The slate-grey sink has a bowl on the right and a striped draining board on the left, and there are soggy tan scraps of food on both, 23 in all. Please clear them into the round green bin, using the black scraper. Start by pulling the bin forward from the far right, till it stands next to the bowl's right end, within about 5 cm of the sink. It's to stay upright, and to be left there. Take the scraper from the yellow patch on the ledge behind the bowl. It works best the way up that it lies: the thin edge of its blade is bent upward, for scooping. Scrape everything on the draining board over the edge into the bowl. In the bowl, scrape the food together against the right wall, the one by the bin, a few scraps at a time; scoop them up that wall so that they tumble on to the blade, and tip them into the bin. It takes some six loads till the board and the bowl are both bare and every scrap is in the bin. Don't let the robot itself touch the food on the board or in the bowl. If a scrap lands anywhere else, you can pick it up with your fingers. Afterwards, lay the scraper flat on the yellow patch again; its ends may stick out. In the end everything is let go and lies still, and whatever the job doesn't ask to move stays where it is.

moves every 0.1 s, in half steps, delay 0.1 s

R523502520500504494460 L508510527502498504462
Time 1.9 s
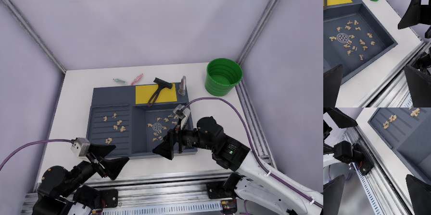C562 R497653292408531524539564566089 L461654286568512572569455443090

R544504537503510490460 L516518555501498508462
R565504553503514484471 L525526580503496512473
R550494538507508488500 L519514570507496511500
R550482532509504489500 L519500571517496509500
R552476534511502491500 L519488573524496508500
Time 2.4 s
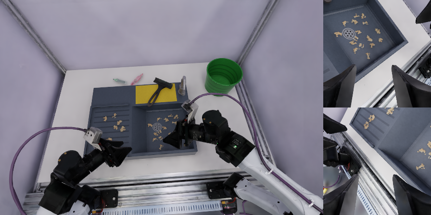C562 R506657301415541533552561559050 L465663296565523572573456448052

R563474542511504489500 L524490588525496510500
R550476536511502491500 L521494572519498509500
R546482531509500489500 L521496572519498509500
R548488533509500487500 L521488574523496510500
R559488544507504484500 L526484586525496510500
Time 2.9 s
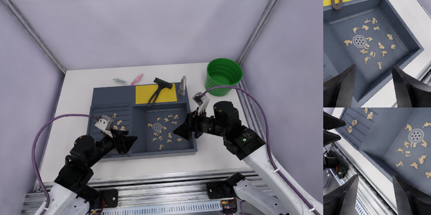C562 R517657309420546539560556557050 L468667309562526574577463449052

R548486535509502489500 L521478570524498508500
R546484533509500487500 L523474576524498508500
R548486533509500487500 L524456582530498506500
R559484546509504485500 L531448598534498504500
R550484538509502489500 L527452580530498504500
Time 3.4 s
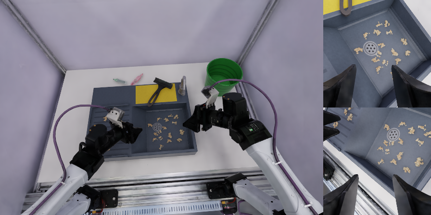C562 R529657319429553547570549552050 L472676322558532575581470450052

R548486535507500488500 L527456578528498504500
R548486537507500486500 L528452582528498506500
R557484548509504485500 L533456599528498508500
R545482539509502489500 L527460580526498506500
R548484537509502487500 L527466578524498506500
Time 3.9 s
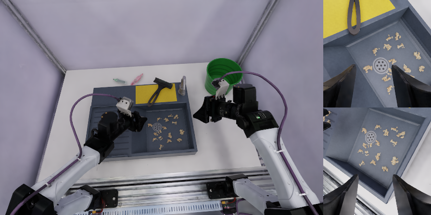C562 R540658328437558552577543547050 L475680336554534577584478451052

R551484542509504485500 L528464582526498506500
R564484555509508483500 L535464599526498508500
R551486544509506487500 L529464580524500506500
R553488544507506484500 L527466578522498508500
R557488544507506482500 L528464582522498508500
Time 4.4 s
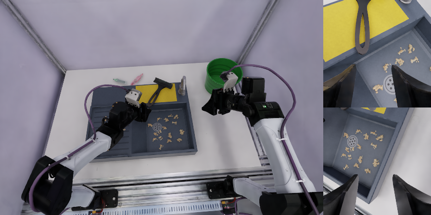C562 R549659335444562555583536543050 L479684348550535579586485452052

R568484557509510481500 L535468599523498510500
R557486546509508485500 L531470578520498507500
R549492548507508482500 L529478574520498507500
R544492553507508482500 L529476578519498509500
R549492570509512481500 L536478595519498509500
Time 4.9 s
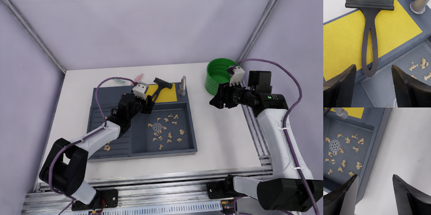C562 R559659344453566559588529538050 L483687362546536581588493453052

R542492555509510485500 L529474574518500507500
R530498564511512483500 L530488562516500505500
R519498577513512481500 L532498552514500503500
R515498597515514479500 L542506563514500503500
R510502609515516479500 L535496549514502501500
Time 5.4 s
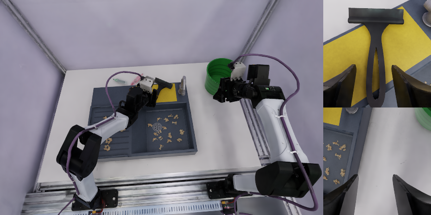C562 R565664354465570562593520530050 L487693373543537582589498454052

R504502611515516481500 L524476534514502499500
R504500611515518481500 L515452521516502495500
R504498613517520481500 L513442521518502495500
R504498613517520481500 L513444521518502495500
R504498611517520481500 L513444519518500495500
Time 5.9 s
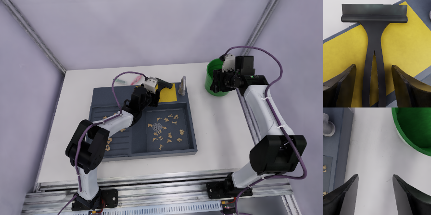C562 R565672371478573565597508524050 L489697375543538582589499454052

R504498611515520483500 L513450517516500495500
R506498611515522483500 L509462511510500497500
R505496603515520483500 L506476504506502498500
R505490579515516487500 L502486500
R501486566513514489500 L500492498
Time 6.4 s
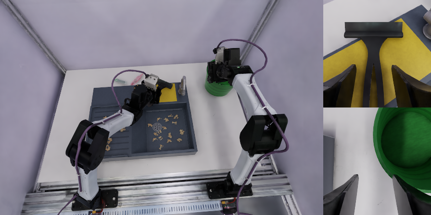C562 R566678389492573568599498515050 L491691378544532584588501453052

R502482558513514489500 L498494498
R500480560513512491500 L498494498
R499486550511512491500 L498494498
R497490540509510493500 L498494498
R500488534508508495500 L498496498
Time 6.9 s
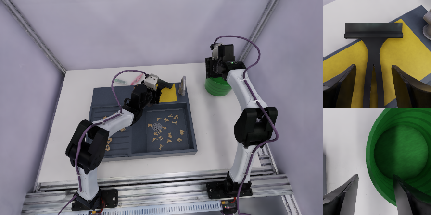C562 R566679397499571570599492509050 L491691378544531584588501453052

R498484530508508495500
R498482530508508497500 L498504498
R496482530508506497500 L498508498
R494486528506506496500 L498508498
R495486520504506496500 L498508498
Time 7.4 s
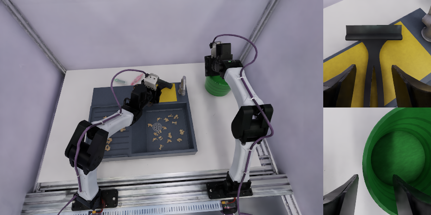C562 R567680401503570571599489507050 L491689378544530584588501453052

R495486514504504496500 L498508498
R493484510 L498508498
R495482508 L498508498
R495482508 L498506498
R493482508 L498508498
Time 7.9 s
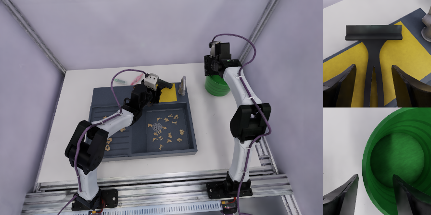C562 R567680402504570571599488506050 L491690378544531584588501453052

R493482508 L498506498
R496488506 L498506498
R500496502 L498506498
R502504500 L498504500
R502506500 L498504500
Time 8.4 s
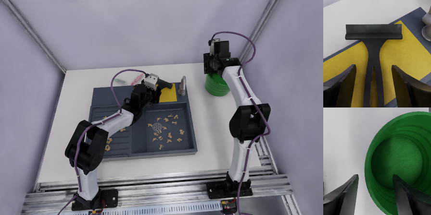C562 R566678403505568573599488505050 L491690378544531584588501453052

R502504500 L500504498
L500504498
L500504498
R502496500 L498504500
R502496500
R502496500 L500504498
L500504498
R497512510
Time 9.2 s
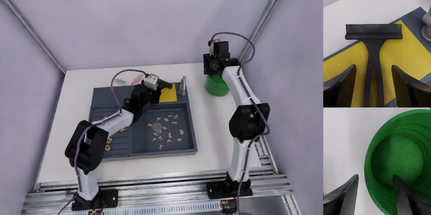C562 R566679403505569572599488505050 L490690378544531584588501453052

R495528518
R495526518
R492534524
R492530526
R490522527
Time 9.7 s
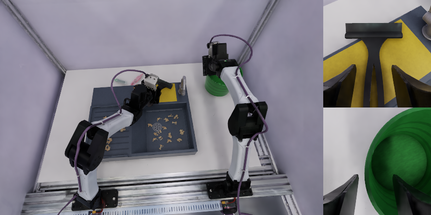C562 R566684404505571570599487505050 L490690378544531584588501453052

R490514523506498502500
R490510521506498502500
R490506521506498500500
R488508521506498502500
R488512521
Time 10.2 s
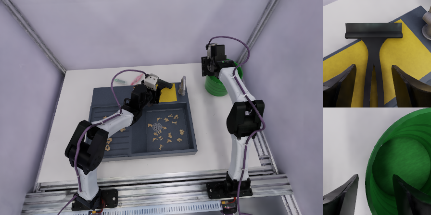C562 R565688406505570571599488505050 L490690378544531584588501453052

R489514519
R487514519
R487508517
R489502513
R489496511506498500500
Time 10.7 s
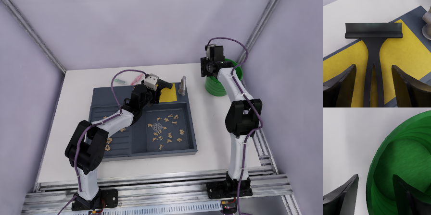C562 R565691408505571570599488505050 L490690378544531584588501453052

R489494511506498500500
R489496509
R489496509
R489496507
R492500505
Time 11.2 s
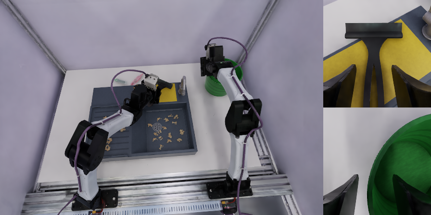C562 R564690409505569572599488505050 L490690378544531584588501453052

R496500504
hold
hold
hold
hold
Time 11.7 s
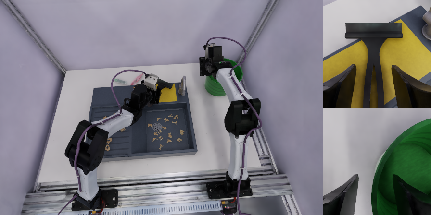C562 R563690409504569572599488506050 L490690378544531584588501453052

hold
hold
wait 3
R502502498498500500460
R502502498498500500460
R502502498498500500462
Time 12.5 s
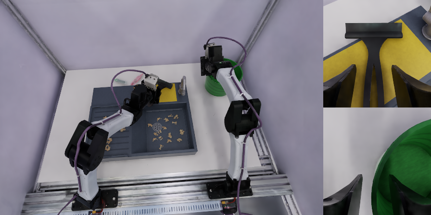C562 R563690410504568573599488506011 L490690378544531584588501453052

R502504496498500500489
R502506496498500500492
R498506498498498502494
R496506498498498502494
R496506498498498502494
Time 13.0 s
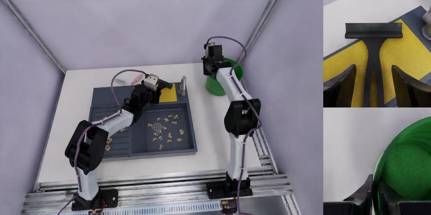C562 R564689409506569573599487505008 L490690378544531584588501453052

R492500467502498502494
R488492439504500502494
R485490421
R480492406
R481496402
R485498403498506502494
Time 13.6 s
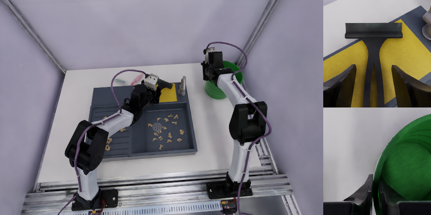C562 R561689399502566575599488508007 L490690378544531584588501453052

R487502395494508502494
R491504393494510500494
R495506399494512500494
R497508396492512499494
R499508394492512497494
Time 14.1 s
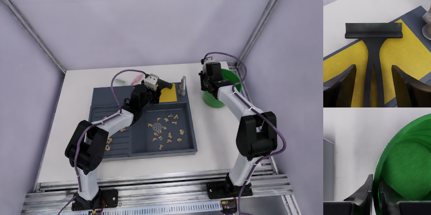C562 R556689382500567575599489510007 L490690378544531584588501453052

R501510398492514497494
R502510392492514497494
R504512390492514497494
R505512396492516497494
R507516394490516495494
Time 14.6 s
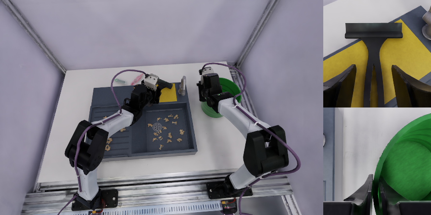C562 R552689366499567574599490510007 L490690377544531584588501453052

R507520392488516495494
R510524388486516493494
R504524384486516495494
R498526384486516493494
R505524406488516493494
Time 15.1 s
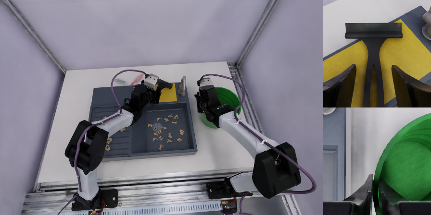C562 R548689351500568573599489510007 L490690377544531584588501453052

R500524412488514493494
R500524420490516495494
R503524430490514495494
R501524432488510495494
R502524438488510495494
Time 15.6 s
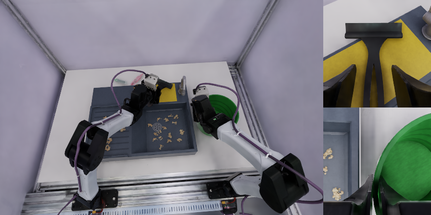C562 R543689341501568573599489509007 L490690377544531584588501453052

R502524440488508493494
R502524444490508493494
R507520456492508495494
R510518469492508497494
R510514479494506498494
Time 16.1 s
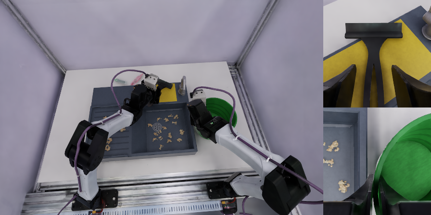C562 R541689338502568573599488508007 L490690377544531584588501453052

R505512482494506500494
R503508486496506500494
R501508488496504500494
R503508488496506500494
R503508486496506500494
R503508486496504500494
R501508486496504500494
R501508486496504500494
R503508488496504500494
R503508488
R503508490
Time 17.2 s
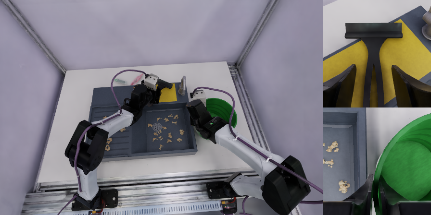C562 R541689338504568573599488506007 L490690377544531584588501453052

R501508490
R501508490
R501508490
R501508490
R503508490
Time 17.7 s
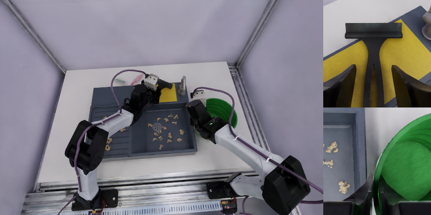C562 R541689337504568573599488505007 L490690378544531584588501453052

R503508492
R500506494
R500506494
R500506494
R500506494
R500506496
R502506496
R502506496
R502506496
R502504498
R502504498
R502504498
R502504498
R502504498
R502504498
R502504498498500500540
R502504498498500500540
R504500502500500498540
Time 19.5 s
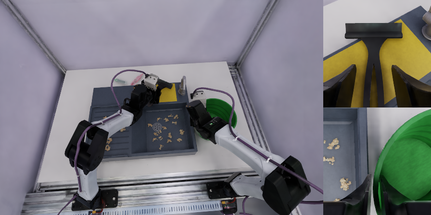C562 R542693333504574567599489507043 L490690378544531584588501453052

R496474528514502501540
R491462539522502502540
R491462541522502502529
R491464539520502501508
R494466534518502501500
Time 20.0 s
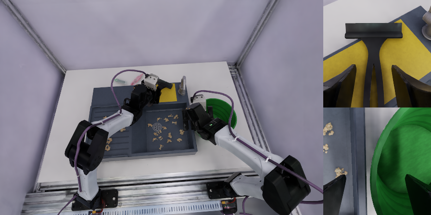C562 R542694333504574567599488507089 L490690378544531584588501453052

R494472528514502501500
R497482518510500501500
R499492508
R501472492 L500516500500498498500
R503448480 L498534500
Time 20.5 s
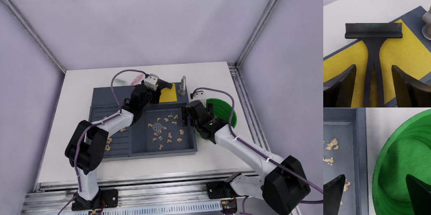C562 R541690337504569572599488506089 L490690378544531584588501453052

R502424468498500502500 L498546500
R501412456500500504500 L496556502
R495424433503500512500 L498556502
R492442415505502520500 L498552502
R494468419503504520500 L500540500
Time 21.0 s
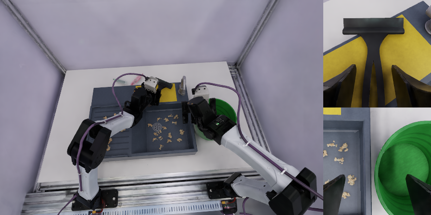C562 R538673332499564577600493507089 L490696377544530584588501453052

R492478417504506524500 L500530502
R490492417502508524500 L500526500
R490504419500508522500 L498526500
R490496417504508524500 L498528500
R493494423506510526500 L496530500
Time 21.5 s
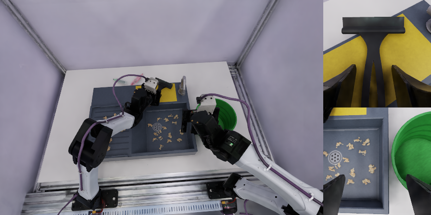C562 R532663319487554583599510509089 L491696378545528585588501453052

R497498428504510524500 L496528498
R505508450501512516500 L498520498
R509516463499512510500 L500508498
R510522467498512506500 L498508498
R506520464498508506500 L496508500
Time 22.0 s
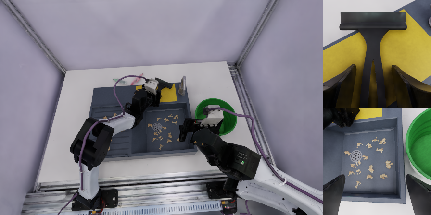C562 R529657310481546587597524508089 L491698378545530585588500453052

R510518467498508506500 L496508500
R514520473498508504500 L498508498
R514520475498508502500 L500508498
R512522477498506502500 L498508498
R512522477498506502500 L498506498
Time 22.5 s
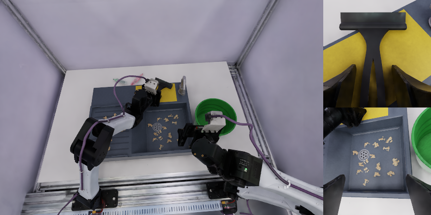C562 R527655306479542588595530508089 L491698378545530585588500453052

R512520479500506502500 L498506498
R513522483 L498506498
R515526489496504496500 L498506498
R519530493495504492500 L498506498
R516532495495504492500 L500506498
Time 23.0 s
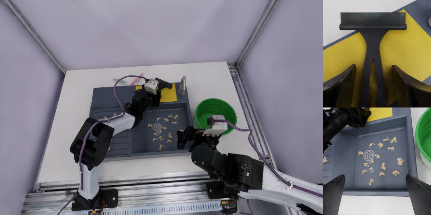C562 R526653304478539589594534508089 L491698378545530585588500453052

R516532495495504492500 L500506498
R516530495495504492500 L498506498
R514528495495502492500 L498506498
R510522495496500494500 L498506498
R506512496 L500506498
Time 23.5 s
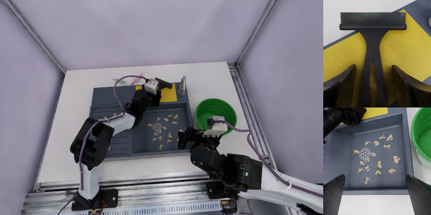C562 R528657303481542589595531506089 L491698378545530585588500453052

R502504498 L500506498
L500506498
L498506498
L498506498
L498506498
L500506498
L500506498
L500506498
L498506498
L498506498
L498506498
L500506498498500500460
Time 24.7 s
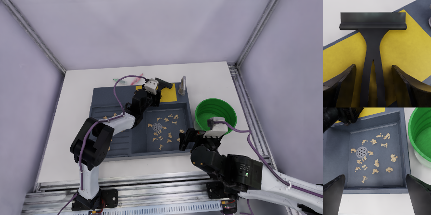C562 R529657303481542589595531505089 L491698378545530585588500453052

L500506498498500500460
L498506498498500500460
L498504498498500502473
L498504498500500502473
L500504498498500502473
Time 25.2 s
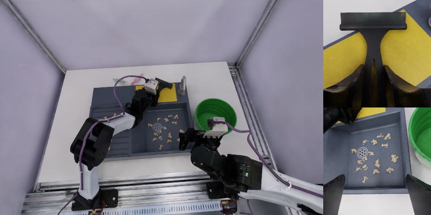C562 R529657303481542589595531506089 L491698378545529585588500453028

L500458500504500498490
L502412502508500497490
L484402497510506497490
L466394494514510497490
L442392496520514495490
L422388501529516492490
L425384507533518490490
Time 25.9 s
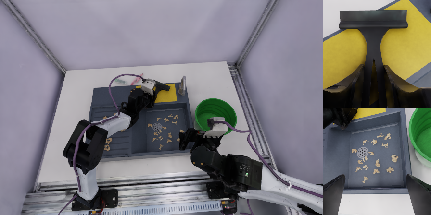C562 R529657303481542589595531506089 L482698373546537581587499451028

L429384507535518490490
L437384506537520491490
L436384504539522491490
L428390503537522493490
L423394505534520494490
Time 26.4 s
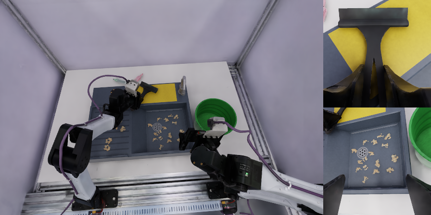C562 R529657303481542589595531506089 L465698370551538578585495447028

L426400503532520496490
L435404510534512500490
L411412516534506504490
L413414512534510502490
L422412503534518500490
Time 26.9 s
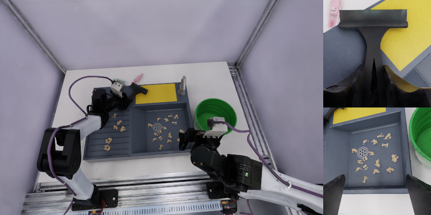C562 R529657303481542589595531506089 L451697368556536575582492443028

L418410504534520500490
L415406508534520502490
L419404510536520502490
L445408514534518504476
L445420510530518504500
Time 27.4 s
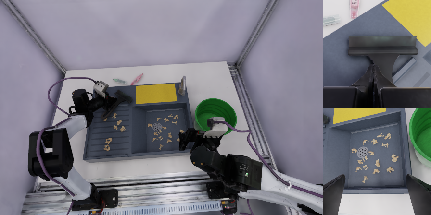C562 R529657303481542589595531506089 L433696366559534573580490441000

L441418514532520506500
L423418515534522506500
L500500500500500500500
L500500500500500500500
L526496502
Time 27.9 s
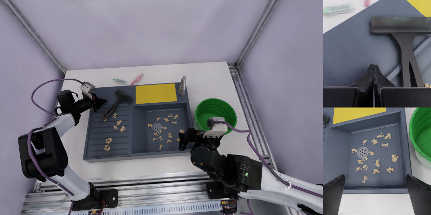C562 R529657303481542589595531506089 L424698363560536571579486440000

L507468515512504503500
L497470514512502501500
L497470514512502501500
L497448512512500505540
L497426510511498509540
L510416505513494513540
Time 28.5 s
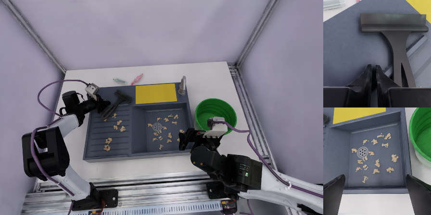C562 R529657303481542589595531506089 L426698364560537571579487440037

L522408498515492517513
L538412501522490524509
L550422499526492524500
L538434505527492520500
L521452513525490516500
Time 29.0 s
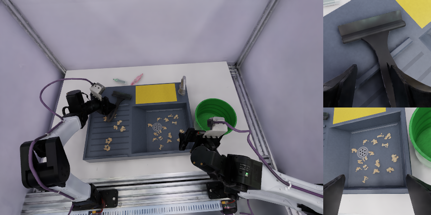C562 R529657303481542589595531506089 L434695358555545570581491442049

L506456523527490514500
L502448528531492510500
L500452528530494508500
L500456526528496506500
L500460524524498504500
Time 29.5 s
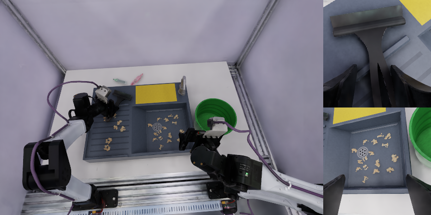C562 R529657303481542589595531506089 L435698358549546574584497445049

L500462524524500502500
L500466522522500502500
L502472522520500501500
L502476522520500501500
L502474522518500501500
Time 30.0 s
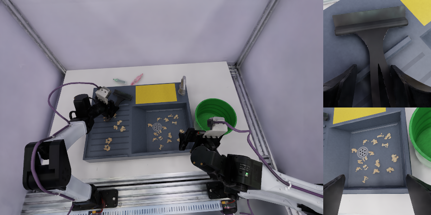C562 R529657303481542589595531506089 L435698359549545575584499446049

L503472520516500501500
L503472518514500501500
L503470516514500501500
L503470516514500501500
L503470516514500501500
L503472516514500501500
L503472516514502501500
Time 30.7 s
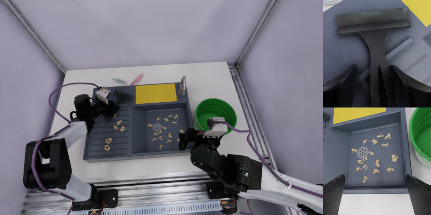C562 R529657303481542589595531506089 L435698359548544576584500446049

L501472514514502501500
L499476512512502501500
L499480510508502501500
L500486506
L500490502
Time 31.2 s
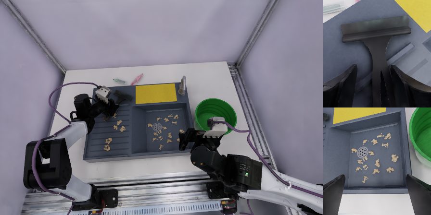C562 R529657303481542589595531506089 L435696361548541578584503446049

L500490502
L500490502
L500490502
L502490502
L502490502
L500492502
L498492502
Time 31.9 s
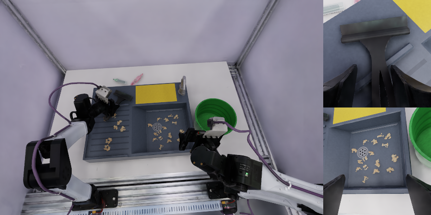C562 R529657303481542589595531506089 L435696361549540577584502445049

L500492502
L500492502
L500492502
L498494502
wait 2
L500506498
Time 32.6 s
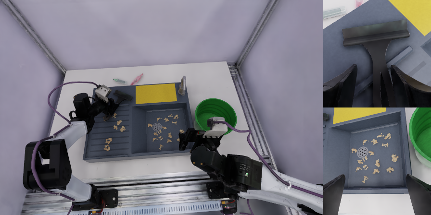C562 R529657303481542589595531506089 L435694361549539578584503445049

L500504498
L500504498
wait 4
L502508494498490500500
L507510492494482498500
L507516488492474497500
L507516488492476495500
L499522490494476496500
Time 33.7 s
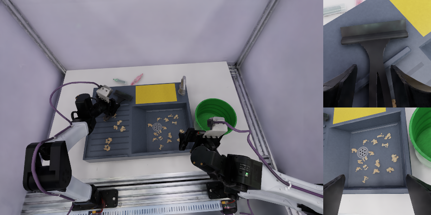C562 R529657303481542589595531506089 L437695360545541579586503450049

L492524493494478498500
L492524493496482498500
L496518496496486498500
L498514496498490498500
L496512496498490498500
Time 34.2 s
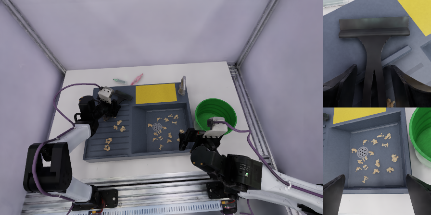C562 R529657303481542589595531506089 L436697360540543581590502455049

L498512496498492498500
L498512494498494496500
L500512494498494496500
L500512496
L500506498
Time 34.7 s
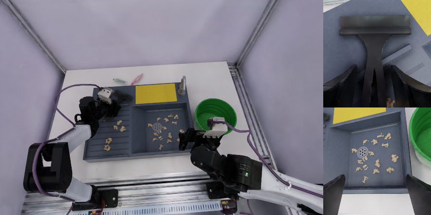C562 R529657303481542589595531506089 L436698359538542582591501458049

L500506498
L500506498
L500506498
L500506498
L500506498
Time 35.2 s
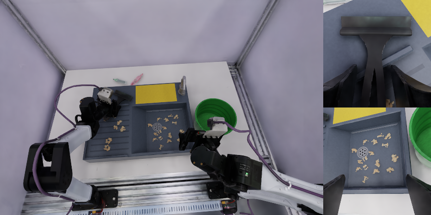C562 R529657303481542589595531506089 L436698359537542583591500459049

L500506498
L500506498
L500506498
L500506498
L500504498498500502460
L500504498498500502460
L500506496498500500461
L502508494496502500474
L502508494496502500474
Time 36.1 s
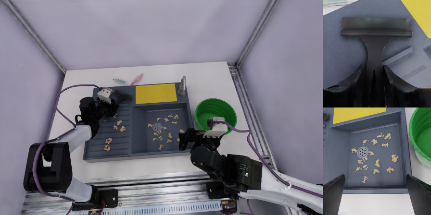C562 R529657303481542589595531506089 L436697360537541583591501459027

L502508494496502500474
L504474496498504498490
L506438498502508494490
L494420502506516494490
L477404508514524495490
L448420524520530495490
L424444533522534496490
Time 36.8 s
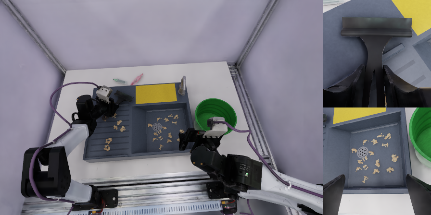C562 R529657303481542589595531506089 L434692358544542579588496453027

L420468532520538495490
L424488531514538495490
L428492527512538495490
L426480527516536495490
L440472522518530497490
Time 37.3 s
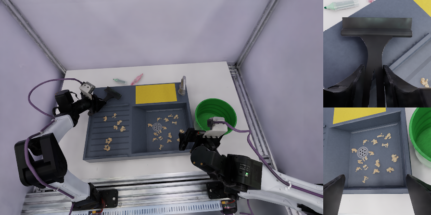C562 R529657303481542589595531506089 L417692363557538573580493440011

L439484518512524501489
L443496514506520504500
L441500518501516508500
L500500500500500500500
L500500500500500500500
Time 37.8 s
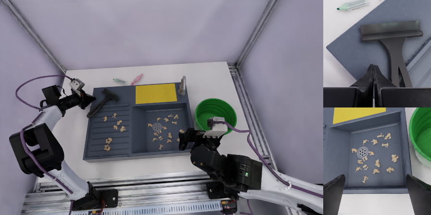C562 R529657303481542589595531506089 L406693367562538568575495435000

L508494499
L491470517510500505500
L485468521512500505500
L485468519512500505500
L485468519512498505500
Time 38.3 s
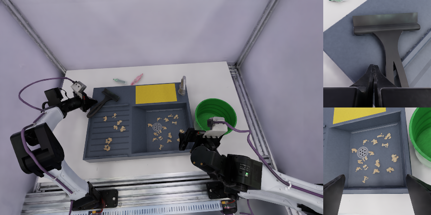C562 R529657303481542589595531506089 L409696364563539567575490435000

L485470519512498505500
L487472517510500505500
L491476513510500503500
L493484510508500503500
L498496502
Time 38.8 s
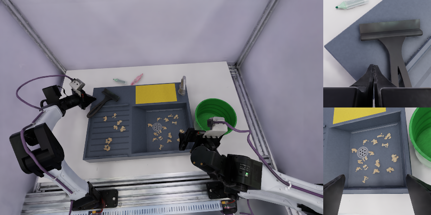C562 R529657303481542589595531506089 L408693367562538568575495434000

hold
hold
L500502496
L500502496
L502502494
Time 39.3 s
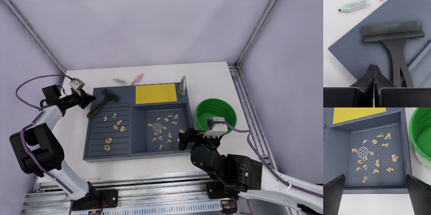C562 R529657303481542589595531506089 L408692367562537569575496434000

L502504494
L506496470498494500540
L512486449498490504540
L515482431498484506540
L510472439501482510517
L503482462501484508512
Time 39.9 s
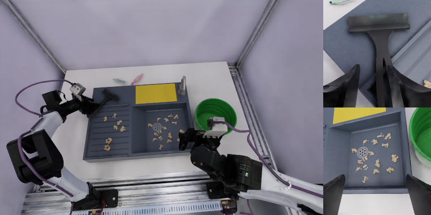C562 R529657303481542589595531506089 L411691357559538571578496437048

L498506474500486506506
L497524480496486506500
L497532480494488504500
L497526490496490504500
L494518502500492504500
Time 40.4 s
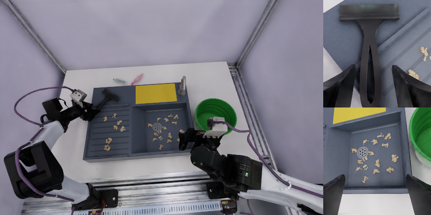C562 R529657303481542589595531506089 L412693351555540573581497441053

L494520506502494504500
L496522504
L496524504
L496526504
L496530504496496500500
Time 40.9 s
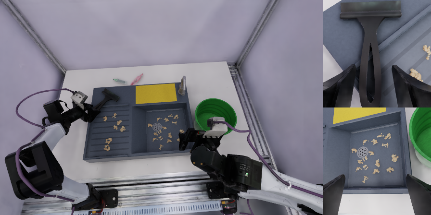C562 R529657303481542589595531506089 L412694351553539575581500442053

L496530504494496500500
L498530504492496499500
L498530502492496499500
L498528502492496499500
L498528502492496499500
L498528500492496499500
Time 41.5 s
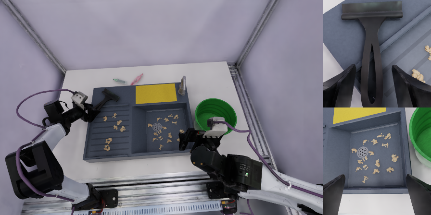C562 R529657303481542589595531506089 L411694352553539575581502442053

L500526500492496497500
L500518500494498498500
L500506500
hold
hold
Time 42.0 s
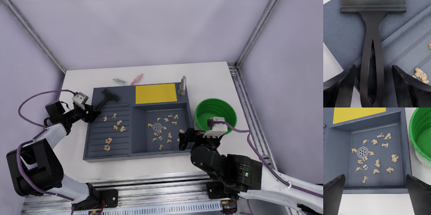C562 R529657303481542589595531506089 L411697352552540575582499443053

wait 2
L500502500498500500460
L500504500498500500460
L500500500500500500460
L500496500500500500470
L500496500500500500470
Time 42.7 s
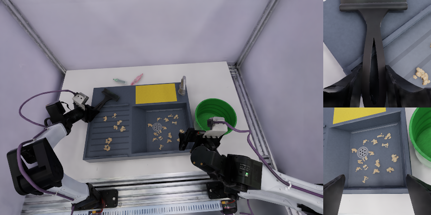C562 R529657303481542589595531506089 L411698352552541575583499444031

L502496500500500500470
L500474500491502509490
L500452498481504521490
L483456507481508519490
L473464510485514513490
L461482509494516506490
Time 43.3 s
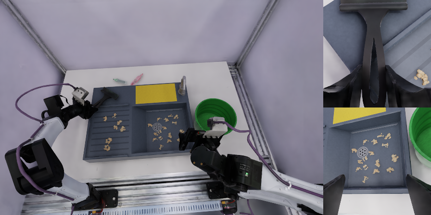C562 R529657303481542589595531506089 L409692354550549571582500442031

L455502511494520502490
L453506513498520498490
L455492519504524496490
L462478523512522497490
L468476522514520495490
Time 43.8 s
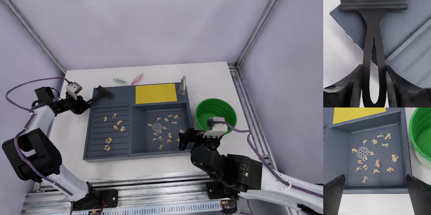C562 R529657303481542589595531506089 L398695359554554565578498437031

L481478517517518493490
L493486508517514491490
L502494500515510489490
L504498496515508489490
L506504496513506489490
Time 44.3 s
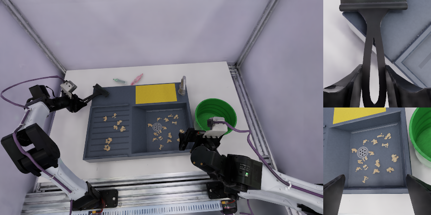C562 R529657303481542589595531506089 L394695361557551565576498435031

L504508494513506489490
L504506498513506491490
L510502501511506493490
L516502503506506494490
L516500503506506496490
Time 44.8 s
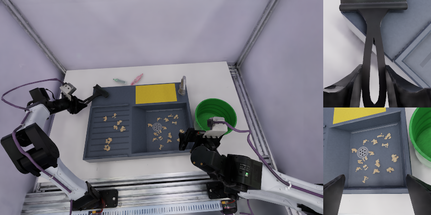C562 R529657303481542589595531506089 L394697360558548566575498434031

L516500501504506496490
L512500501504504496490
L512500499504504496490
L512500499504504496490
L512500499504504496490
L512500499504504496490
L510498499502504496490
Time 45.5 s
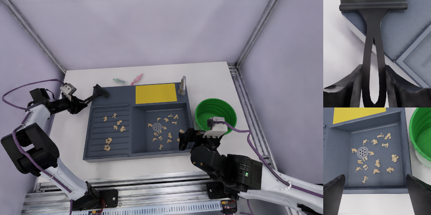C562 R529657303481542589595531506089 L394697361559547566575499434031

L508496499
L506496498
L506496498
L504496498
L504496500
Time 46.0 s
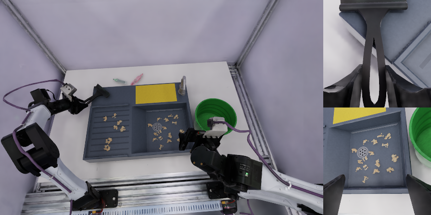C562 R529657303481542589595531506089 L395697360560546566574498433031

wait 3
L498498502
L496498502
L496496502
L496496502
L498498502
L498498502502500500535
L498498502502500500535
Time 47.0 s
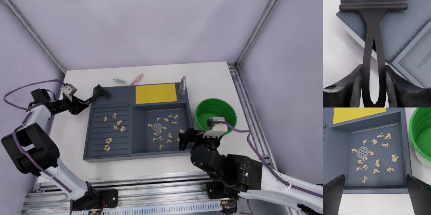C562 R529657303481542589595531506089 L396697360561546565574497433032

L498496502502500500532
L496498502
L496498502
L496498502
L496498502
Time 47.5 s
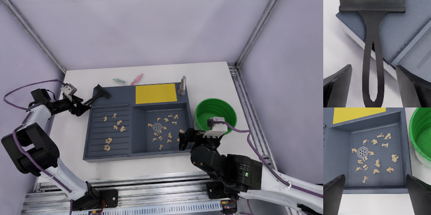C562 R529657303481542589595531506089 L396697360561545565574497433065

L492468497501492486500
L489436491500486472500
L485420483499478458500
L480410475497472450500
L478414464496470448500
L487432453492472445500
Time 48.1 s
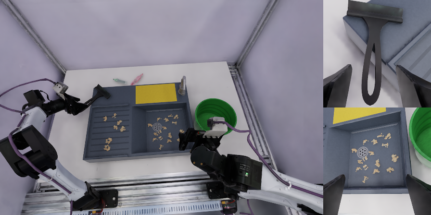C562 R529657303481542589595531506089 L393688358561534571579481442065

L490450449490474445500
L490462447488476445500
L488464449490476447500
L487460451491476449500
L485458451491476451500
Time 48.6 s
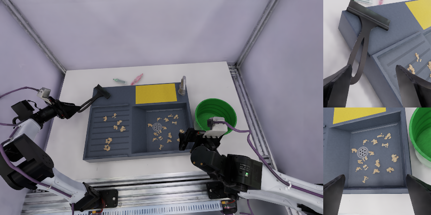C562 R529657303481542589595531506089 L390684348558520579576451457065

L485456453493474453500
L482474465491472453500
L484494475489470453500
L485510487489468451500
L486520495489468451500
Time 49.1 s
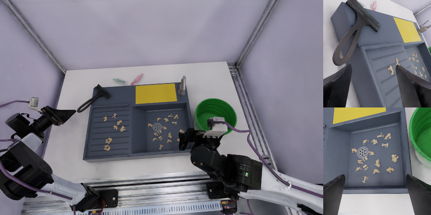C562 R529657303481542589595531506089 L388683341550511586564428472065

L484528499490466449500
L482534501488462449500
L480532501490460449500
L480526501491460451500
L480526505491460451500
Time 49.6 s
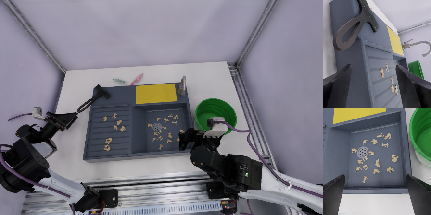C562 R529657303481542589595531506089 L390691339540505591541410487065

L481526507491460449500
L480518533493460451500
L480510559495460456500
L484506581497464462500
L493504596498468466500
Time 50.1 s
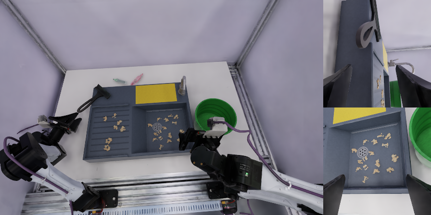C562 R529657303481542589595531506089 L390698343526504596515401500065

L485496577502472478500
L481500569499474484500
L482500559497478490500
L482502555499482492500
L488504551498486494500
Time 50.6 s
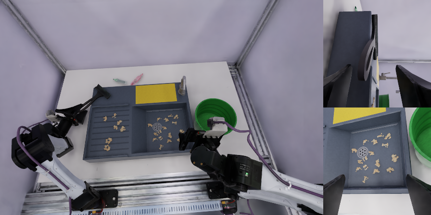C562 R529657303481542589595531506089 L391698356521503598506400502065

L493508544498488494500
L491504539498488496500
L490500535500488498500
L490498531500488498500
L488500525500488498500
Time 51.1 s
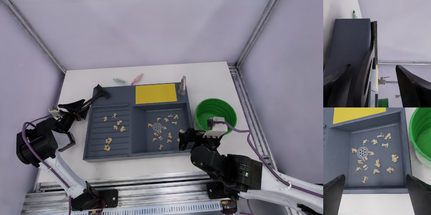C562 R529657303481542589595531506089 L393699362522503598506400502065

L489506513498488496500
L490510505498488496500
L492512497496488496500
L492512497496488496500
L492510497498488496500
L492510499498488496500
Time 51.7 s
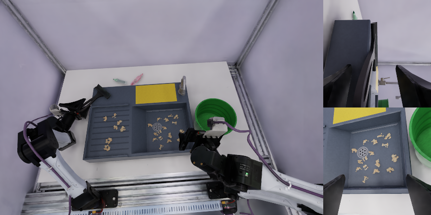C562 R529657303481542589595531506089 L393699362522504598505400503065

L492508501498488496500
L492508501498488498500
L492508499498488498500
L492506499498490498500
L494502502500492498500
L496498502
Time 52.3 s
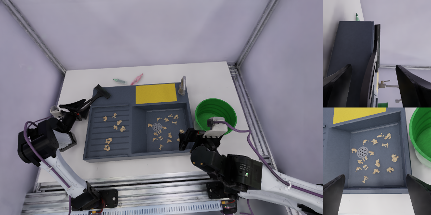C562 R529657303481542589595531506089 L392701362517505598504400504065

hold
hold
hold
hold
hold
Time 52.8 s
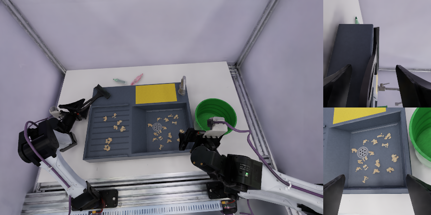C562 R529657303481542589595531506089 L392700362516504599504400504065

hold
L502500500500502500460
L502500500500502500460
L502500500500502500460
L502500500500502500473
L502500500500502500477
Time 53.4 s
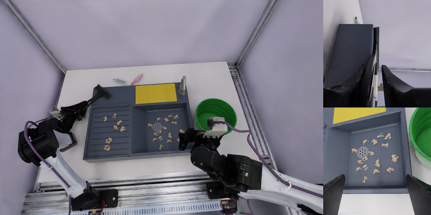C562 R529657303481542589595531506089 L392700362516504599504400504009

L502500500500502500492
L502500500500502500494
L500500500500502500494
L500502500500502500494
L502474498496502500494
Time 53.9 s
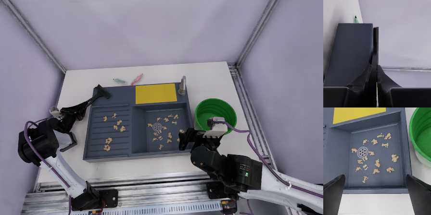C562 R529657303481542589595531506089 L392700362517504599504400503007

L502448498492504499494
L499426488491510509494
L495408480494518522494
L498418470494522528494
L499442464492524530494
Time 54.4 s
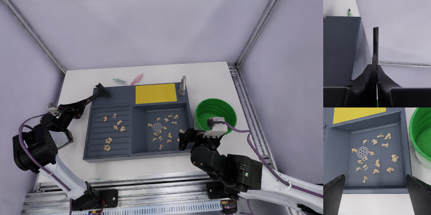C562 R529657303481542589595531506089 L394690360524508597508401506007

L499458458486526531494
L501460452484532535494
L504454446481538541494
L504448442483540543494
L509452434479542541494
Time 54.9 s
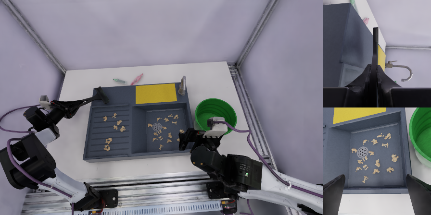C562 R529657303481542589595531506089 L393682354537522590530405511007

L517464425475542538494
L520470419473544536494
L524468411474544534494
L524460409476544534494
L524464407474544534494
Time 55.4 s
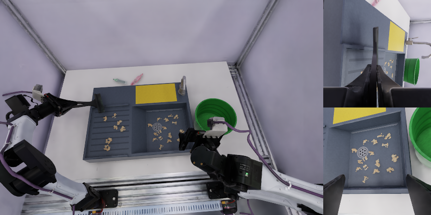C562 R529657303481542589595531506089 L394673347549541577555417510007

L520478409472540534494
L516494415470536530494
L517504425470528522494
L512516441477520518494
L507520454483514515494
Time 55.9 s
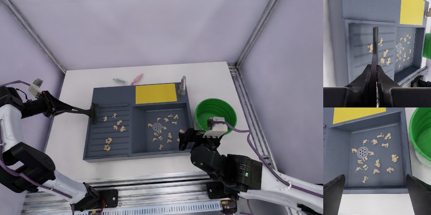C562 R529657303481542589595531506089 L394669337552559562571430506007

L502520466487510513494
L502520474491508513494
L502520476491506511494
L504522478491506511494
L505518480493506510494
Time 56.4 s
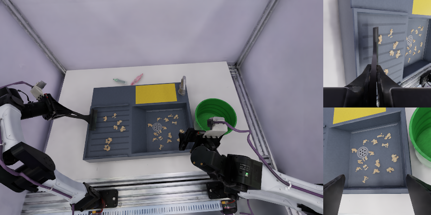C562 R529657303481542589595531506089 L393673334550565557576436507007

L505510482495504508494
L505504484498504506494
L505500486
L507496486
L507496486
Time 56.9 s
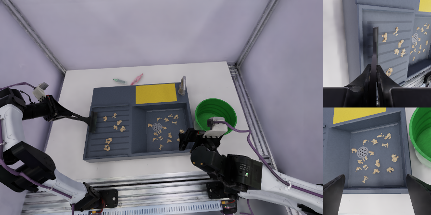C562 R529657303481542589595531506089 L393675333549567556578438507007

L507496486
L507492488
L507490490
L507490492
L504494496
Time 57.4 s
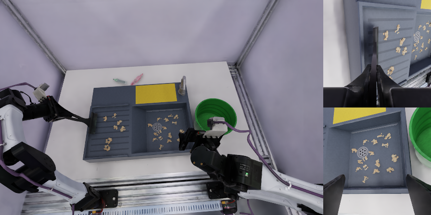C562 R529657303481542589595531506089 L394675332548568555579439506007

hold
hold
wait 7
L514514507498500504494
L527526512499500510494
L525524512499500510494
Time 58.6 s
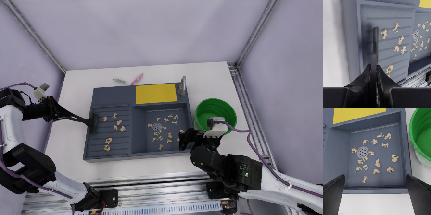C562 R529657303481542589595531506089 L396676332549569553579439506007

L513508509503496510494
L489490509505494512494
L485492507503494508494
L488494505504494506494
L486494505504494506494
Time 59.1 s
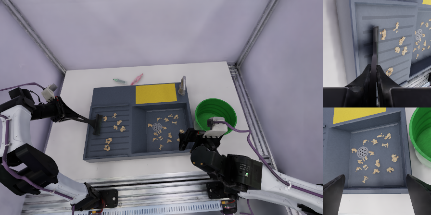C562 R529657303481542589595531506089 L399678333548570553580440505007

L497500510504494506494
L511508513506494506494
L541510513504494502494
L565510515
L585508516
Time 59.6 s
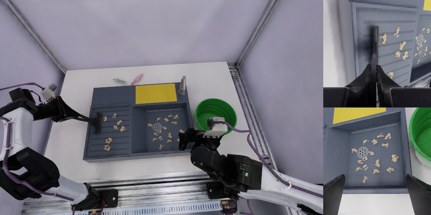C562 R529657303481542589595531506089 L403678334544569557582442507007

L591508516498496500494
L561508512
L557508512498494500494
L561510514498494500494
L551510512
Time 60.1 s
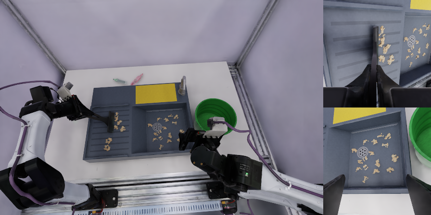C562 R529657303481542589595531506089 L417678336544569557581442507007

L565510511
L569510511
L554510508
L564510506
L564510506
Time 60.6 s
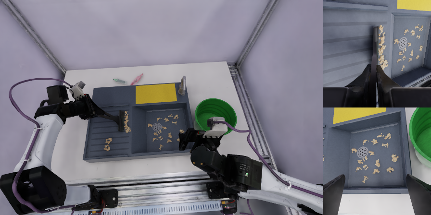C562 R529657303481542589595531506089 L431678337545569556582443506007

L572510503494496500494
L580508500492500499494
L564478496492500499494
L546446495494500500494
L511424489500504496494
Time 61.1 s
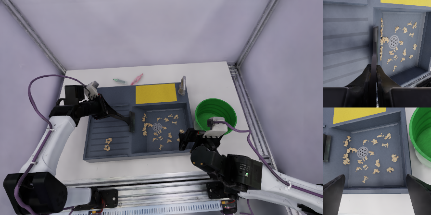C562 R529657303481542589595531506089 L444677336545572553582443507007

L483408483506508494494
L459442459505510492494
L444476440499512490494
L439498430497514488494
L464508443497516490494
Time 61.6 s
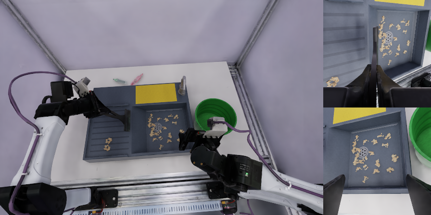C562 R529657303481542589595531506089 L436666331546569556581441506007

L464506445497516490494
L459496449501516488494
L444486446505514488494
L457484457505512490494
L461484459507514488494
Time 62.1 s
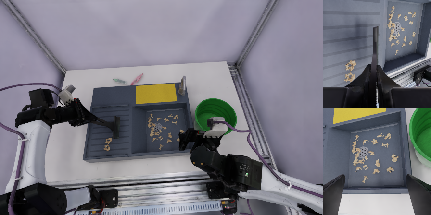C562 R529657303481542589595531506089 L422668323548569554579439508007

L460484463507516488494
L443482462507512486494
L450486474505510488494
L454494475503508488494
L459496477505508488494
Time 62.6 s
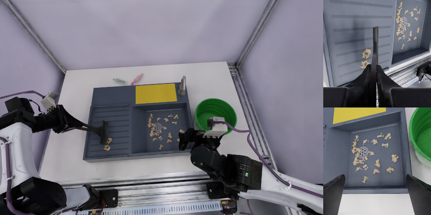C562 R529657303481542589595531506089 L411668317549568554578438507007

L453492479505504488494
L451492483507500488494
L475490490507504488494
L495500492505506492494
L505506492504508496494
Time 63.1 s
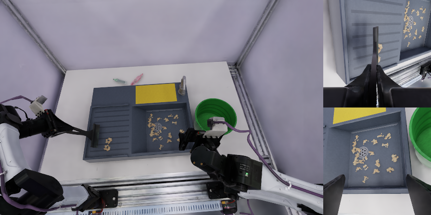C562 R529657303481542589595531506089 L402669313548568556578438508007

L505512492504506498494
L503516490502506498494
L503518486500504500494
L497514490
L497516488502502504494
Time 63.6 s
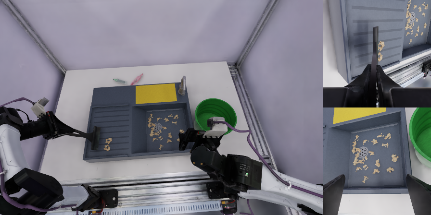C562 R529657303481542589595531506089 L402671311549568554578438507007

L495516488502502506494
L497514490
L498508494
L498504498
hold
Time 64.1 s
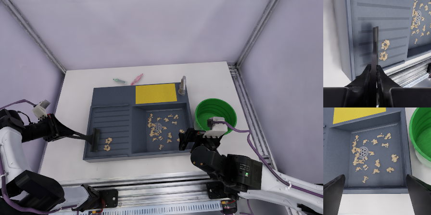C562 R529657303481542589595531506089 L402673310546570554581441507007

hold
hold
hold
L504500498
L504500498
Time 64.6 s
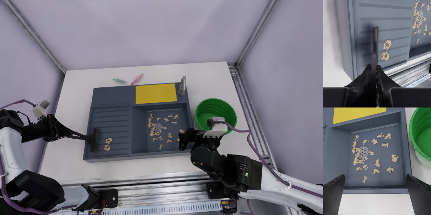C562 R529657303481542589595531506089 L401674310546570555581442506007

L506500498
L506498498
L504498500
L504496502
L502498502
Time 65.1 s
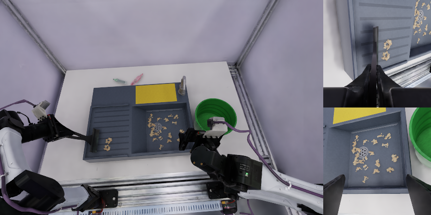C562 R529657303481542589595531506089 L401674310546570555581442506007

hold
hold
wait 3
L506508498
L510516495500500502494
L517522493
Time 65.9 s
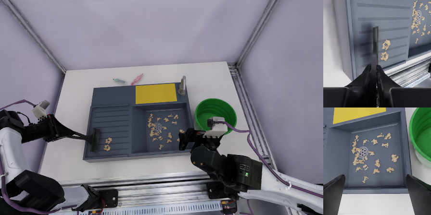C562 R529657303481542589595531506089 L402674309548569554580440506007

L519522493500500506494
L512508501503498508494
L504500504505498510494
L500498506503498508494
L498500506501500508494
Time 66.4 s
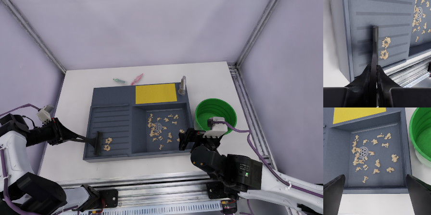C562 R529657303481542589595531506089 L404677308547569555580440506007

L500502504502500506494
L500500504500500506494
L510508507500496506494
L517512511502494506494
L541512511500492504494
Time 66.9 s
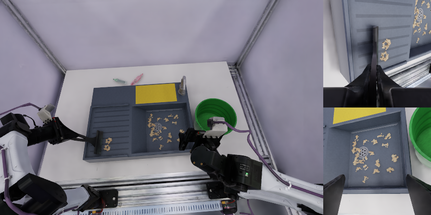C562 R529657303481542589595531506089 L406678309547569555580441506007

L557508514500492504494
L571506517498492504494
L577506517498490504494
L549506515496488504494
L547506517498486502494
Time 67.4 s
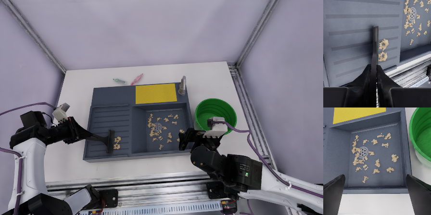C562 R529657303481542589595531506089 L423678310547569555581441504007

L549506519498486502494
L541508519498488502494
L551506518498490504494
L553506520498488504494
L537506519500488506494
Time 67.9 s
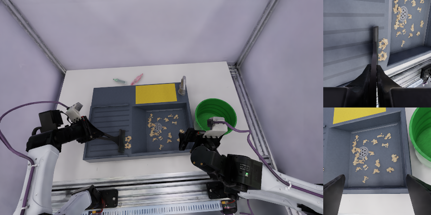C562 R529657303481542589595531506089 L434678311547569555580440506007

L545506513498492506494
L543506513498490506494
L545484513498492506494
L545460509498494506494
L524442528497488512494
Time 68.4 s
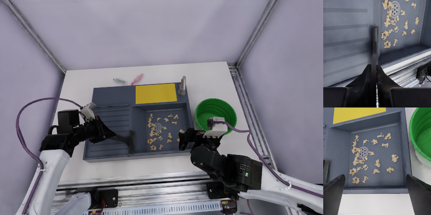C562 R529657303481542589595531506089 L447678309548571551581441506007

L511430547499486518494
L513450571498488526494
L514482583494488534494
L516502587493488540494
L520502588497490538494
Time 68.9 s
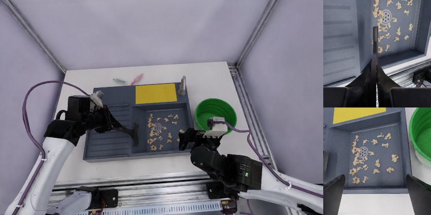C562 R529657303481542589595531506089 L454670320539578550587452508007

L518494583504492534494
L517490573506494528494
L514492563506496524494
L507492551505496518494
L499504540505494518494
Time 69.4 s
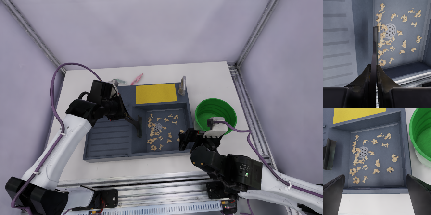C562 R529657303481542589595531506089 L460670331528582549593465506007

L496510532505494520494
L494514526507494521494
L496514526507496519494
L492512528507494519494
L492514530507494517494
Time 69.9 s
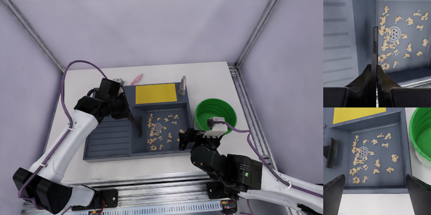C562 R529657303481542589595531506089 L461673332522584549596472506007

L494518530507494517494
L494514530507496515494
L494508528509496513494
L492504528507496511494
L492502526507496509494
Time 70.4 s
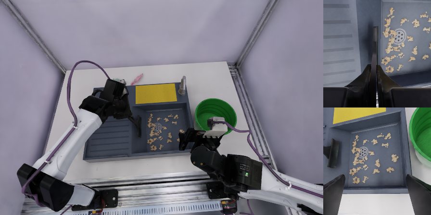C562 R529657303481542589595531506089 L461675333517585549597477507007

L492502524508496507494
L494500524508496507494
L494500522506498504494
L497498516504498504494
L499496510
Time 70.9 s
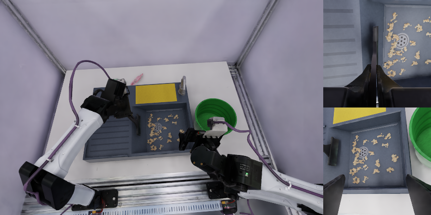C562 R529657303481542589595531506089 L461677335514585550598479508007

L500490506
L502486504
L502490502
L502492500
hold
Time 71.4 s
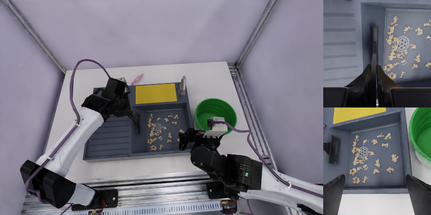C562 R529657303481542589595531506089 L460676336513585552598480508007

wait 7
L518508507501502484494
L535514518504502468494
L550524528505502456494
L560538530503500452494
L560544532501498454494
L562548536503496458494
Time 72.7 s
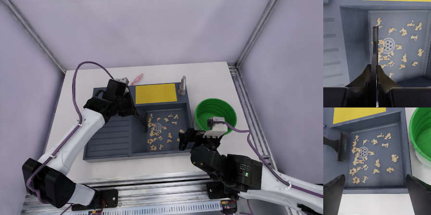C562 R529657303481542589595531506089 L469678339530579554593463504007

L558558532500496466494
L552566526498496474494
L547566517497496482494
L545566511499496488494
L536550504499498490494
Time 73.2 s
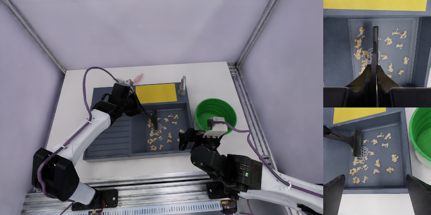C562 R529657303481542589595531506089 L477686343538574555587451505007

L520538503496498494494
L506526504496496496494
L500524502496496496494
L500524502496494496494
L498524502496494496494
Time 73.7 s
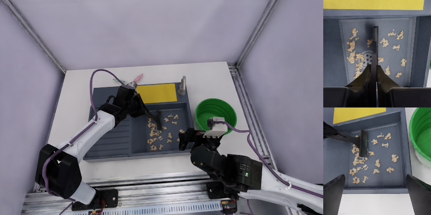C562 R529657303481542589595531506089 L480688344540573556586450504007

L514530503496494494494
L528530508499496490494
L556522506501498480494
L578520499502502472494
L591526490500504468494
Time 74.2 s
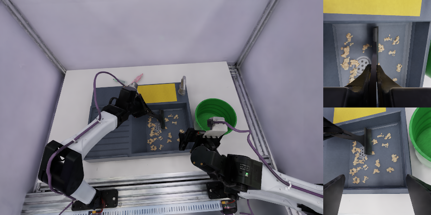C562 R529657303481542589595531506089 L485692346544569558582443506007

L595528489498504466494
L585528490498504470494
L575528489496502476494
L566512499499500484494
L560496508503498492494
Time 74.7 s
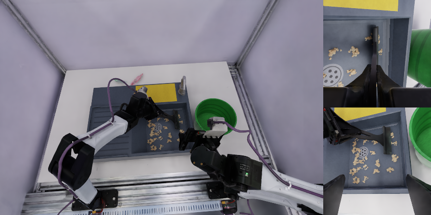C562 R529657303481542589595531506089 L501696345556560557570429505007

L550492505500498498494
L542492505498500502494
L534482504498500498494
L530472504498500496494
L524460500503502486494
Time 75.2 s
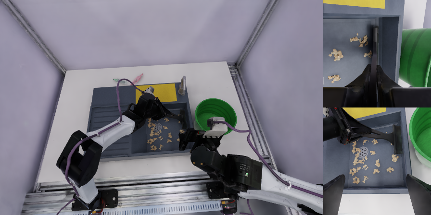C562 R529657303481542589595531506089 L507695346557559557569428505007

L522446498508504476494
L516442499510506465494
L510438503513506453494
L504450500514506445494
L504458500512508443494
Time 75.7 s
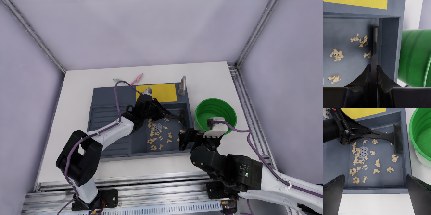C562 R529657303481542589595531506089 L506697346562553557561421507007

L502456498514508443494
L500454498514510443494
L492456495514508449494
L484456495513508453494
L474452494513508461494
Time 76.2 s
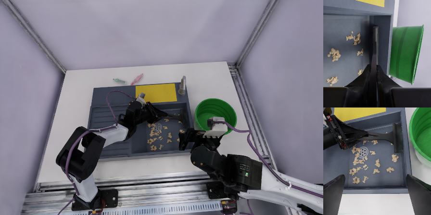C562 R529657303481542589595531506089 L503697344574534558538408505007

L466454496512506465494
L463438485512504467494
L466424472512502469494
L481418455508504474494
L494404447508504478494
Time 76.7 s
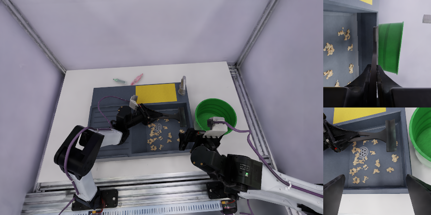C562 R529657303481542589595531506089 L497694340579521558522403506007

L512382467513502489494
L527378484514498501494
L545394493509496509494
L554408502505496510494
L565446513501494510494
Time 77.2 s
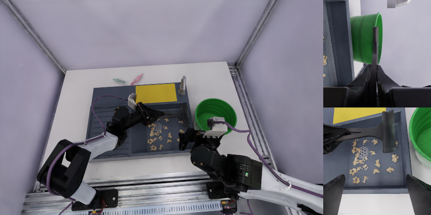C562 R529657303481542589595531506089 L502674336580514558518402500007

L573482519495492510494
L551500518495492508494
L557506520496494506494
L561500522498494506494
L578480526506496504494
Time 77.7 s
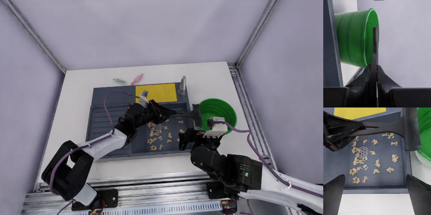C562 R529657303481542589595531506089 L514674337579520558522403503007

L589470522514500505494
L583460518530506506494
L570456525542508507494
L560456528554512508494
L560450526560516508494
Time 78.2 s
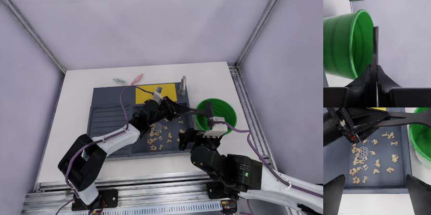C562 R529657303481542589595531506089 L530670340582515556525404490007

L560446524566518509494
L563442520568522509494
L557448510565526513494
L552458502561528516494
L543460491559530520494
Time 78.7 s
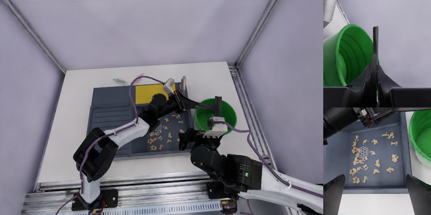C562 R529657303481542589595531506089 L540666345587504549527413459007

L537462485557530520494
L533466482555532522494
L531470482555532522494
L531474482554532524494
L531478480552532524494
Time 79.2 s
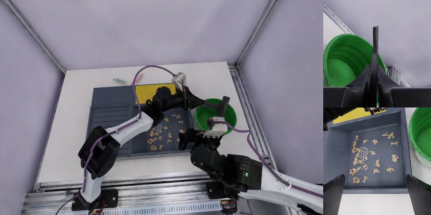C562 R529657303481542589595531506089 L546660344594501534526432431007

L531478480552532524494
L532480478550534524494
L529482480550534524494
L528484478550532526494
L527474480549530521494
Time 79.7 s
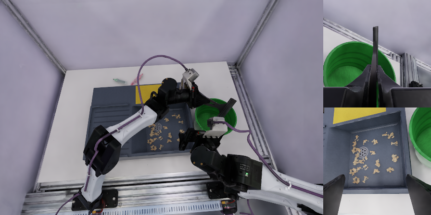C562 R529657303481542589595531506089 L551655342598504518518458411007

L527464482547528517494
L521480485533520512494
L511500491517512509494
L503522492505504508494
L500524496500502506494
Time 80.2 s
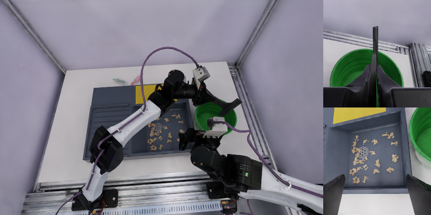C562 R529657303481542589595531506089 L555651341599507509511475404007

L500518496
L500516496
L500514496
L500512496
L500512496
L500512496
L500510496
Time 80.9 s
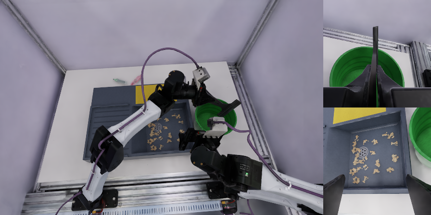C562 R529657303481542589595531506089 L555652341599508509511474404007

L500508496
L500506496
L500504496
L502502496
hold
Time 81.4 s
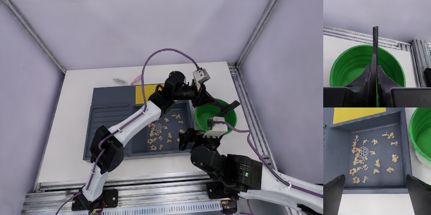C562 R529657303481542589595531506089 L555653340599509509511475404007

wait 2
L500496500
L500496500
L473478510488488501494
L449460518476476504494
L424444525466466506494
L406418524460456503494
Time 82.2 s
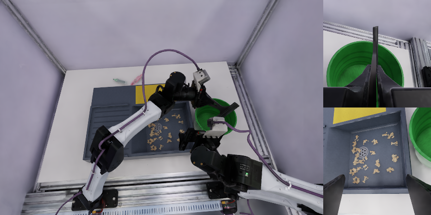C562 R529657303481542589595531506089 L553656340598515511515467407007

L388408520464452501494
L381416510464450501494
L408442504472460500494
L412470498470462504494
L410488496468462506494
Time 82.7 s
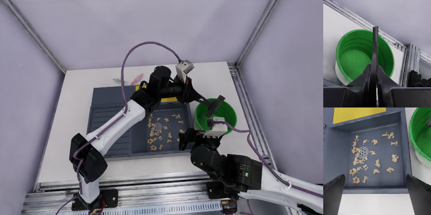C562 R529657303481542589595531506089 L536645341593521529536452420007

L420496496472466506494
L410488496472464504494
L404476493474462502494
L418476492480468503494
L410476492478464502494
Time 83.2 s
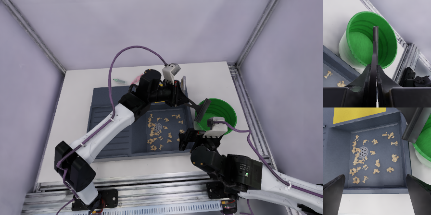C562 R529657303481542589595531506089 L523650338585535539552442438007

L408478492476462504494
L420488490478468502494
L412492490478464504494
L409498488478462502494
L423500489480466503494
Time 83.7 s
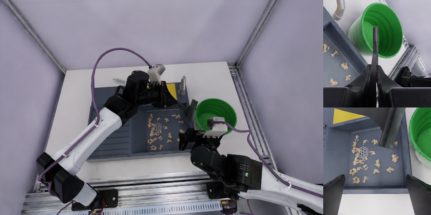C562 R529657303481542589595531506089 L510651336577544546563437454007

L431516485482470503494
L443532482484472503494
L451544479484476503494
L441542478484472503494
L433530481486468503494
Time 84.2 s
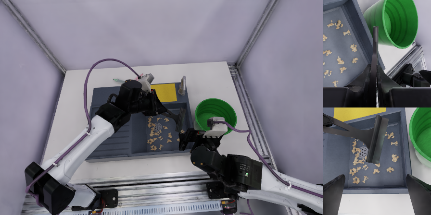C562 R529657303481542589595531506089 L501661330569555548571436471007

L425524483488466503494
L419524480486462503494
L419532480484462505494
L423538479482464505494
L431544477483466507494
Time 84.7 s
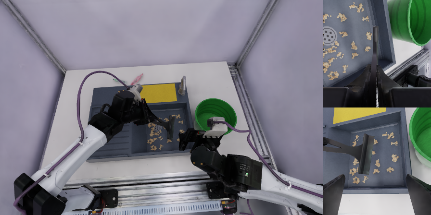C562 R529657303481542589595531506089 L489670324558563552577437490007

L441542478487470509494
L451538479491474509494
L461522487495478508494
L473516490500484506494
L481512491502486506494
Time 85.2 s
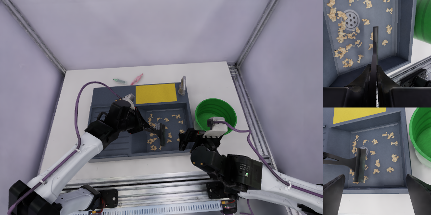C562 R529657303481542589595531506089 L482679320548570552581442502007

L485514489502488506494
L489510491504490506494
L492506493504492504494
L492502495506492504494
L492502497506490504494
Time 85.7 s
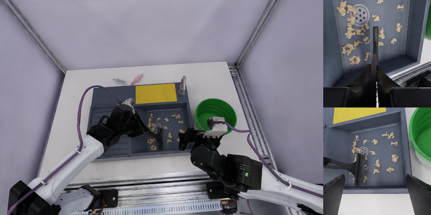C562 R529657303481542589595531506089 L481684317544574551584446505007

L492502497506490502494
L492496501506492500494
L492492505506492498494
L493484508508492499494
L495484508508492497494
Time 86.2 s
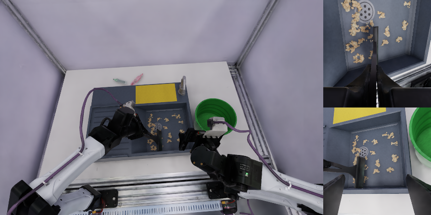C562 R529657303481542589595531506089 L480686316542575551586449505007

L495484508508492497494
L495484508508492497494
L497484508506494496494
L499488508504494498494
L500496504
hold
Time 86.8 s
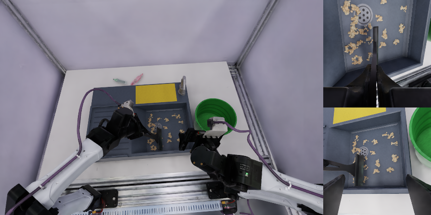C562 R529657303481542589595531506089 L480684316541573554585447506007

hold
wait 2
L508516501
L516532501
L520546501
L522560502
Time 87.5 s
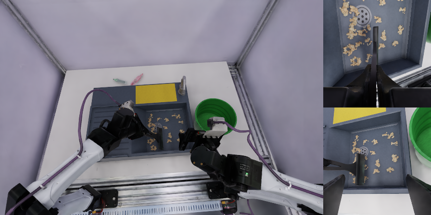C562 R529657303481542589595531506089 L482685316542572555584447506007

L514548505
L508530507
L504512506
L502508506
L500510502
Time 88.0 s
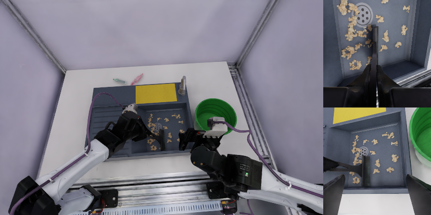C562 R529657303481542589595531506089 L483690317542572555584447506007

L500512500
L514516505500500498494
L527518510503498492494
L555518514503500480494
L577512515504502470494
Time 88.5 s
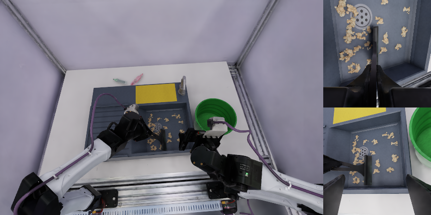C562 R529657303481542589595531506089 L487693318543571556583444506007

L585514514502504466494
L587518512500504466494
L583506514502502470494
L579494518504502474494
L565488515503500484494
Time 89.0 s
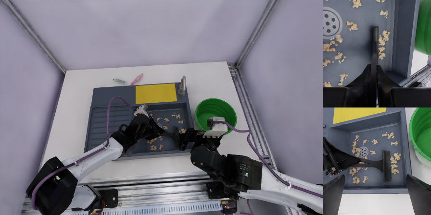C562 R529657303481542589595531506089 L502696321555561557572431505007

L555484516505498490494
L545480511502498496494
L542478507500498498494
L538470505498500494494
L538464505499502490494
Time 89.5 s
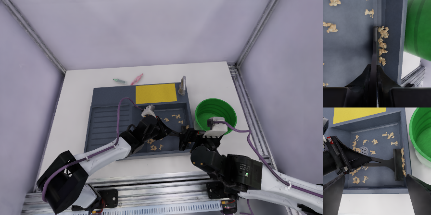C562 R529657303481542589595531506089 L509696322557559557570429505007

L530454502502504478494
L522446504506504468494
L516444503509506457494
L512438503512508443494
L510448501512508439494
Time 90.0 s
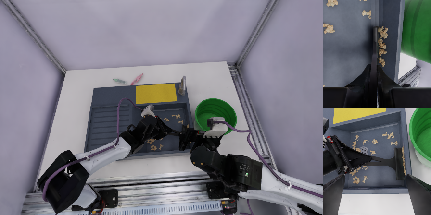C562 R529657303481542589595531506089 L508697322560555558564424506007

L510452499512510437494
L506450498512510439494
L500454502512510443494
L492448503512510449494
L482446503513510453494
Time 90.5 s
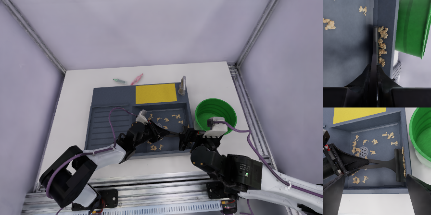C562 R529657303481542589595531506089 L506699320573537558542409506007

L474446504511508459494
L468454504508508465494
L472438526510508469494
L477420546512508469494
L480414559510506475494
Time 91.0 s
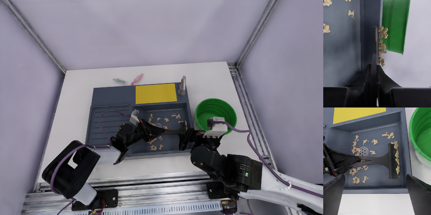C562 R529657303481542589595531506089 L499694323578523559525403505007

L485412567506506478494
L506404555507506492494
L523406540506504504494
L540406529505504508494
L546398525509502509494
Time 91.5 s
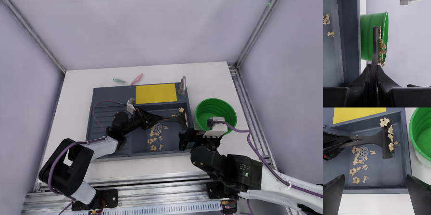C562 R529657303481542589595531506089 L499680334578517560519402503007

L564430525505500508494
L575466523499498508494
L583486520497498508494
L587496522496496506494
L587492524502498506494
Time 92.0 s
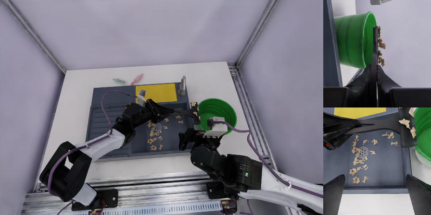C562 R529657303481542589595531506089 L514673337579518558522402501007

L585478524508498505494
L578458527526504504494
L570446529542508505494
L562446528554514508494
L560444526560520508494
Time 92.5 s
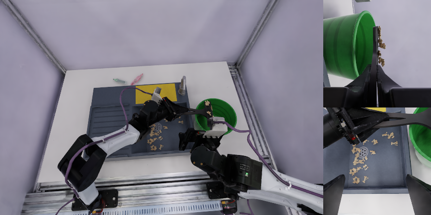C562 R529657303481542589595531506089 L529671340580516557525404492007

L562440524566522509494
L565436521568526509494
L561442510567528511494
L556450502563532514494
L545452493561534516494
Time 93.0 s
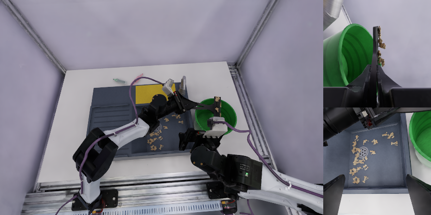C562 R529657303481542589595531506089 L540667345586506550529413461007

L537452487559534518494
L533456482559534520494
L531460480557536522494
L533466480555536522494
L531470480554536524494
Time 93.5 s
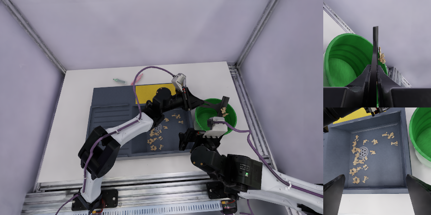C562 R529657303481542589595531506089 L546660344594501535527432432007

L529476480552536524494
L528478478552536524494
L528478478550536524494
L526480478550536524494
L527468480549534519494
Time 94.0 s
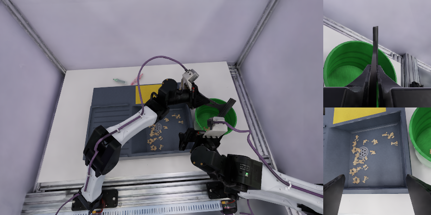C562 R529657303481542589595531506089 L551655342598505519519457412007

L527460482547530515494
L519476485533522512494
L509496489519514509494
L501516492505508508494
L498518496502504506494
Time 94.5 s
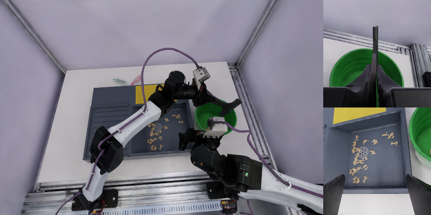C562 R529657303481542589595531506089 L555651341599508510512475404007

L498512498502504504494
L498508496
L496506496
L496506496
L498506496
L498506496
L498506496
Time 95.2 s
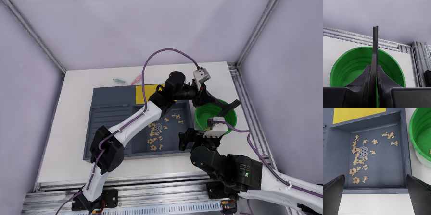C562 R529657303481542589595531506089 L555652341599508510512475404007

L498504496
L498504498
hold
hold
hold
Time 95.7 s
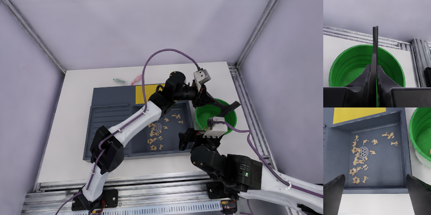C562 R529657303481542589595531506089 L555653340599510508511476404007

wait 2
L475480510486488501494
L449462518474476504494
L426446521464466505494
L406422526460456505494
L391410516462452501494
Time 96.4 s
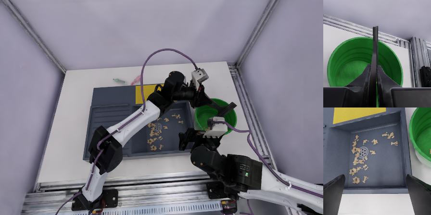C562 R529657303481542589595531506089 L549655342597517515521463409007

L385416504464450501494
L412442494472462500494
L416468490470464502494
L414486490468464504494
L424498493472468504494
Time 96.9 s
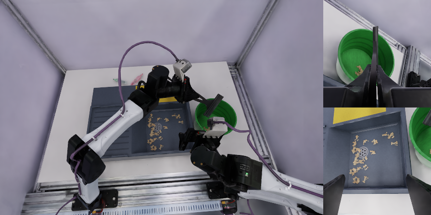C562 R529657303481542589595531506089 L534648341592524531540449424007

L414486492474466504494
L410474490476464504494
L425474487480470503494
L415476486476466502494
L409482486474464504494
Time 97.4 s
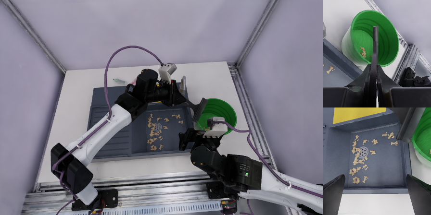C562 R529657303481542589595531506089 L521649339584535541553441439007

L423490487478468504494
L416492490478466504494
L412496490478464504494
L424500491480470503494
L428518501482470503494
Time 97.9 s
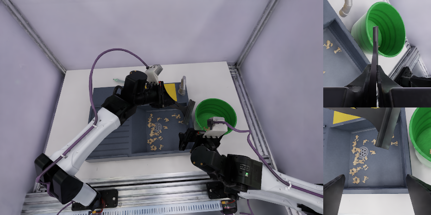C562 R529657303481542589595531506089 L507652337575546548565437458007

L435534508484472503494
L445538508486476503494
L435538512484474505494
L427526513486470505494
L421526513486468505494
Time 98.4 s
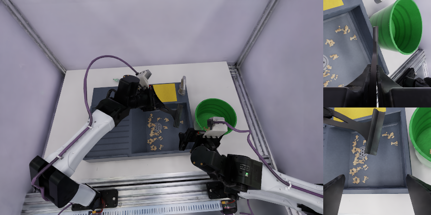C562 R529657303481542589595531506089 L498662338567555550572436474007

L415532508483466507494
L413534506483466507494
L417532506483468507494
L423536509485470509494
L433534509487474509494
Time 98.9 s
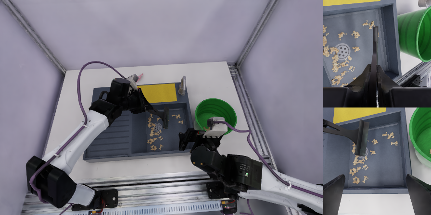C562 R529657303481542589595531506089 L483672340555565553579439494007

L443534508489476509494
L455528507491480507494
L467528508493484510494
L477530510495488510494
L481532511497490510494
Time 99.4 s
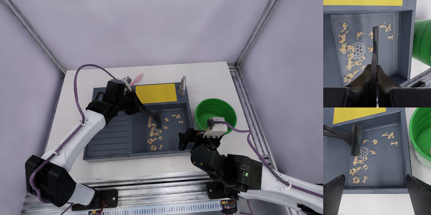C562 R529657303481542589595531506089 L477676341547570554582443502007

L483534511497492510494
L485528511497492510494
L487524511499494508494
L489522513501494510494
L489520513503494510494
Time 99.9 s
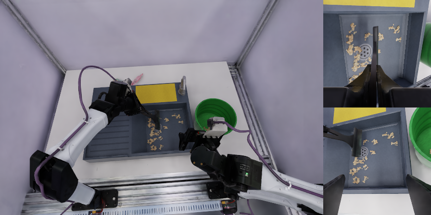C562 R529657303481542589595531506089 L476682342543573552584446506007

L491514511503496508494
L491508511504496506494
L491504509504496504494
L493500510506496502494
L493498508506496502494
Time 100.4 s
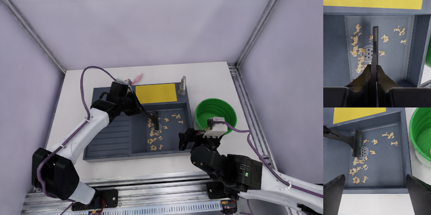C562 R529657303481542589595531506089 L475684343541575552585448507007

L493498508506498502494
L494498506
L496496506
L498496502
L500496502
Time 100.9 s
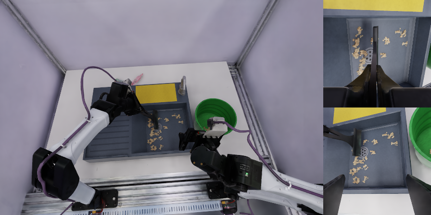C562 R529657303481542589595531506089 L475684344540574554586449507007

hold
L500496498
L500496498
L500496498
L500494498
L500494498
L500494498
L510510499
L520524499
L528538502
L536546504
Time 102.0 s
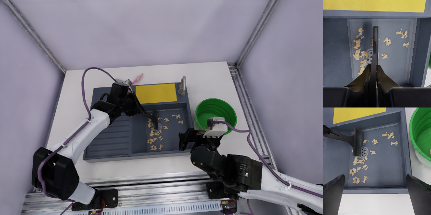C562 R529657303481542589595531506089 L475686343540574554586450506007

L530538508
L517532509
L507526509496494500494
L504520506494494498494
L504522504494494500494
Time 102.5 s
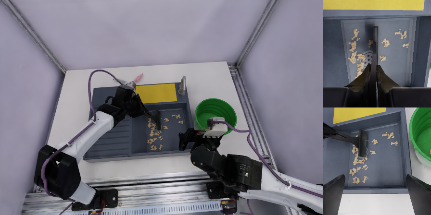C562 R529657303481542589595531506089 L479688344540572556586449503007

L504522502494494500494
L518526507496494496494
L531524510499496492494
L560520508501500480494
L580520502502502470494
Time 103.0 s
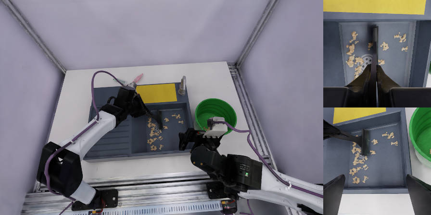C562 R529657303481542589595531506089 L482692345541572556584447506007

L590518498502502464494
L595518495501504462494
L588518496500504468494
L581520496498502472494
L568502507501500480494
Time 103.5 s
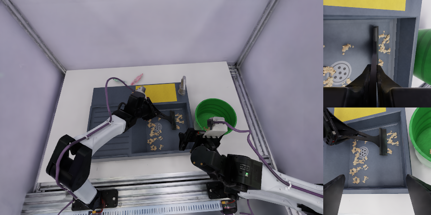C562 R529657303481542589595531506089 L498696345554562557573432505007

L561486516503498488494
L549484511500498494494
L543482509498498498494
L538474507498500496494
L534468504498500494494
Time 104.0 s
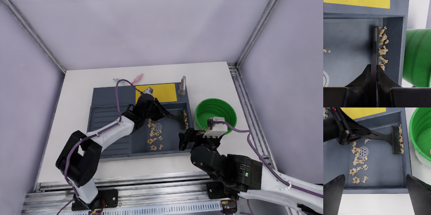C562 R529657303481542589595531506089 L506696346556559557570429505007

L530454502503504484494
L526442498506506476494
L516442501508506465494
L508438505511506451494
L504448504512508443494
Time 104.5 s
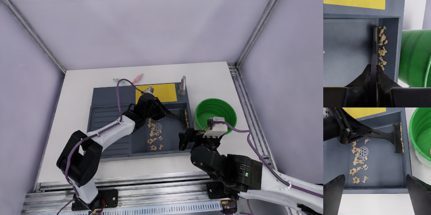C562 R529657303481542589595531506089 L506696346559556558566425506007

L504456502512508441494
L504452500514510441494
L500454500514510443494
L492454499514510449494
L486452499513510453494
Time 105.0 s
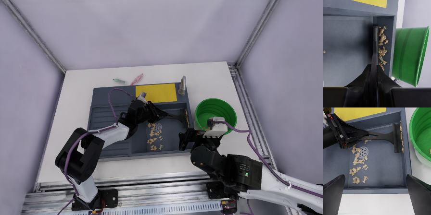C562 R529657303481542589595531506089 L504698345572539558543410506007

L476448496513508459494
L466452498513506463494
L465438486512506467494
L466420476514506467494
L481412459510506473494
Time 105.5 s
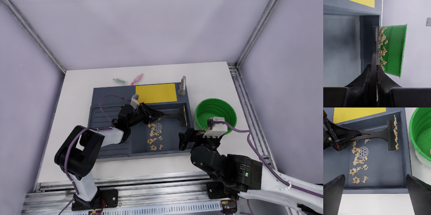C562 R529657303481542589595531506089 L497695343577523559525403505007

L492400447510506475494
L512378465513504487494
L527374482514500499494
L545384493512500505494
L554398500509498509494
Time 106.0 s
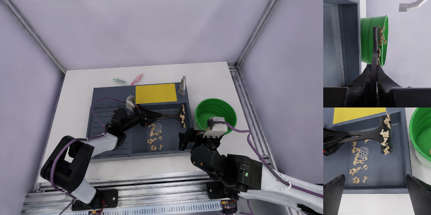C562 R529657303481542589595531506089 L499679336579516559518402502007

L567436511503496508494
L573472519497494508494
L583486522498496506494
L586492526498496506494
L586488526504498506494
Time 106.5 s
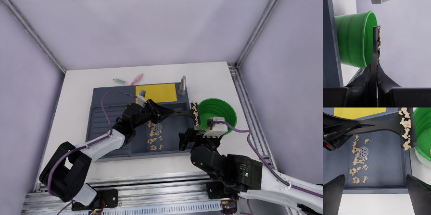C562 R529657303481542589595531506089 L514673337579519558522402501007

L587474524510498505494
L578456526528504504494
L572446529542508505494
L562446528554514506494
L560444528560518506494
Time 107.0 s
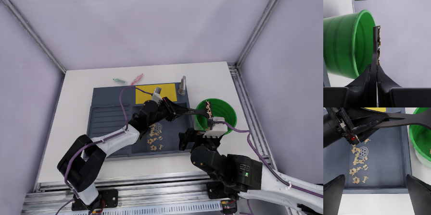C562 R529657303481542589595531506089 L529671340581516557525404492007

L562440526566522507494
L567438521570524509494
L561440510567528513494
L554448502563530514494
L545452493561532516494
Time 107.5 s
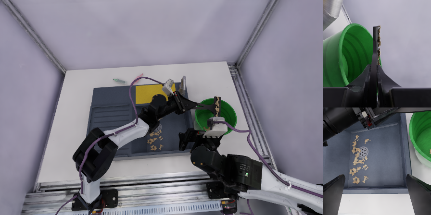C562 R529657303481542589595531506089 L540667344587505550529413460007

L537456489559534518494
L533462484557534522494
L533464482555536522494
L533464482555536522494
L531470480555536522494
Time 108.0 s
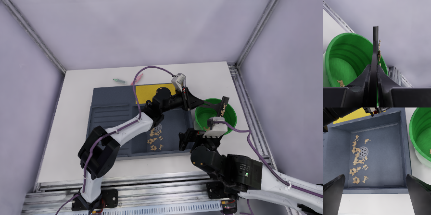C562 R529657303481542589595531506089 L545660344594501535526432432007

L530474478552534524494
L530478478552534524494
L530478478550534524494
L527480480550536524494
L527472482549532519494
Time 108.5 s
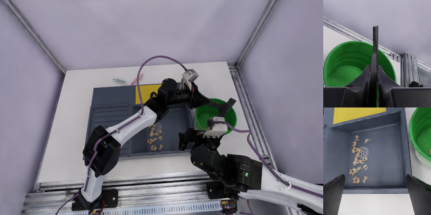C562 R529657303481542589595531506089 L551655342598505519519457412007

L527462484547530515494
L519478487533522512494
L511496489519514509494
L503516492505506508494
L500520496502504506494
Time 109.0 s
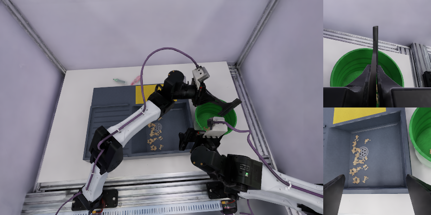C562 R529657303481542589595531506089 L554651341599508510512475404007

L500514496
L500512496
L500512496
L500512496
L500512496
L500512496
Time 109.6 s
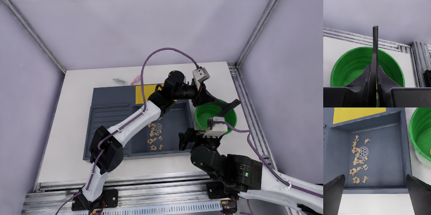C562 R529657303481542589595531506089 L554651341599508510512475404007

L500508494
L500504496
hold
hold
L500496498
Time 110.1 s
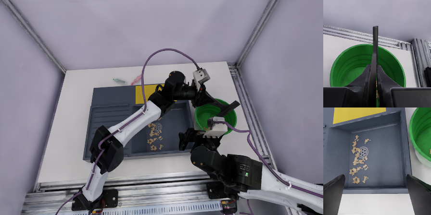C562 R529657303481542589595531506089 L554653340599510509511475404007

L500496500
L500496500
L500496500
L500496500
L500496500
L500496500
L475478508488488501494
L449460516476476504494
L424444523464464505494
L406420522458456505494
L388412518460452501494
L381422512462450501494
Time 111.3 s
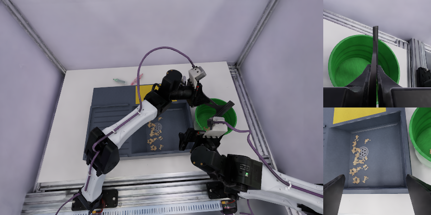C562 R529657303481542589595531506089 L546650342597517520525460412007

L406452503470460502494
L410478498470462506494
L410494496467462508494
L420502496472468506494
L410492496472464506494
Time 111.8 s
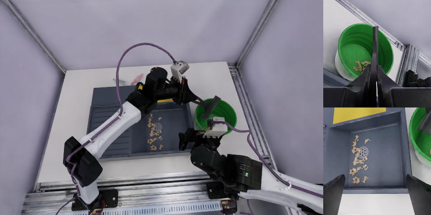C562 R529657303481542589595531506089 L531648340590528534543447428007

L404482493474462504494
L418484492478468504494
L410484490476466504494
L407488489474464506494
L418498490476468506494
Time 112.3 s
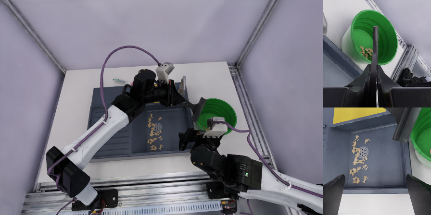C562 R529657303481542589595531506089 L518648338583537543556440443007

L410500492475466508494
L404504493477466512494
L414506494479470511494
L416516502483470515494
L421524509487472517494
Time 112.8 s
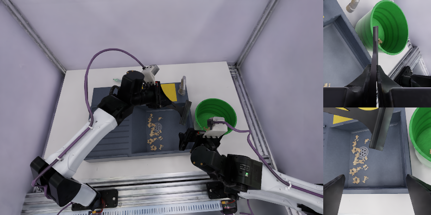C562 R529657303481542589595531506089 L505651336573548549568438460007

L411534508484470523494
L397536509484468527494
L401526505486470525494
L398522503488470525494
L396520501488472527494
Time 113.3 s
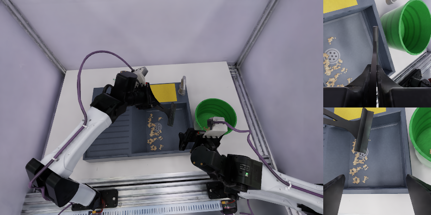C562 R529657303481542589595531506089 L492659338558563552580444478007

L402516501490474525494
L398516501490474527494
L396516501490472529494
L404510501492476526494
L407510508494476528494
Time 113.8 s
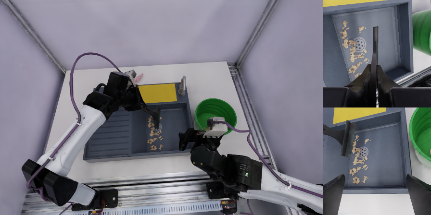C562 R529657303481542589595531506089 L476666338540575552590456495007

L417510510496478526494
L427510513496480526494
L441506514499484520494
L454508521499488520494
L466512524501492518494
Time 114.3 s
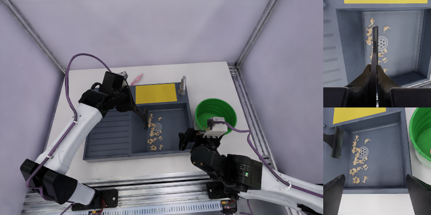C562 R529657303481542589595531506089 L466669339527581552594466504007

L472512526501494516494
L476510522501494514494
L478504523503494514494
L478500523505494512494
L480500523505496512494
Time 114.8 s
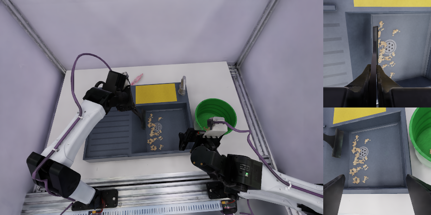C562 R529657303481542589595531506089 L465674342521584550596472506007

L483500521503496512494
L485498519503496510494
L485492517505496508494
L485488511506496506494
L485486509506496504494
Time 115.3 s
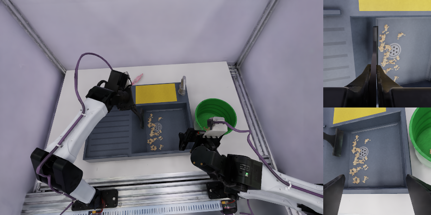C562 R529657303481542589595531506089 L464676343518585550597475506007

L485486509506496504494
L485486509506496504494
L489486507506498504494
L494486506
L496488504
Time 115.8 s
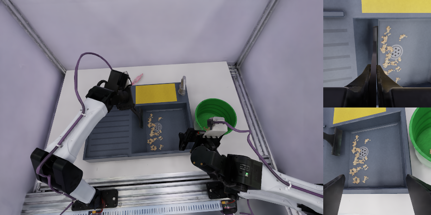C562 R529657303481542589595531506089 L463675344516584551597477507007

L498492502
L498494500
L500496498
L500496498
hold
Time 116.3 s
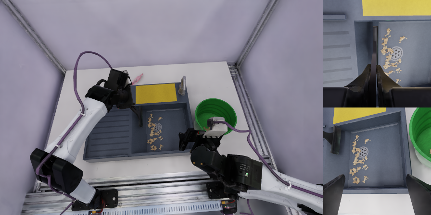C562 R529657303481542589595531506089 L463674345516584552597478507007

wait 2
L506516500498498502494
L514532503498498504494
L520548505499498508494
L524566508497498510494
L522566506495498508494
L516558505494498506494
L506546504494496502494
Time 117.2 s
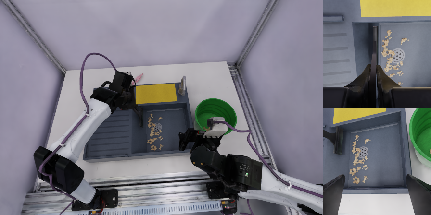C562 R529657303481542589595531506089 L465678345513584553598482505007

L504538504496496502494
L504536502496496502494
L504538500494496502494
L512544503496496500494
L520544507498498498494
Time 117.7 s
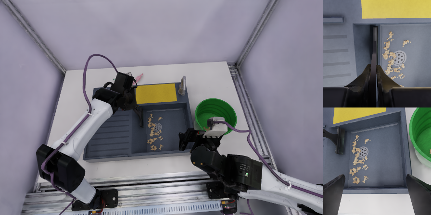C562 R529657303481542589595531506089 L465681346511584553598483507007

L530524502505502486494
L538502499510504477494
L530494500513504463494
L520484501513502453494
L518488505512502445494
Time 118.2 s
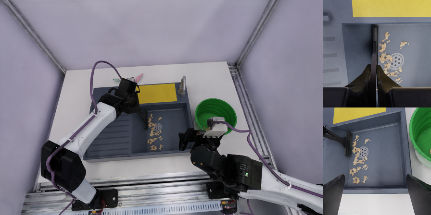C562 R529657303481542589595531506089 L469688345520582554596473506007

L517488511512502439494
L529500512510502443494
L543510509508502448494
L568512507505504458494
L584514504502504468494
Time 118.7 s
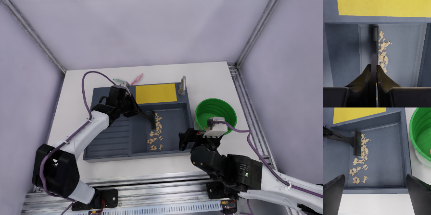C562 R529657303481542589595531506089 L472692345541572556584446507007

L574510505502504476494
L583502512503504480494
L583492520505500480494
L561488520505498484494
L569484523507498482494
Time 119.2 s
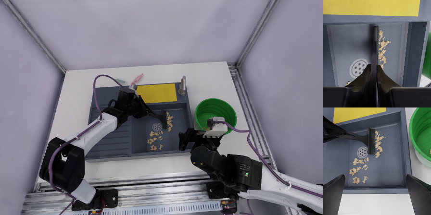C562 R529657303481542589595531506089 L487695347550566556577437506007

L572482525507498482494
L580484526507498480494
L587488522507500480494
L573486519505500484494
L563484518505500488494
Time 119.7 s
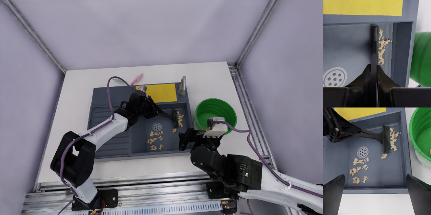C562 R529657303481542589595531506089 L499696348555561557572431505007

L553482512503500492494
L546482507500500496494
L542472507500500494494
L540464507501502492494
L530450504503504482494
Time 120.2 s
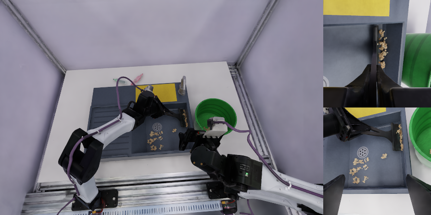C562 R529657303481542589595531506089 L507696349556560557570429506007

L526438500508506474494
L514440503511506463494
L506434506513506451494
L502446504514508443494
L504450502514510441494
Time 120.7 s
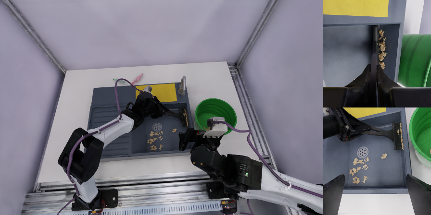C562 R529657303481542589595531506089 L505697349561554558562422508007

L504448500516510441494
L500450500516510443494
L492454497516510449494
L484456493513510453494
L477452488515510459494
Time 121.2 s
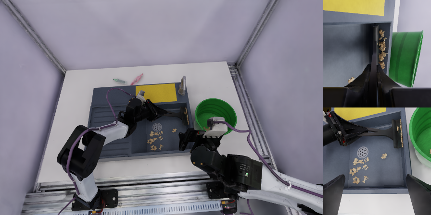C562 R529657303481542589595531506089 L502697347573535559539408506007

L469450488515508463494
L467432480514508465494
L470414468516508465494
L481408453512508471494
L490394441512508473494
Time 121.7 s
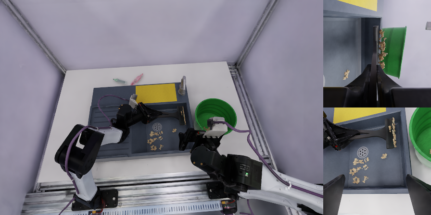C562 R529657303481542589595531506089 L496695343577523559524403507007

L511374455515504485494
L528370472516502495494
L543380483514502503494
L555396488509500509494
L566432505503498508494
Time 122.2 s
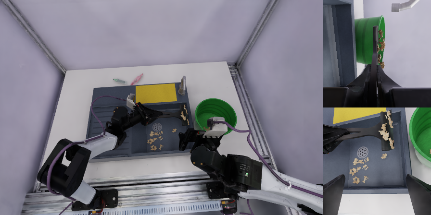C562 R529657303481542589595531506089 L500676337579516559519402502007

L575462513499498508494
L583480518
L587488520
L589486520502498504494
L589476520508500503494
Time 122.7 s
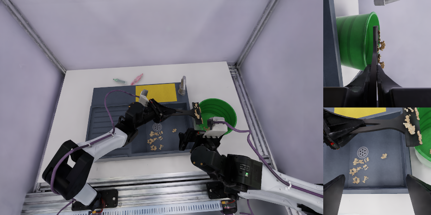C562 R529657303481542589595531506089 L516674337578521558524403503007

L583454524526504502494
L574442527542508501494
L566442527554514504494
L562438524562520506494
L565434523568524507494
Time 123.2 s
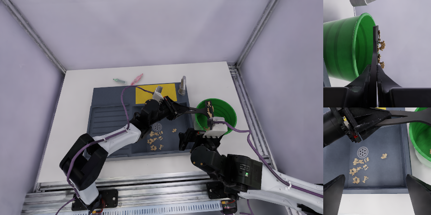C562 R529657303481542589595531506089 L530672341580516557527404488007

L567430519570526507494
L564436508567530511494
L558446500565534515494
L549448489563536516494
L541452485561536518494
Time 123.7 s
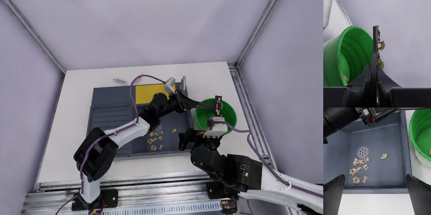C562 R529657303481542589595531506089 L540666345587505548530416455007

L536456478559538520494
L536460476557538520494
L534462476557538520494
L534466476555538520494
L532470476555538522494
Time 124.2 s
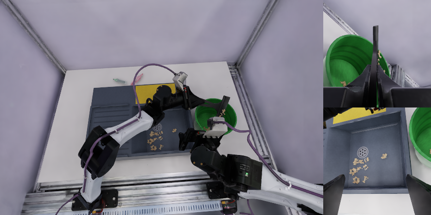C562 R529657303481542589595531506089 L546659344594502533527436428007

L532470476555538522494
L532462478553534520494
L531456480549532515494
L529468482543528515494
L525484482539526517494
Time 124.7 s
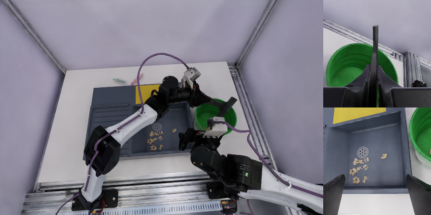C562 R529657303481542589595531506089 L552652343598504518518461410007

L519502483531522516494
L511506485521518513494
L507504486515514509494
L503494488512510505494
L503486490510510501494
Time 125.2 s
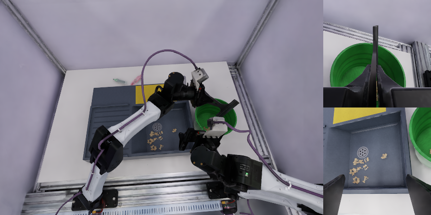C562 R529657303481542589595531506089 L554655342599511513515472405007

L503480490508510499494
L505478490508508499494
L503480492506506498494
L502488494504504498494
L500496494
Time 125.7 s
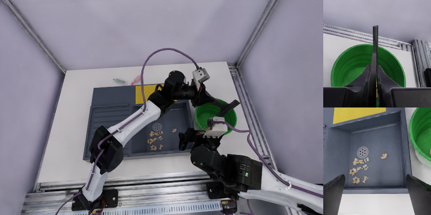C562 R529657303481542589595531506089 L554652341599510510512475404007

L500500496
hold
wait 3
L477492510488488501494
L456482521476476504494
L432472525464466505494
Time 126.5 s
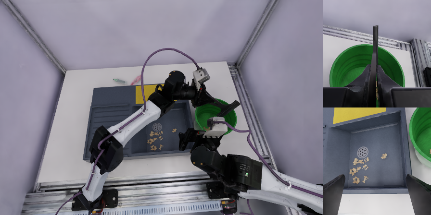C562 R529657303481542589595531506089 L554653340599511510512473405007

L414452524458458505494
L392440521458452503494
L382440518458448503494
L409460510468460504494
L412484502466462506494
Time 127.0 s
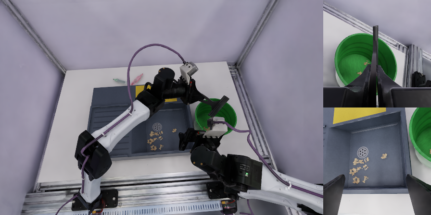C562 R529657303481542589595531506089 L539646342594519528534454418007

L410506498463462507494
L416520496463466509494
L406510495465462508494
L400500495467460508494
L410502490472464506494
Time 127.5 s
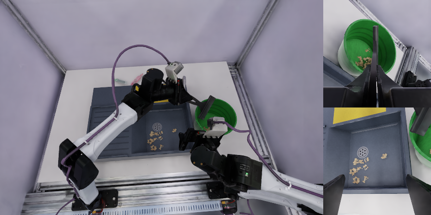C562 R529657303481542589595531506089 L526649340587530539549443434007

L405502489469464508494
L401506489467462508494
L416514492471468508494
L408520490471466510494
L407522487473466514494
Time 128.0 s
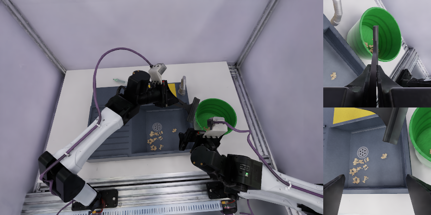C562 R529657303481542589595531506089 L513649338578540547561438451007

L415524488475468512494
L418520490481474517494
L424518491487478519494
L414530490484476523494
L398536491484472527494
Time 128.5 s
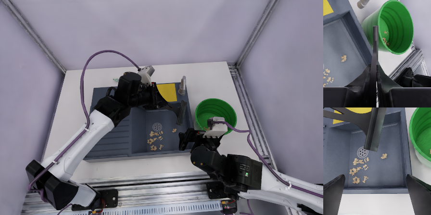C562 R529657303481542589595531506089 L501653336568553551572439467007

L402530493486474525494
L396536491486472529494
L395542489484472531494
L403544487484474529494
L397544485484474531494
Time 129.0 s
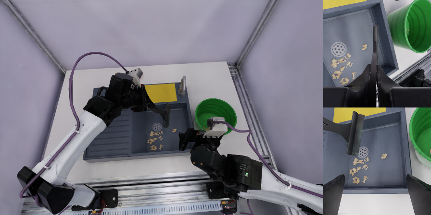C562 R529657303481542589595531506089 L486657335552565555583448482007

L393546485484472533494
L401542483486476529494
L403544483486476531494
L409542484486478529494
L417538484488478527494
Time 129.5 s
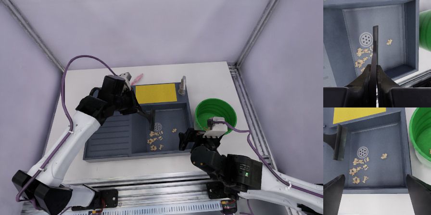C562 R529657303481542589595531506089 L472664334535576555592460496007

L427534485488482523494
L443536486490486523494
L455534489494488522494
L465536490495490520494
L469538490495492520494
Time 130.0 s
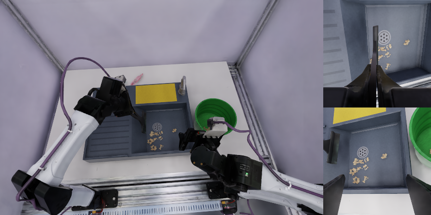C562 R529657303481542589595531506089 L465669333524581553595469504007

L472532492497492518494
L476530492497494518494
L478534492497496518494
L480530495497496516494
L480528497497496514494
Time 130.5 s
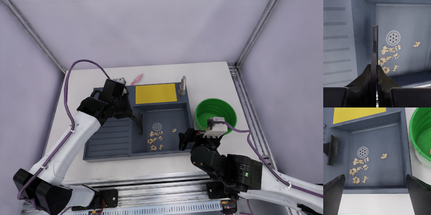C562 R529657303481542589595531506089 L463672332518583553597475506007

L484522497497496510494
L486520497497496508494
L486520497497496508494
L488518497497496508494
L488518497497496508494
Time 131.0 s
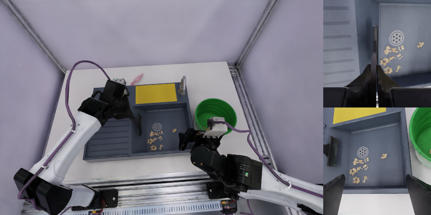C562 R529657303481542589595531506089 L462672332516583553597477506007

L490514499498498506494
L492510499
L496506502
L496504502
hold
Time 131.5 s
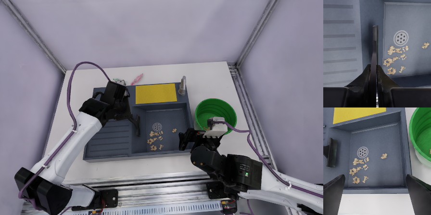C562 R529657303481542589595531506089 L461674332513584552598480507007

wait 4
L510510501
L518522501500500502494
L524532502
L528538502
L530534504500498502494
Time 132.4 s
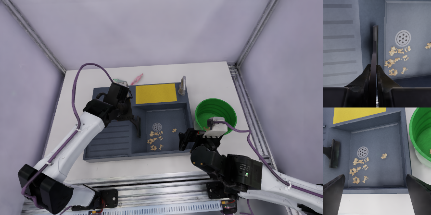C562 R529657303481542589595531506089 L463679331513585551598482505007

L528530508
L519518509502494500494
L512510507504494498494
L504500504502492498494
L502496502502494496494
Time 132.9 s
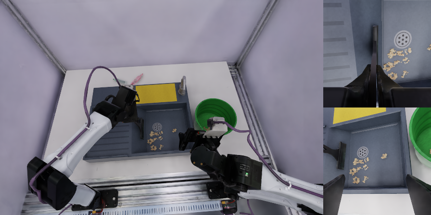C562 R529657303481542589595531506089 L466683332511586551599484505007

L504494500502494496494
L504494500502494496494
L510504503502494496494
L516514505504496496494
L528510500507500486494
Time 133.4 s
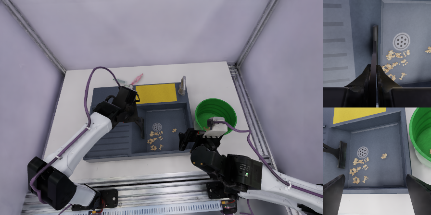C562 R529657303481542589595531506089 L467684333511585552598483507007

L534504494508504478494
L528498498510504465494
L520490503511504455494
L518490505512502445494
L519492511512502441494
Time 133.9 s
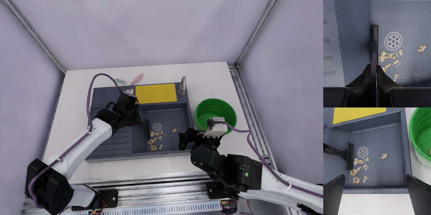C562 R529657303481542589595531506089 L470689331524581554594468507007

L531500514510502443494
L543508511508504446494
L568512509505504456494
L584516504500506466494
L572512505500506476494
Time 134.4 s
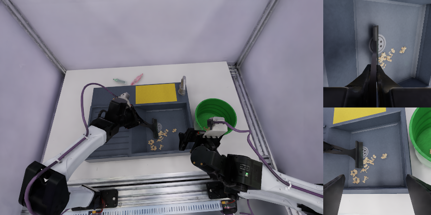C562 R529657303481542589595531506089 L475693333542570557582444508007

L581502512504504478494
L579492520505500480494
L591490522508500478494
L597486525508500476494
L593486524508500478494
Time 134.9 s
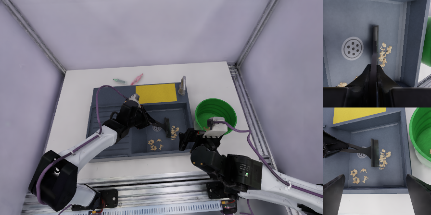C562 R529657303481542589595531506089 L491695333551564557576435505007

L589488524506500478494
L575486521505498482494
L565486519503498486494
L553484514501498492494
L547484509498500496494
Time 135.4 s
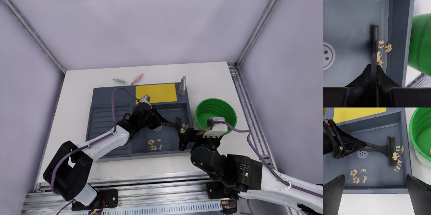C562 R529657303481542589595531506089 L504697335556560557571429506007

L541476509500502496494
L538470507500502494494
L542448505505506482494
L548424505510508471494
L538428507511508461494
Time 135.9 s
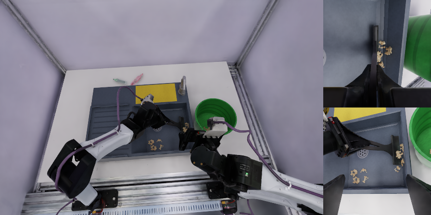C562 R529657303481542589595531506089 L506696335555561557571430507007

L526430508514508449494
L520440505512508439494
L518446505513508433494
L516444503515510435494
L514442503517512435494
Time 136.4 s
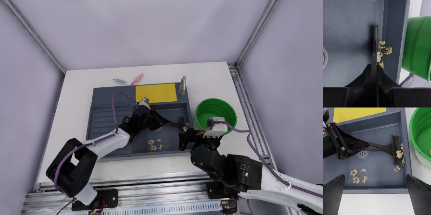C562 R529657303481542589595531506089 L504699335563551559557418509007

L508442501518514439494
L502440498518514443494
L496430496518516447494
L486430495517514453494
L474426496517512459494
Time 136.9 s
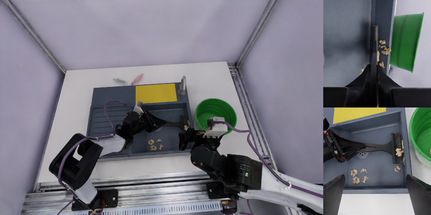C562 R529657303481542589595531506089 L501696334575531559534406506007

L466426496515510463494
L472416500510508469494
L478404504506506474494
L504390504509504489494
L526376506512504499494
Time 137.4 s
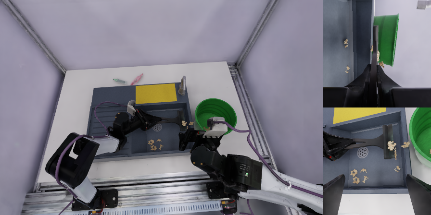C562 R529657303481542589595531506089 L496688335578519560520402506007

L547380509514504505494
L559392514512502507494
L571442515503500508494
L577480517497498508494
L555496518498498506494
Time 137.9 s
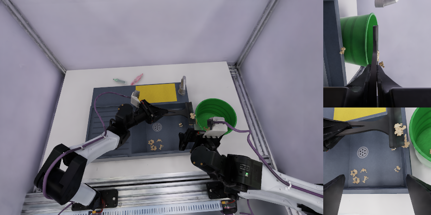C562 R529657303481542589595531506089 L507671336579516559520402501007

L561500520
L563494520
L581474522508500503494
L593464518516504503494
L585456520530508504494
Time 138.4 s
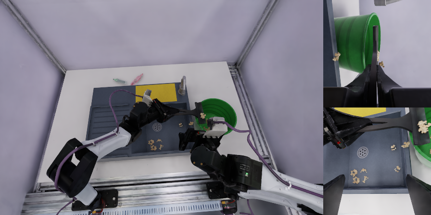C562 R529657303481542589595531506089 L521672338579520559523403502007

L572450527544512505494
L562452528554516508494
L562446526562520506494
L565442523568524507494
L569438517570528509494
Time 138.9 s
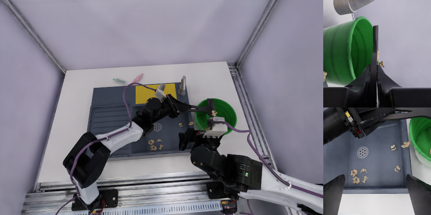C562 R529657303481542589595531506089 L533670343582512556528406480007

L562444508567530513494
L552452502563532514494
L543456491561534516494
L537460487559536518494
L535464482557536520494
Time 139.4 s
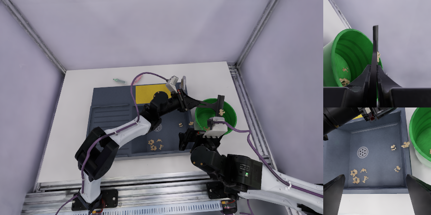C562 R529657303481542589595531506089 L542664345589503545529420448007

L533466480557536522494
L533468480555536522494
L534472478555538522494
L532476478552538524494
L530480478552538524494
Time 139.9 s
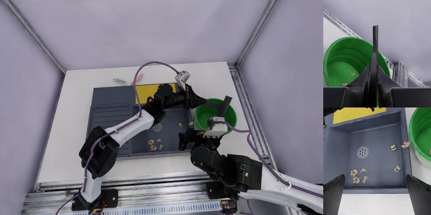C562 R529657303481542589595531506089 L547657343596502529525441423007

L530482478552536524494
L528482478552536524494
L519492479539530519494
L511498483525522512494
L503506486514514507494
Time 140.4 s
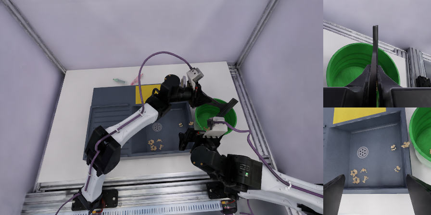C562 R529657303481542589595531506089 L552654341599507515517464408007

L503504490508510505494
L503498492508510503494
L503496492506508502494
L502494494506508500494
L502490496504504498494
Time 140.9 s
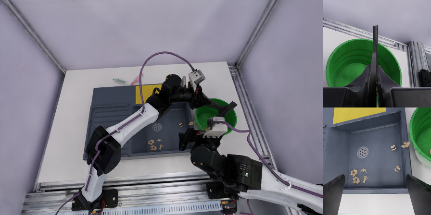C562 R529657303481542589595531506089 L552656340599510512515467407007

L502490498
L500492500
L500494502
L500494502
L500496502
L500496502
L500496502
L500496502
L500496502
L500496502
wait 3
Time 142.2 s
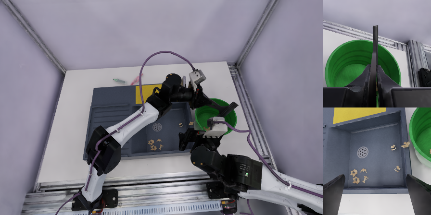C562 R529657303481542589595531506089 L552655340599509511513468406007

hold
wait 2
L475476514490486503494
L452452527479474507494
L428446527469462510494
L406436522463456511494
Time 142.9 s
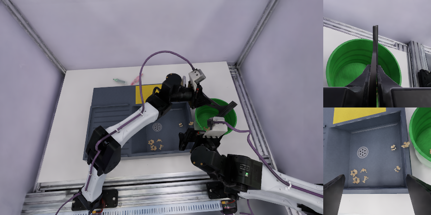C562 R529657303481542589595531506089 L550655341598513516520462410007

L387436510463454509494
L380458498459454509494
L404496491463466511494
L411526486459468513494
L411540484457466515494
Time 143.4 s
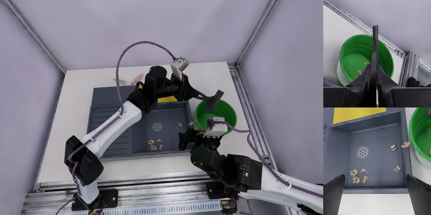C562 R529657303481542589595531506089 L534642343592518536540450423007

L417544480461470515494
L405526479463468513494
L399514477465466512494
L409518476467470510494
L403524475465466512494
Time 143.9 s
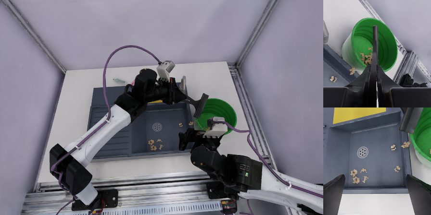C562 R529657303481542589595531506089 L519647341582533546556440443007

L401532475461464513494
L417536478465470514494
L450532476471476514494
L484526473475484514494
L502534468471478516494
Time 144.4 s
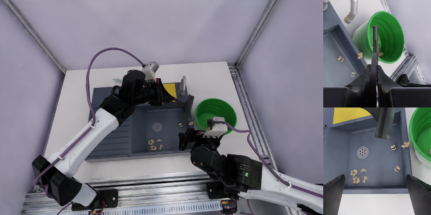C562 R529657303481542589595531506089 L508649339572544553567436462007

L510534471469470518494
L512542475466464522494
L507558482462458525494
L499570486460456527494
L497572486460454527494
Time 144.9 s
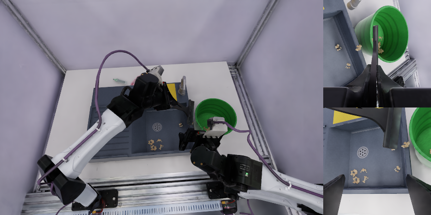C562 R529657303481542589595531506089 L514652335559558556576438483007

L503570486466462528494
L509568487472470528494
L517570489480478529494
L517570489484484529494
L509558491488490523494
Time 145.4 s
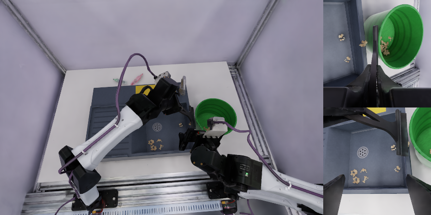C562 R529657303481542589595531506089 L520661334544571555584446502007

L505548492492492522494
L500538494495494518494
L502530496495494516494
L504530494495496514494
L503530492495496514494
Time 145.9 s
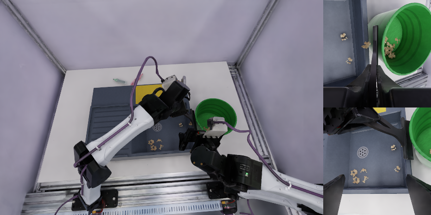C562 R529657303481542589595531506089 L523666334537575555588452505007

L505530492495496512494
L503526490495498510494
L503526490495498510494
L505528490495498508494
L505524492495498508494
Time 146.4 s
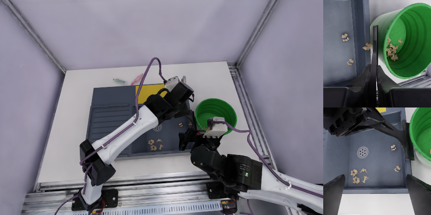C562 R529657303481542589595531506089 L524669334534576555589455506007

L503522492495500508494
L501518492496500506494
L499514492
L499512490
L499512490
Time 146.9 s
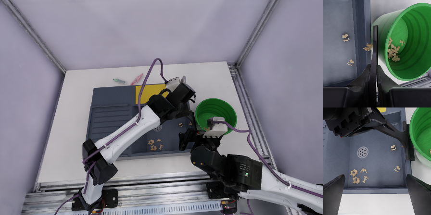C562 R529657303481542589595531506089 L525670334533577555590456506007

L499512490
L499512492
L496510494
L496508496
L494504498
L496502500
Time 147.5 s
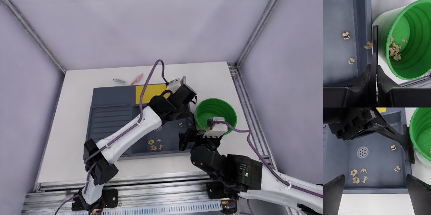C562 R529657303481542589595531506089 L525671333533578554590458507007

L496502500
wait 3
L488506505498498502494
L479512509496496504494
L471514514496494506494
L467514520496492506494
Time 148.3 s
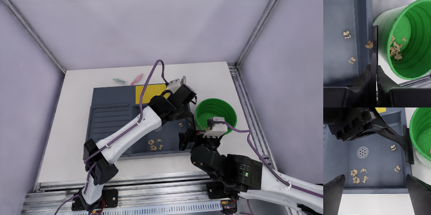C562 R529657303481542589595531506089 L525672333532578553591458507007

L460514525496490506494
L460512527496490506494
L462510527498490504494
L462508527498492502494
L460498523502498498494
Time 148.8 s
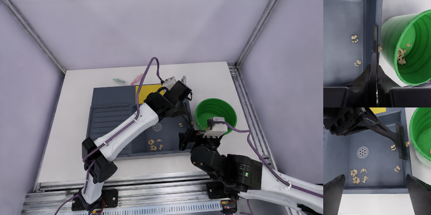C562 R529657303481542589595531506089 L520672337529579554591459512007

L459490517506506494494
L448486502509512491494
L432482493513516493494
L423478483510514495494
L423464481512510495494
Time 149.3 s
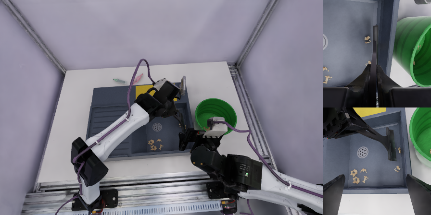C562 R529657303481542589595531506089 L508677336529581550591460512007

L449460488512508495494
L445464486512506497494
L437470484510506501494
L417478476508504505494
L407470476508504505494
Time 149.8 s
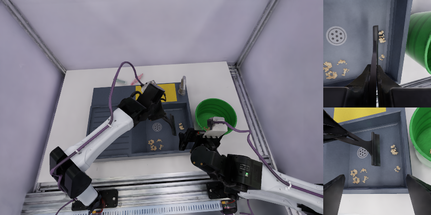C562 R529657303481542589595531506089 L497674332530580551591459510007

L406468471508506507494
L404474467505506508494
L404482463503506510494
L403488459501506512494
L403490459501508512494
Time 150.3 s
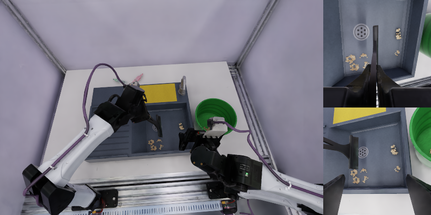C562 R529657303481542589595531506089 L479669327527580554592462511007

L411496458501508512494
L421502456501508514494
L437506460499508514494
L452506467499508512494
L468514472499506512494
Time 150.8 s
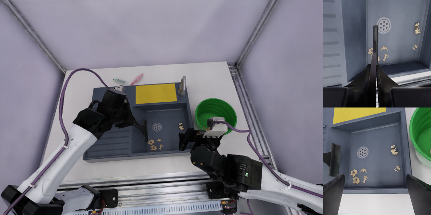C562 R529657303481542589595531506089 L466668321523581554594468510007

L478522472499506512494
L486524473499504514494
L488520477501504512494
L491514479503504512494
L489514481503504512494
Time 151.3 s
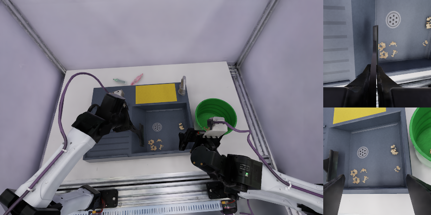C562 R529657303481542589595531506089 L464673317519584551596472509007

L489512483503502512494
L489512485503502510494
L489508487503502508494
L491504489504500506494
L492500493504500504494
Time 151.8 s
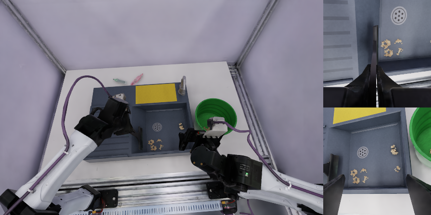C562 R529657303481542589595531506089 L464674316517585551597476509007

L492500495
L492500495
L492500495
L492500495
L496498498
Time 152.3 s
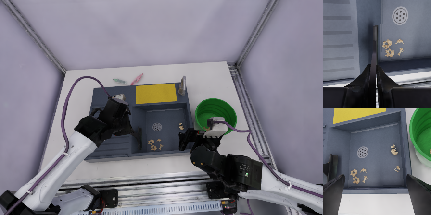C562 R529657303481542589595531506089 L463674315515584552597477509007

hold
hold
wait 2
L508512501500502502494
L514524499500502504494
L520534497500502506494
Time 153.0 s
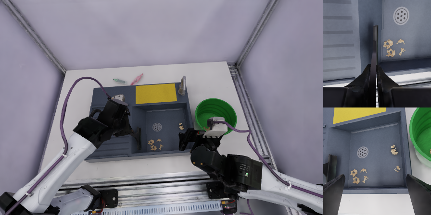C562 R529657303481542589595531506089 L463675314515584552597478508007

L524540500500500506494
L526540506502496506494
L528542508502494504494
L519532509500492502494
L511522511500492500494
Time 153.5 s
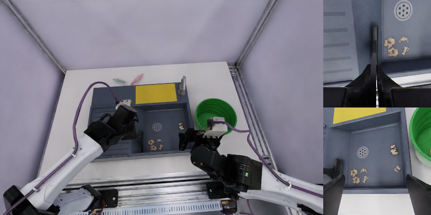C562 R529657303481542589595531506089 L467681313512585552599483504007

L505512510498492498494
L503508508500494498494
L503508508498494498494
L503510508498494498494
L511518511500494496494
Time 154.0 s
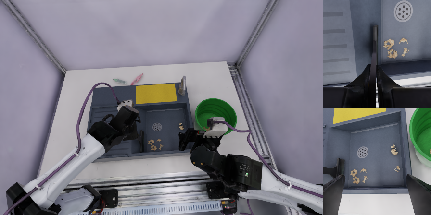C562 R529657303481542589595531506089 L468682313511585552598483506007

L517522511502496494494
L528518504505500486494
L536508495508504478494
L534502496508504465494
L526496500509504453494
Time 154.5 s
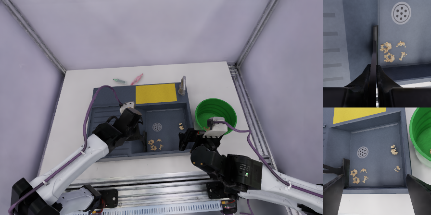C562 R529657303481542589595531506089 L471687314515583554597478507007

L522496502508502444494
L524500504508504440494
L538502507508504442494
L548504505508506444494
L568512507505504458494
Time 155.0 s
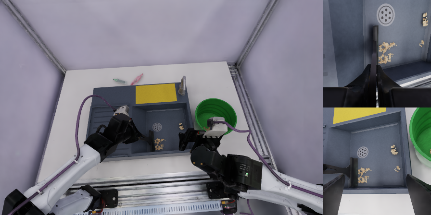C562 R529657303481542589595531506089 L474691314537573557587451508007

L584520506500504468494
L597506513502504474494
L605494517506504474494
L575488515505502480494
L573484515505500480494
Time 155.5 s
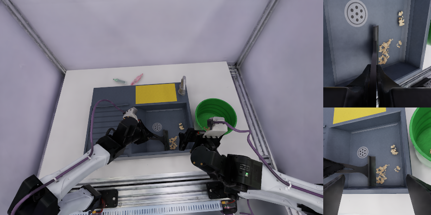C562 R529657303481542589595531506089 L489695316549565557577437507007

L581480518505502480494
L591484516506502478494
L591486514506502478494
L577486511505502482494
L566484509503502488494
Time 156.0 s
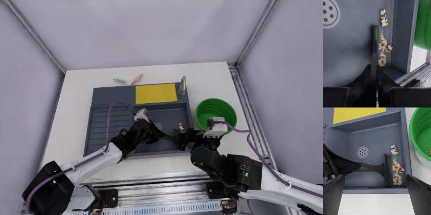C562 R529657303481542589595531506089 L502697317555561558571430506007

L558482506500502494494
L552482504
L544476501500504494494
L538470501498504494494
L538452499501506482494
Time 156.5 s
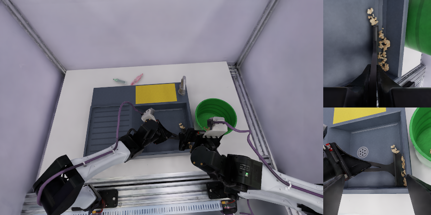C562 R529657303481542589595531506089 L509696317555560558570429506007

L542434495506510472494
L528436500509508463494
L518438503511508453494
L510450503512508443494
L512454499512510439494
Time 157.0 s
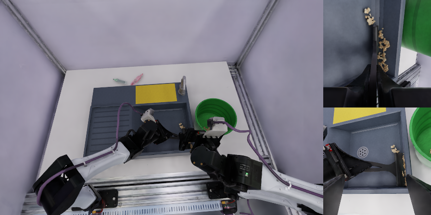C562 R529657303481542589595531506089 L508697317560555558564423507007

L510450499512512437494
L506450500514512439494
L498454506514512447494
L493454510513510453494
L487448515513510459494
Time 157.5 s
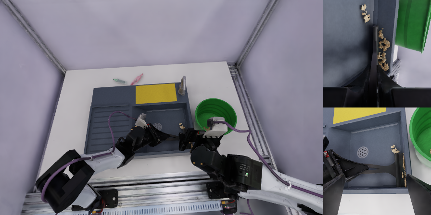C562 R529657303481542589595531506089 L505699316572538558542410507007

L481450519513510463494
L477452520512510467494
L475456520510510471494
L480436533512512471494
L483416547514512469494
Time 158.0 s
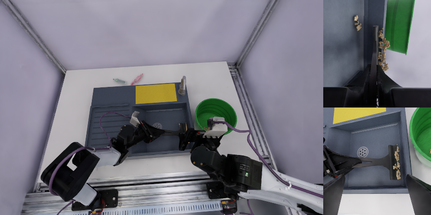C562 R529657303481542589595531506089 L499696322576526559527404506007

L486402555512510473494
L492390562512508479494
L513390549511508491494
L528398536510506503494
L544396527510506507494
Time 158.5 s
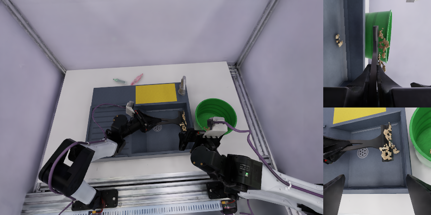C562 R529657303481542589595531506089 L497683333578517561519402504007

L550398528511504509494
L568432525505502508494
L579464522502500506494
L585480518
L591492518
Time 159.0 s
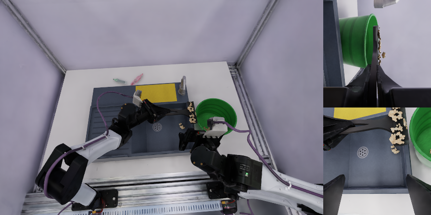C562 R529657303481542589595531506089 L510672337578518560521402502007

L589484518504502504494
L589466520512502503494
L581446524530508502494
L574438525546512501494
L566442525556518506494
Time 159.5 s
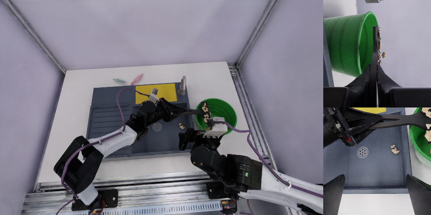C562 R529657303481542589595531506089 L526672339579519558525403498007

L565440523564522506494
L567434521568524507494
L569426515572528505494
L564434506570532509494
L556444498565534513494
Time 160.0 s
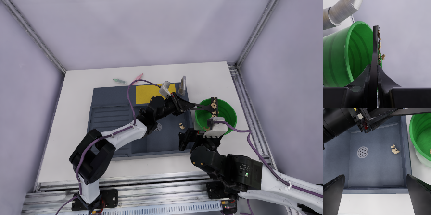C562 R529657303481542589595531506089 L537669345584509553530410468007

L547446489563536516494
L541446483561538516494
L538448479559538518494
L536454476559540520494
L534462474557540520494
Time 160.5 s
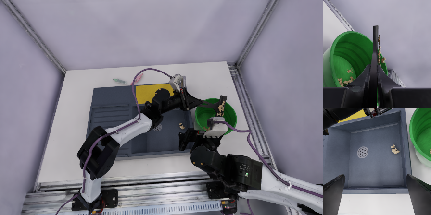C562 R529657303481542589595531506089 L544662345592503540529427438007

L534464474557540522494
L532468472555538522494
L532470472555538522494
L524478476541530515494
L515486481527524510494
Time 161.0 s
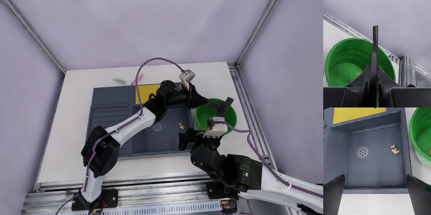C562 R529657303481542589595531506089 L549657343597505524523451416007

L507496484516516507494
L505494488512512505494
L505486490510510501494
L505478490510510499494
L505478492510508497494
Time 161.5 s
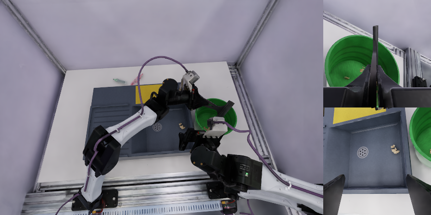C562 R529657303481542589595531506089 L550658341598507519521455413007

L504484494506506498494
L502494496
hold
hold
L500504502
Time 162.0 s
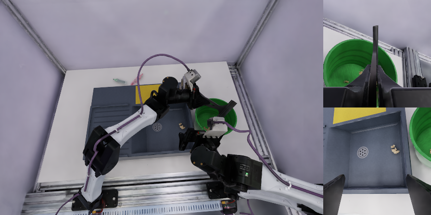C562 R529657303481542589595531506089 L550656340598506517517458411007

hold
hold
hold
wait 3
L508498499514506507494
L516498497525514514494
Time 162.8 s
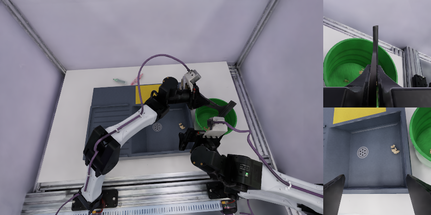C562 R529657303481542589595531506089 L550656341598506516518458411007

L510480505525510516494
L497470508517504515494
L465472512495488514494
L443474518477476512494
L419474516465464510494
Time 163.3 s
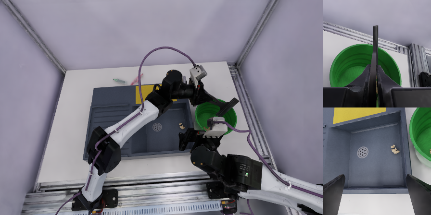C562 R529657303481542589595531506089 L552652342598513515519466408007

L397452515459456507494
L381448506462452505494
L378456498464454505494
L402478491470462504494
L407502487465464508494
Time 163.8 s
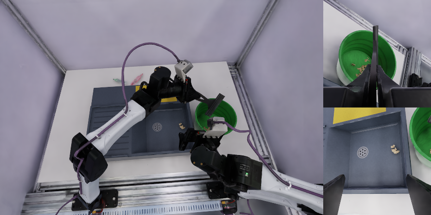C562 R529657303481542589595531506089 L534646342592522533540450423007

L405516487463464507494
L417520488469468508494
L407512487469466508494
L403502483470464506494
L417502484476470506494
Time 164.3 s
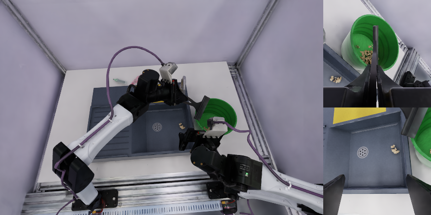C562 R529657303481542589595531506089 L522650340584534543554441441007

L409504484474466506494
L405506485472464504494
L417530482468468504494
L431544483470472504494
L445564488470470502494
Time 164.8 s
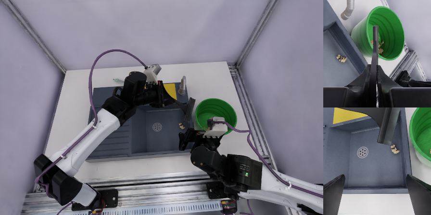C562 R529657303481542589595531506089 L508651338575543550564435460007

L447584490468468500494
L450572495472468498494
L448562502476466496494
L449548509480464493494
L455536507486468493494
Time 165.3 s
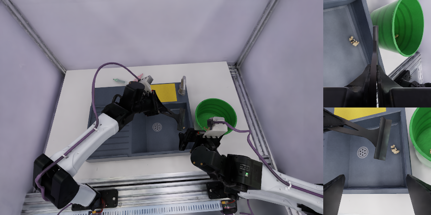C562 R529657303481542589595531506089 L502668335566556550571432484007

L455542507486468495494
L461540509490470497494
L463540507490474497494
L467528508494478498494
L473522510498482502494
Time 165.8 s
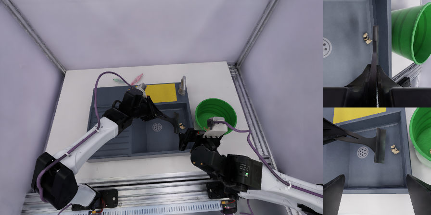C562 R529657303481542589595531506089 L497679335558563552573432501007

L479522509502486504494
L481526507502490506494
L484530503502492506494
L484532501499492508494
L486536501499494508494
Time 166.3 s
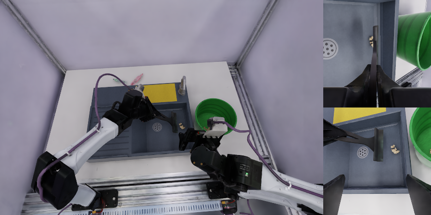C562 R529657303481542589595531506089 L495681336554564555574433504007

L486538501499494508494
L486542501497494508494
L488538499497496508494
L490530499500496506494
L490524497
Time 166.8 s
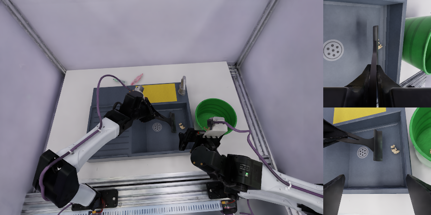C562 R529657303481542589595531506089 L494684337551566555576435506007

L490520497
L492520495
L492518495
L494514496
L496506498
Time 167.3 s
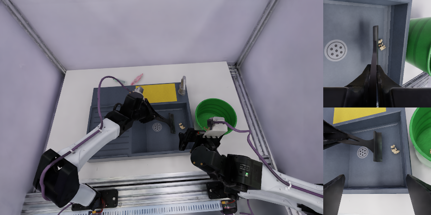C562 R529657303481542589595531506089 L493687336550567555577437507007

hold
L500496502
L500494500
L500496500
L500496498
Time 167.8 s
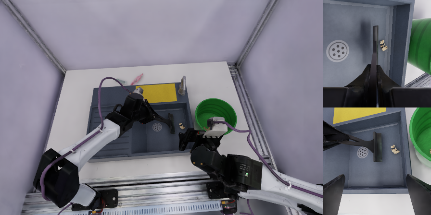C562 R529657303481542589595531506089 L493687336549566556577437507007

L500496498
L500496498
L500496500
L498496500
L500496500
L504512498
L508528499
L512542499
L514550501
L512540507
L507534509
L503524508
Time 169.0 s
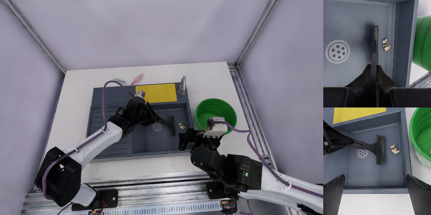C562 R529657303481542589595531506089 L494692335550566556577437505007

L504518506
L502520504
L502522504
L514524505496498496494
L526524506499498490494
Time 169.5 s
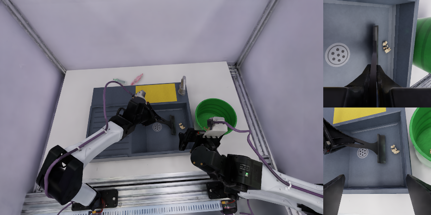C562 R529657303481542589595531506089 L495693336550566557577437505007

L542520497499500482494
L553516488500502476494
L556502496499500480494
L557488510503498484494
L551484512501498492494
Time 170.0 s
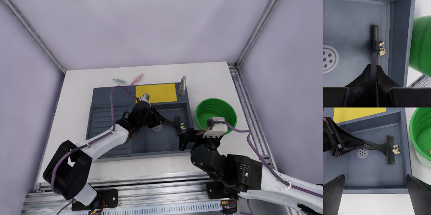C562 R529657303481542589595531506089 L503697336556560557571430504007

L543482511498498496494
L537474509498498496494
L532470506496498494494
L528458500499502484494
L526448496502504476494
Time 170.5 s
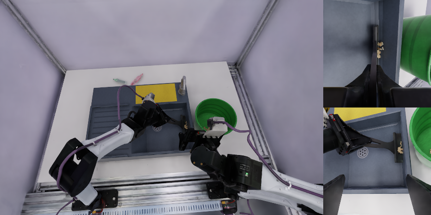C562 R529657303481542589595531506089 L508695337557559558570428504007

L518444501506506464494
L510440505509506453494
L506450504508506442494
L506458502508508440494
L504454498510510439494
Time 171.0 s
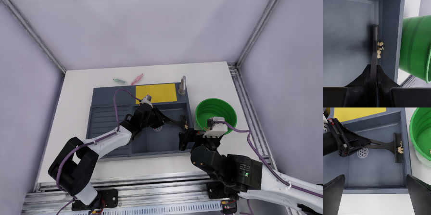C562 R529657303481542589595531506089 L506697336564551558559419506007

L502454500512510441494
L494454498512510447494
L488452499511508451494
L478448496511508457494
L468452498509506461494
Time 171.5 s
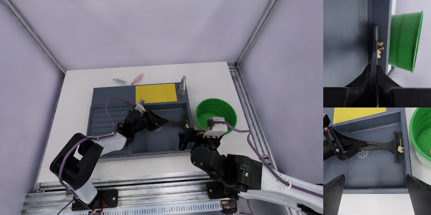C562 R529657303481542589595531506089 L503696335575531558536407503007

L462438497509506463494
L462424495508506465494
L472416496504504470494
L478410494500502478494
L506388500505502490494
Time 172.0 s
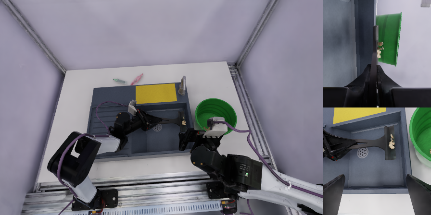C562 R529657303481542589595531506089 L497690335579519559521402504007

L528376506510500501494
L547386511510500505494
L559400516508498507494
L569446517500498506494
L575482521494496506494
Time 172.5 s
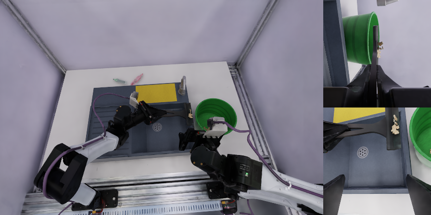C562 R529657303481542589595531506089 L505672336579515559520402499007

L553494520494494504494
L559500522494494504494
L561494522496494504494
L578474526506498502494
L589464522514502503494
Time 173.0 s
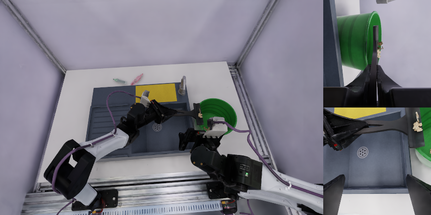C562 R529657303481542589595531506089 L518673337578520559524403501007

L581456522528508504494
L568450527542512505494
L560448530552516506494
L558446528560518506494
L560442524564522506494
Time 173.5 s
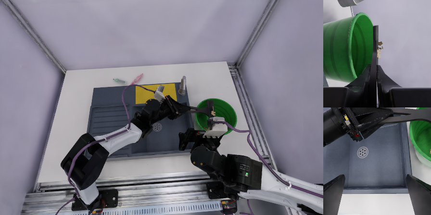C562 R529657303481542589595531506089 L531670341582513556527405483007

L565440519566524509494
L557444510563528510494
L550452501559530514494
L539456493555532518494
L535458488555532518494
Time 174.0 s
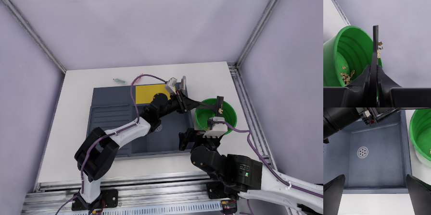C562 R529657303481542589595531506089 L541665344588503547529417451007

L533460484553534520494
L531466482553534520494
L531470482551534522494
L529474482550534524494
L529474482548534523494
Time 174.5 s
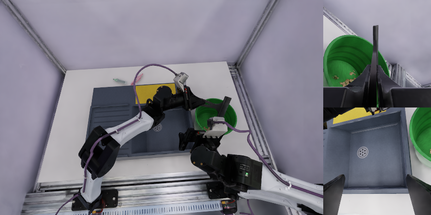C562 R529657303481542589595531506089 L547659343595501531525438426007

L527476482548534523494
L525480480546534523494
L526484478546534523494
L525474482545532519494
L527462484543530515494
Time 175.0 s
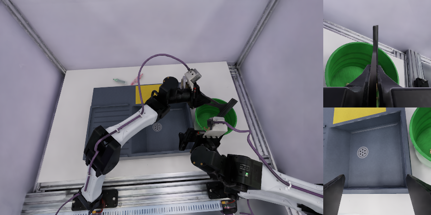C562 R529657303481542589595531506089 L552654341599506516517464408007

L517476489529520512494
L507494490515512509494
L499516492503506508494
L498518496500504506494
L498514496
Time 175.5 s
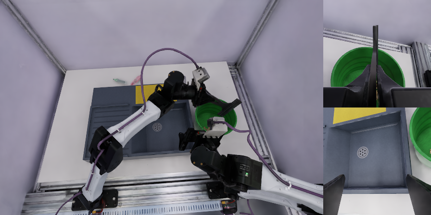C562 R529657303481542589595531506089 L554651341599508510512476404007

L498514496
L498514496
L498514496
L498512496
L498512496
L498510496
L498504498
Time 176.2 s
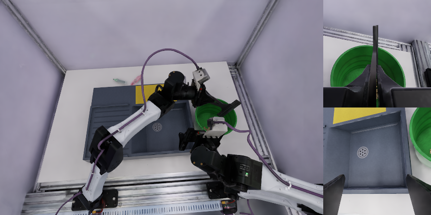C562 R529657303481542589595531506089 L554653340599509509511476404007

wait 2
L498496502
L500496502
L500496500
L500496500
L500496502
L500496502
L500496500
L493492508488488503494
L489488515476478506494
L482484523465468510494
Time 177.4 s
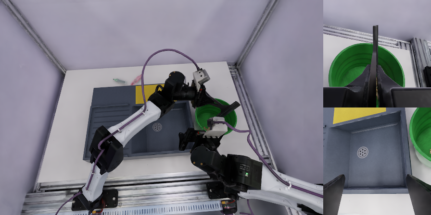C562 R529657303481542589595531506089 L554654340599512510513473405007

L478474527459462509494
L476458528459460507494
L474448528459458507494
L472448526460460505494
L474454522464462505494
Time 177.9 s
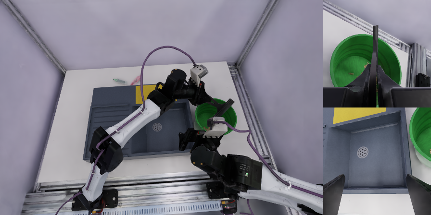C562 R529657303481542589595531506089 L551654344594523525533454418007

L477468518466466506494
L479476519468468506494
L481482519470470506494
L481488521470470506494
L483498517474476506494
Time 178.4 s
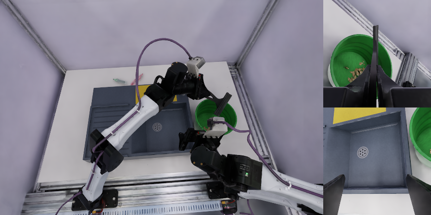C562 R529657303481542589595531506089 L548648347589531535546443432007

L487502513480482505494
L489500509486486503494
L491496509492490501494
L493490510496492500494
L495486510498492498494
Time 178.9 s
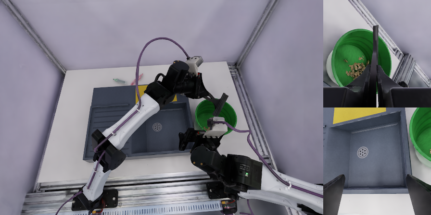C562 R529657303481542589595531506089 L547650347585537537552440440007

L495486510500494498494
L497490508
L498492506
L498496504
L498504502
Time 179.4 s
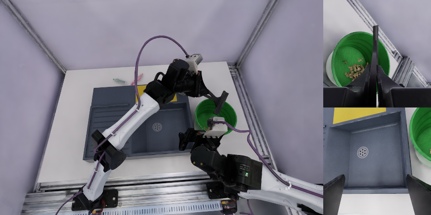C562 R529657303481542589595531506089 L547648348585536539553439441007

L498506502
L498506502
L500506500
L500506500
L500506498
L500506498
L500506498
L500504498
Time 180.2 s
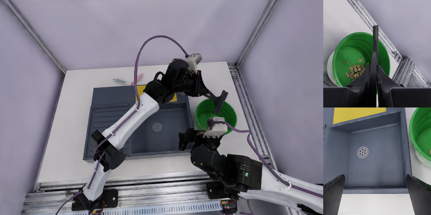C562 R529657303481542589595531506089 L546649348584537539553439442007

L502500498
hold
hold
L477484488501498488494
L449472478504498478494
L426452469504496468494
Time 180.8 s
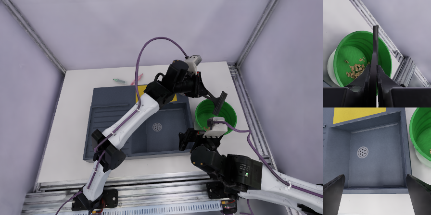C562 R529657303481542589595531506089 L544657347583541538556438445007

L439398480515496461494
L445372484521494457494
L445396478517496463494
L430448467504496472494
L440466474500496478494
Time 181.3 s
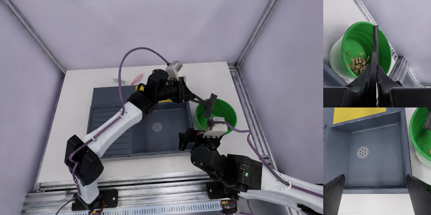C562 R529657303481542589595531506089 L530652343586529543550430448007

L437468480500496478494
L436462475502496478494
L424468467500494478494
L440458474503496480494
L440456476504496478494
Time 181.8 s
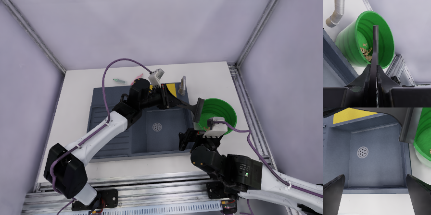C562 R529657303481542589595531506089 L515657339584527547549424457007

L440462476504496478494
L424480469498494478494
L442476476499496482494
L445476490499494480494
L446482500497492480494
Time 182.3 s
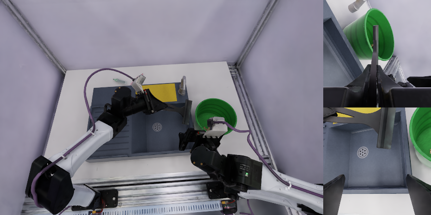C562 R529657303481542589595531506090 L502658337583522551545419463007

L440498502493490479494
L442508522489486483494
L455506539489484485494
L462510552489484487494
L473516546489488491494
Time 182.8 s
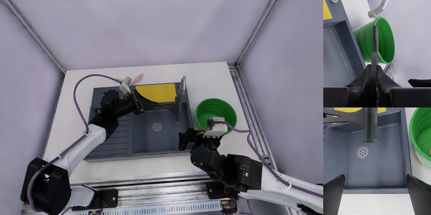C562 R529657303481542589595531506090 L491662342578520559542413475007

L470530552485486491494
L468526556485484487494
L461524565483482485494
L466516560487484485494
L466512562489484485494
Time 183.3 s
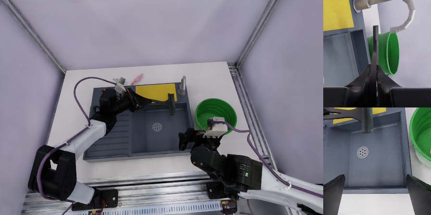C562 R529657303481542589595531506090 L482674351572527564540409493007

L469504566491484483494
L465504576491482481494
L476512585493484483494
L492516590493486485494
L505506577499490490494
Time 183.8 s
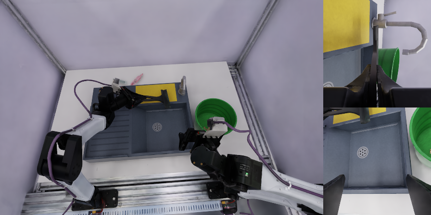C562 R529657303481542589595531506090 L476683363567529568534406508007

L519502571503494492494
L524496564506496494494
L530496562508498497494
L526494554508498497494
L525496540508500497494
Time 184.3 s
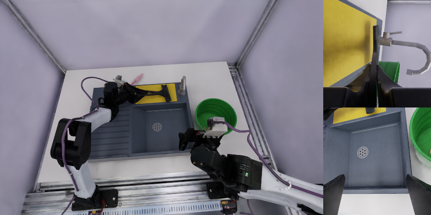C562 R529657303481542589595531506090 L478689374565530570531406511007

L526494530508500497494
L522494526508500499494
L520492523508500499494
L519490521510500499494
L517492517510500499494
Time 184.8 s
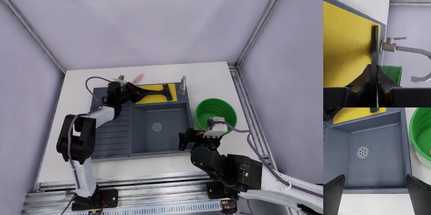C562 R529657303481542589595531506090 L479692376565529570531405511007

L515498515508500499494
L515500513506500498494
L513500511
L513498509
L514498507
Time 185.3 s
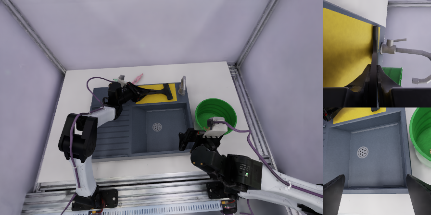C562 R529657303481542589595531506090 L480692377565527571530405509007

L514498507
L514496507
L514498507
L512496507
L508496505
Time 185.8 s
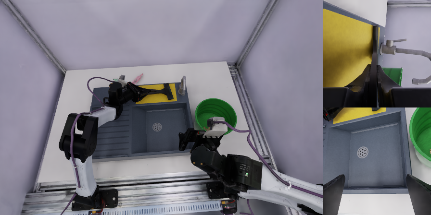C562 R529657303481542589595531506090 L481692378565526571530405508007

L504496504
L500496502
L498496502
hold
hold
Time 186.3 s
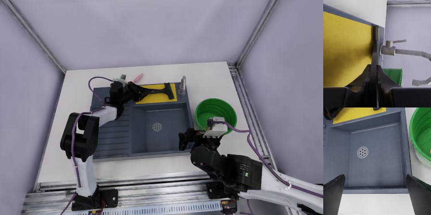C562 R529657303481542589595531506090 L481692378565526571530405508007

R511500487 L498500500500502500528
R524500476 L498502500500502502528
R537500464 L482496495500502506525
R547500461 L465494490499504512500
R553504464500506496500 L447496480499504518500
R555504466500508494500 L436492473498506522500
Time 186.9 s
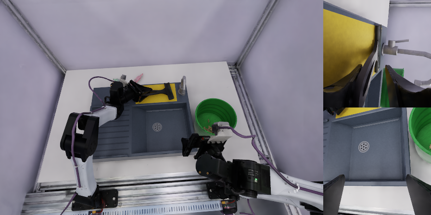C562 R532657296476542588594533510090 L480695377565531570533406511033

R558502468500510494500 L426480471500506522500
R560494468502510496500 L426478465500506524500
R549490481504512498500 L431484461498508524500
R540490497506512498500 L431494457496508526500
R532490508506514498500 L431496453494508524500
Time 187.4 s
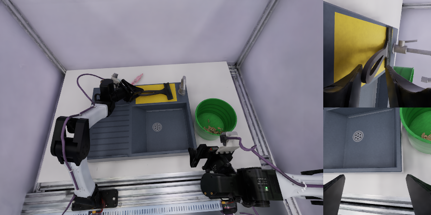C562 R538658289477544587595531509090 L467693376560540569545411512033

R521488510506510500500 L429490451494508522500
R515486509506506500500 L428472443497508516500
R511486509506504500500 L428458435497510510500
R508486507506504500500 L442458438498510506500
R506490504 L444456434498510502500
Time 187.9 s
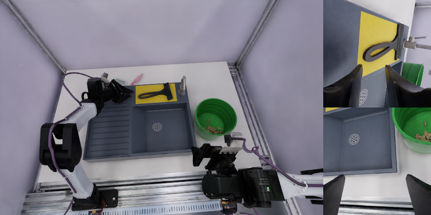C562 R540657290480543588595531506090 L453688371556546569553416513033

R504494504 L447460430496510500500
L449462428494510500500
L444450440500508500500
L451446451504506500500
L459446461506506500500
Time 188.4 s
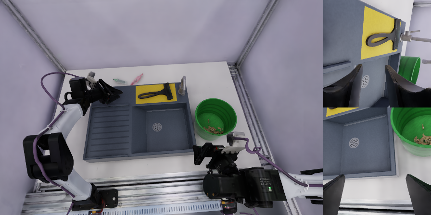C562 R541656290481542589595531505090 L442680364556547568553417514033

L466444470508506501500
R498504498 L474444476510506501500
R498504498 L481450479510506499500
L493468479506506498500
L499484482504506498500
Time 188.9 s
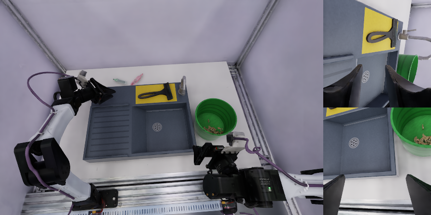C562 R541656290481542589595531505090 L437675362555546569553417513033

L503494484502504498500
L505498484500504498500
L507504484
L509510485498504498500
L507512484
L505512484
L503512484
L503512484
L503512484
L503512484
L503508486
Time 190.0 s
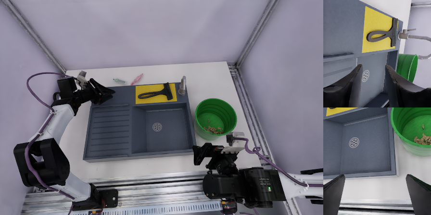C562 R541656290481542589595531506090 L437677361555547569553417515033

L505498490
L504490496
L502488498
L500488498
L500490498
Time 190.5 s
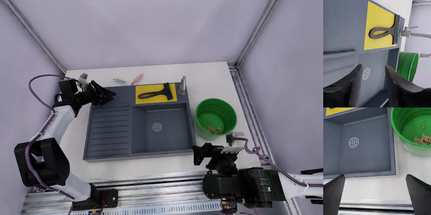C562 R541657290481542589595531506090 L437678360557547568552416514033

L502494500
hold
hold
L498504500
L498504500
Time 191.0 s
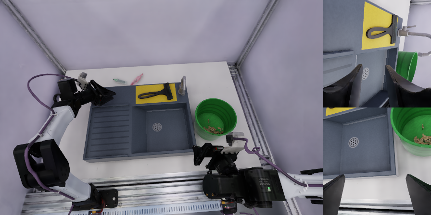C562 R541657290481542589595531506090 L438676360557546568553416513033

L498504500
L500504500
hold
hold
hold
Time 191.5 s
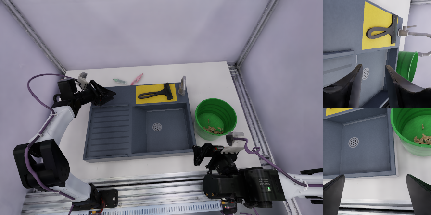C562 R541657290481542589595531506090 L438676360557546568553416513033

hold
hold
hold
hold
hold
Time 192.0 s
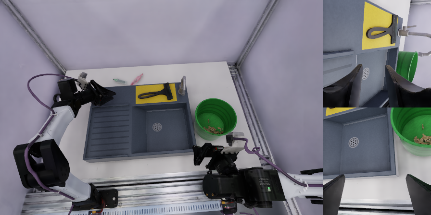C562 R541657290481542589595531506090 L438676360557546568553416513033

done
